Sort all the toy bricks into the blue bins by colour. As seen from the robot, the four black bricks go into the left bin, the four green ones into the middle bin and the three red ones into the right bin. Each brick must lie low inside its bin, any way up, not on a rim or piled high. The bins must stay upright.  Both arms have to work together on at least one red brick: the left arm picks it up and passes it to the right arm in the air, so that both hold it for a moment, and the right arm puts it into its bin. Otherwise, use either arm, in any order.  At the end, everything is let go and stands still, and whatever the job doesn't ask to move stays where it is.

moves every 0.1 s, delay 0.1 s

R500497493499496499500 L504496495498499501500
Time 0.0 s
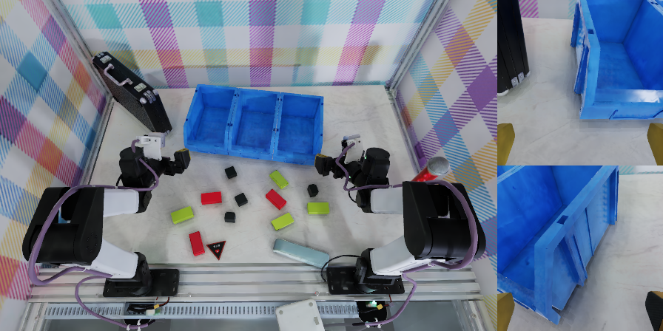C560 R561692373464542583593516532094 L435690374528539588596484477095

R500494485498492498500 L508491490497497502500
R496493477497485496500 L518490487493494503493
R491492473497479495500 L527489486491491504493
R485499471495474494485 L529499488486487506484
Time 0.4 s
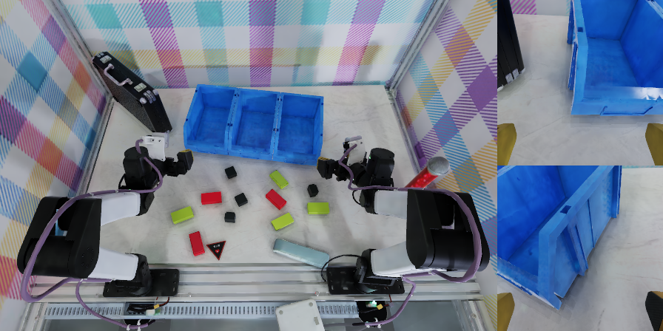C560 R562691368459546579591514539094 L442688370526544586596485478089

R482503472494472494485 L525503492483483507487
R482500475496471494481 L521504496482479507482
R483496477498470494488 L518506495482477507488
R485494477499470494484 L518514494481475507493
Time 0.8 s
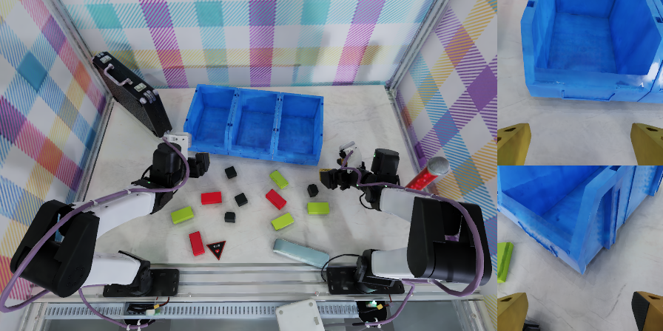C560 R558695360445555563580513558069 L456688368515558580599488490066

R486495476499471494489 L517521491480474508500
R486498473499471495494 L519521489482473507500
R487501471498471496500 L520517489485472507500
R488501470497471496500 L521512488488473507500
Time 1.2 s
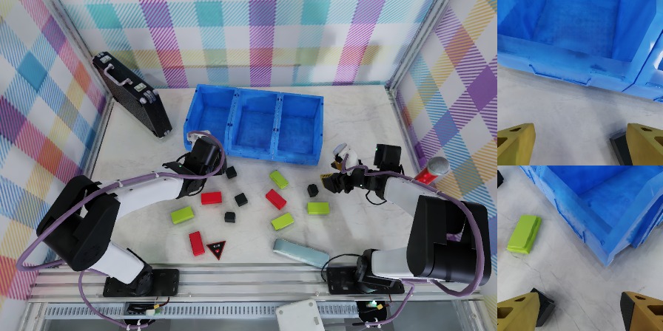C560 R556695355437561547563506577058 L468694366498573569599493511065

R490499469498471497500 L521509487490474507500
R491497468499471498500 L518504486492477507500
R492496466499471498500 L515501486493480507500
R494495464499471499500 L507501487494484507500
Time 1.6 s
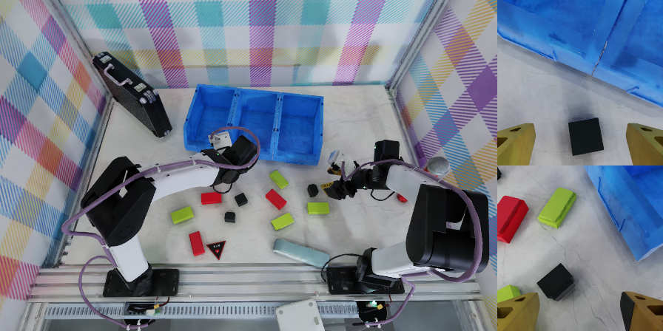C560 R555697348432567530541502591058 L481696364485578560595496530065

R495493463499472500500 L501501489495488507500
R496493470498480501500 L494502491496491507500
R497492471497483501500 L491501493498494507500
R499492474497486501500 L491499496499496507500
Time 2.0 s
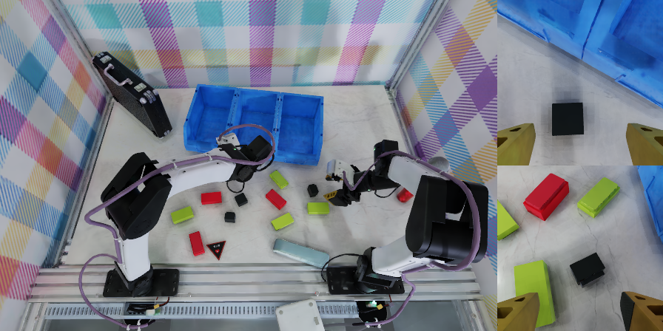C560 R554697341429569515520499598058 L483697362479581556592497538065

R501492477497488501500 L492498497499498507500
R502494479496490501500 L493498498500499507500
R501494481495492501500 L494497499500499507500
R501495482495493501500 L495498499500499505500
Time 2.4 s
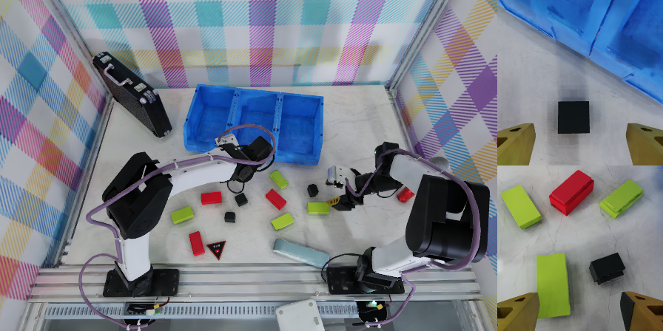C560 R555696336429570509509497600058 L482697361477580555592499540065

R502495483495494501500 L496499499500500504500
R502496483495494501500 L496500499
R502496485495496501500 L498500499
R500496487495497502500
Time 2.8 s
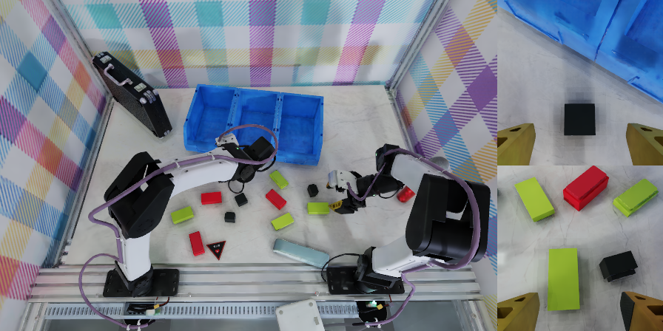C560 R555697334430571505503495600058 L481696361474579555591502540065

R499495489494499502500
R499495490494499503500
R499494490493500503500
R498494490493500503500
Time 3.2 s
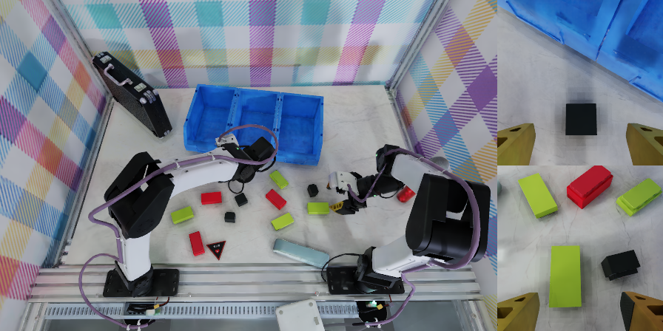C560 R556697333430571505502495600058 L481696361473579555592503540065

R498494491494500502500
R498495493495500502500
R498496495496500502500
R499498497
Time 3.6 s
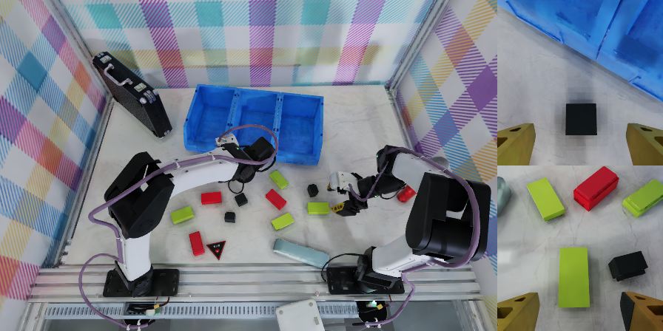C560 R556696332429571501501499600058 L481696361473579555592503540065

R499499498
hold
hold
hold
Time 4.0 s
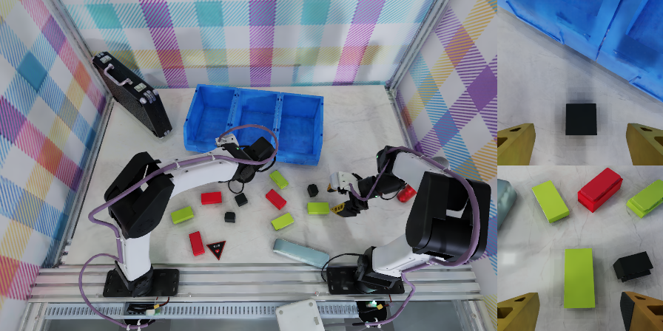C560 R556695331429570500501501600058 L481696361473579555592503540065

hold
R499507501 L501509499
R499514501 L501517499
R497520501 L500525499
R496525501502499500500 L500531500
R495525502 L500531502
R494523503503499500500 L500529505
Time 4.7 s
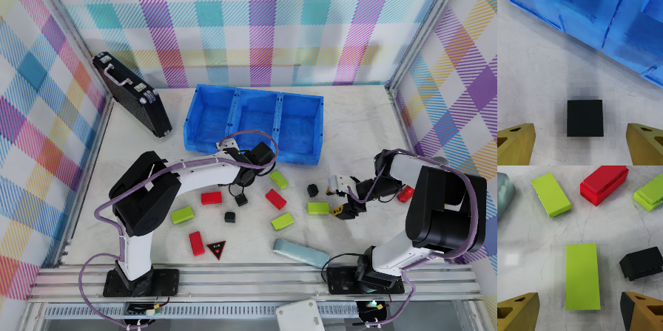C560 R555701330429570499501503600058 L481704360472579554592505540065

R495516504503500500500 L501520505
R495510504 L500516505
R495506503 L500514505
R495505501 L499512504
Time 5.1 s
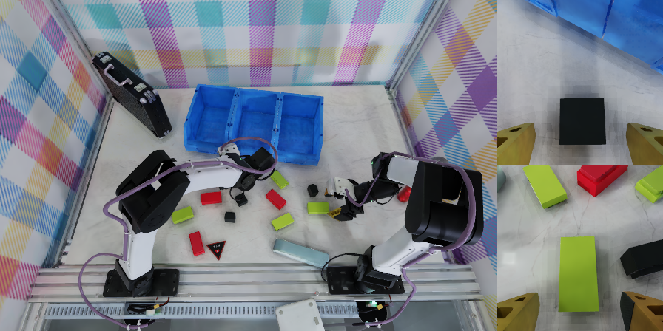C560 R556704331429570500501501600058 L481708361473579555592504539065

R495505499 L498510503
R494507499 L498507502
R494508499 L498506501
R495509501 L498506501
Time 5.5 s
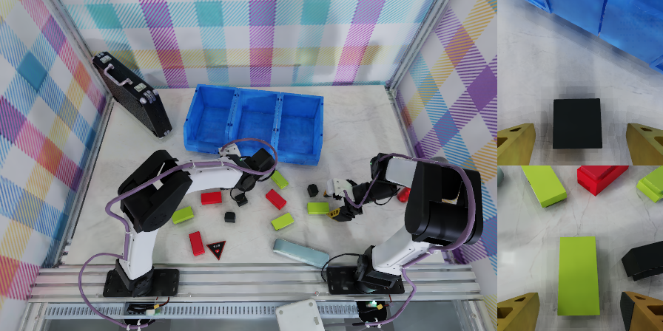C560 R555706331429570500501501600058 L482709361474579555592503539065

R496510502 L497506501
R496510502 L497506501
R496509501 L498504501
R496509501 L499503501
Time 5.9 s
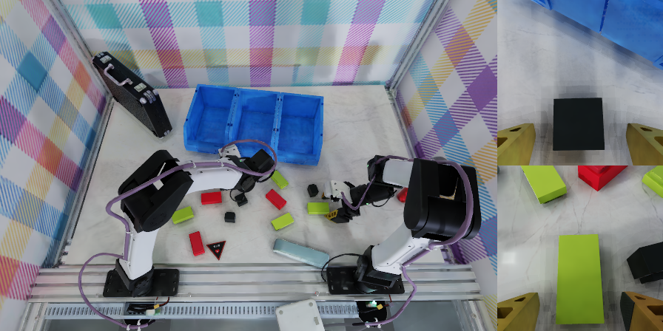C560 R554709331429570500501502600058 L481710361474579555592503539065

R496509501
R497507501
R498504501 L500501500499500500460
R498502502 L500500499499500500460
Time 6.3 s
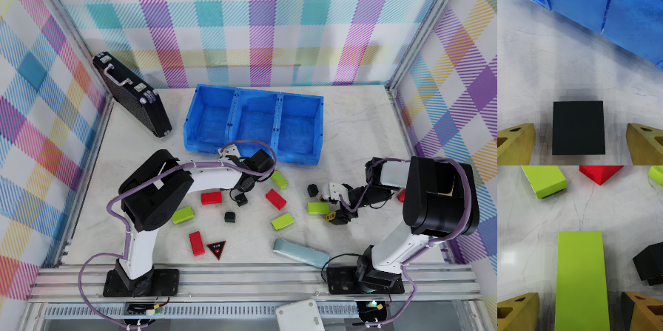C560 R553711330429571500501501600058 L481710362474579556592503539046

R498501501 L500500499499500500476
R498501501 L500500499499500500491
R498500500 L500500499499500500491
R498500500 L500500499499500500491
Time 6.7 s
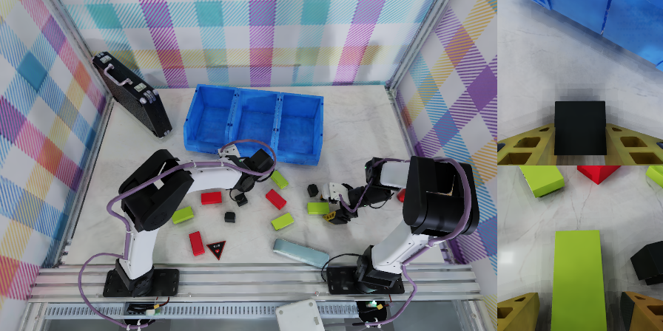C560 R553711331429570501501501600058 L481711362474579556592503539031

hold
hold
hold
hold
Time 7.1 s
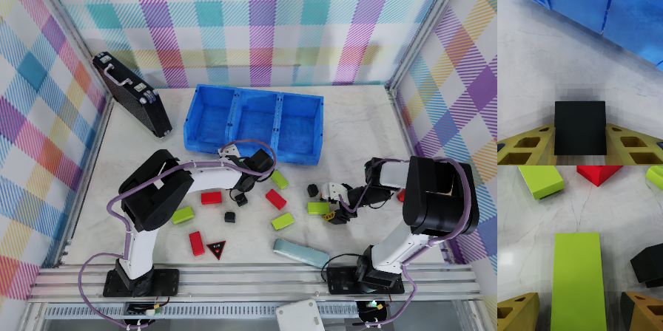C560 R553711331429570501501500600058 L481711362474579556592503539031

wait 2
R500500499500500500463
R500500500500500500463
R500500500500500500481
R500500500500500500491
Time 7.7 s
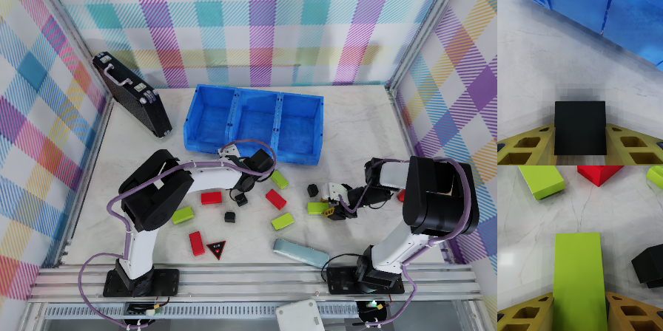C560 R553711331428570501502501600031 L481711362474579556592503539031

R500500500501500500491
R500500500500500500491
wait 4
R500491502 L499491499
R499483504 L499482499
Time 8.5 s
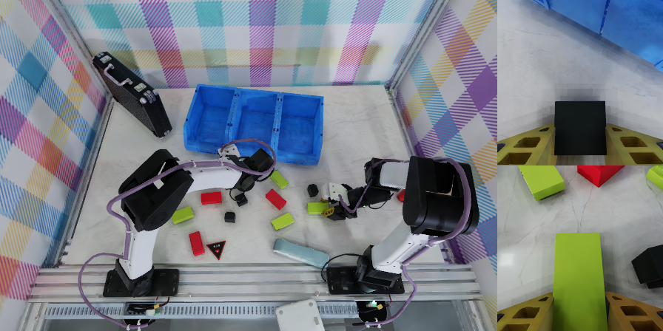C560 R553711331428570501502501600031 L482711362474580555592503539031

R493471511500502500490 L494467503501502500490
R487460518501505500490 L489453508503504500490
R482458523501509500490 L484443518506507500490
R480462522500512501490 L481438525509510500490
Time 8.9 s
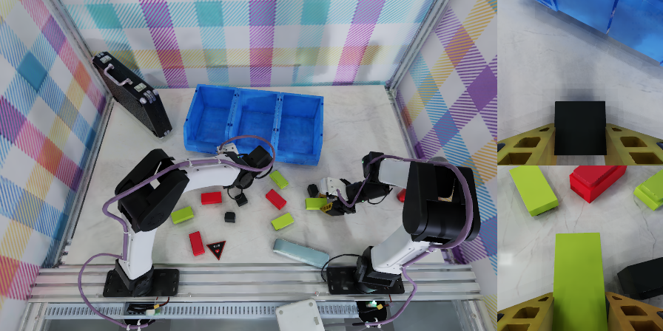C560 R549704335429570503503499600031 L479705362475581552593505537031

R483471518498513502490 L484447524508510500490
R482474524500515502490 L483456526508513501490
R480473531503517502490 L484461529508515501490
R477471536505519501490 L483462536510517500490
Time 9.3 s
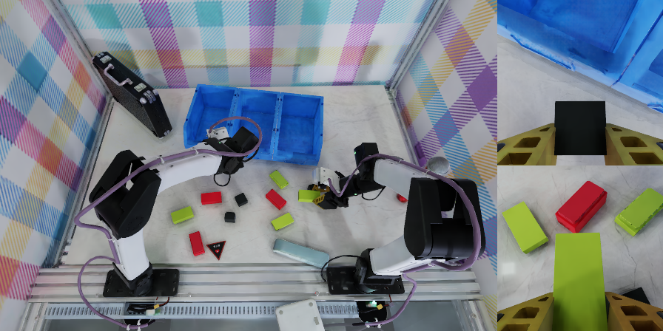C560 R542698337429570506514505599031 L472695369479581555596506528031

R477470538506521501490 L485461540512519499490
R477473540505524500490 L489464544513520499490
R478475543506526499490 L493467546513521498490
R478475545507529499490 L497471549513520497490
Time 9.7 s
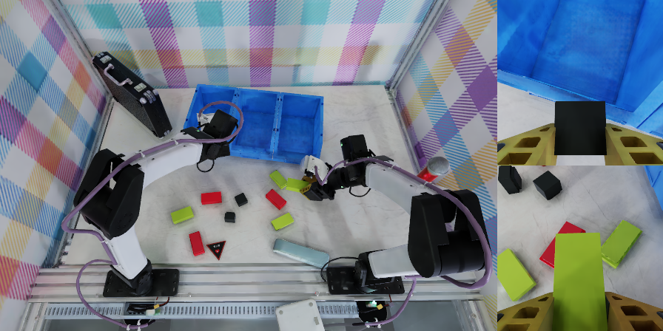C560 R533693343430570516529508595031 L464691379488580559599506513031

R478473548508531499490 L500472553514520497490
R479471551509533500490 L505477557515519496490
R479469555511535500490 L509484560514518497490
R478465559513536500490 L511493558513516497490
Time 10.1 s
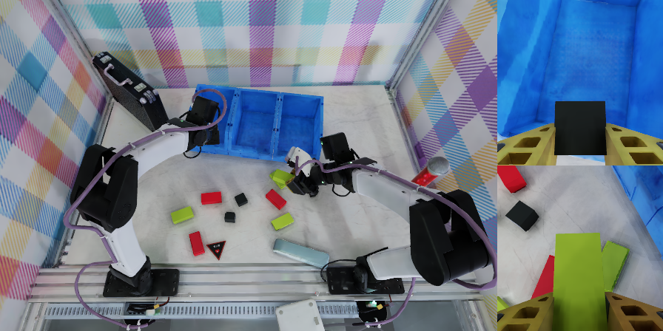C560 R524692349438573528550510586031 L461690392499578562600503498031

R477463563514536501490 L512496556512514497490
R478465564513536502490 L513497554512510497490
R481468563513537502490 L512497554512507497490
R482468563513537502490 L512500553512505497490
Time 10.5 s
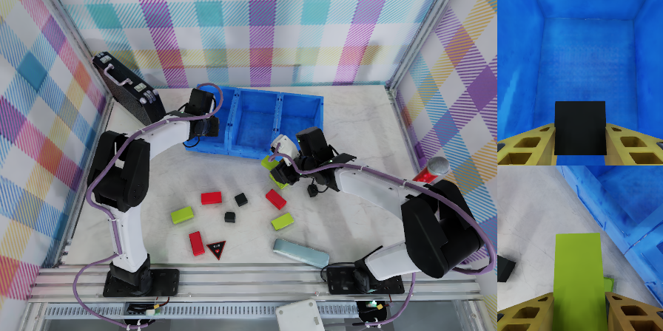C560 R514689359449575543570506571031 L462697405505579562599503488031

R481468562514537502490 L511503551511503498490
R482468564514537502490 L510506549511502498490
R484470564514537502490 L510507548511501498490
R488474563513536501490 L509507545511501498490
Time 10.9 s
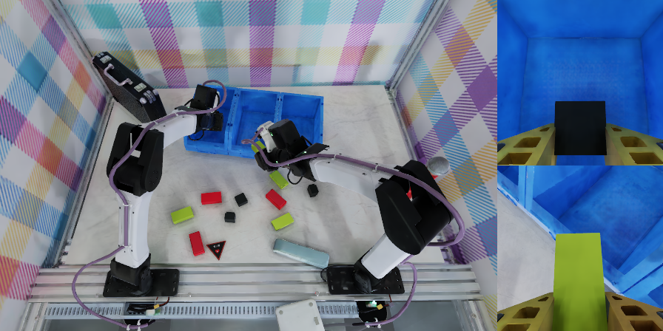C560 R505687372464574557586503550031 L464706415507579561599502486031

R492479560512535500490 L508506544511501498490
R497485558511534500490 L507501540511500498490
R501490556510533499490 L506498535511500498490
R505495554509531499490 L504499524508500498490
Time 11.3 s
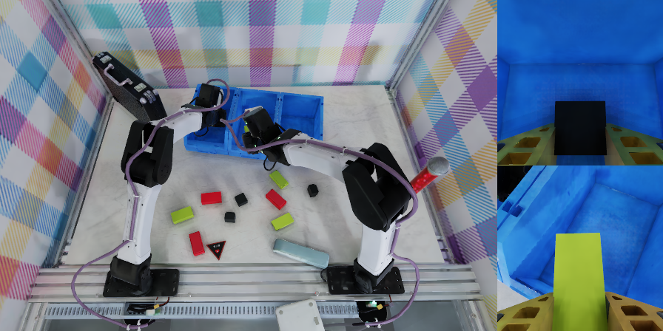C560 R499687387481572567597501526031 L466710425508576564599502486031

R508498552509530498490 L502498516507500499490
R511502549509528498490 L501498512506500499490
R515505548509526498490 L501498511506500499490
R519508547509524498490 L501498511506500499514
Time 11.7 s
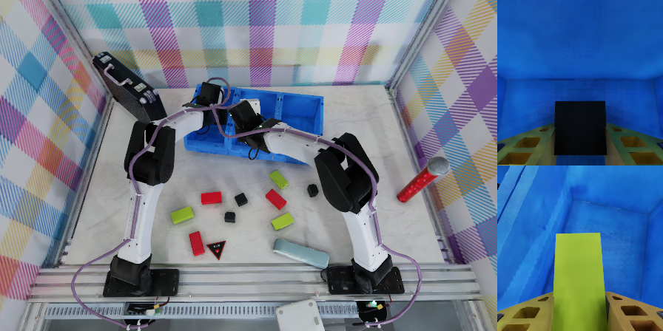C560 R496693399496572569600500506031 L466710426508576565599501486031

R521510545509522498490 L501498511506500499512
R525512546509519497490 L501498510505500500509
R527513545509516497490 L501492510506500499500
R526513542509512497490 L501492508505500499500
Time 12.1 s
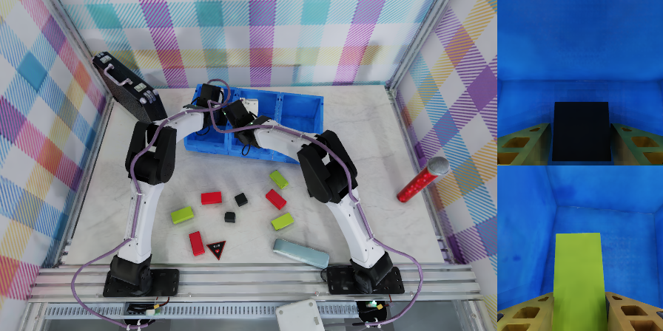C560 R498703408504572569600499494031 L466712427508575566599501486042

R523512539509510498490 L501492506504500500500
R518506536510508498490 L500493504
R513501536512507499490 L500495502
R512497529510506499490 L500497501
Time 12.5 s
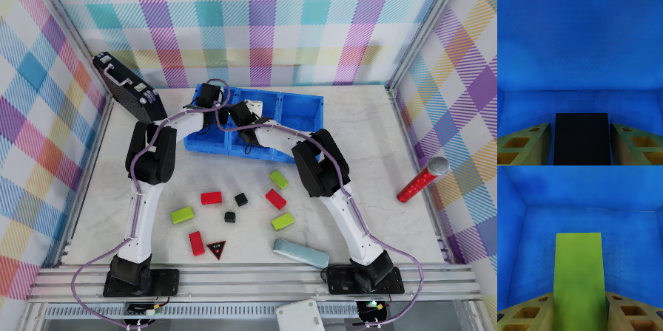C560 R501710414507572569600499491031 L466711428509573568599501485042

R513496523509506498490 L500497501
R514496519508505497490 L501497500
R515496518507505497490 L501498500
R515496518507505497514 L500488498
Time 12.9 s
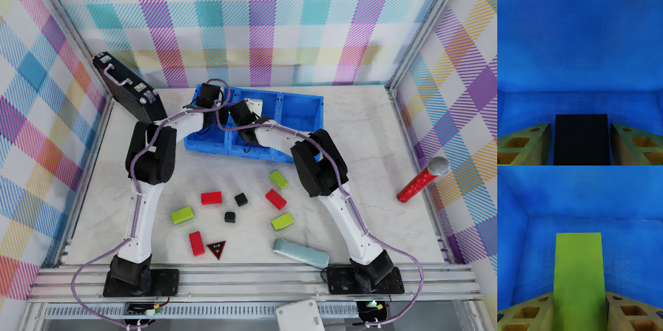C560 R500710415507571570600500490031 L466711428509573568599501485042

R514496518507505497512 L500478496
R514496516506505497509 L499464491499500500500
R509491512506504498500 L498451486
R506492507504503498500 L499447486498500500500
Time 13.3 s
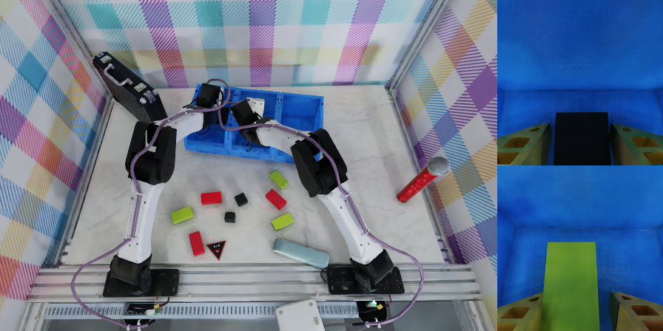C560 R504711418510569572599499487042 L466710427508574566599502485042

R501485502503502499500 L498437481498500499500
R497479499 L497438474497500500500
R496476497 L496443469495500500500
R495465490 L495450463494501500500
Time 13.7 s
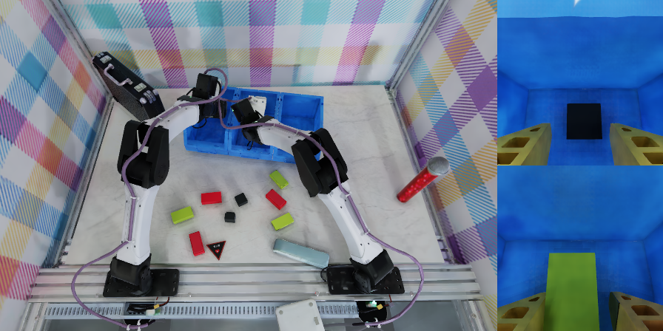C560 R505710420513567573599497485042 L465695424509574567599502485042

R495454484 L493460457492503501500
R496451484 L493474459492503501500
R494438478 L493485457491505501500
R491430472501499504500 L494490456491507501500
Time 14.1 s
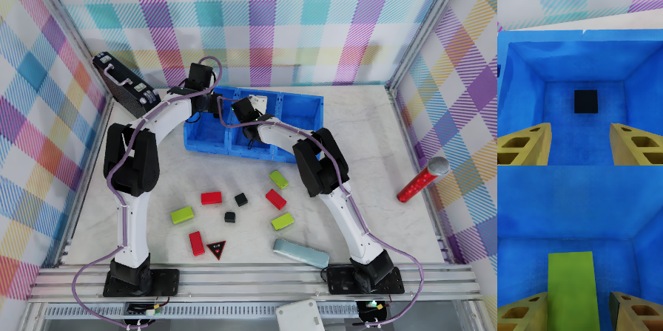C560 R506706418515568572599494484042 L463685418509575565599502484042

R490431467501499504500 L494491455491509502500
R492439459498497503500 L494487452492512501500
R496449454496496502500 L493484450493514501500
R500463458495497501500 L493486456494511501500
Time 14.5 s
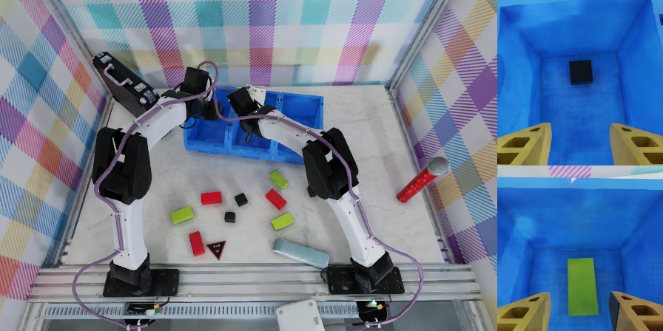C560 R504689411512567574599497487042 L462684407514579559597502475042

R501468456494494502500 L492489454494513501500
R501470452493491502500 L491494449493516501500
R501472444492487503500 L489499441493520501500
R498470442491483504500 L489497440494521500500
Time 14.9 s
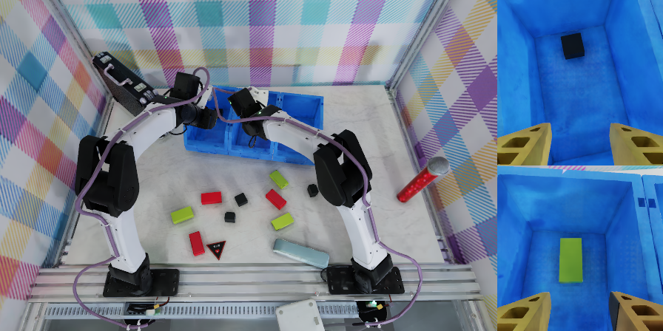C560 R507685401511570571599494490042 L459683397520582554593503462042

R497475440491480504500 L491497440496523500500
R497481441491478504500 L493498441497524499500
R499490440490477503500 L494501441498525498508
R498494441490476504500 L494503441499526497508
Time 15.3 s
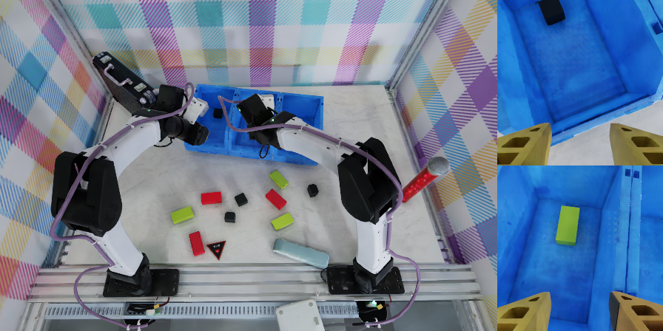C560 R510682387501576565600493506042 L454684382529583548583502445045

R497496443491475505500 L495504442500526496509
R496496444492474505500 L496503443502526495505
R496498446493473505505 L498503444503526494507
R496500447493473505505 L498504444503526493505
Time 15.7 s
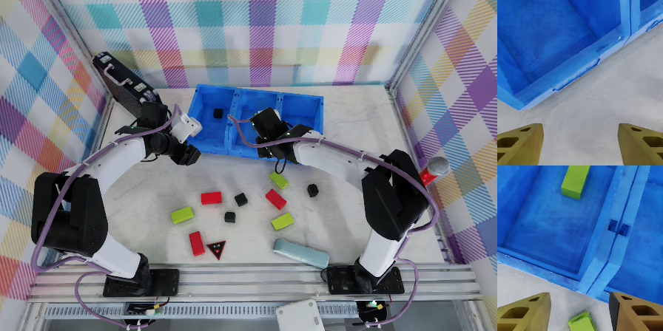C560 R514685372491582557596493526044 L450687368540582540570501428055

R497503448494474505500 L499504445504525492507
R498505449494475505500 L499505444503524491505
R499506450494476505500 L499506443502522491505
R499507450495477505500 L500507442502521491500
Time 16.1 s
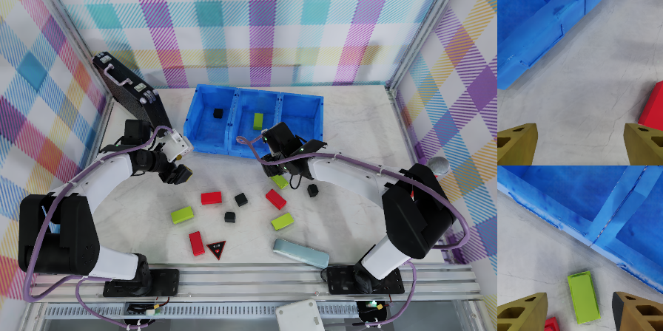C560 R517690359483586548589493545047 L446689357551578537555504416063

R500508451495478505500 L500510438500519490500
R500510451496479505500 L501511436498517490500
R498510455496482506500 L502511437497513490500
R495508461497485506500 L504509441497510491500
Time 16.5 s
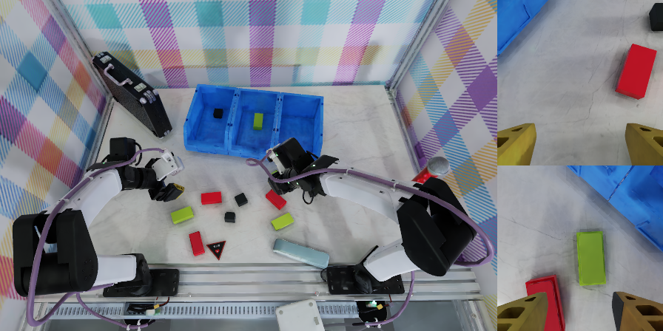C560 R522697348478589541581493558047 L441693345558574533544506410064

R492504468498487507500 L506507448496508491500
R490500475498490507500 L507505454495506492500
R490499479499492507500 L508505458494505492500
R490498481499493507500 L509506460493504492500
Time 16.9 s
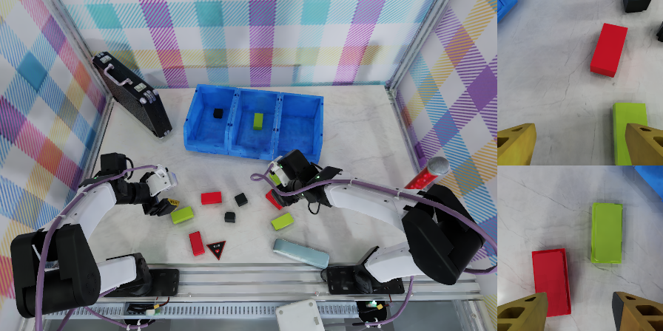C560 R522700343476589538577494563047 L439695337561572533540508409064

R491498481498494507500 L510505462493503492500
R491497482498495507500 L510504465493503492500
R491494483498495507500 L511503467493502492500
R491494484498495507500 L511504468492502492500
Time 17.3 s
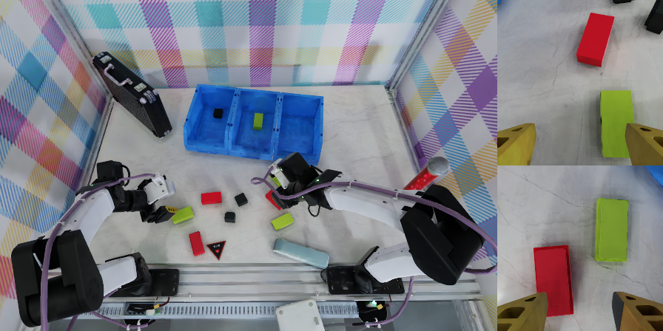C560 R522702342476589538577494564047 L438697333561572533539509408064

R491493484498495507500 L511505468492502492500
R492493484498495507500 L511505469492502492500
R492494484498495507500 L512503471492502492500
R493494487498496506500 L514501473492501492500
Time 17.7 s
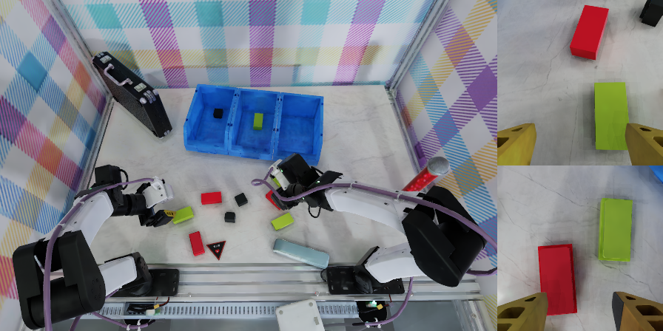C560 R522701340473588538576496565047 L437698331561572532538509408064

R494497491498497504500 L514500475492501492500
R496499495498499502500 L514500475492501492500
R499501497 L514500475492501492500
L514500475492501492500
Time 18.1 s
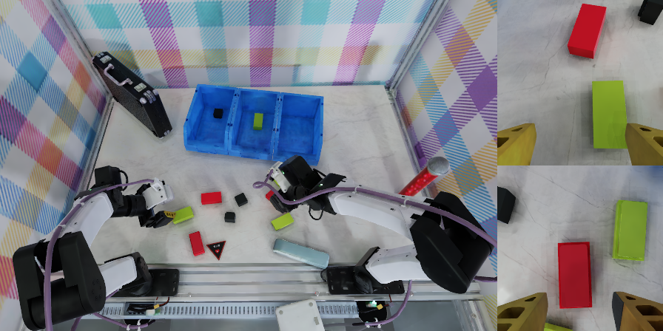C560 R520700338468588536574499567047 L438698330562572532538509408064

L512500478492501493500
R502501500 L509499484493500494500
R502501500 L506500489494500496500
L503500492496500498500
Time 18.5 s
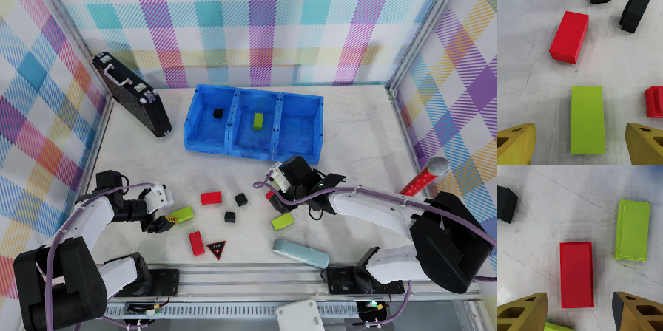C560 R520700338468588536574499568047 L440698326566569528538502407064

L501501496
L500501498
hold
hold
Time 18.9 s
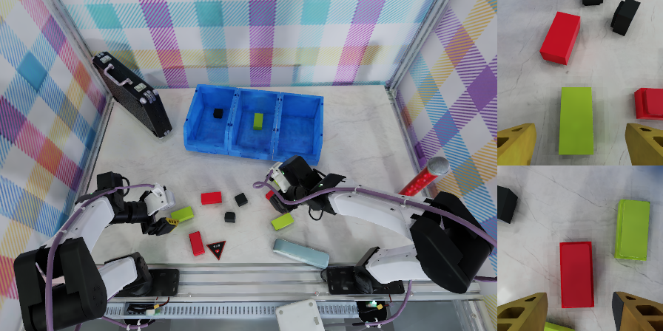C560 R520700338468588536574500567047 L441698324567569527538500407064

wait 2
R495510505500499500506 L501502505499500504500
R488519509500497500506 L502504508497500508500
R487529511500497500500 L501509510497500510500
R487534510501497500500 L498513514498498513500
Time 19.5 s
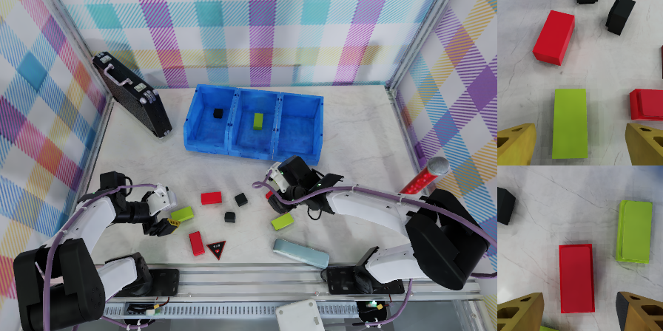C560 R519704339469589534574500567052 L443699323566572522535496406064

R489522508502497501500 L493510517500497511500
R491515506503497502500 L493512516501497509500
R493512504503497502500 L494515516501497508500
R495511502502497502500 L496517515502498506500
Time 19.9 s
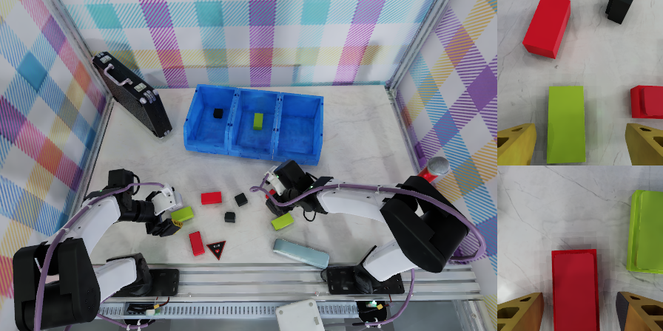C560 R518709340469588535574500567052 L443702324561577520536496407064

R496510501501497500500 L497519513502498505500
R495506502501497501500 L496516512503497504500
R494505503501497501500 L497514513504498504500
R495506502 L498512513504498504500
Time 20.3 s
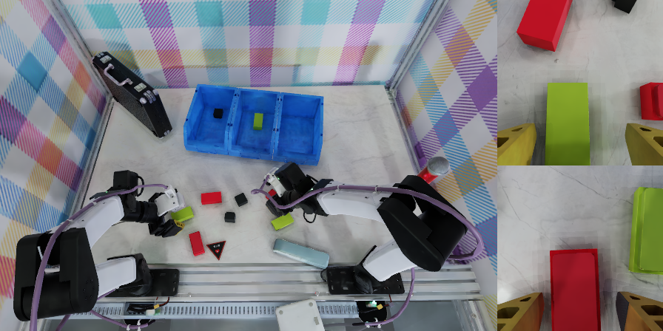C560 R518710340468588535574500567052 L443706324560578520536496407064

R496506501 L498513512503498504500
R497505500 L497511512503498504500
R498502500 L496510510503498504500
L495510507503499503500
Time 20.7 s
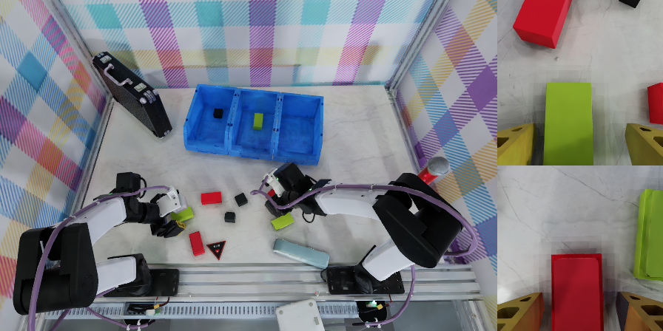C560 R517712340467588535573500569052 L444709325559578520537496407064

L496510506503499503500
L496508507502499503500
L496505509503499503500
R500501500500500499469 L496504510503499503500
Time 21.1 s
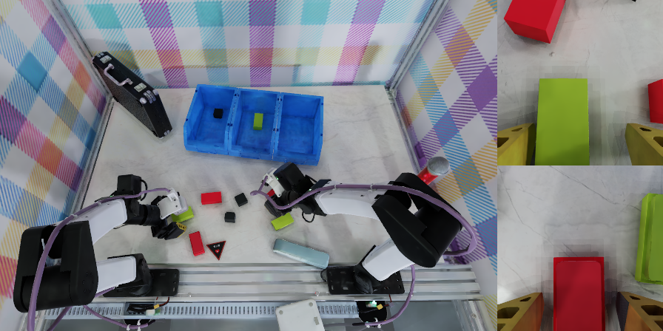C560 R517712340467588535572500569052 L444710324560578520537496407064

R500501500500500499469 L496504509503499503500
R500500500500500500483 L496504509503499503500
R500500500500501500491 L496503508503499503500
R500500500500501500491 L497502506502499503500
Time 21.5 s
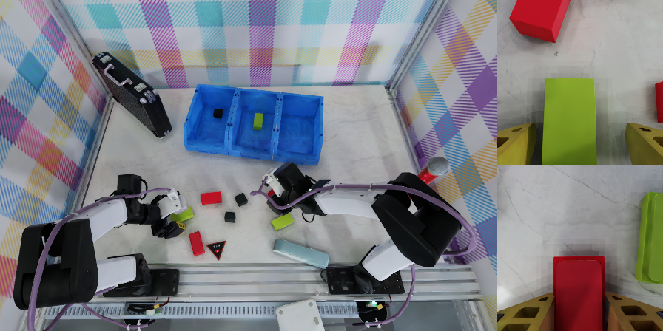C560 R517712340467588535572500569031 L443711325558578522537498407064

R500500500500500500491 L498501503
hold
hold
hold
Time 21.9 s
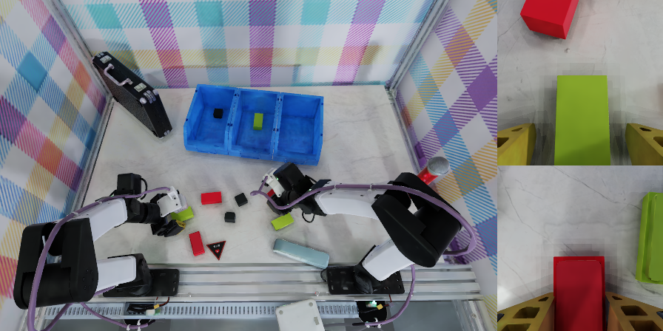C560 R517712340467588535572500569031 L442711326556579523538500407064

hold
L501500499499501499460
L501500499500501499460
L501500499500501499476
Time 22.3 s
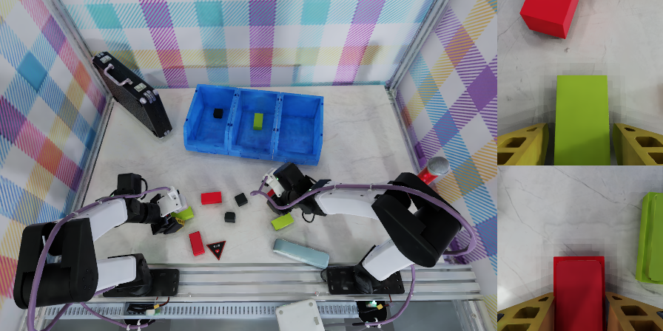C560 R517712340467588535572500569031 L442711326557579523538500407031

L501499499500500499491
L501499499500500499491
L501499499500500499491
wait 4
R502491501 L501490501
R503483501500501500490 L501481503
R506470509500505501490 L506469512501499499490
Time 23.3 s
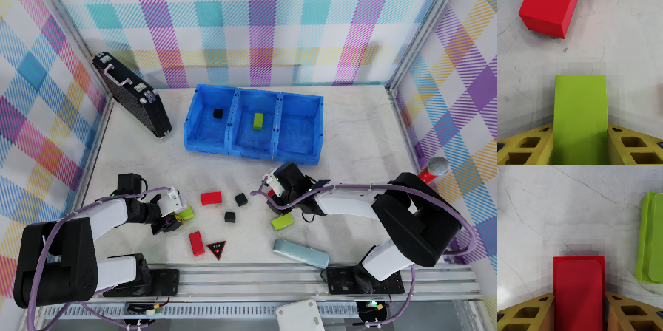C560 R517712340467588535572500569031 L443711326557579523538499407031

R510458516500509502490 L511458522501498498490
R511450529502514505490 L517457530501494497490
R515451536502518507490 L520461531500491496490
R518459537501521507490 L522467531499487495490
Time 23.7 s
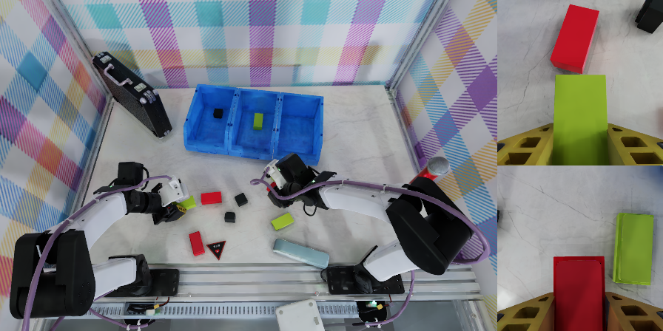C560 R519702347468586539578501563031 L448700333559577525538501408031

R519465535500522507490 L522469536501484495490
R518467536500524508490 L522470542504482496490
R518468539501525508490 L522469549507480496490
R518471541502526508490 L523468554509478496490
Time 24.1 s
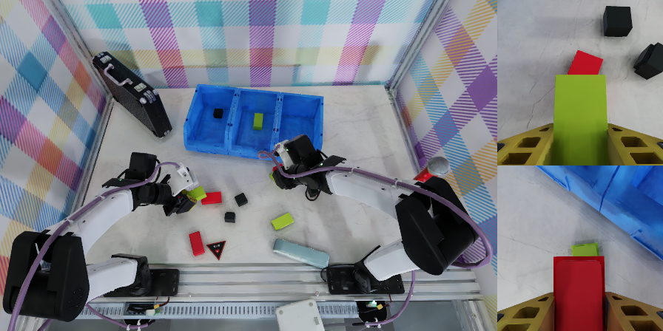C560 R522693357469584545588507546031 L456695337560575528548495412031

R519476542501527507490 L524468557509477496490
R521482543501527505490 L525469558510476496490
R522483546501527505490 L525467559511475496490
R523484548502526504490 L525466560511474496490
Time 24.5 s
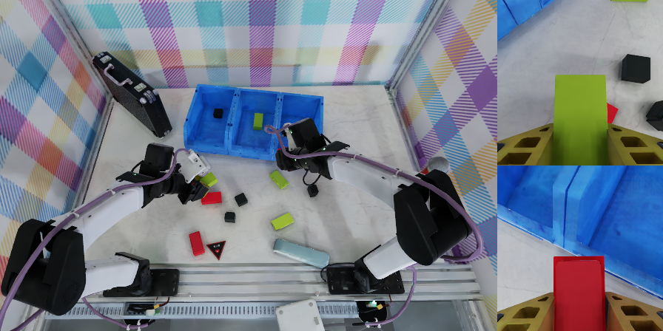C560 R525689369474581552595514526031 L465692346556574538561495421031

R523486549502526504490 L525465561512473496490
R522490549502523503490 L526464561512473497490
R522493548501521503490 L526464560511473498490
R521498548501517502490 L526464560510472498490
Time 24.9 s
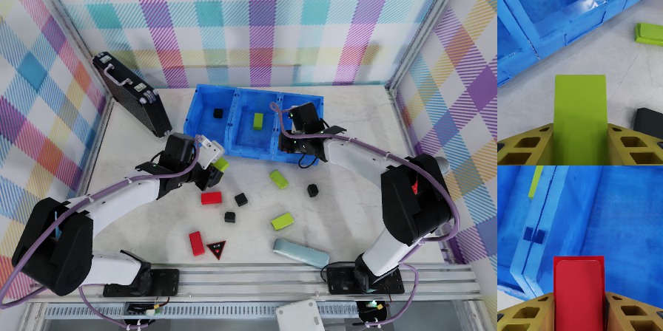C560 R529688384480580557598518508031 L474688357547574549574497433031

R520502547500514501490 L525465559510472498490
R518507545500510499490 L523468557508473499490
R516511543499507499490 L522471554506473500490
R515516540499505499490 L520476552503474502490
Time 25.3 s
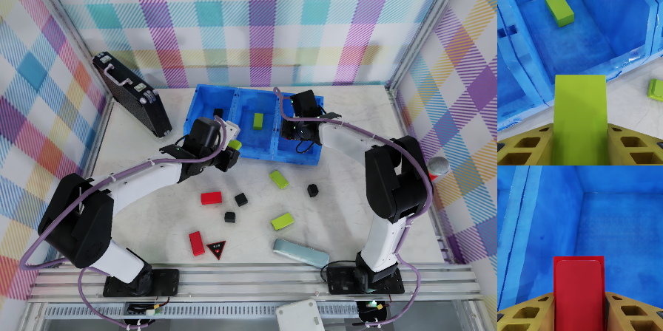C560 R531692397485581557598519499031 L485682371537572559586498448031

R513518538499503499490 L519481548501475503490
R511520535 L516487545499477504490
R509521535500501500490 L514492542498478504490
R507519533 L512499540497479505490
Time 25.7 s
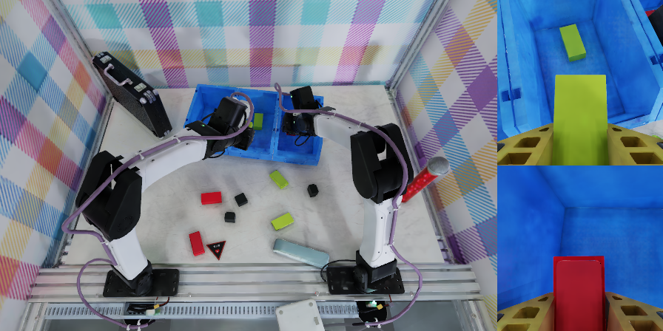C560 R534702406488583554598517496031 L494678384526574562593498464031

R506517533 L511504539496481505490
R506512529503500501490 L508515536496482505490
R505507527504500501490 L505524532495484506490
R505499522504500501490 L500532525495487506490
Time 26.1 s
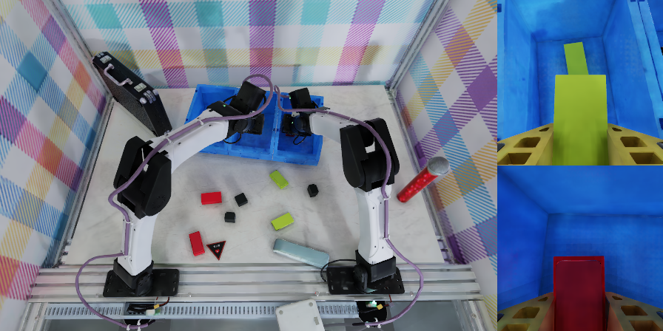C560 R534710412488584553598517495031 L500682395516578560597498477031

R506496517504500501490 L499536522496489505490
R505496513 L495538517498492505490
R505496511 L496537517499493504490
R505496511502501501514 L497534516502494503490
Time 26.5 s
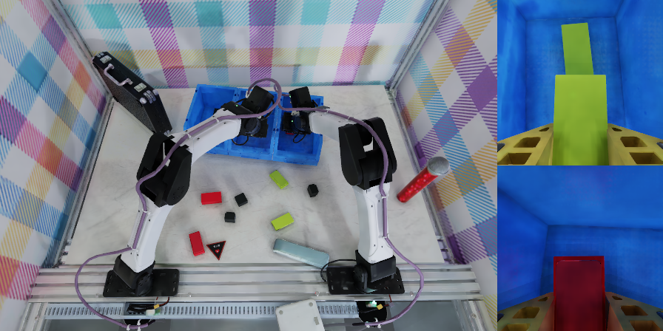C560 R534710414488583554598517496031 L501697397510584553598500480031

R505496511502501501510 L498531517503495501490
R505496510502501501507 L499527517505495500490
R501495506 L498528517506495499490
R499489497 L497522515506495500490
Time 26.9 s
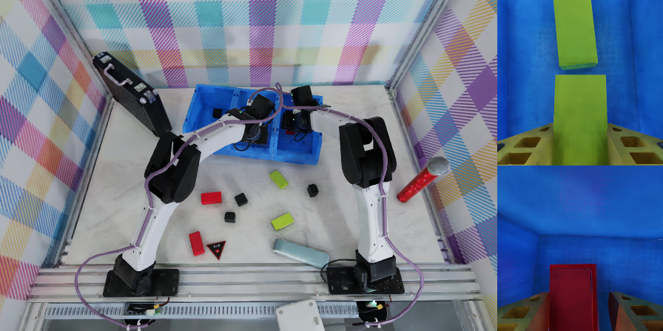C560 R535710416487583555598518495041 L501705397509586551598501481031

R499484490 L497515515505496500490
R499474480499500500500 L498506516506496500490
R498463470497499500500 L498502516506496500490
R499462473 L497502515506496500490
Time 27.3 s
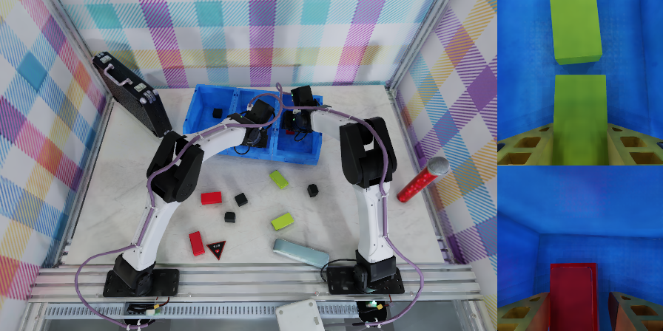C560 R536709414488584554598518495041 L501709397509586551598501481031

R498455469498499500500 L497502514506496500514
R497457463497497500500 L496502513505496500512
R497467460494497499500 L496502510504496501509
R495468455495493498500 L497501506502497501500
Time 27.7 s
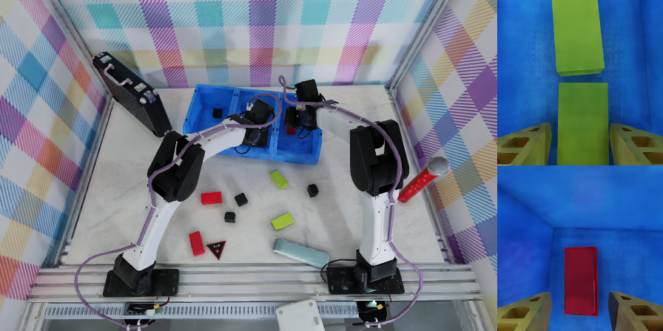C560 R536697409486583554598519496041 L501710400508584554599501484042

R494468451496490496500 L498499503
R496476456496491496500 L500496502
R494474456499489496500 L501485502
R494475455501488496500 L502476502
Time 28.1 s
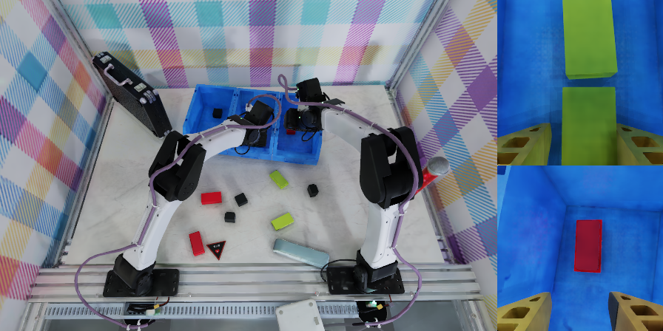C560 R535690401484584553599516504041 L500711400506584555599502485042

R492480447503485495500 L501462500
R489478448506483496500 L499453495
R490481461506487497500 L496460492
R488485469509488498505 L495454484498503502500
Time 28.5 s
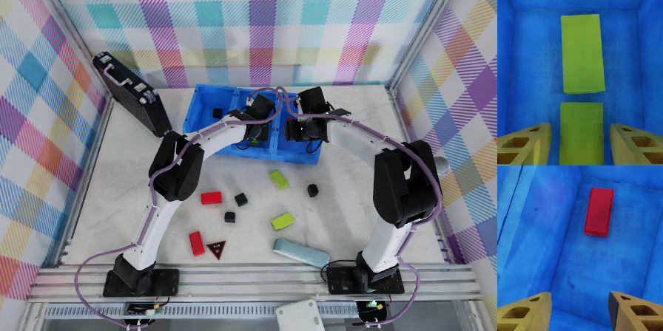C560 R534687386481584551598512517041 L501704402507583556599501486042

R487489472511488499505 L494446478498506501500
R488493469510488499500 L495438475499507500500
R486493467513486500500 L495436467498512500500
R483493467517485501500 L495443458496517500500
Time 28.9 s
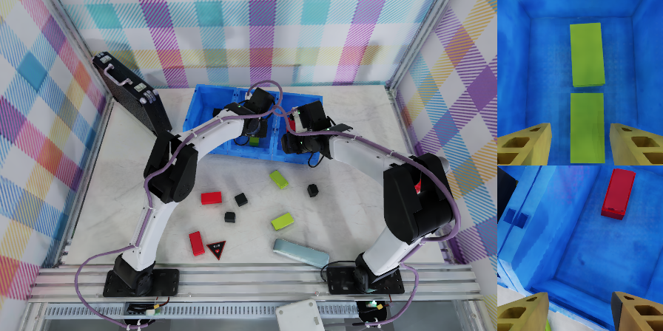C560 R531689379477582553596509527045 L500696400507583556599502485042

R485492475515488502500 L494463461495515501500
R484494477516487503508 L494478455493518502500
R483496478518487504508 L495485450492520503500
R483503470518485504500 L494489442491524503500
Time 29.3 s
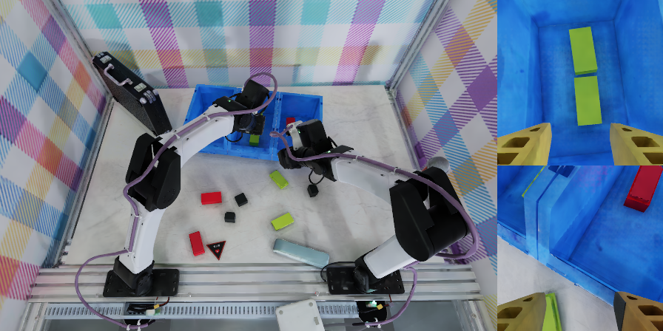C560 R528693369470575559591505541053 L496687391512585552596503473042

R481505469517485505500 L496485441493526502500
R483501475517487506500 L498486440493528501500
R485498479516489506500 L500490442494530500500
R487493485514491506500 L500496443494530500500
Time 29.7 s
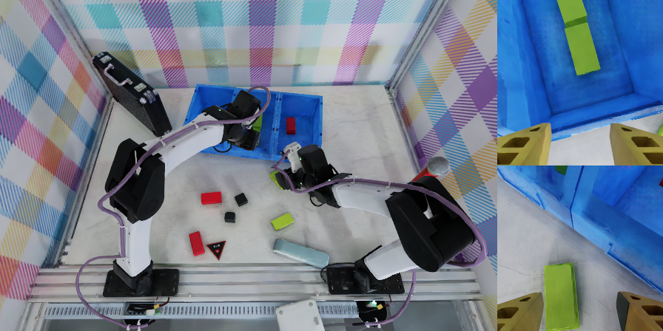C560 R525702359462570560585501553053 L492687377517589543589504455042

R489491490512493506500 L500499445494530500500
R491488495510495505500 L502499448495530500506
R493489496507497504500 L503499449496530499506
R495491495505498503500 L502501449496529499505
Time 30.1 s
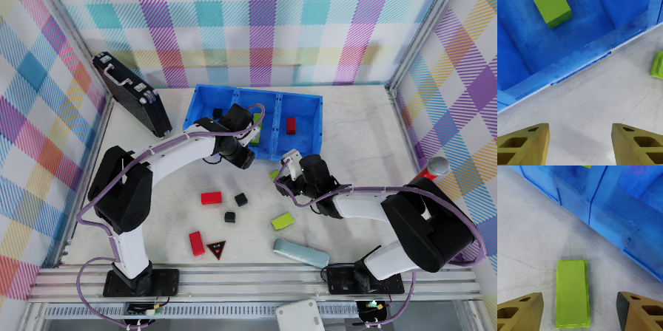C560 R523701358457564564582500557053 L489692364521593531576504436047

R496494493503498502500 L501502449497529499500
R497496492502498502500 L501501452497526498500
R498497491 L502499456498523497500
R498496493 L504497462498519497500
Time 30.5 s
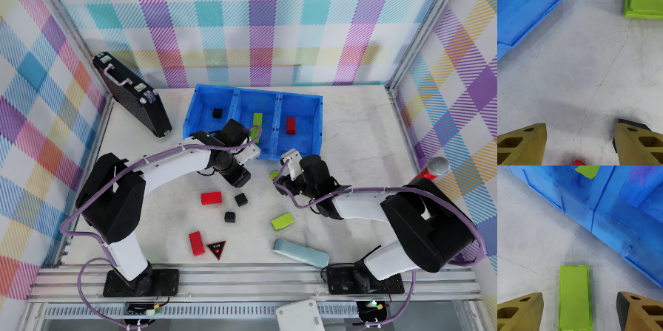C560 R523701357456563564582500558053 L486697352523595522562503421049

R498493497 L504495467499516496500
R498493500 L505494471499514496500
R499496501 L503494473499512496500
L504493475499511496500
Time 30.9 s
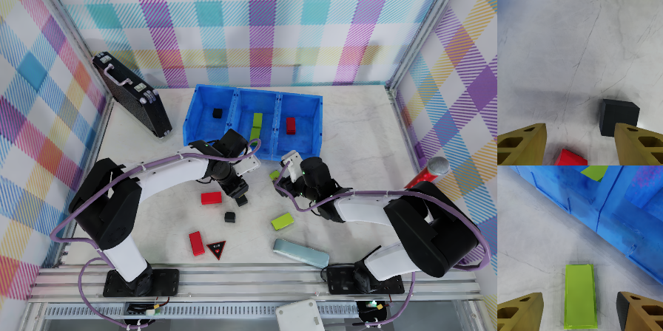C560 R522699356454561565581500558053 L486699346523595519554503416049

L504492477499510495500
L504493478499509495500
L504493479498508495500
L505494479498508496500
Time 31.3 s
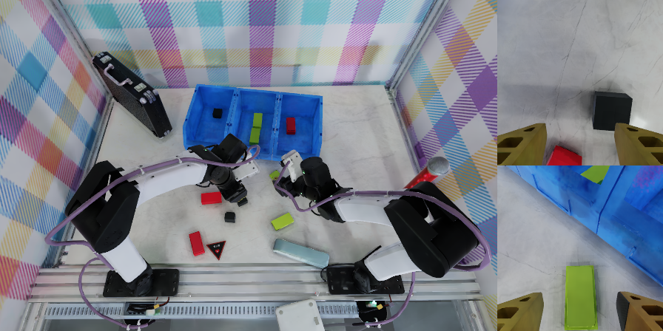C560 R522699356454561565581500558053 L485700344524595518552504414049

L505494480498508496500
L505493481498508495500
L504491483499507495500
L504490484499506495500
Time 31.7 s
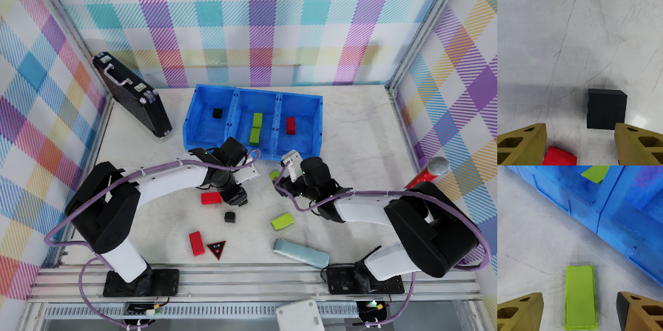C560 R522699356454561565581500558053 L485702342524596517550503413049

L505488485499506495500
L505489485498506495500
L505489485498506496500
L504491487498505497500
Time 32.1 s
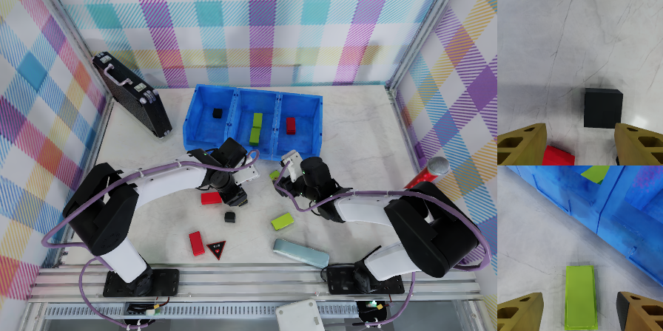C560 R522699356454561565581500558053 L486700341527595517548503412049

L501495490498504498500
L498501492497502500500
L496503494
L496503497
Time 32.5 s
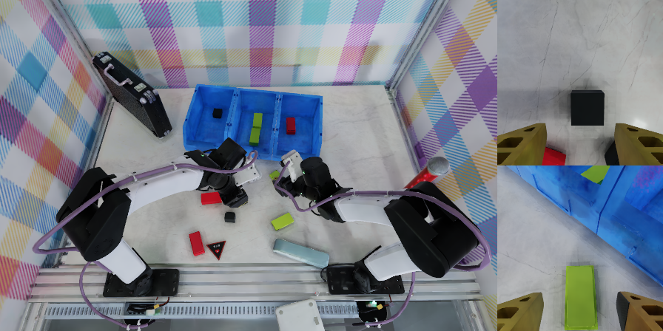C560 R522699356454561565581500558053 L487698339530594516545501411049

L496502498
L497502499
L497501500
L498501501
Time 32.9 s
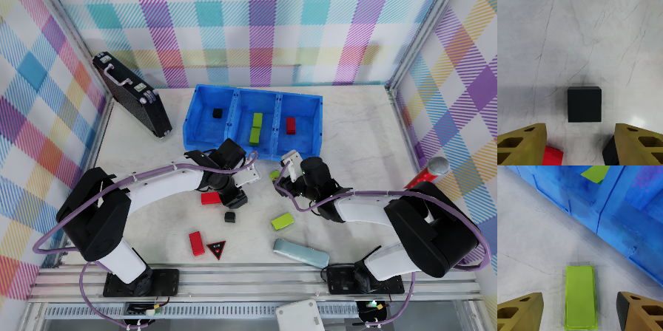C560 R522699356454561565581500558053 L487699339529594515545500411049

hold
hold
hold
R498508503 L507510503501500500509
R496515507500499499500 L512519506501500500509
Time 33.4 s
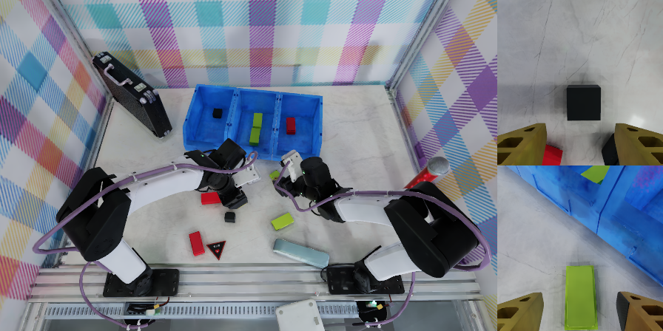C560 R522699356454561565581500558053 L487699339529595514545500411052

R496515507 L512519507501500500505
R495514509 L512526507
R493507511504499502500 L511525507
R493506512504499502500 L510524507
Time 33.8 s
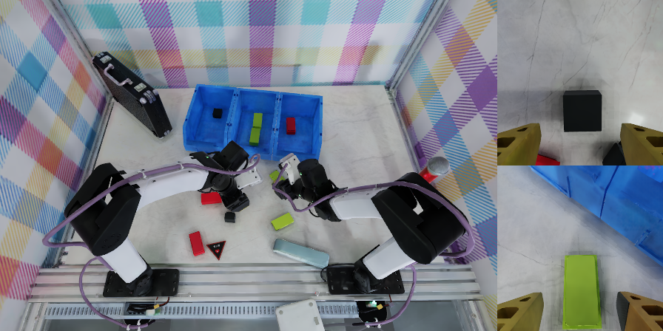C560 R522706356455564562581500559053 L488704339528595513544499410057

R494507512504499502500 L507522505
R494506512504499502500 L506518504
R494505512504499502500 L505515504502499499500
R494503511505500502500 L505514504
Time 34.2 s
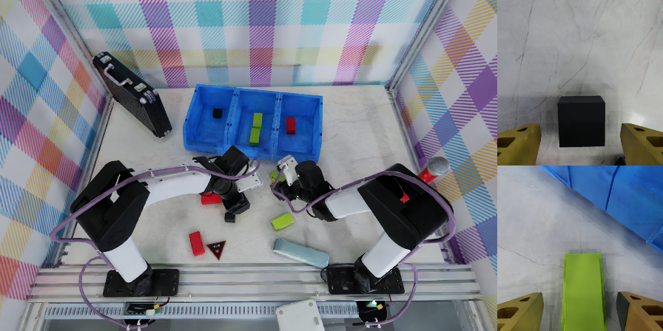C560 R521710357454565561580501559053 L488708338528595513544499410057

R494500511505500502500 L505513504
R496500510505500502500 L504511504
R498502508504500501500 L505510504
R499503506504500501500 L505509504
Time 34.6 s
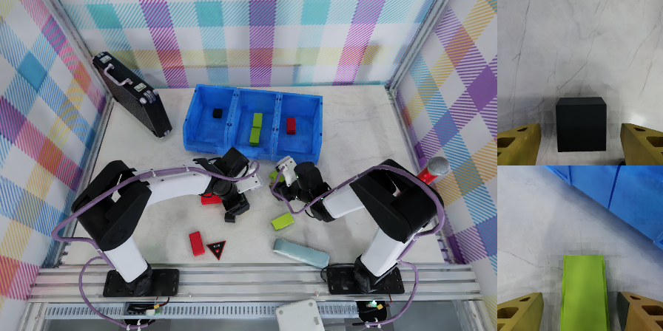C560 R520712358454563562580501559053 L488709338529595513544499410057

R499502505503500501500 L504509504
R500501504 L504509504
R500501504 L503508503
R501502503 L502504502
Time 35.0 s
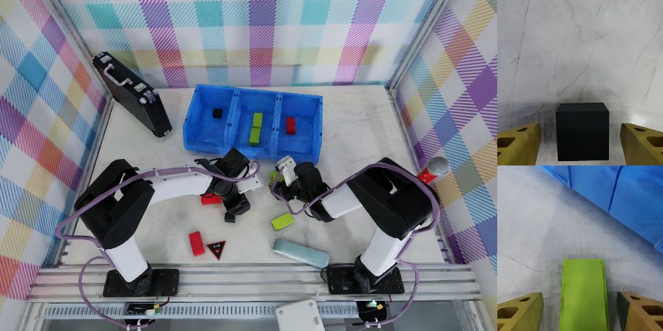C560 R520711359453562563580501559053 L489711339529595513544499410057

R501503503 L502501502
R501503502 L500500502
R500502501 L499500501501499500464
L499500500500499500464
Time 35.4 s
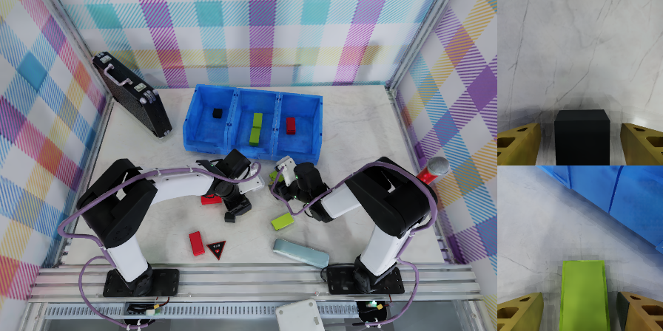C560 R520712359453561563580501560053 L489711339529594515544500410041

L499500500500499500481
L499500500500500500491
L499500500500500500491
L499500500500500500491
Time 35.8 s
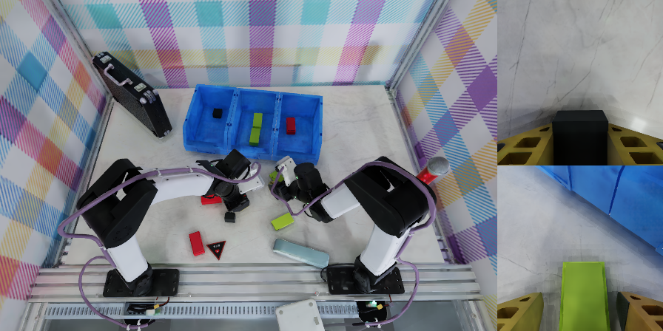C560 R519712359453561564580500560053 L489711339529594515545500411031

R501501500500500499468
R501501500500500499468
R501501501500500500483
R501501501500501500491
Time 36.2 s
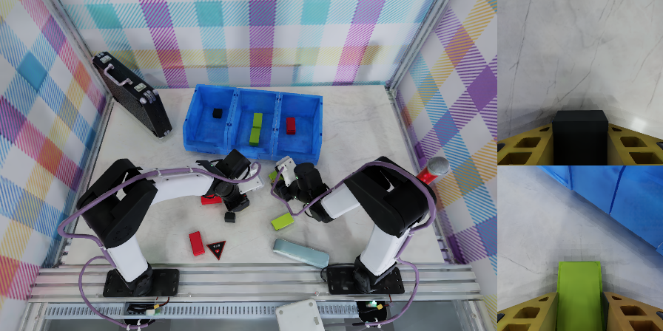C560 R519712359453561564580500560031 L489711339529594515545500411031

R501501500500501500491
R501501500499501500491
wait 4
L498491500500498500490
L496482500500496500490
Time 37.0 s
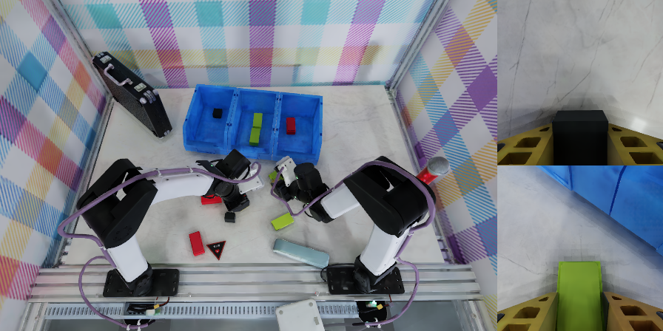C560 R519712359452561564580500560031 L489711339529594515545500411031

L491470506501491499490
L487457512502486498490
L490460512502488497490
R501491499 L488459522503485497490
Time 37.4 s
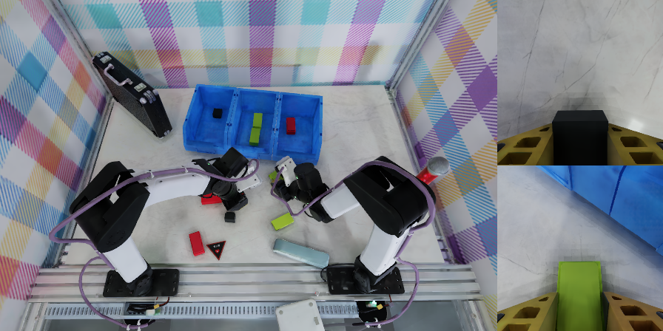C560 R519712359452561564580500560031 L486706340528594518552501415031

R501482499 L486459529503482497490
R499468500 L484458535503478496490
R495455503 L484455538504477495490
R493459506503500501490 L489463527504483496490
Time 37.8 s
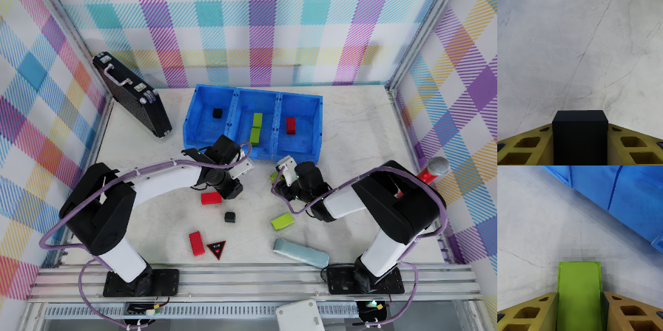C560 R520707358453563562580500560031 L482699349526593525567501426031

R488460510503504501490 L490467524504484497490
R487464512501508500490 L490469524504484497490
R485463513501509500490 L490467527504483497490
R482455521504512501490 L488466533505481496490
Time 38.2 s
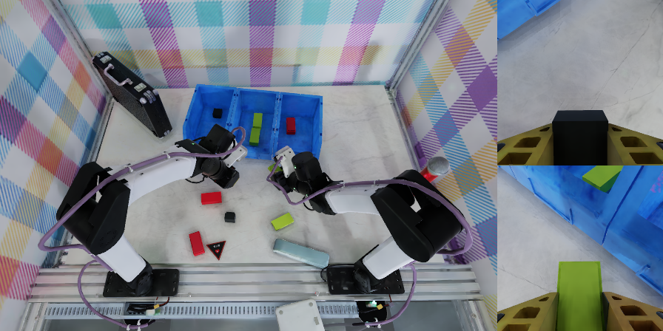C560 R516698361456563564583500556031 L479695355524592530578500437031

R483455525504516501490 L486467535505479497490
R487464521504514501490 L488474528504483498490
R488469524503516501490 L487477531504482498490
R490478526501519499490 L485480534503480499490
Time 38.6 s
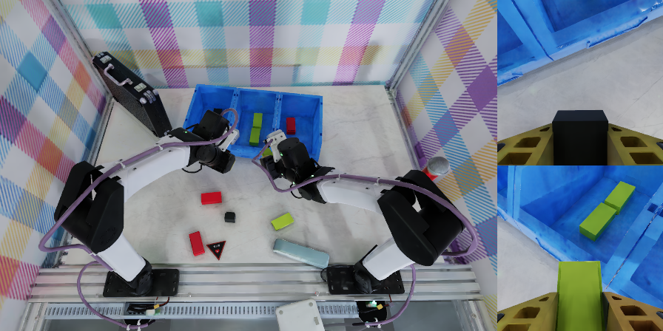C560 R511687369462559571589501546031 L476688364521590539587501451031

R487478532501521498490 L483480542504478499490
R486476535502522499490 L482480546504477499490
R489478536502523499490 L482482546504479499490
R493482537501524498490 L482483545504481500490
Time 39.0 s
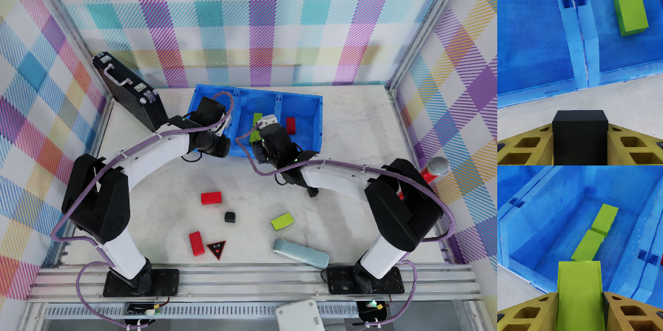C560 R505680380477559577596501529031 L472685376514588546595501470031

R495489539501524498490 L482487545504485500490
R497493539501523498490 L483490546503489500490
R498497537500522497490 L484492545503492500490
R501503538500520497490 L487497546502495501490
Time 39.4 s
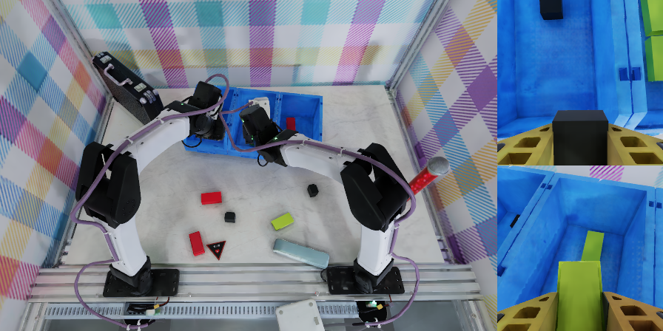C560 R501678394493559581600501508031 L467684390509586550598500482031

R505506539500519497490 L489501545502497501490
R507510537500518497490 L491503543
R511516536500516497490 L493510539502501501490
R514520534500513496490 L495513537
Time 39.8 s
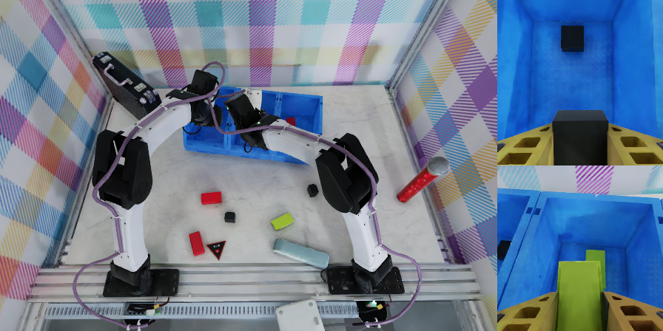C560 R499682406504559581600501494031 L464687404506585552599501487031

R514525530500509496490 L499518535503502500490
R512527529500506497490 L503520536505502499490
R510528527500505497490 L505522535506503498490
R507527528501503498490 L507521537507503498490
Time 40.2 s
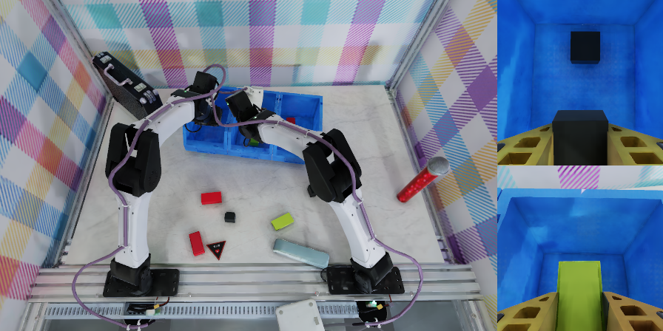C560 R502692415511561578599498487031 L462698410504587549599503487031

R504525525 L508518536508503498490
R502524523 L508516535508502497490
R499519520504500500490 L507512530507502497490
R497514518504499501490 L506507529507502497490
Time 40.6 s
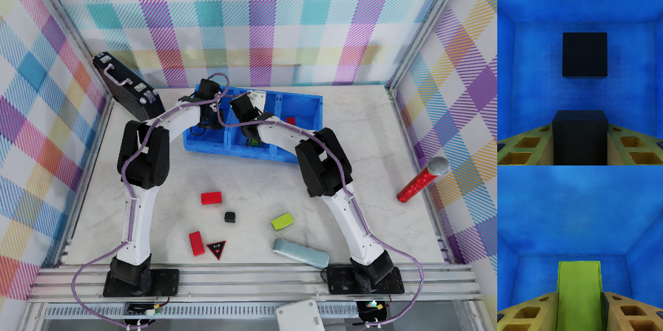C560 R505703420515563577599496484031 L464709415504587550599503487031

R495504514504498501490 L505499524507502497490
R495497512504498501490 L504495520506502498490
R496497509503498501490 L503495515505502498490
R496497508503498500490 L503495514504502499490
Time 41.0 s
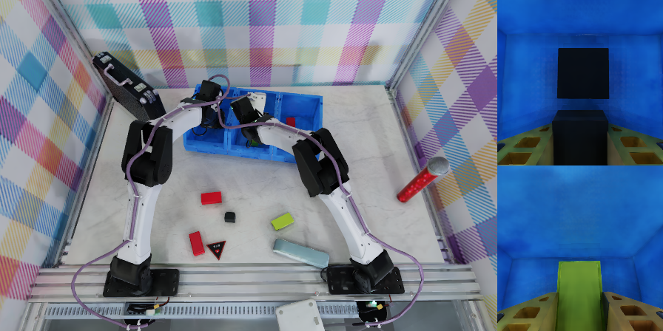C560 R505705421514562577599497484031 L464710418505585552599502487031

R496497508503499500514 L503495513504502499514
R497498508503499500512 L503495513504502499512
R498498507502499500508 L502496510503502499509
R499498504 L501495508502501499500
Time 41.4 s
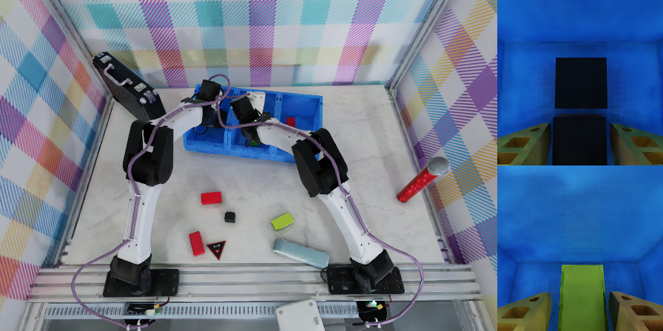C560 R504705423513560579599498485042 L465710420506584554599502486042

R500498503 L501495505
R499499501 L501497502
hold
L500501498
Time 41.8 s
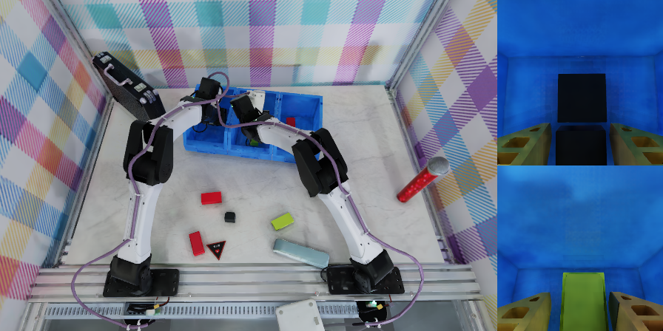C560 R504704424513560579599498486042 L465709422507583555599502485042

R499492497 L500492496
R499482496 L499482493
R498466490 L498467487
R497452483 L497451480498500500500
R495440471501500500500 L495433470497500500500
R494425464503501501500 L493418464497500500500
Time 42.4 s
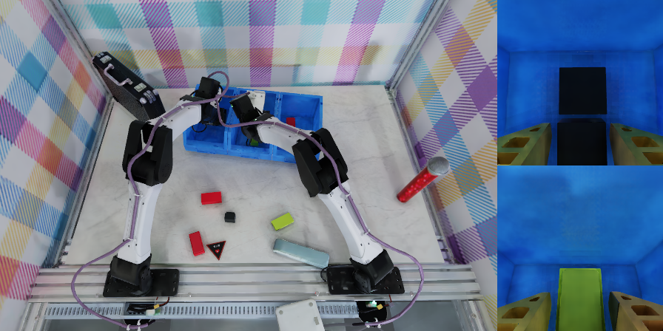C560 R504704422514561578599496486042 L464707420506584553599502485042

R493432468504501502500 L494431469
R492445465504501501500 L492445465497499500500
R497464462502503499500 L490458461494499501500
R502478464500504497500 L489469461492499501500
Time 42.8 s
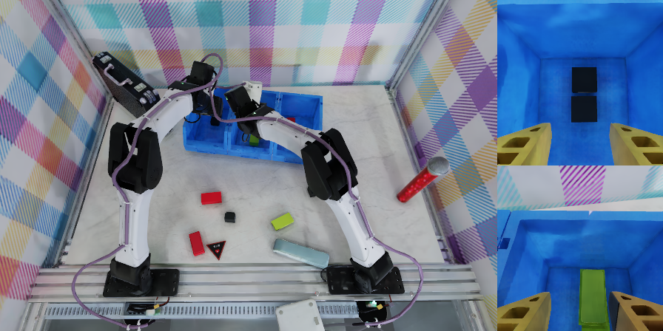C560 R500687415510559580599499489042 L462687414507584554599502485042

R499477459499503498500 L486470455492499501500
R496471454 L484470450493499501500
R495468448500501500500 L480473444493499501500
R492467446500500501500 L477472444494499501500
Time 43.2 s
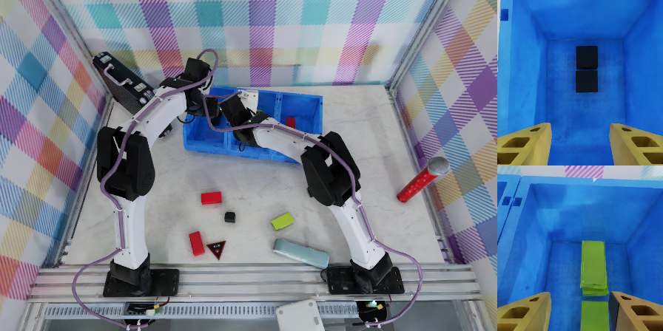C560 R497688406510561579599497490042 L460681406506586551599502485042

R492473446498500501500 L474476445495499501500
R491479447496499501500 L472481446495499501500
R491486445495498500500 L472487445495499501500
R494490445493498500500 L472489445496500501500
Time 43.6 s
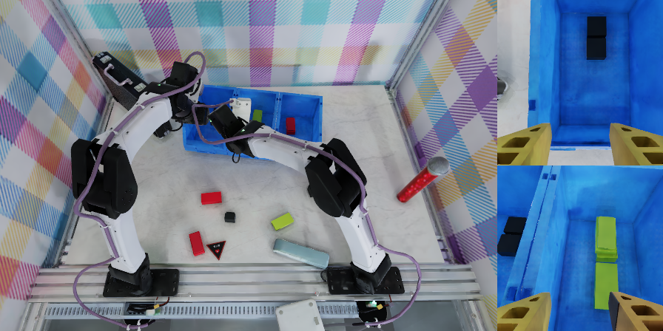C560 R490684391505564577600498495042 L452675392505587548599502486042

R495492445492497500500 L473491446
R494492446491496500500 L473492447499500500500
R492493445490495500500 L473492450
R491494445489494500500 L474493452502500500500
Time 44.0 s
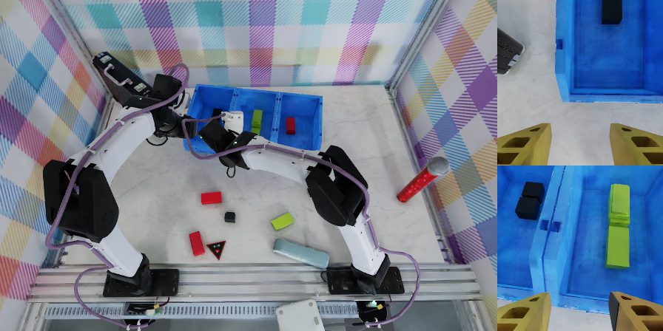C560 R484685378502569572600497500042 L444675377504589545599502487042

R492497444488494500508 L475492455503501499500
R493498445487494499508 L476493456504501499500
R494498445487494499508 L476493458504501499500
R494498445486494498500 L477494459504501499500
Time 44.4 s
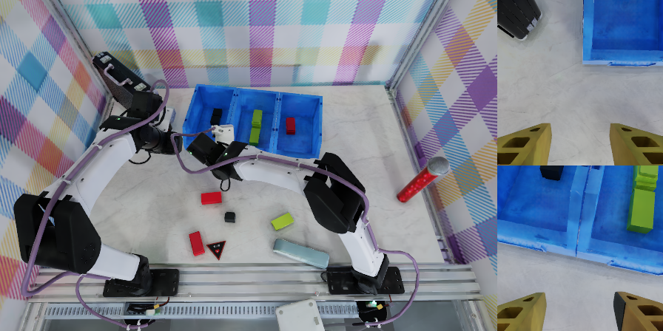C560 R478689365496577564600497509051 L435674365504588547599501488042

R492497446486494499506 L478494458504502499500
R491497447487494499500 L478495457504502499500
R490496448487494499506 L481496458503502500500
R490499448487494497500 L483497459
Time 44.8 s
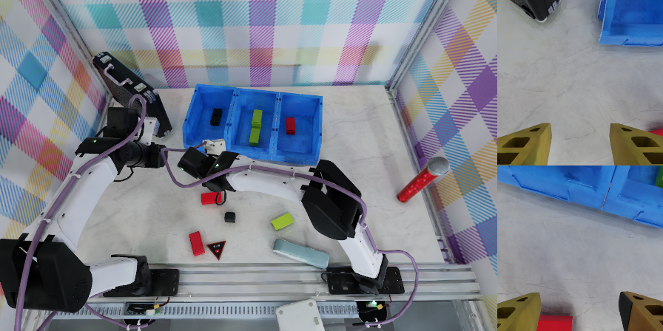C560 R472691352492583554599499517058 L427671355504585553599502489042

R491502448487494496506 L489501463498503500500
R492508448487495495500 L492506465496503499500
R494516448486495493500 L498509471495503499500
R496520447486495491500 L501510475494503499500
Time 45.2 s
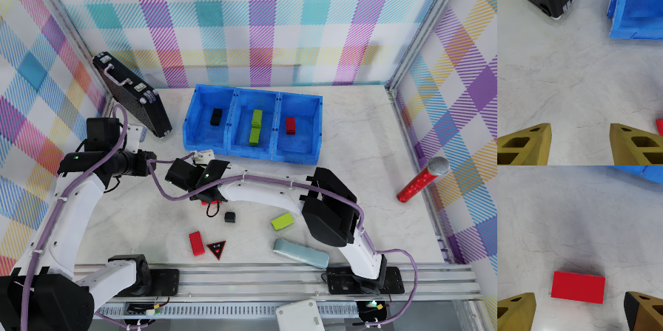C560 R465691340486588546597502525063 L422669350504583555599502489042

R497518447487496491500 L504509480495502499500
R497515447489496492500 L503509481495501499500
R498513449490498492500 L502508482496501499500
R500512454492499492500 L502508482496501499500
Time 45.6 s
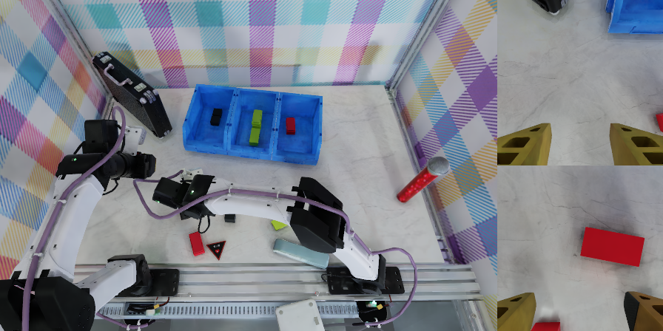C560 R459695327486592537595502531063 L422670348505584554599502487042

R504511462493500493500 L502506485497500499500
R508510467495501493500 L501503490
R510508472496502493500 L501502495
R510507475497502493500 L501502498
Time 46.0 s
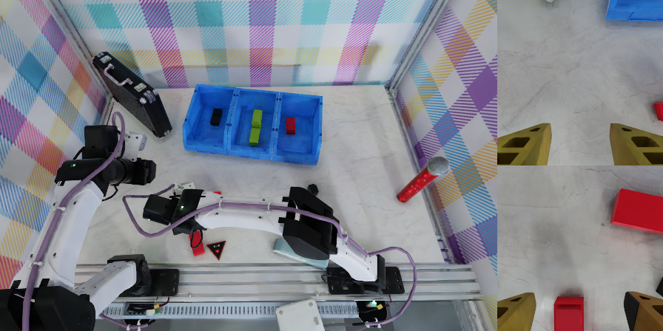C560 R455698319486593533595503532063 L423671345506585552599501487042

R510506477497502493500
R511505479498501493500
R512505481498501493500
R512506481498501493500
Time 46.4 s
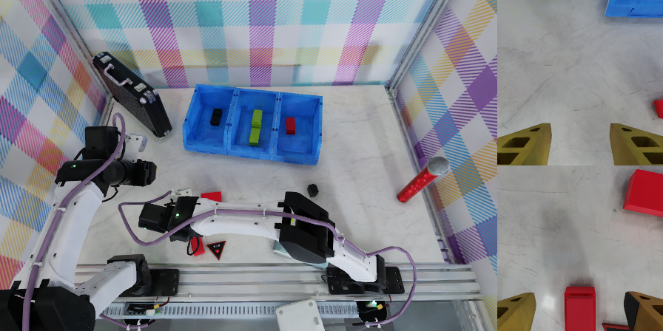C560 R453699315486593533595503532063 L423671344506586551599501487042

R512507482498502493500
R512507482499502493500
R514505484499501493500
R515503487499501493500
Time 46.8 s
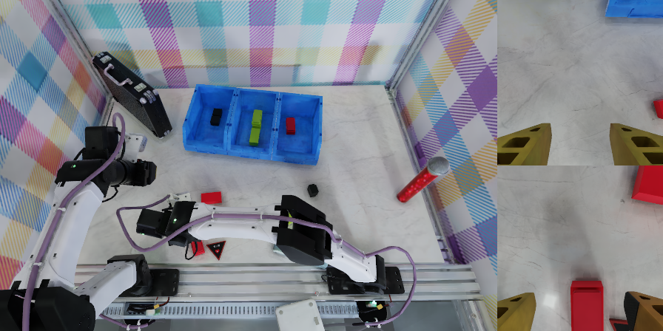C560 R452701312486594532595503532063 L423671344506586551599501487042

R515502490499501494500 L499499502
R516502491499501493500
R516502491499501493500
R516502491499501493500
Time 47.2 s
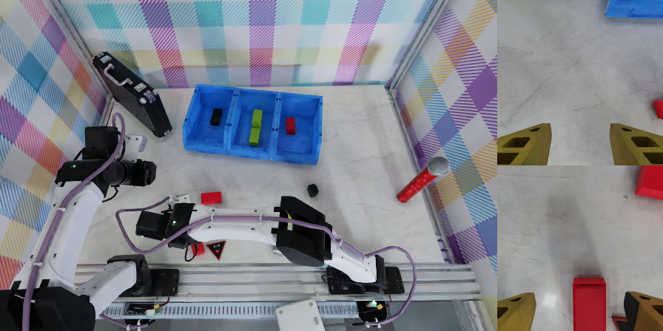C560 R453701312487594532595503532063 L423671344506586551599501487042

R514502492499501494500
R512501494500501495500
R509500497500501497500
R506500499
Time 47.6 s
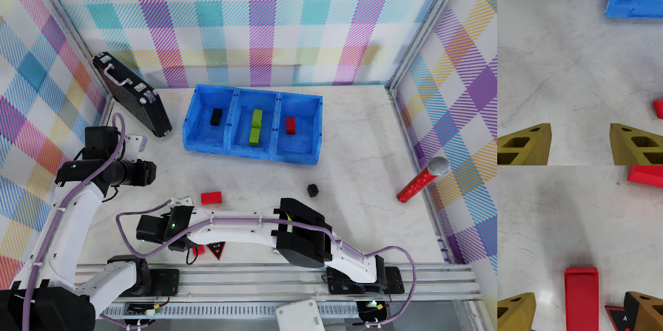C560 R455701310491595531595499531063 L423671344506586551599501487042

R504500501
R503499501
R502498501
R500497502
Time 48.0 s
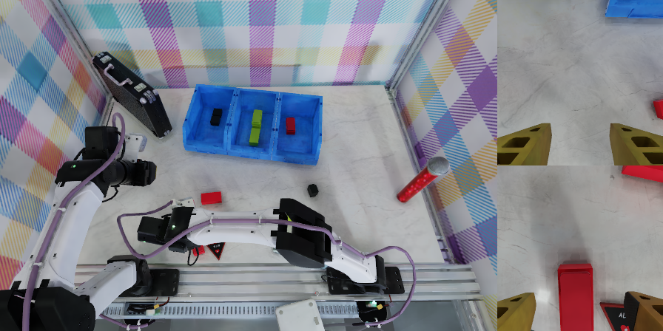C560 R456702309493595531595498530063 L423671344506586551599501487042

R499496502
R499496502
R499496502
R499496502
R499496501
R499496502
R499496502
R498496502
R498496501
R498496501
R498496501
R498505497
R498512493500499501500
R498514492
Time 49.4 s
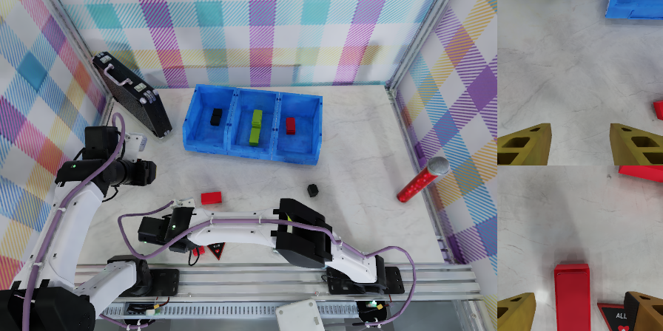C560 R458703310494595531595496530063 L423671344506585552599501487042

R495516492
R493515494
R494516495
R495517496
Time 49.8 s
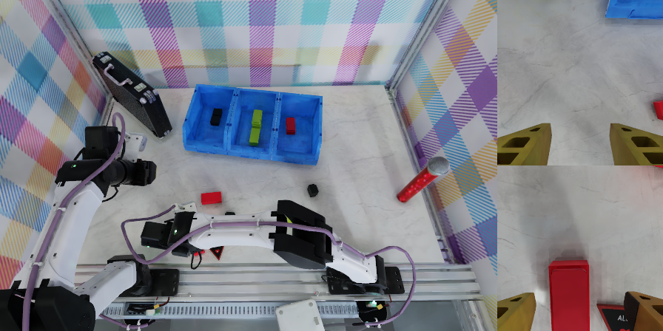C560 R458706308493595531595496531063 L423671344506586551599501487042

R495516496
R495517496
R496518496
R497520496
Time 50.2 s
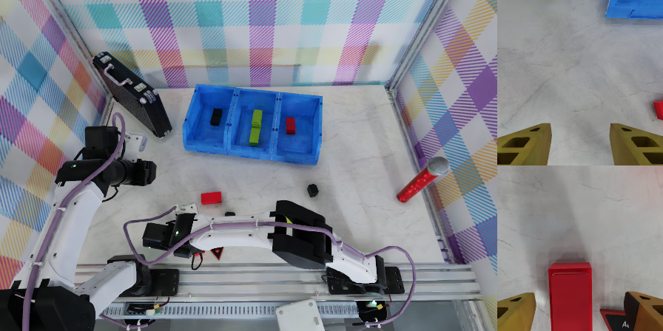C560 R457708308492595531595498531063 L423671344506586551599501487042

R497519496
R497517495
R497515496
R498515496
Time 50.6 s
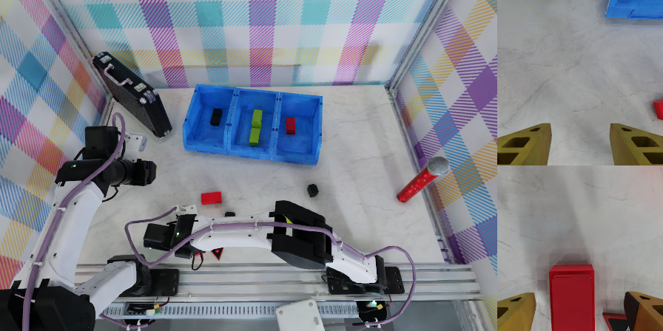C560 R457709308491595531595499531063 L423671344506586551599501487042

R498515496
R499515496
R499515496
R500515497
R502514499
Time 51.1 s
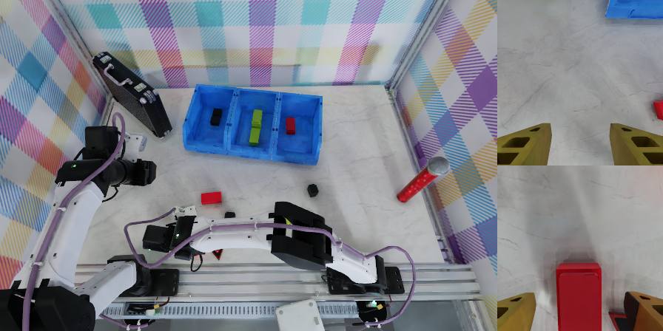C560 R456710307490594531595499531063 L423671344506586551599501487042

R502510500500499498460
R501504500500499499460
R501500500500500500477
R500499500500500500490
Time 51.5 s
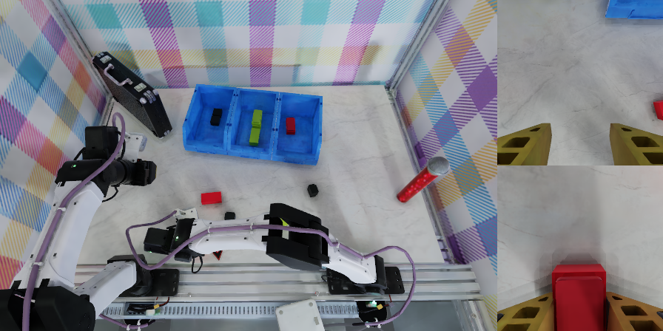C560 R457712307492595531595498531031 L423671344506586551599501487042

R500499500500499500491
R500499500500500500491
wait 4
R503492502 L507502499499504500506
R506484504 L513504498499507500506
R515477512 L521510497498513501510
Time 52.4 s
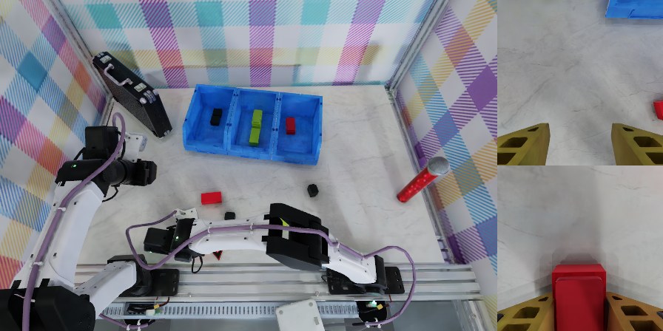C560 R457712307492595531595498531031 L424672344507586551599501486047

R522470520 L527515495498519501507
R529464527500501500490 L528520494497523501510
R529459535501503502490 L527524492496525501507
R529458537501505502490 L526528490495527501508
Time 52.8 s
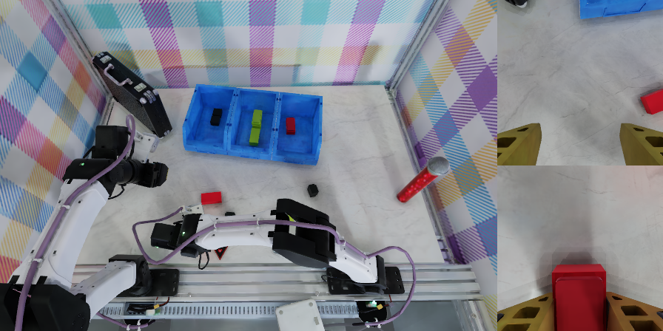C560 R463710311495595531595495531031 L430673345514586550596502471058

R530460535501505501490 L525528490496528501505
R531464533501506500490 L525526490496529501500
R534466532501507499490 L525525489496529501500
R537467532502508498490 L525524489496529501500
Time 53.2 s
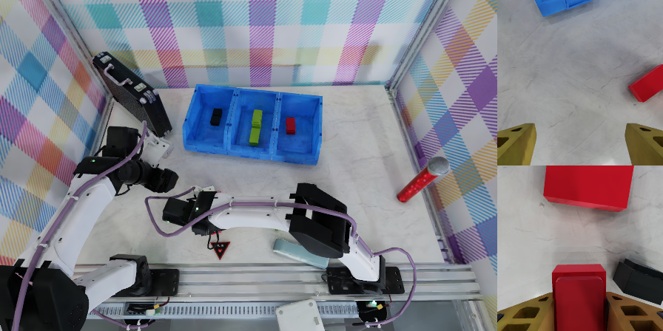C560 R471703322497595532597495523031 L437678345525587542584502446063

R538466533502508498490 L524524487496529501500
R538466533503509498490 L524524487496529501500
R538466533503509497490 L524523486496529501500
R539467533503510497490 L524523486496529501500
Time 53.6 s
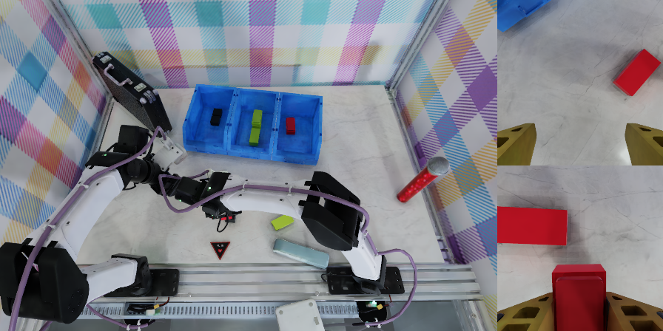C560 R480698332502594534599493513031 L443683345532589533568502427063

R540467532503510497490 L524521486497529501500
R540466533503510497490 L524520487497529500500
R539464533503510497490 L524519488498529500500
R538464533503510498490 L525518489498529500500
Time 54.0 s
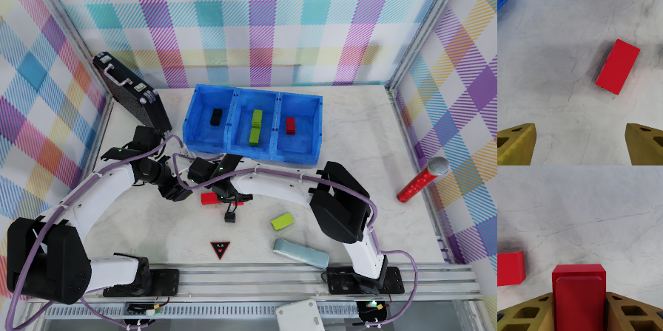C560 R491696342511594533599488501031 L449690343537591521547501412063

R537462533504510498490 L527517491499529500500
R536461534504509499490 L528516492499527499500
R537460534504509499490 L527517491499525499500
R537461534504508499490 L522517491499520499500
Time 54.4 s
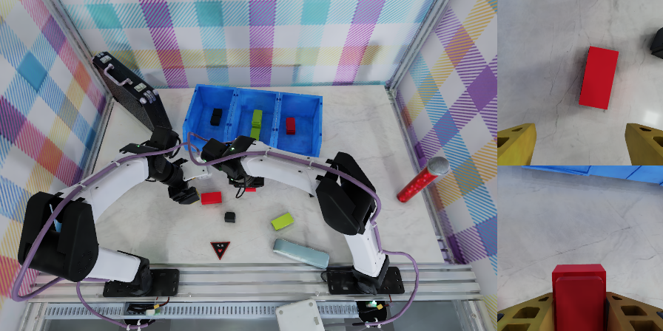C560 R500692352518593533598485490031 L457695342539591510524501403063

R538462533504508499490 L517515491499516499500
R538465532504507498490 L510509492498511499500
R538466531504506498490 L506505492498507498500
R538469532503504498490 L504503491497505498500
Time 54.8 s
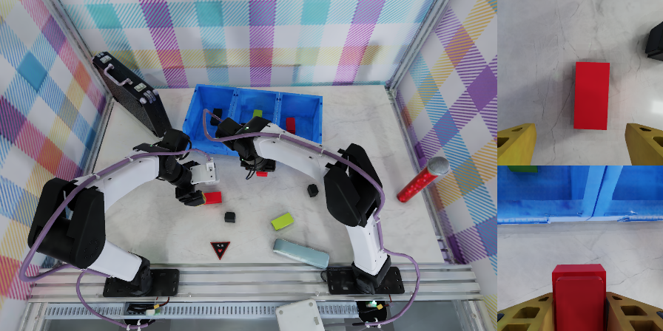C560 R510688363523592533597483481031 L460699343540591507513502401063

R539472532503503499490 L504502491497504498500
R539475533503502499490 L503503490496504499500
R538478533 L503503489496503499500
R535481535503499500490 L503503490496503499500
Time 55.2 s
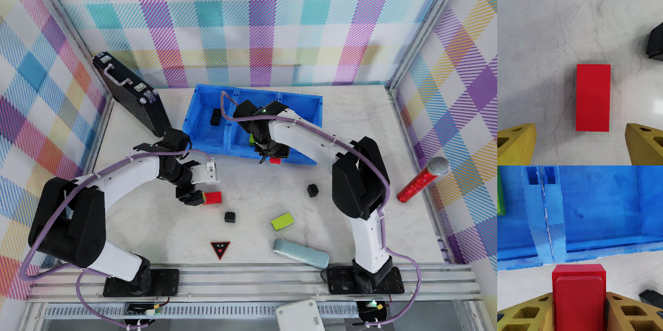C560 R522686372526591531595481476031 L461699343541591507511503401063

R532484537504498501490 L501502491496502499500
R530491538504497501490 L500503492497501500500
R527497539504497502490 L499502494
R524507538504497502490 L498502494
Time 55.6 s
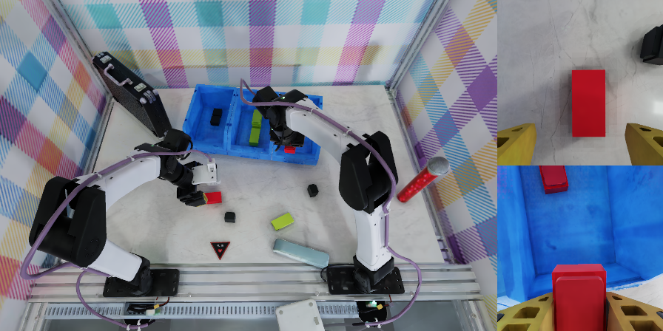C560 R533685381528591532595480476031 L462698342542590506509502400063

R521516536503497502490 L498502494
R517525533502497502490 L498502495
R515531530501497502490 L498502495
R512535526501497503490 L498502496
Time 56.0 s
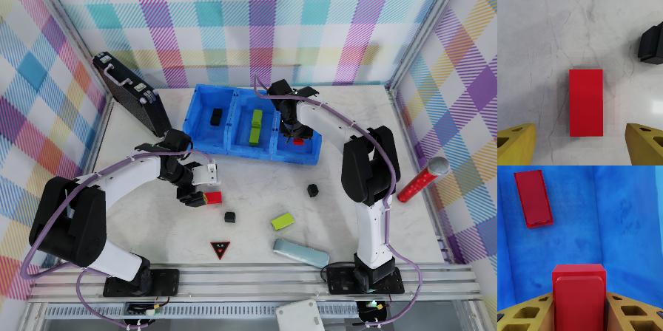C560 R540692391528590534595479476031 L462699341542591505509501400063

R508533524501498504490 L498502497
R504525520501498504490 L499502498
R501520519502498504490 L499502498
R501516517502498504490 L499501498
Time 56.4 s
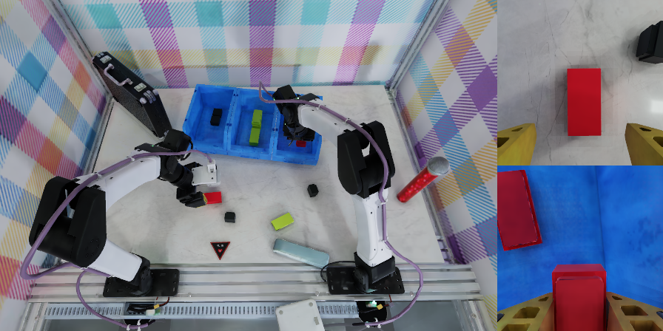C560 R543702395529590533595478477031 L462699341542591504509500400063

R501515515502499504490
R502514513501499504490
R502512510500499504490
R502510510500499504490
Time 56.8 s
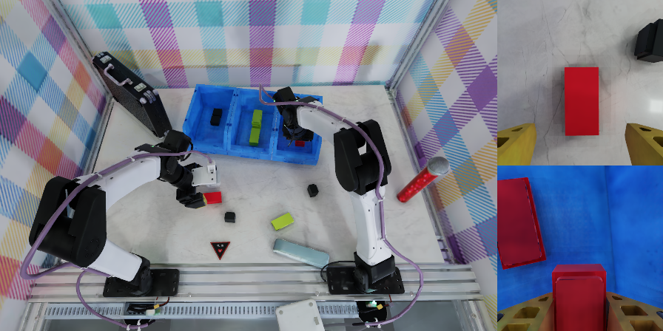C560 R543705398528589535595479477031 L462699341542591504509500400063

R502509510500499504490
R502509511500500504490
R502509511500500504490
R501506512500499504490
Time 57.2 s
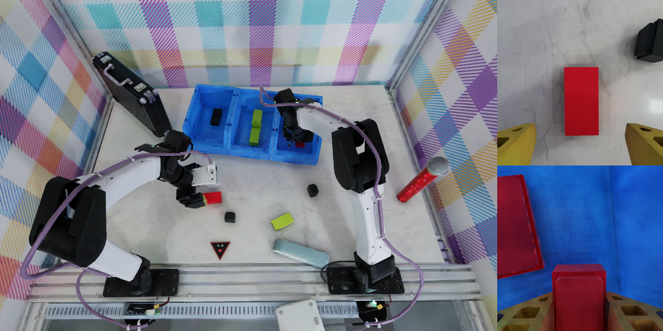C560 R544709399529590534595478477031 L462699341542591504509500400063

R500501512501499504490
R499497512502499505490
R499495512503500505490
R499495511502500505490
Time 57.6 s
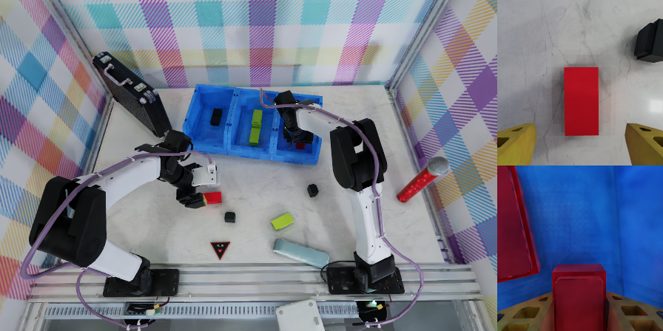C560 R544710399529590533595478478031 L462699341542591504509500400063

R499495511502500505514
R499495510502500504510
R500496509502500504507
R499498506
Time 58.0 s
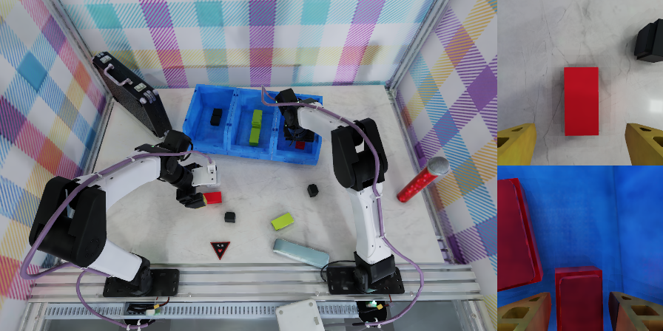C560 R544709401526590534595481477041 L462699341542591504509500400063

R498500502
R498500501
hold
hold
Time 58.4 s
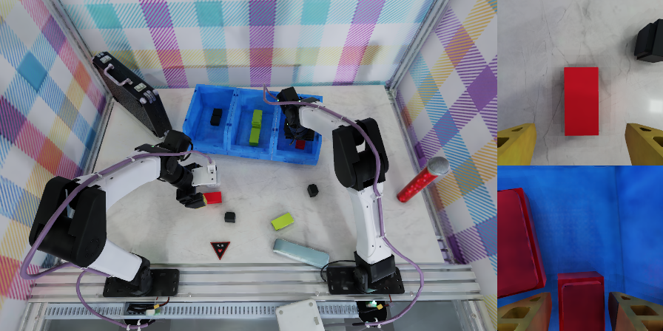C560 R544709401524591535596483477041 L462699341542591504509500400063

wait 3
R499492497 L500510500
R497483495501500499500 L500520499
R493470489504499498500 L501527501
R490459482506499498500 L503529507
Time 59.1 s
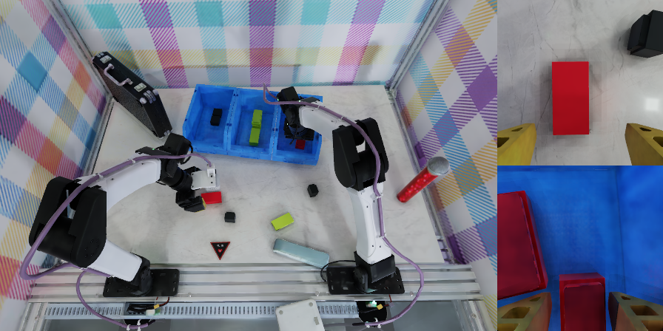C560 R544709402524590535596483477041 L461703337541591501509497400063

R492457481506499497500 L505524512503500499500
R492448475507500497500 L505520513503500499500
R495446471507501497500 L505517513504500499500
R499449466505502496500 L504516511503500499500
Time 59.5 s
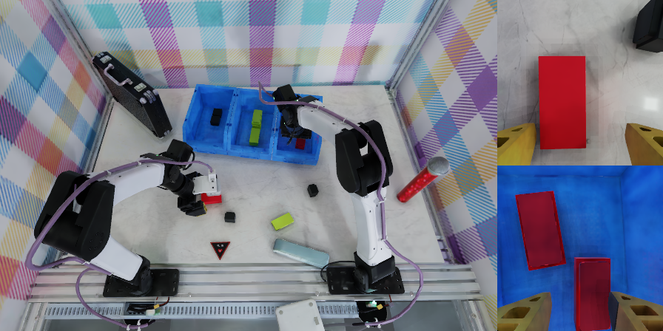C560 R539699398522589541597485480041 L461708338541591502509498400064

R503452462501503497500 L503514509
R507457461498504497500 L503511509
R512463461495505497500 L503508509
R512472468496504497500 L503508508
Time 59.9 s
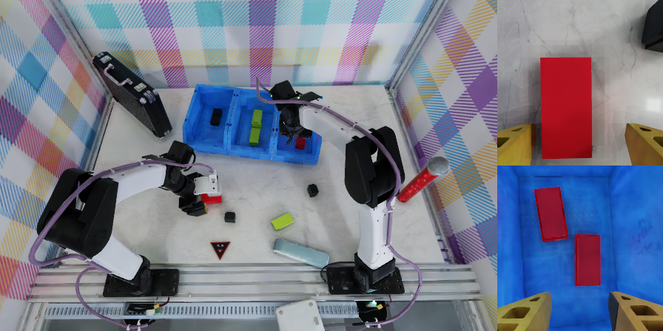C560 R538689391522589540597485479041 L461709338541591502509498400064

R510475470497503497500 L502508507
R508475472498503498500 L502508507
R507474472 L502506506
R506475473499502499500 L501503505
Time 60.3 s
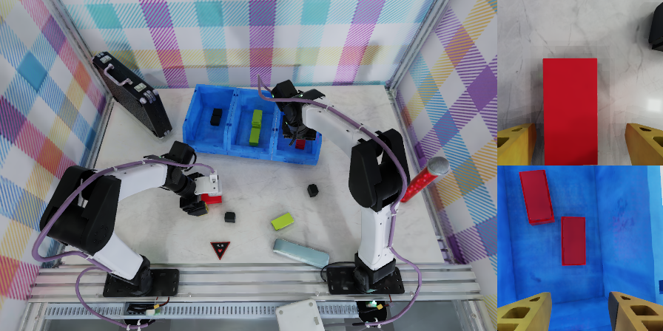C560 R539686386524590536596483478041 L462711339541591502509498400064

R506478474 L501501503
R506482474
R505484474
R504484475498502499500
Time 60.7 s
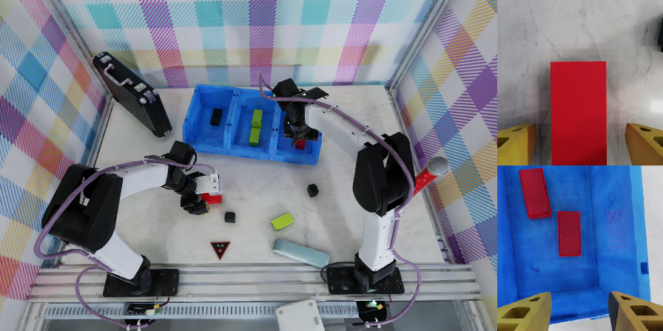C560 R540683384524590536596483478041 L462711340542591504509500400064

R504484476
R504485478
R504485481
R503485482 L499500499500500500460
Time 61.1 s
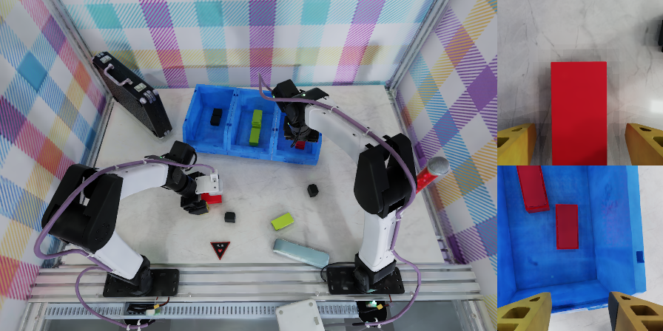C560 R540682382524590535596483478041 L462711340542591504509500400064

R504486483 L499500499500500500460
R504487483 L500500499500500500476
R503487484 L500500499500500500490
R503487487 L500500499500500500491
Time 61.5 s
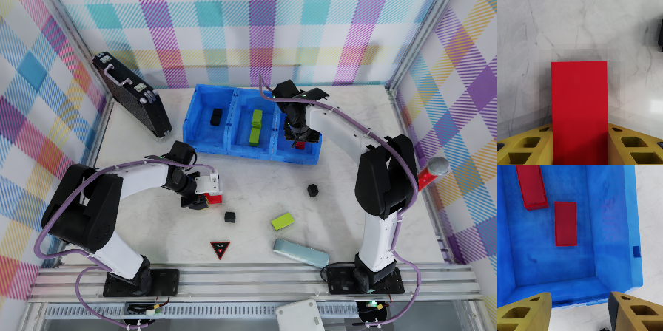C560 R540681380524591535596483477041 L462711340542591504509500400031

R503491492 L500500499500500500491
R503498496
R503503498
R502503500
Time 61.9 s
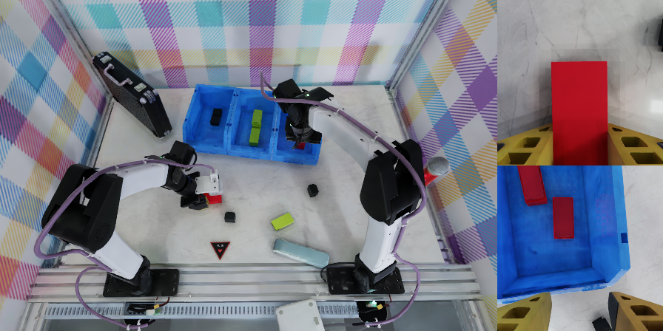C560 R540679377524591535596483477041 L462711340542591504509500400031

R501501501
R501501502
R501501502
R500501502
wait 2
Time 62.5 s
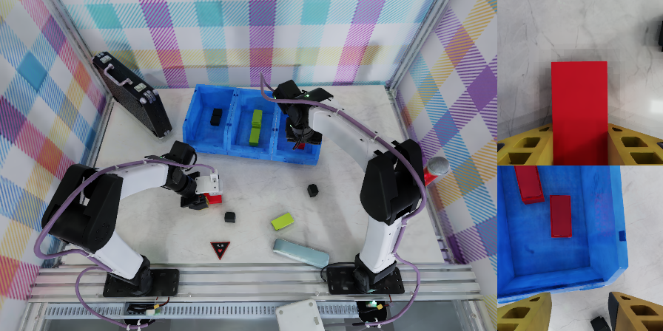C560 R541679377525590535596483477041 L462711340542591504509500400031

hold
hold
R494498497500495504505 L500492500502502500490
R488494493500491508505 L501484501504504500490
R480492489500486513508 L507475506509509498490
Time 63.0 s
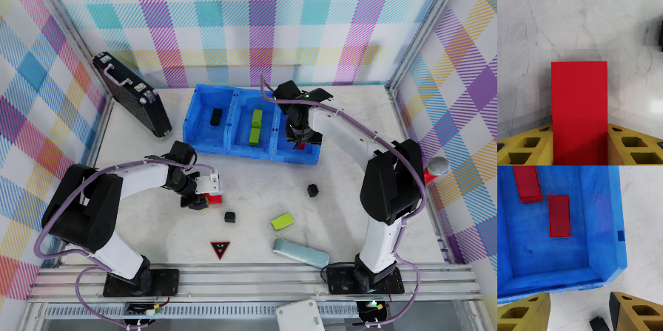C560 R541680376526591533596481478045 L462711340542591504509500400031

R472486490501482519506 L514465512514514497490
R468485492501479523509 L520463516517517495490
R466487493500477525506 L524463520519519494490
R467490494499476525500 L526465521520520493490
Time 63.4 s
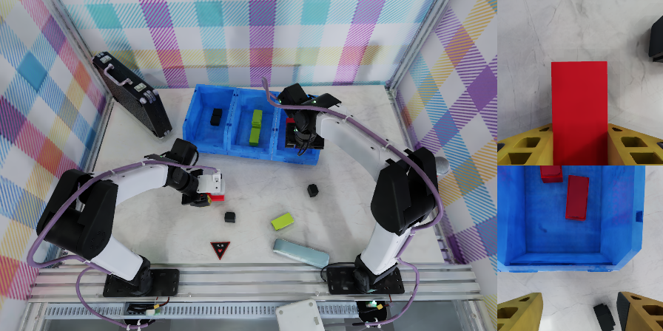C560 R536678371507594534600495493056 L466706342544589508497510401031

R468491494498476526500 L528465523521521491490
R471489496499477526500 L530463525523521489490
R471487496499477526500 L532461528524521487490
R470485495500476527500 L533460529525522487490
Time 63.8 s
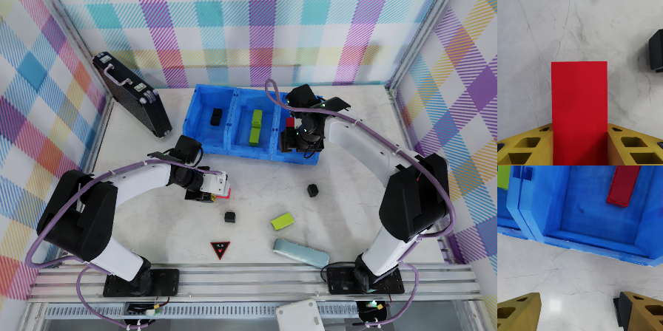C560 R530679367485595527599512511056 L471703344549587511480523405031

R469484495500475528500 L534459529525522486490
R470483493500476528500 L534459529525523486490
R469482493500476529500 L534460527524523486490
R468481491500476529500 L535461527524523486490
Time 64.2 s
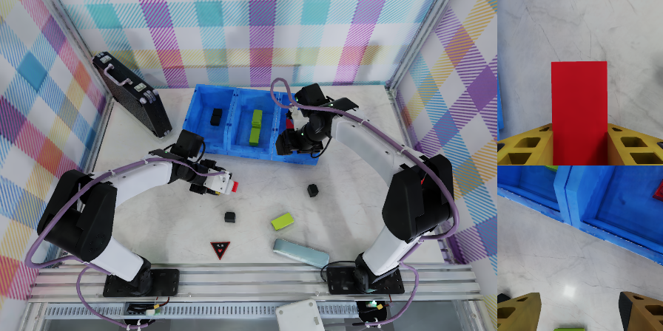C560 R525678364463591517591532527056 L478696350559579516466541415031

R468481490500476529500 L536463526523522486490
R467483489498477529500 L536464526522522486490
R468486489497479527500 L535464526521520486490
R472490491496483523500 L530466523518517487490
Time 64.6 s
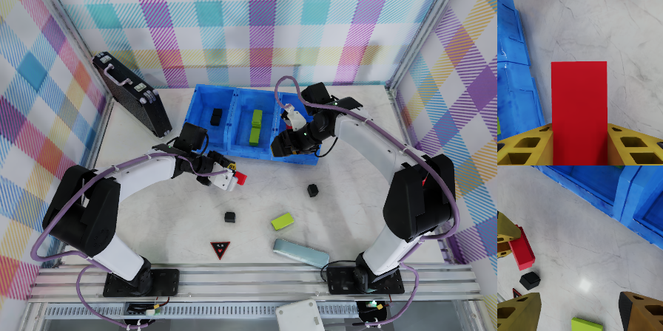C560 R518675360443582506576550541056 L485691355568571516457557430031

R477493494496487519500 L527469520515515488490
R480493497497489516500 L525472517513513490490
R483492498498491515500 L523473517512511490490
R484492499498492513500 L521475515511509491490
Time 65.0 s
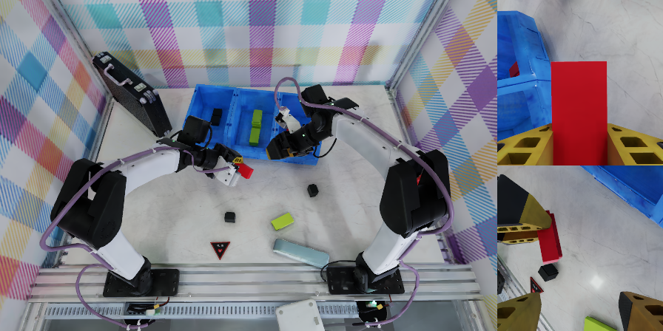C560 R514675358436577498568558545056 L490688358574566514454565439031

R485492499498493512500 L519476514510508492490
R487492501499494511500 L519478514509507492490
R489491502499495510500 L519479514509507492490
R490490503499496510500 L519481514508507492490
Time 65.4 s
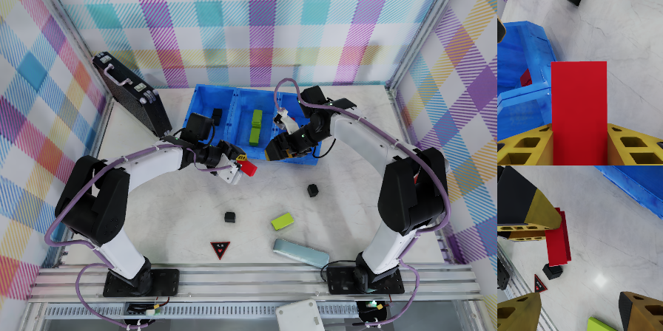C560 R513676357435576496566560546056 L493686360576563514454568443031

R490490503499496510500 L518481513508506493490
R490491503499496510500 L515481512508506493490
R491492501500496509500 L513480510507505494490
R493492500500497507500 L511480510507504494490
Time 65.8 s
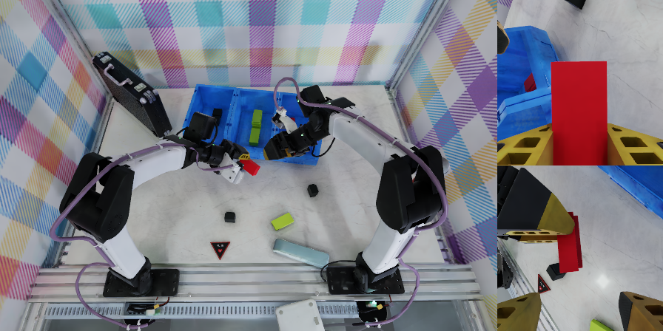C560 R511675357432573494562562547056 L495687360578562513454569445031

R495493501500499505500 L510481510506504495490
R497495502500500503500 L510482510506504495490
R499498502 L510482510506504495490
R501500502 L508486507505503495490
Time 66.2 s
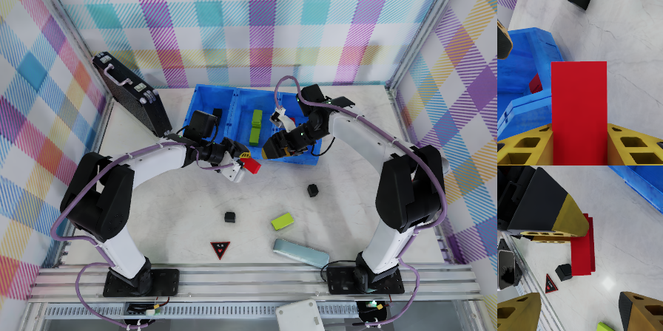C560 R510673357429570492558565548056 L496684362579560513454572448031

R501501502 L505492504503502497490
R501501502 L502497502
L501498501
hold
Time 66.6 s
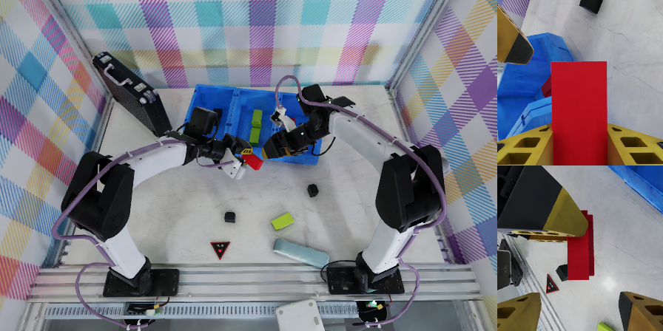C560 R510673357428569492558566548056 L497682363581557513455574450031

hold
hold
hold
hold
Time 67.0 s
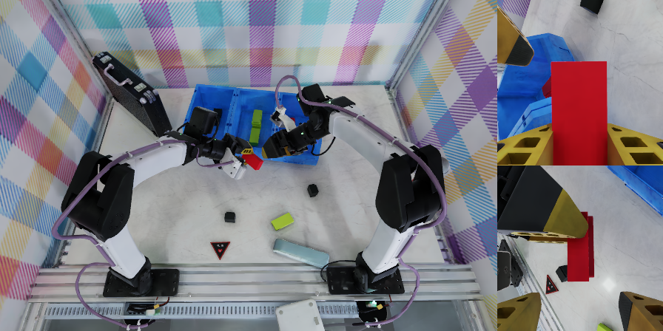C560 R510673358428569493558565548056 L497682363581557513455574450031

R493508499
R487514499
R487515498
R486520495
R485520493
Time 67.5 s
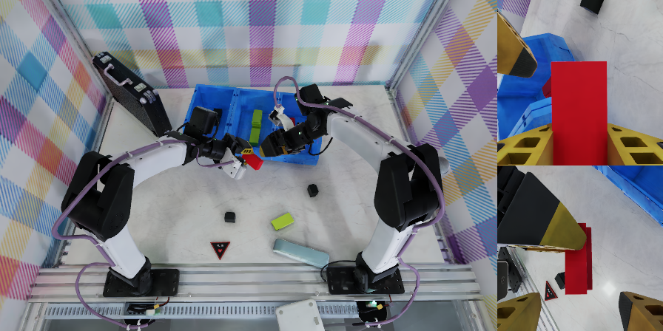C560 R508674359427568495558566548056 L498682363581557513455574451031

R486519493
R488518494
R491516495
R492516495
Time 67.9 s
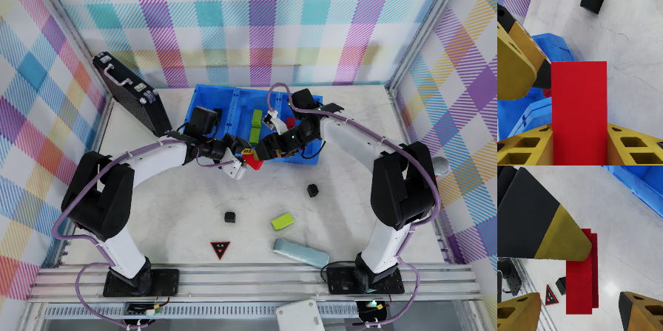C560 R504677359427568494557567548056 L498682363581557513455574451031

R493517494500500497500
R492517493499500497500
R493517494499500497500
R495514495500500496500
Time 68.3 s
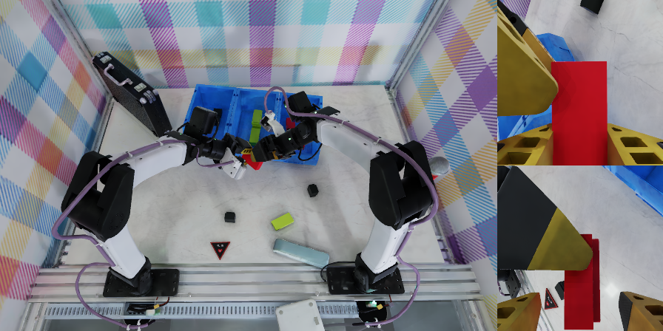C560 R501679359426567494557567548056 L498682363581557513455574451031

R497512495500500496500
R499511494500500496500
R499511493499500496500
R499511493499500496500
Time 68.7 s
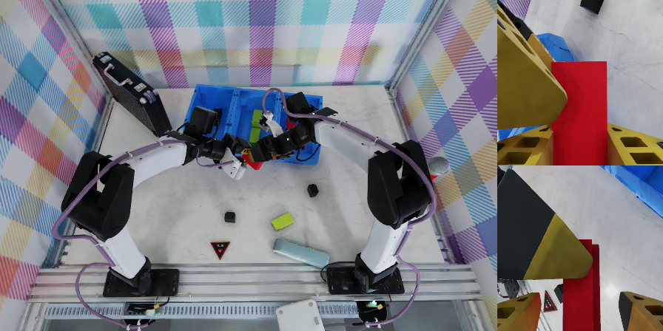C560 R501680359426567494557566548056 L498682363581557513455574451031

R499511493499499496500
R500509494499499497500
R501505497
R501503499500500499460
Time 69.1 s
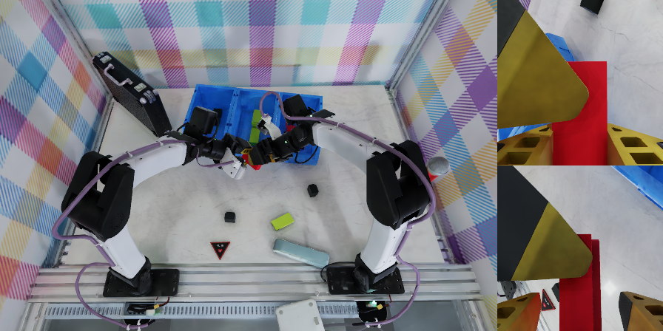C560 R501682357428569494559565548056 L498682363581557513455574451031

R501502499500500499460
R500501499500500500476
R501501500500500499491
R501501500500500499491
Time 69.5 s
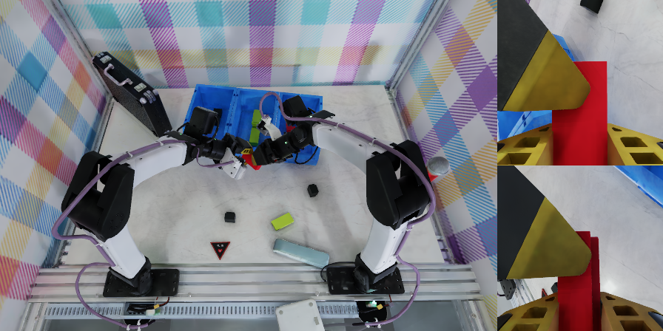C560 R500682357428569493558565548023 L498682363581557513455574451031

R501501500500500499491
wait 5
L500500500500500500522
L500500500500500500522
L500500500500500500516
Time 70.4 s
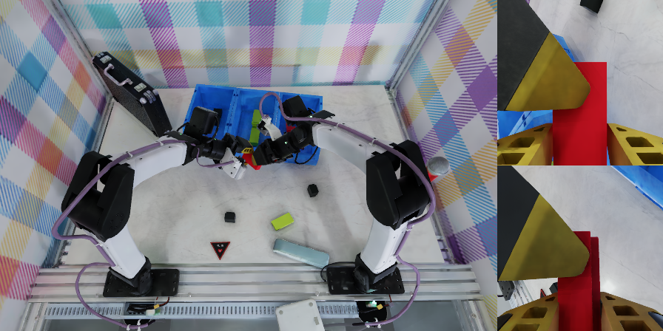C560 R501683358429571494560564548023 L498682363581557513455574451051

R499498498
R498497498
R498497498
R498497498
R498497498
R498497498
R498497498
R498497499
R498497499
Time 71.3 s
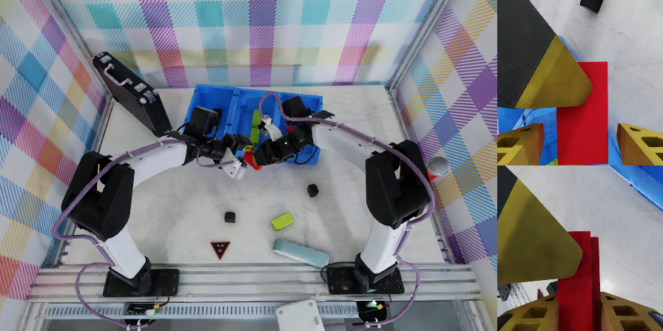C560 R501683357430571494560564548023 L498682363581557513455574451052

R507495501500501500490
R515493504501503499490
R527490511503507496490
R537486517505511494490
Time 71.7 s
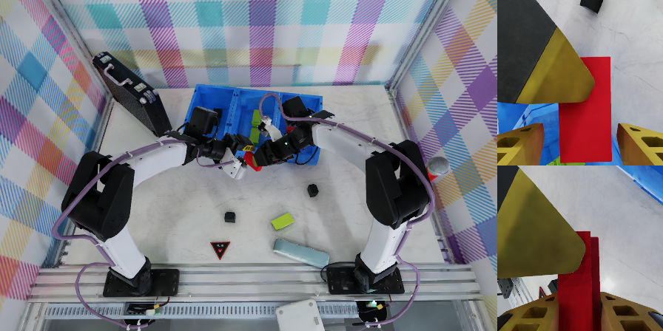C560 R502683357430571493561565547023 L498682363581557513455574451052

R545481524507516490490
R548477527510518487490
R548476529510520484490
R548476531510523482490
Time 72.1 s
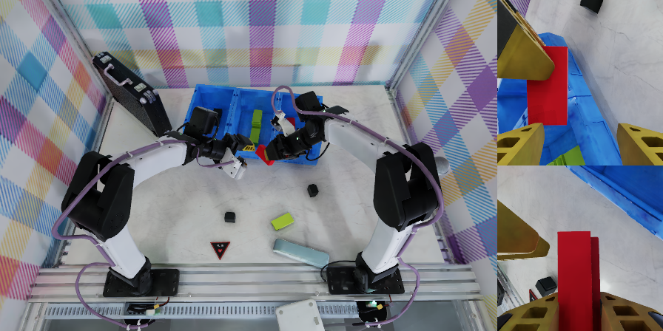C560 R513681362436577503571558541023 L498682363581557513455574451052

R548478536509525481490
R549479539508526480490
R547487542506527480490
R545496545504527479490
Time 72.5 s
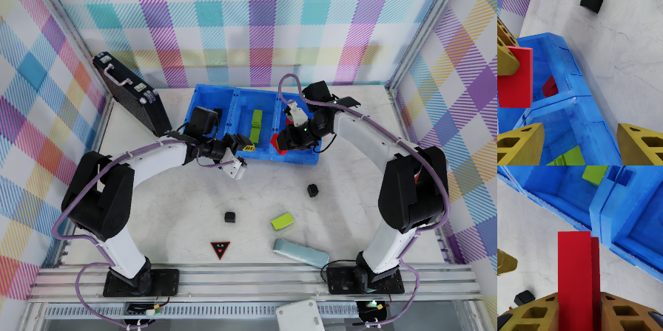C560 R523677372450585518585543529023 L498682363581557513455574451052

R538515542500527479490
R533531539497526479490
R527540533496524481490
R522539530497522482490
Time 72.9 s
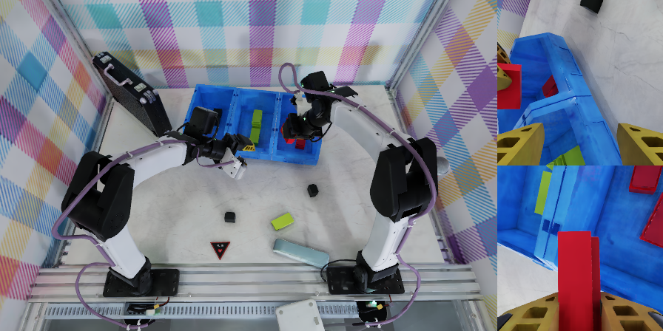C560 R529685382468592522595530511023 L498682363581557513455574451052

R518535529499518486490
R512533528501514489490
R509532525503511492490
R506531525506508494490
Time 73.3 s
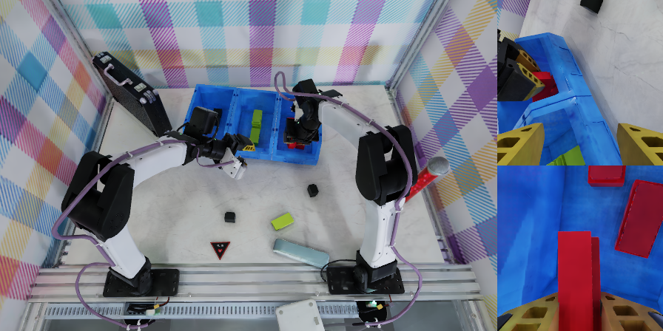C560 R532699385480596517598521499023 L498682363581557513455574451052

R506525523507507495490
R506522519507506496490
R507516514505505496490
R508511511505505495490
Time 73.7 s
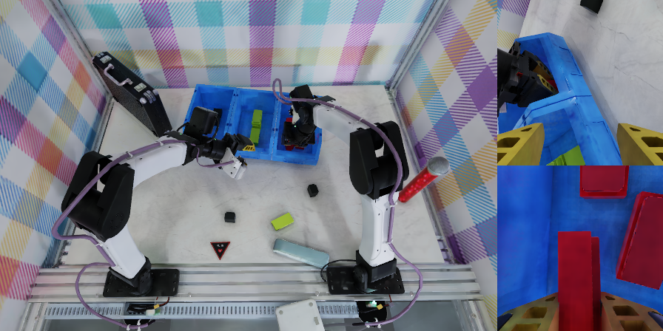C560 R531705388480596519598521498023 L498682363581557513455574451052

R508506510505505495490 L499499499498498501500
R509505509504505495490 L498497498497497502500
R509504509504505495514 L511503496493493504500
R509504508504505495510 L523509493489489506500
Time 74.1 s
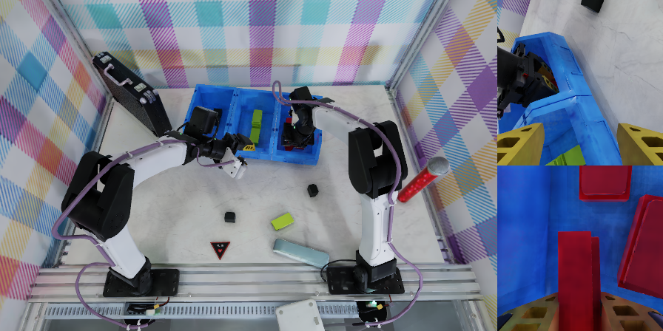C560 R531706389480596521598521498025 L498682363580558514456574449052

R508504507503504495506 L532515489484485507500
R507504504502503496500 L532521491480481508500
R507496498501503497500 L527526495478478509500
R507489492500502497500 L523530497476476509500
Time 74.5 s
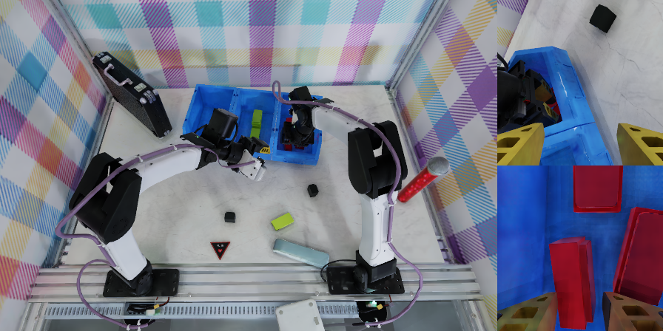C560 R532706391482595524598519496033 L511682359577563515459565437052

R511477483 L520530495476475509500
R515465476 L518529494476475508500
R514464477 L509526496481480508500
R514453479502500500500 L506525496482482507500
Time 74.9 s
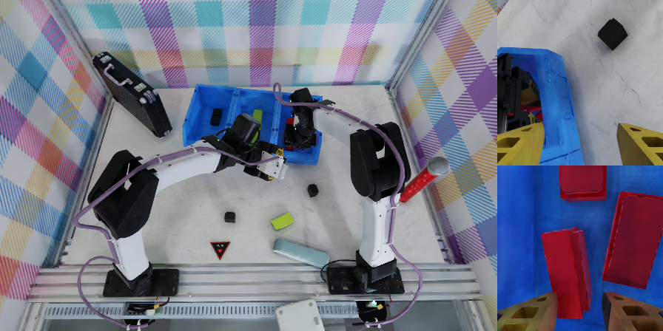C560 R534704387486596522599516494033 L521685356571568517470551420052

R515447479504500501500 L506525496483483507500
R518446475503500501500 L508525495483483507500
R519444475505499500500 L511525492482484507500
R522445476506499499500 L511526491482483507500
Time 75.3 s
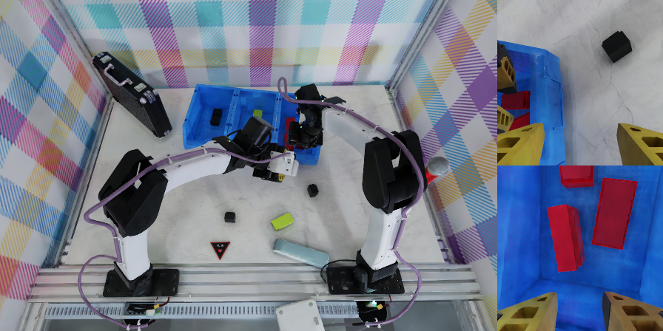C560 R537692382486595527599516495033 L525687355568571517480540411052

R525448476506499497500 L510525492483483506500
R527448477507499496500 L510526492483483506500
R528448477509499496500 L510526492483482506500
R529449477509499496500 L511526493483483506500
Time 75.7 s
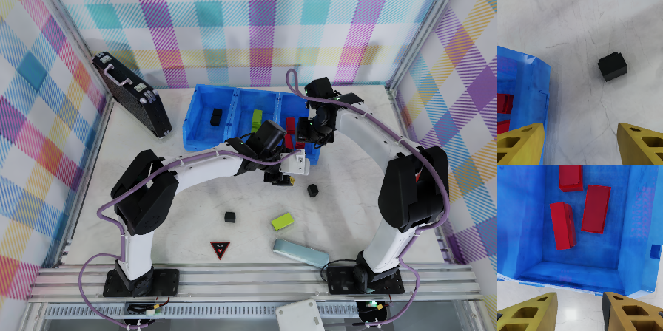C560 R542679377488593534599514495033 L531689353566574516493528404052

R529449477510499495500 L513526492483483506500
R529449479511498495500 L514527491484483506500
R529451478510498494500 L514528491484483506500
R530452478510498494505 L513529491485484506500
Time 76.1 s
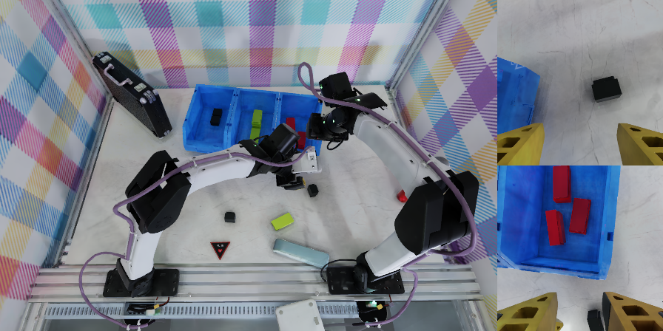C560 R549666373492589544599511496033 L539691350564576515505515401052

R531452478510498494505 L513529492486485505500
R529452479510498494500 L511528494488486505500
R530451478511498495500 L508528495490488505500
R530449478511497495500 L505528497492490505500
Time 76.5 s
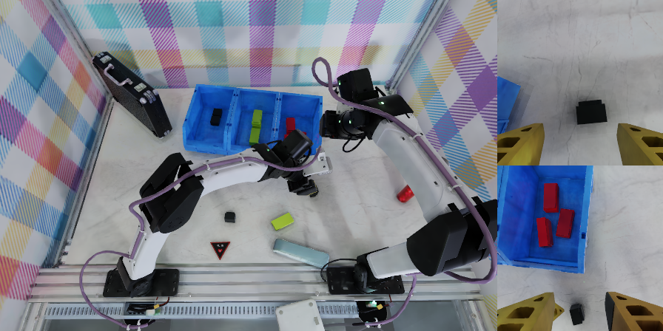C560 R556656368497586551600506497037 L545694348563577514516505401052

R528449480511497495500 L502527499493492505500
R527449480511497496500 L499524501495494505500
R524452480510496496500 L497521501497495505500
R522456479509496497500 L495519501498497505500
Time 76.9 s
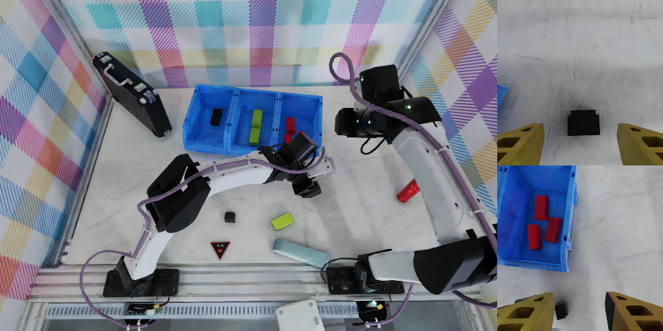C560 R564646365500582558600502497037 L546696347562577514521501402052

R514464482508496498500 L495519500498497505500
R511468483507496499500 L495519500499498505500
R509471483506496500500 L495519500499498505500
R510470484506496500500 L496517500499498505500
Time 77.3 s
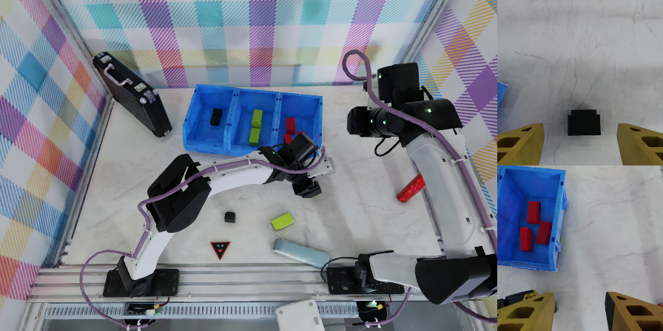C560 R569642362503580560600499497037 L546697347561578514522501402052

R508470484507496501500 L496514499499499504500
R505470484507495501500 L497508499
R504473484507495502500 L498502500
R503474484506495502500
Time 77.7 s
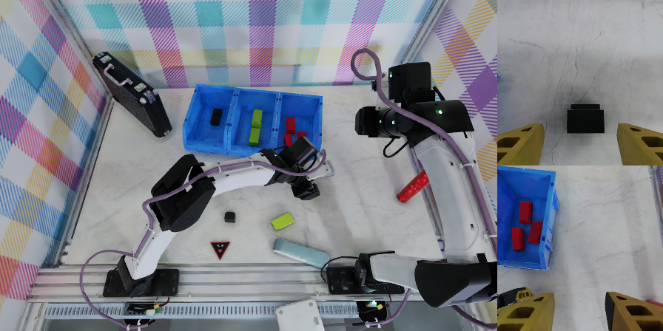C560 R572639360505579560600497496037 L545701347558580514523501403052

R503475484506495503500
R501476485506495503500
R499476487506495503500
R496477488506495503500
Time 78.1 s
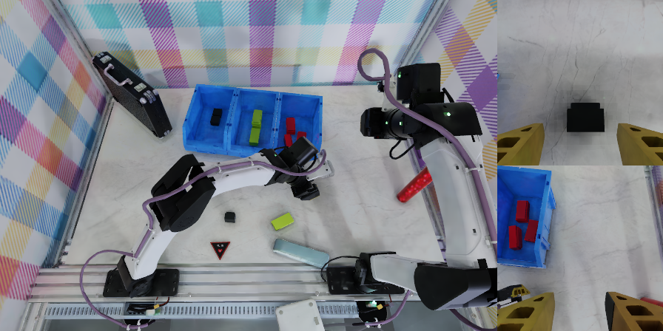C560 R574638359505580560600497496037 L545701347558580514523500403052

R495477490507495503500
R496478490507495503500
R496477490507495503500
R496480492506496502500
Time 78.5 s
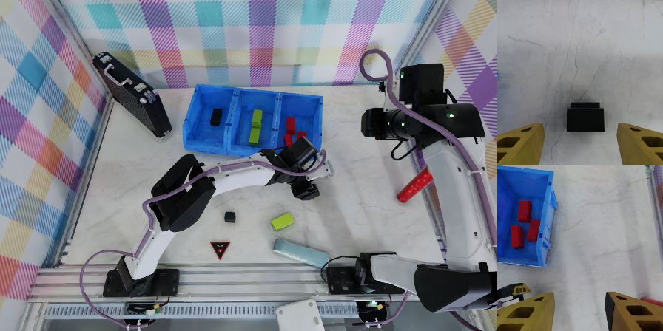C560 R574636357503578562600498498037 L545701347558580514523500403052

R497487495504497501500
R498498498
R499504500
R500504501
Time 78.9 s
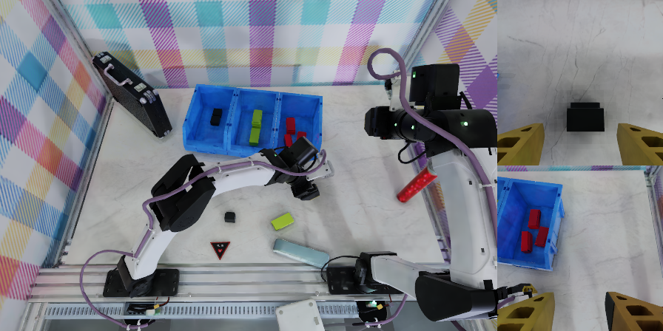C560 R573632356500575566600499501037 L545701347558580514523500403052

R501504502
R501503502
R501503502
R501503502
R501503502
R501503501
R501503501
R500503501
R500502501
R500502501
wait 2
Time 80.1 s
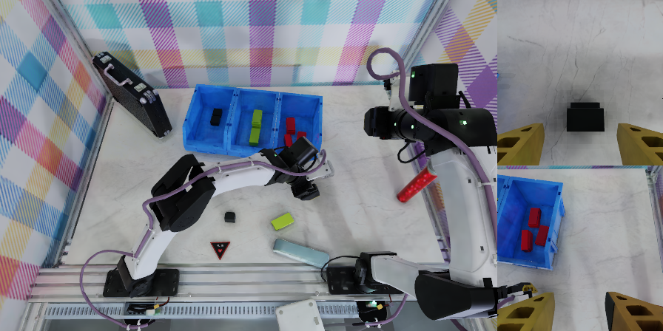C560 R573632356500576565600499501037 L545701347558580514523500403052

hold
L503507499
L506514498
L506516499
L507519499
L509517499
L511513500502501497500
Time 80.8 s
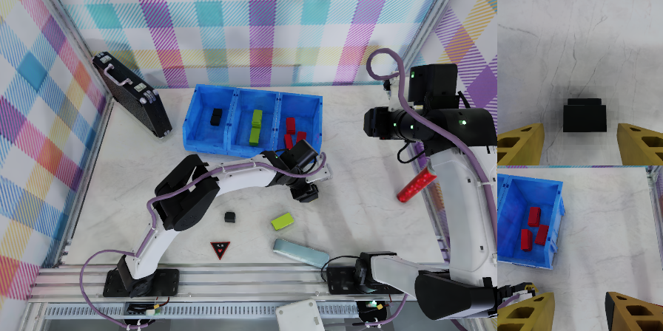C560 R573633356500576565600499501037 L545706347556582513523499403052

L511512500502501497500
L510511500502501497500
L509510500501501497500
L509510500501501497500
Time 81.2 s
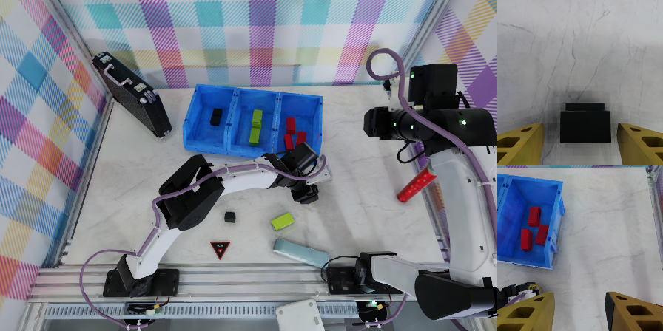C560 R573633356500576565600499501037 L546709347556582513523500403052

L509511499501501497500
L509509499502501497500
L508505499502501497500
L508503498502501497500
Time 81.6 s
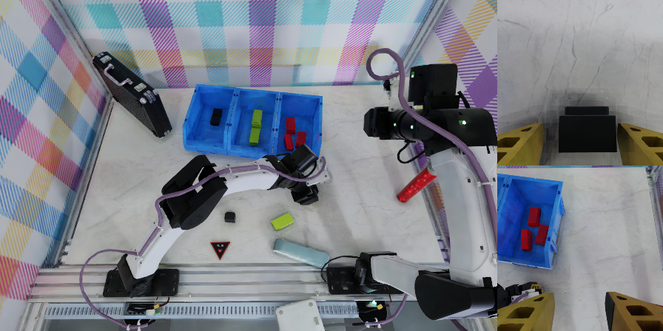C560 R573633356500576565600499501037 L546711347556582513523500403052

L507503498501501497500
L506503498
L506504498
L505504498
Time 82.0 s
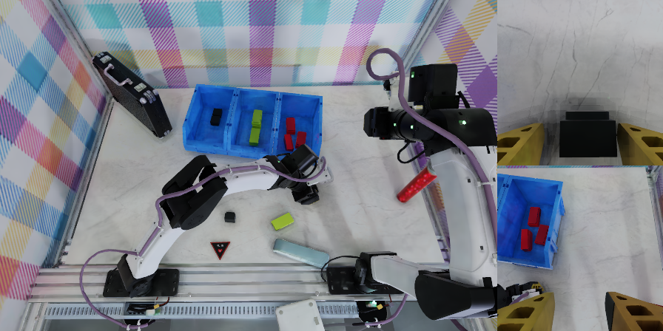C560 R573633356500576565600499501037 L547710347558581514523500403052

L502505497
L500505497
L498504498499500501469
L498504498499500501469
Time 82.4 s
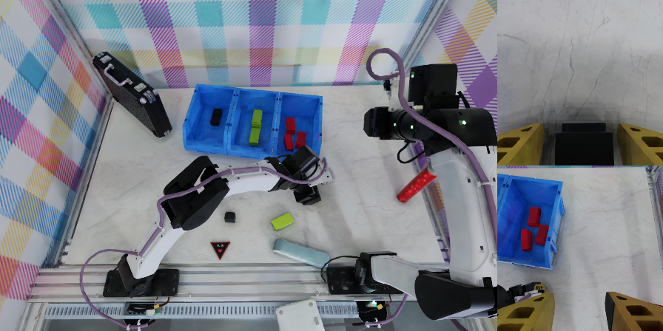C560 R573633356500576565600499501037 L549711347559580514522501402039

L497504498499500501483
L497503498499500501491
L497504498499500501491
L497504498499500502491
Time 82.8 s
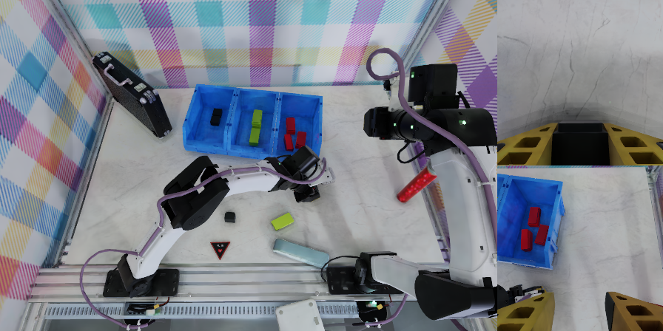C560 R573633356500576565600499501037 L549711347560579514522501402031

L496504498
L496504498
L497503498
L497503498
L497503498
L497503498
L497503498
L497503498
L497503498
L497503498
L497503499
L498502499
L498502499
L498502499
L498502499
L498502499
R495504497500497500508 L495493499499498501490
R491509493500495500508 L493485500499496501490
R483518488500489500509 L483474503500491501490
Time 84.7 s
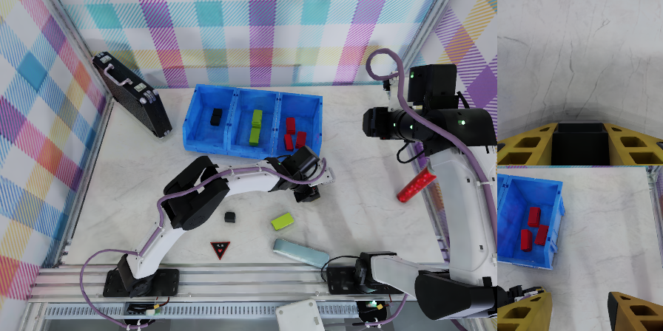C560 R573635356500577564600499501044 L549711347559579514522501402031

R476520484502483501505 L475463506500487500490
R479510488504484501500 L479463508501488499490
R476509489505480501505 L479456517504485496490
R472511491505476501505 L480449525507483492490
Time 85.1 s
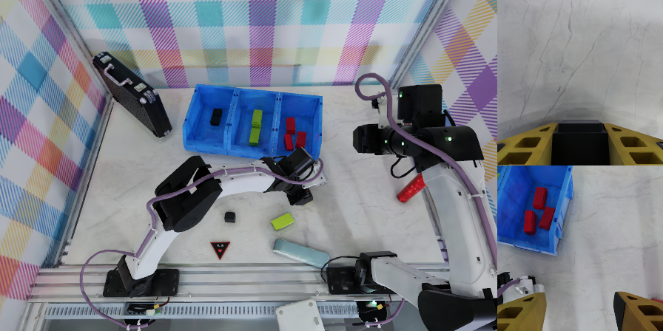C560 R569642352494578563599499511051 L540710344551585513530497405031

R469518487504471501508 L474443529508479490490
R468518486504469502505 L473437536510476488490
R468516487505468502507 L474435541512474487490
R469514487505468502505 L475436541513473487490
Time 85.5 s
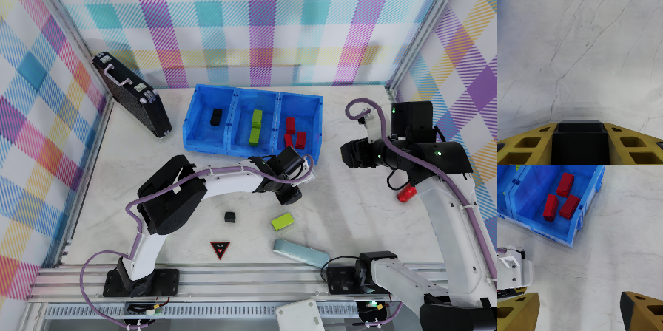C560 R562652348479578559594500534060 L528706346545587522547498412031

R470513487505467503500 L474439540513472487490
R471513487505467503500 L473441540514472487490
R472513486505467503500 L471442541514471487490
R473512486505467504500 L470443542514470487490
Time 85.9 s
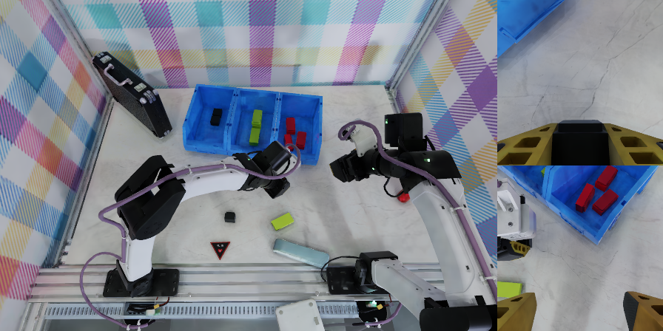C560 R555659344463578551581501558063 L517700351538586534566501425031

R474512486505468504500 L469443543515470487490
R474514486504468504500 L467444542515470488490
R474517485503468504500 L465446541514471489490
R474518485502468505500 L464447540514472490490
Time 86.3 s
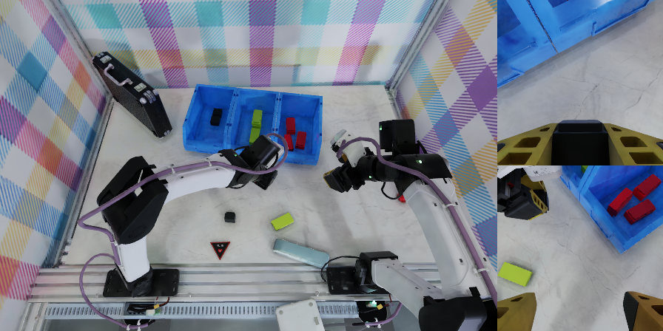C560 R550665341450576541563500578063 L506695357528584547583503444031

R474517484502467505500 L463449540514473491490
R474517483501467506500 L462450539514474491490
R474517481501467506500 L461452539513476492490
R473518478500467506500 L461452539513477492490
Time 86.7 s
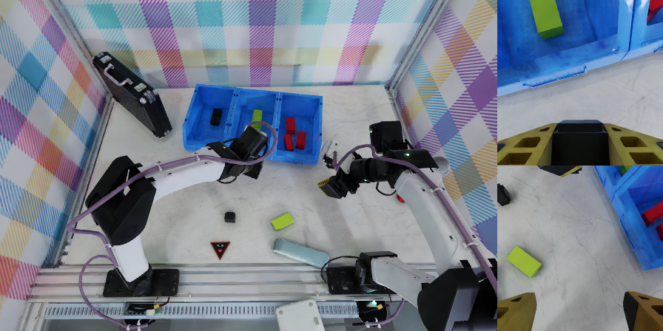C560 R545672339441576527540499592063 L494691364516583553593505464031

R472518476500467507500 L462452541513480492490
R472518475499468507500 L463451542514482492490
R473519474498469507500 L466450545514487492490
R473519473498469507500 L468448547515490491490
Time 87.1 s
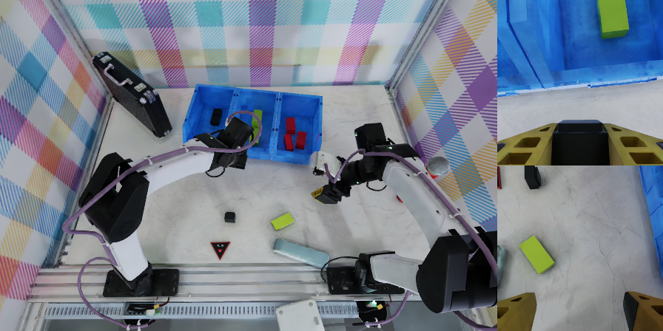C560 R539679335435576509513499599063 L481692370505585553598507480031

R473520472497469507500 L471448550515494491490
R473522472497469507500 L475449551515498491490
R472524472496470507500 L480454553514501492490
R472525471496471507500 L483462554513502493490
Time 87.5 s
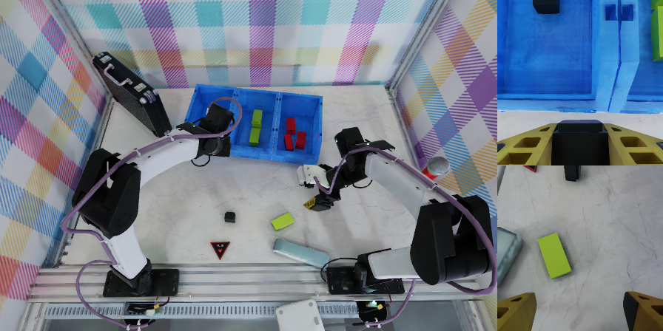C560 R532688330435575490484499599063 L469689380502584554599506487031

R475523473496475507500 L488475555512503494490
R479520474495479507500 L490489555510503495490
R482517477495483507500 L493494554510503496490
R486511480495488507500 L498494557512503495490
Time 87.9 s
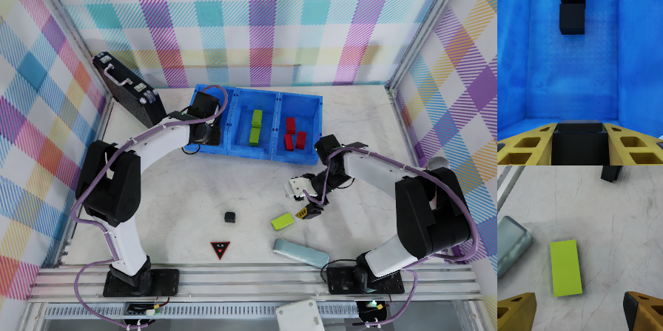C560 R527697326438575476462498593063 L462694389502587550599505487031

R490505482494492506500 L502491560515502495490
R492501484494494506500 L505490560516502494490
R493498484493496505500 L507492559517502494490
R494497483492496505500 L507494559518501494490
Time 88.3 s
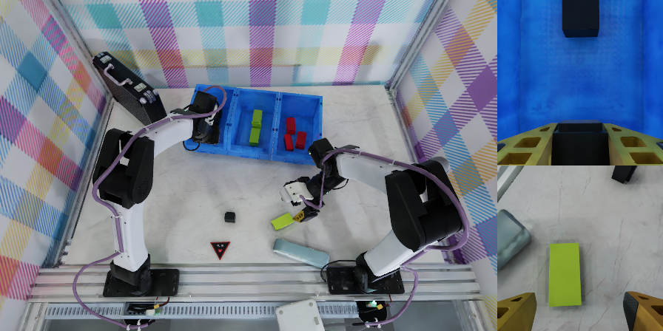C560 R525700326439575475458495590063 L461704396503589546599504486031

R495496483491497505500 L508494557518501494490
R496496483491497504500 L508494555518501495490
R496496482490498504500 L507493550517501495490
R496496483490498504500 L505498545515500496490
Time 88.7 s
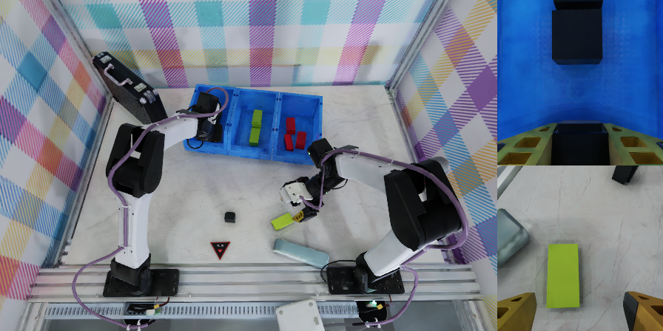C560 R525700326438574475457495590063 L463710405505586550599503485031

R497496483491498503500 L502498536513500497490
R499496485492498502500 L500498528510500498490
R500496488494499501500 L498498521508500498490
R500500500500500500500 L500500500500500500490
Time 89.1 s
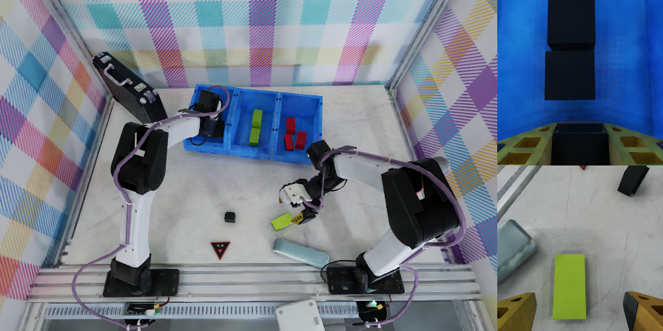C560 R524699323436571470455498589063 L464710409506584554599502486031

R500500500500500500500 L500500500
hold
L499500502
L499500502501500500514
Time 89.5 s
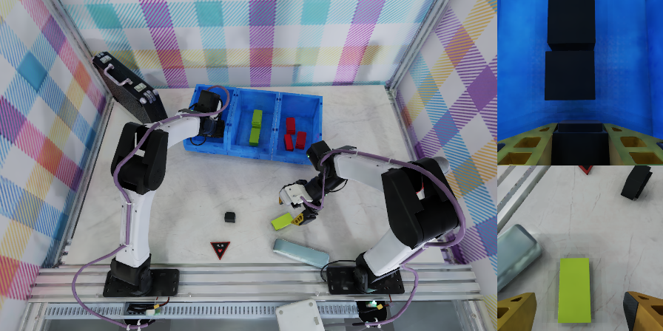C560 R523699322436570469455498589063 L464710409506584554599502486031

L499499502501500500512
L499499503501500500509
L501493509504500498500
L501493509504500498500
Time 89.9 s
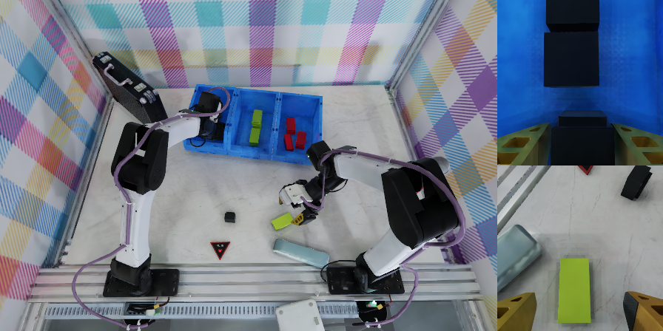C560 R523699322436570469455498589063 L464712407505586551599503485042

L501493509504500498500
L501493509504500498500
L501493509504500498500
L501485505504500498500
L500477502504500498500
L498464494504500499500
L497451487503500499500
L495440476503500498500
L497429474505500497500
L500429474507499497500
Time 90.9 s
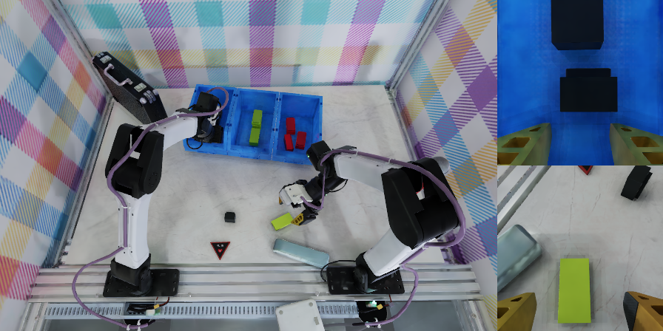C560 R523699322436570469455498589063 L461706397503590543599504485042

L502437473506499497500
L504450471504499497500
L503460468503498497500
L504466466502497497500
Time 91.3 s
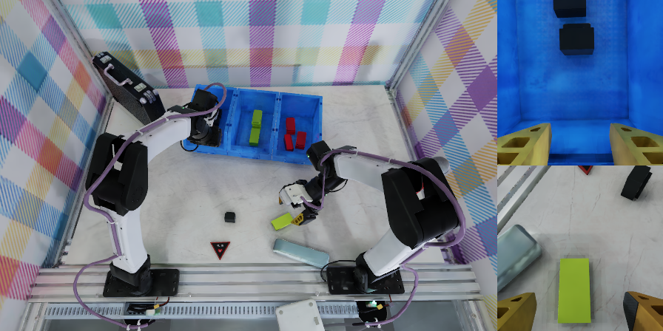C560 R523699322436570469455498589063 L462696385503592539599504483042

L506468466503497497500
L510470468504497497500
L510474469505496497500
L510478471506496497506
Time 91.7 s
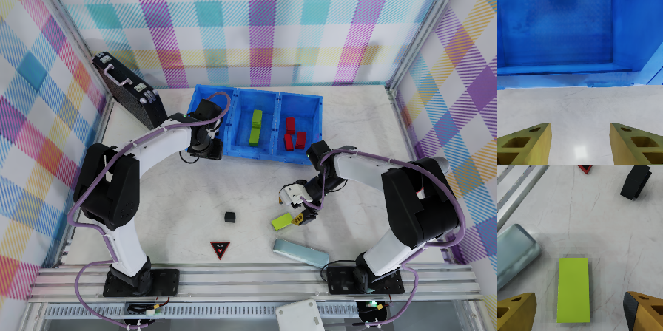C560 R523699323436570469455498589063 L465695369503595532598503482042

L510480472506495497506
L511481475507495497509
L512482476508494497506
L513484476509494497508
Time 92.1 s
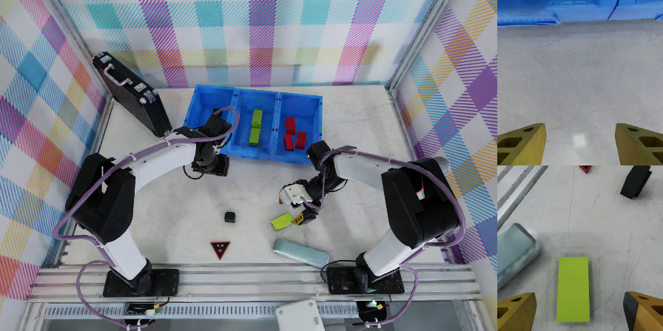C560 R524699323436571470455498589063 L469697356501596527598503483052

L513485477509494496506
L513485478509494496508
L514485479510494495506
L515486478510494495505
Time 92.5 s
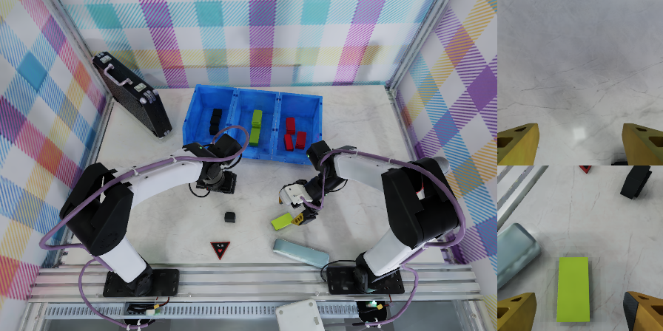C560 R524699323436571470455498589063 L473700343499597525598505483062

L515487478510494494500
L515486481511493494500
L514485485511493494500
L513484492511493493500
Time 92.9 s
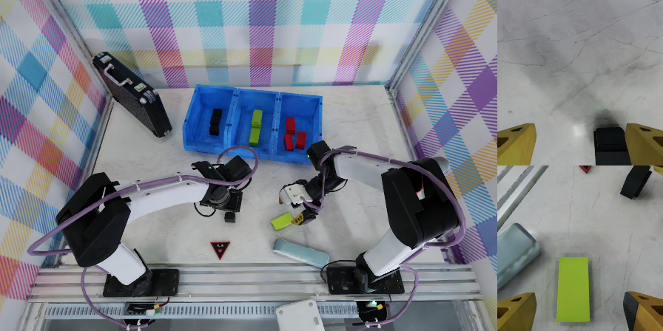C560 R524699323436571470455498589063 L477702330498597525598507483064

L511483496510494493500
L509483499510494493500
L509483500510495493500
L508483501510496493500
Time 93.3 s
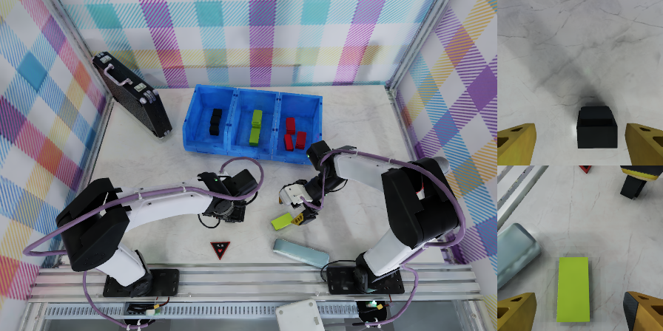C560 R524699323436571470455498589063 L479703325497597526599507486064

L507483504510496493500
L507483505509497493500
L508484506509497493500
L508484505509497493500
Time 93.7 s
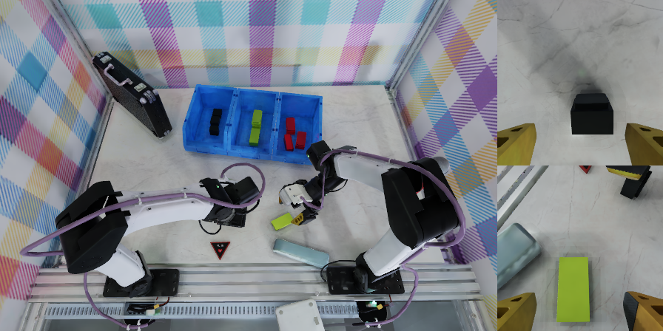C560 R524699323436571470455498589063 L479703322497597526599507486064

L508484506509497493500
L508483509509497493500
L507482511509497493500
L507482512509498493500
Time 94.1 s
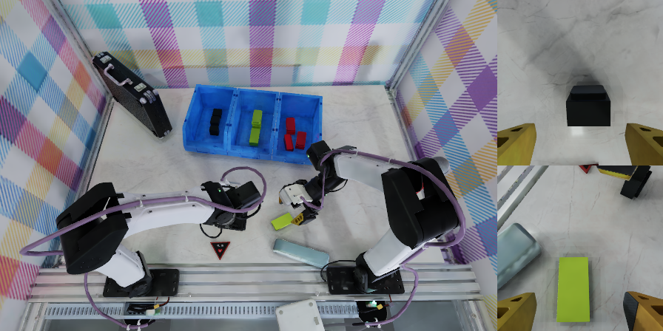C560 R524699323436571470455498589063 L479704320496597526599507487064

L507482512509498493500
L507482512509498493500
L507482512509498493500
L507484511508499493500
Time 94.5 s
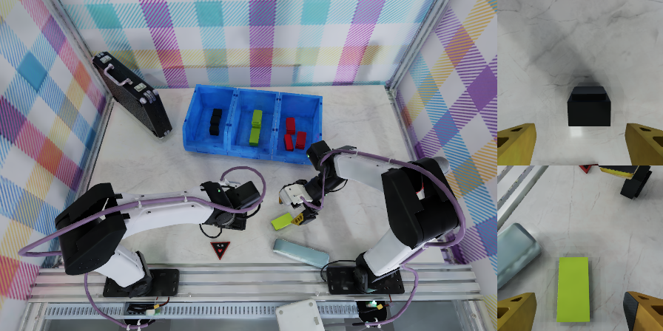C560 R524699323436571470455498589063 L479702321498596529599506488064

L507490509506499495500
L505496506504499497500
L505500504
L504500502
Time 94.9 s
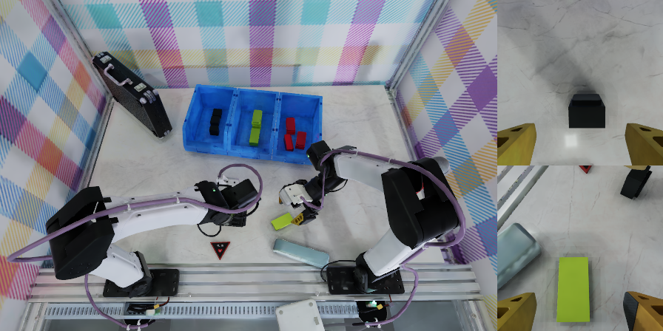C560 R524699323436571470455498589063 L480699323500594533599503489064

L503501501
hold
hold
hold
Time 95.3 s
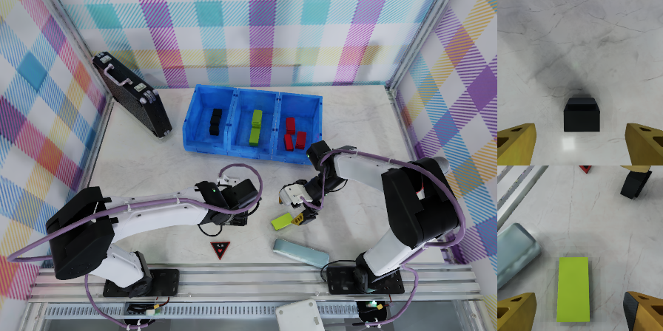C560 R524699323436571470455498589063 L481699323502594534599502490064

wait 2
R499507497499500500500 L501511501498501501500
R498514495498500500500 L504520503
R497519494 L504528502
R496519496 L502530501
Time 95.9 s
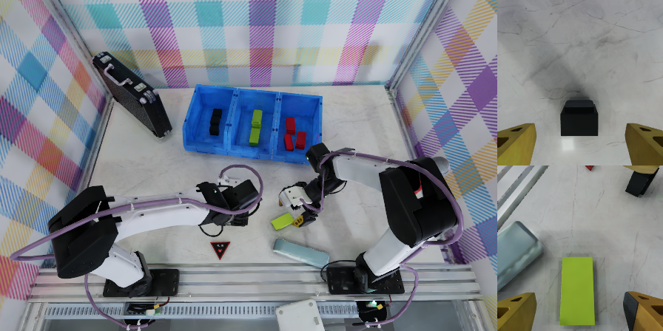C560 R524703321437570467454500589063 L481703324501594534599503489064

R495514500 L502525501
R495512502 L502518501
R494510503 L502514501
R495510503 L500512500
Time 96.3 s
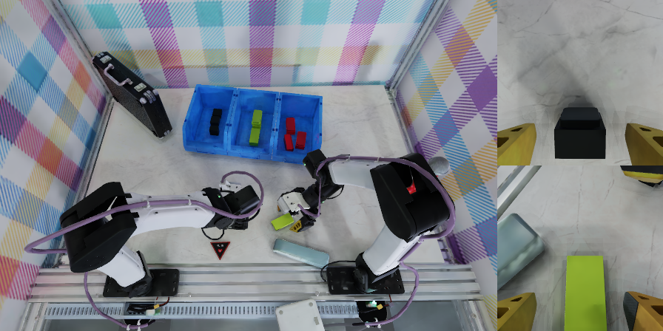C560 R523707320437571467454500589063 L481709323501594534599503489064

R495509502 L499511499
R496507502 L499510499
R496506502 L499508499
R496507502 L499507499497501501500
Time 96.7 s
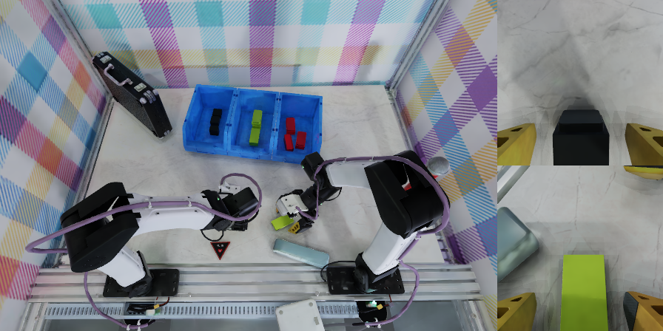C560 R522710320437571468454500589063 L481710323502594534599502489064

R496506501 L499507499497501501500
R497504501 L499507499497501502500
R497501501 L499507498497501502500
R498500501 L500505498498501501500
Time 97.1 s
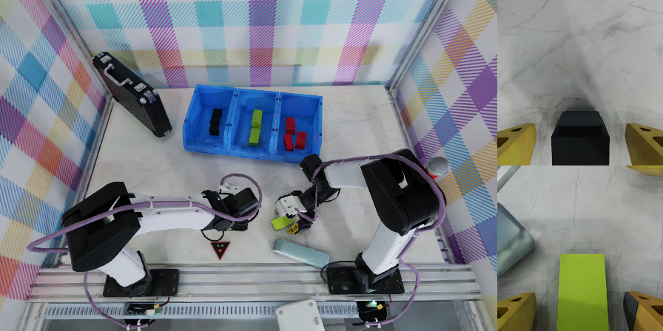C560 R522712320437571468454499589063 L481711323501594534599503489064

hold
hold
hold
L500500500500501500460
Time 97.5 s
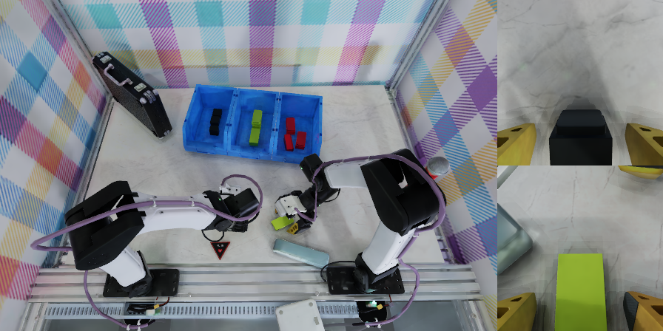C560 R522712320437571469455499589063 L481712323501595533599503489064

L500500500500501500460
L500499501500500500476
L500500500500500500491
L500500500500500500491
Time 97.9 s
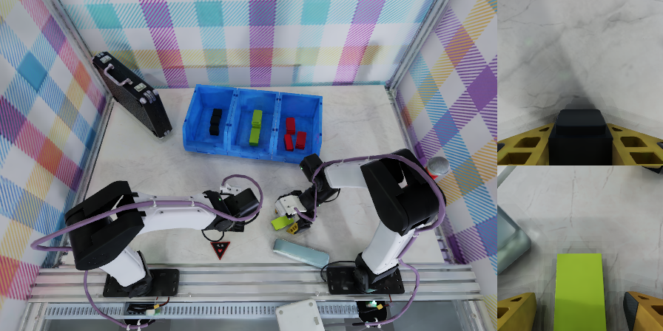C560 R521712320437571469455500589063 L481712322501595532599503488031

L499500500500500500491
R499499500499500500460 L499500501
R499499500499500500460
R499499500499500500477 L500500500
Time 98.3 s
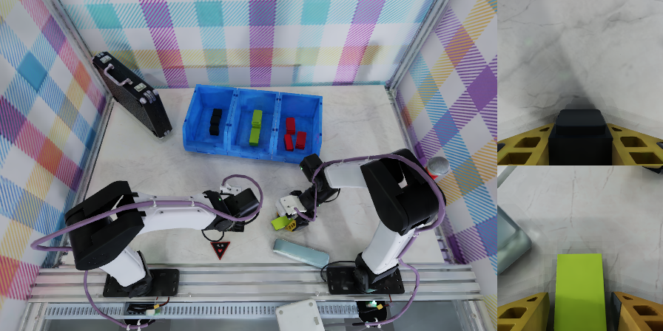C560 R521712320437571468455500589031 L481712322501595532599503487031

R499499500499500500491 L500500500
R499499501500500500491
R500499501500500500491
hold
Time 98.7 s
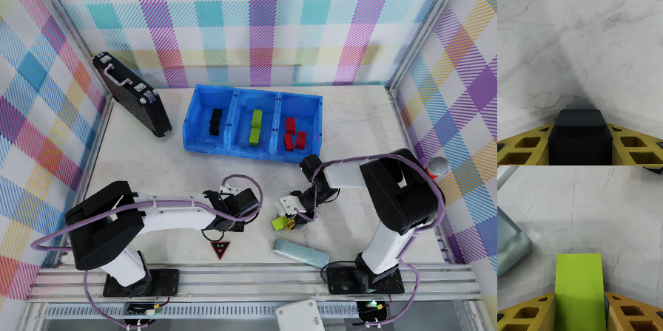C560 R521712320436570468455500589031 L481712322501595532599503487031

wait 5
R500490503500503500490 L499491503
R501481505500506500490 L498483506
R499468513500512501490 L496475517
R497456521501517502490 L495467527
R493453530501522502490 L495463536
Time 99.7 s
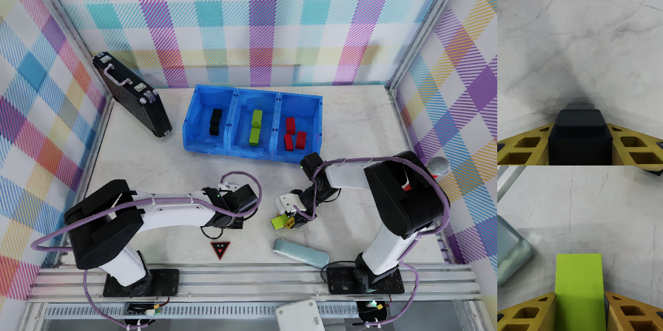C560 R520706321435570472461501592031 L480710327500595532599503490031

R491457534500526503490 L494464537
R490464535499528503490 L492467535499504500490
R489467538500529503490 L491469534498505501490
R487469543503530504490 L491472534497505502490
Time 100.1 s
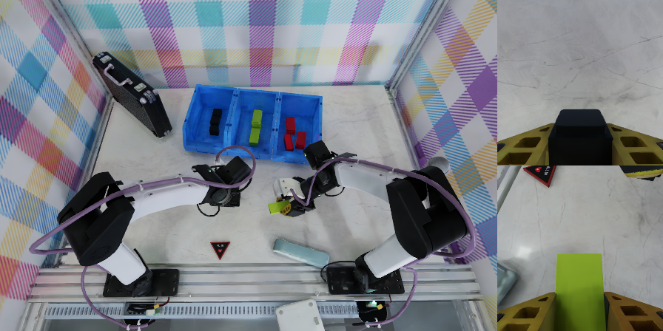C560 R518697328429569484484506599031 L477701341502594534600500492031

R486469546506530504490 L491476533496506503490
R486471549508531503490 L490481532494506503490
R486471548509530503490 L488483530493506503490
R486472549509531502490 L488482530493506503490
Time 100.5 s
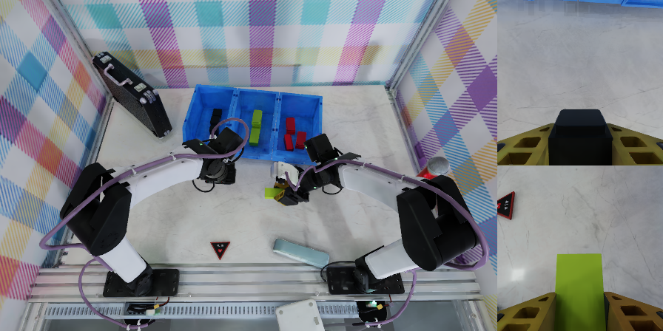C560 R514691337427568501511509599031 L474694355503594533600500491031

R488471550510532503490 L490481531493506503490
R488469552512533503490 L490482531492505503490
R488465554514533503490 L489484531492505502490
R491465547514526504490 L491490516492505502490
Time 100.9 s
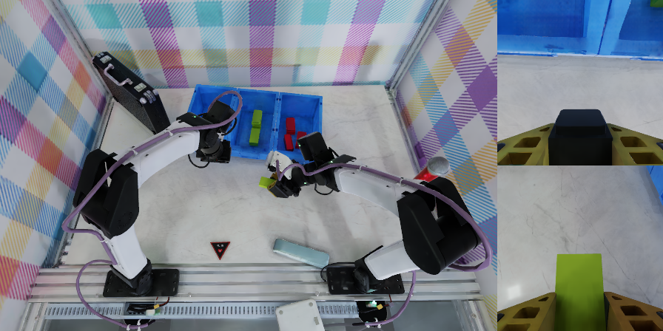C560 R510691345432571518536511593031 L471688369502595530599501490031

R491463549515526504490 L491492515492505502490
R492464550515528504490 L491491518491505502490
R493468543514522503490 L495492516493504502490
R492469545514524503490 L491495520493503502490
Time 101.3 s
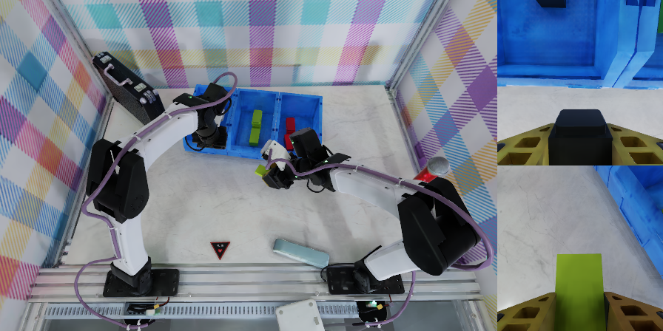C560 R508686352437571532552508585031 L468685379502596527599501488031

R493471548513527502490 L489497520491503502490
R494475542512523502490 L493498516492503501490
R494473545513525503490 L490505518492503501490
R495472549513528503490 L489511517491503502490
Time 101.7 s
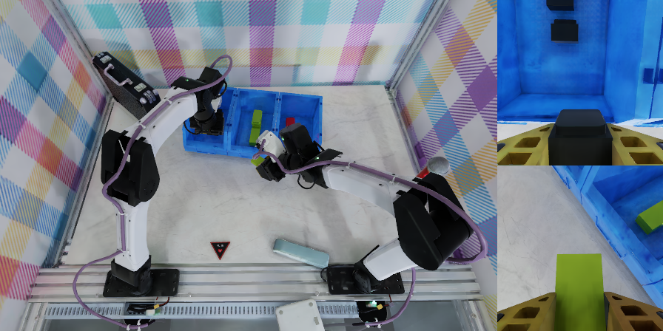C560 R506684359445572542566506575031 L465685387501597524599502488031

R493471554513531502490 L491519523492503501490
R493469556512533502490 L491529522493503501490
R496471556511534502490 L492536513492503501490
R500475554510535501490 L496538510493503500490
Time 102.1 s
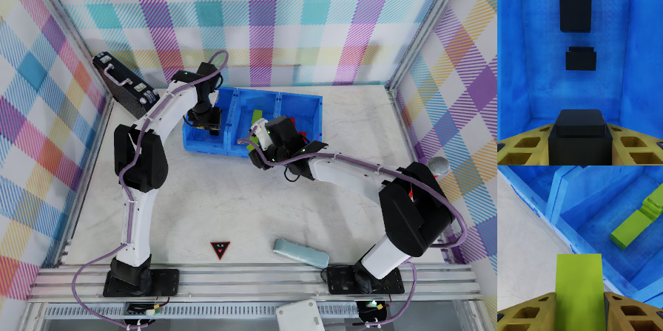C560 R501681371457571556581503558031 L462693397500598519599503488031

R504481553508535500490 L501536508496503500490
R505485552507535499490 L503534509498502499490
R507488553506536498490 L504529510
R508491552506535498490 L504530509
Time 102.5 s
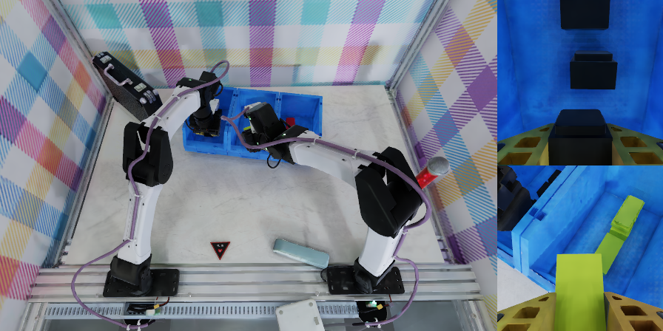C560 R498680385475572565594502534031 L461703398499599516599503486031

R510499550505534498490 L502524505
R513505547505533497490 L502518503
R515515542505531497490 L502511501
R518521538505530497490 L502508500
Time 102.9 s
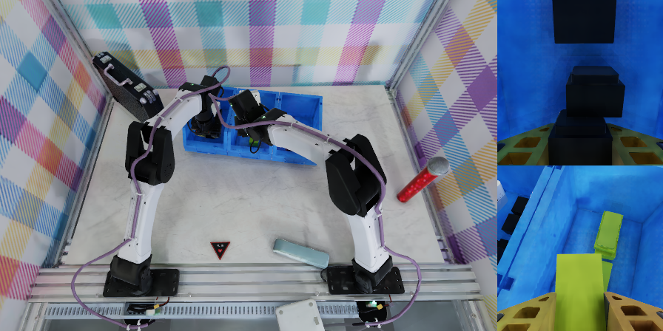C560 R496683397491573567599501512031 L461707400499599516599503486031

R520526531505525497490 L502508499498502499514
R519528526505521497490 L502508498498501499512
R518526520507516497490 L501508498498501499509
R517523518508512498490 L501505499
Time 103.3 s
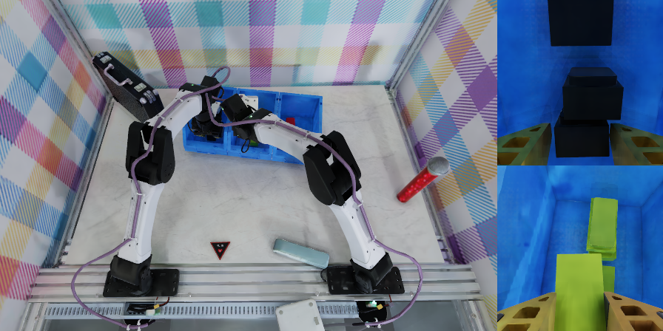C560 R497698401505577563600498495031 L461709400500599516599502485042

R515517517510510499490 L500503499
R514516516511509499490
R513510517511508499490
R513503518511508498490
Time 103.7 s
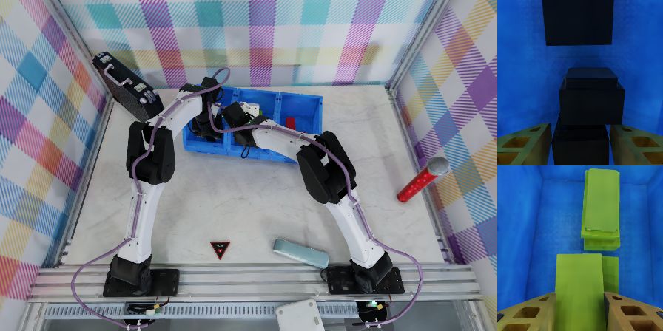C560 R498705401506578562600498493031 L461709400501599515599501485042

R512496519511508499490
R512496517510508498490
R513496517510507498514
R513496517510507498512
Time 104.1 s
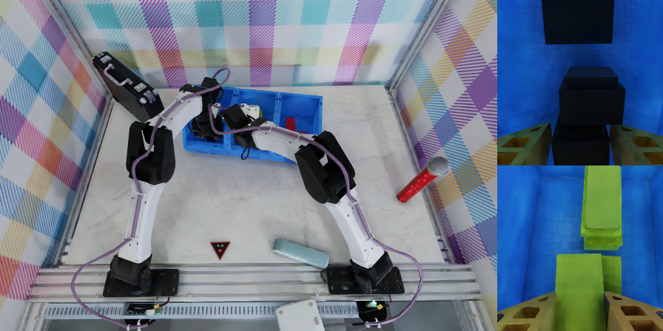C560 R498705401506577563600499492033 L461710400501599515599501485042

R512496515509507498509
R510496512508506498500
R507495508506504498500
R503496504504502499500
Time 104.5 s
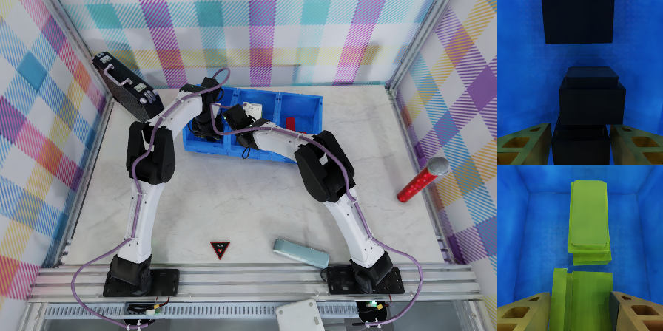C560 R500705405511573568599498487042 L461710399501599515599501485042

R501497502 L500491496
L499482492
R499490498 L498467485
R499482495 L498449481503500500500
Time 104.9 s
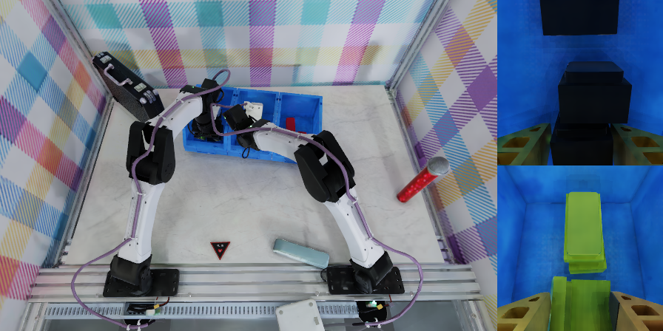C560 R501704406512571570599498485042 L461712398500599512599502485042

R498468491502499500500 L498429474505500499500
R498469491 L499432480506500499500
R498455488504499500500 L498429475505499499500
R496439479504499501500 L498440466
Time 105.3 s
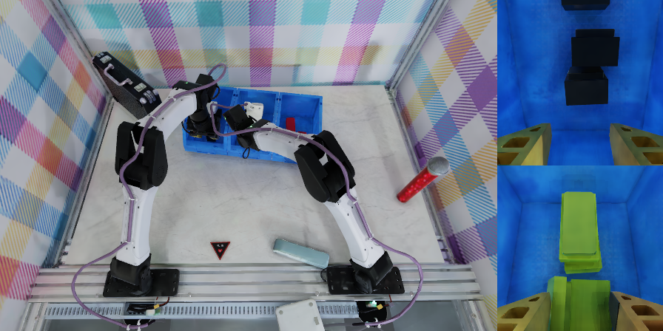C560 R502704405514571570599496484042 L460697394502598518599501485042

R493426469504499501500 L497446454498499501500
R491434473504498502500 L499457462
R490446469501498502500 L499461468
R495463468 L497468470
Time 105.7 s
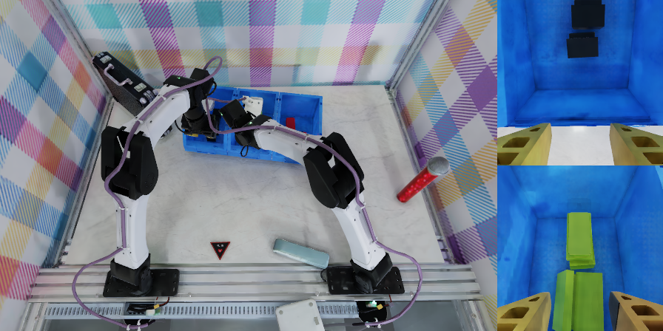C560 R500688400512567573599499485042 L459688386502599516599501484042

R498472467495499499500 L496472469
R497473467495499500500 L497471474
R497469471497499501500 L499471479
R497466475 L499473482
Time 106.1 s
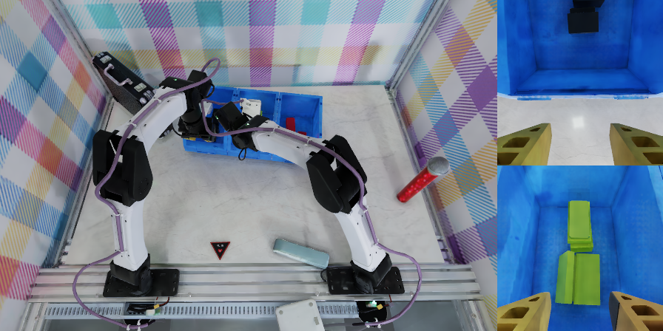C560 R499688393514571569599495484042 L458685380501599515599501485042

R497466478 L498475484
R498468480500499502500 L498476484
R499472479 L499477485
R500475479 L499477487
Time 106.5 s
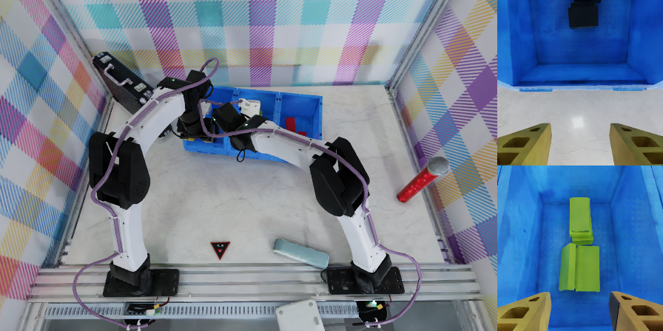C560 R498685391514571569599496484042 L457684379501599514599501485042

R500474478 L500478488
R500474481 L500478488
R499474484 L500478488
R500475487 L500480490
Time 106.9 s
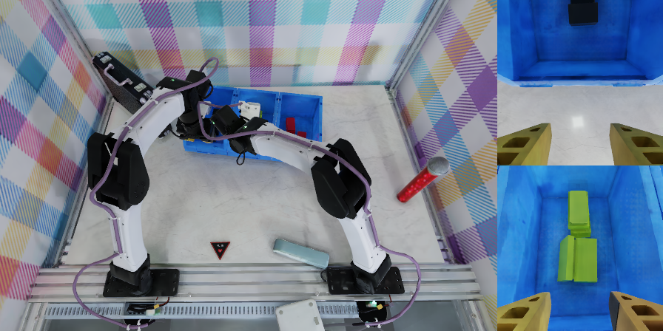C560 R498685388514571569599496484042 L458682377501599515599501485042

R500476488 L499487493
R500476488 L498496497
R500475488 L498502500
R499477490 L499503501
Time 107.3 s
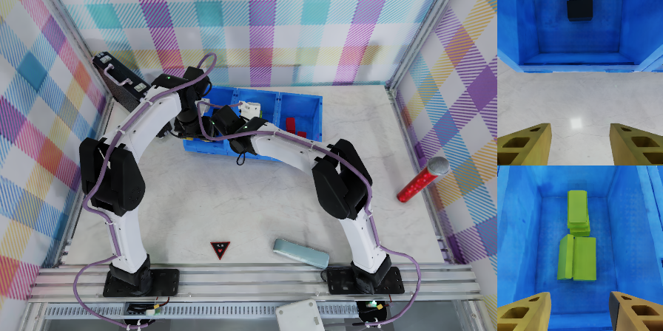C560 R498683387514571569599496484042 L458678375502599516599500486042

R499484493 L499503502
R500495497 L499503502
R501502500 L500503502
R500504501 L500502502
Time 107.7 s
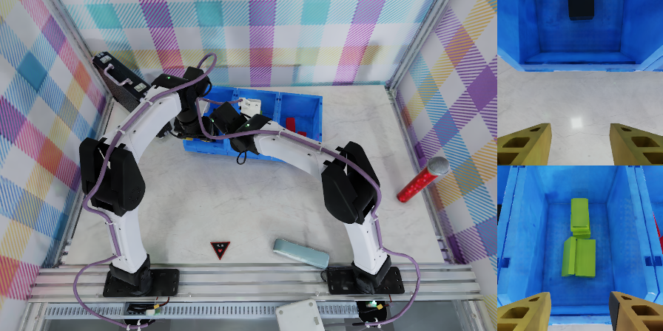C560 R498678385512571570599498485042 L458678375501599516599501486042

R500504501 L500503502
R499503501 L500502502
R499503501 L500502502
R499503501 L500502502
R499503501 L500502502
R499503501 L501502502
R499503501 L501502502
R499503501 L500502502
R499503501 L501502502
R499503501 L501502502
R499502501 L501502502
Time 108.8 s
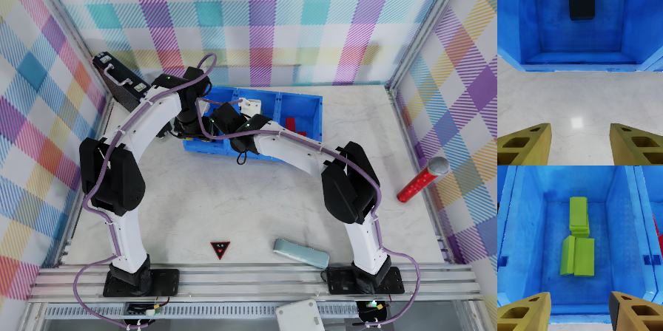C560 R498678385512571570599497485042 L458678375501599516599501486042

R499502501 L501501501
R499502501
R499502501
R499502501
R499502501
R499502501
R499502501
R499502501
hold
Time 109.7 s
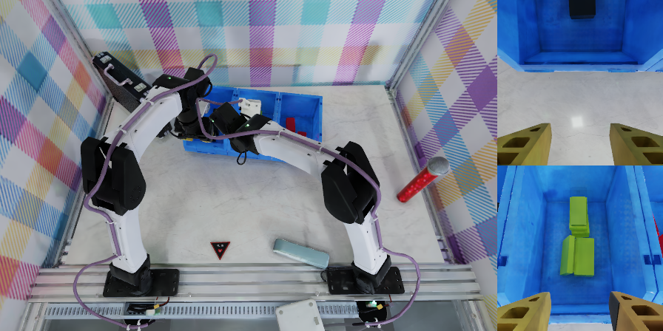C560 R498678385513571569599497485042 L458679375501599515599501486042

hold
hold
hold
hold
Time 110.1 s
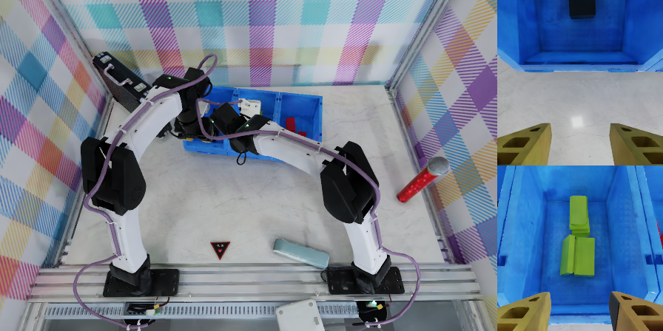C560 R498679385512571569599497485042 L458679375501599515599501486042

hold
hold
hold
hold
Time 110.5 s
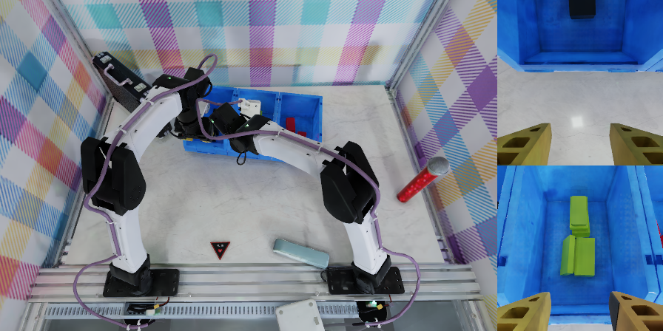C560 R498679385512571569599497485042 L458679375501599515599501486042

done
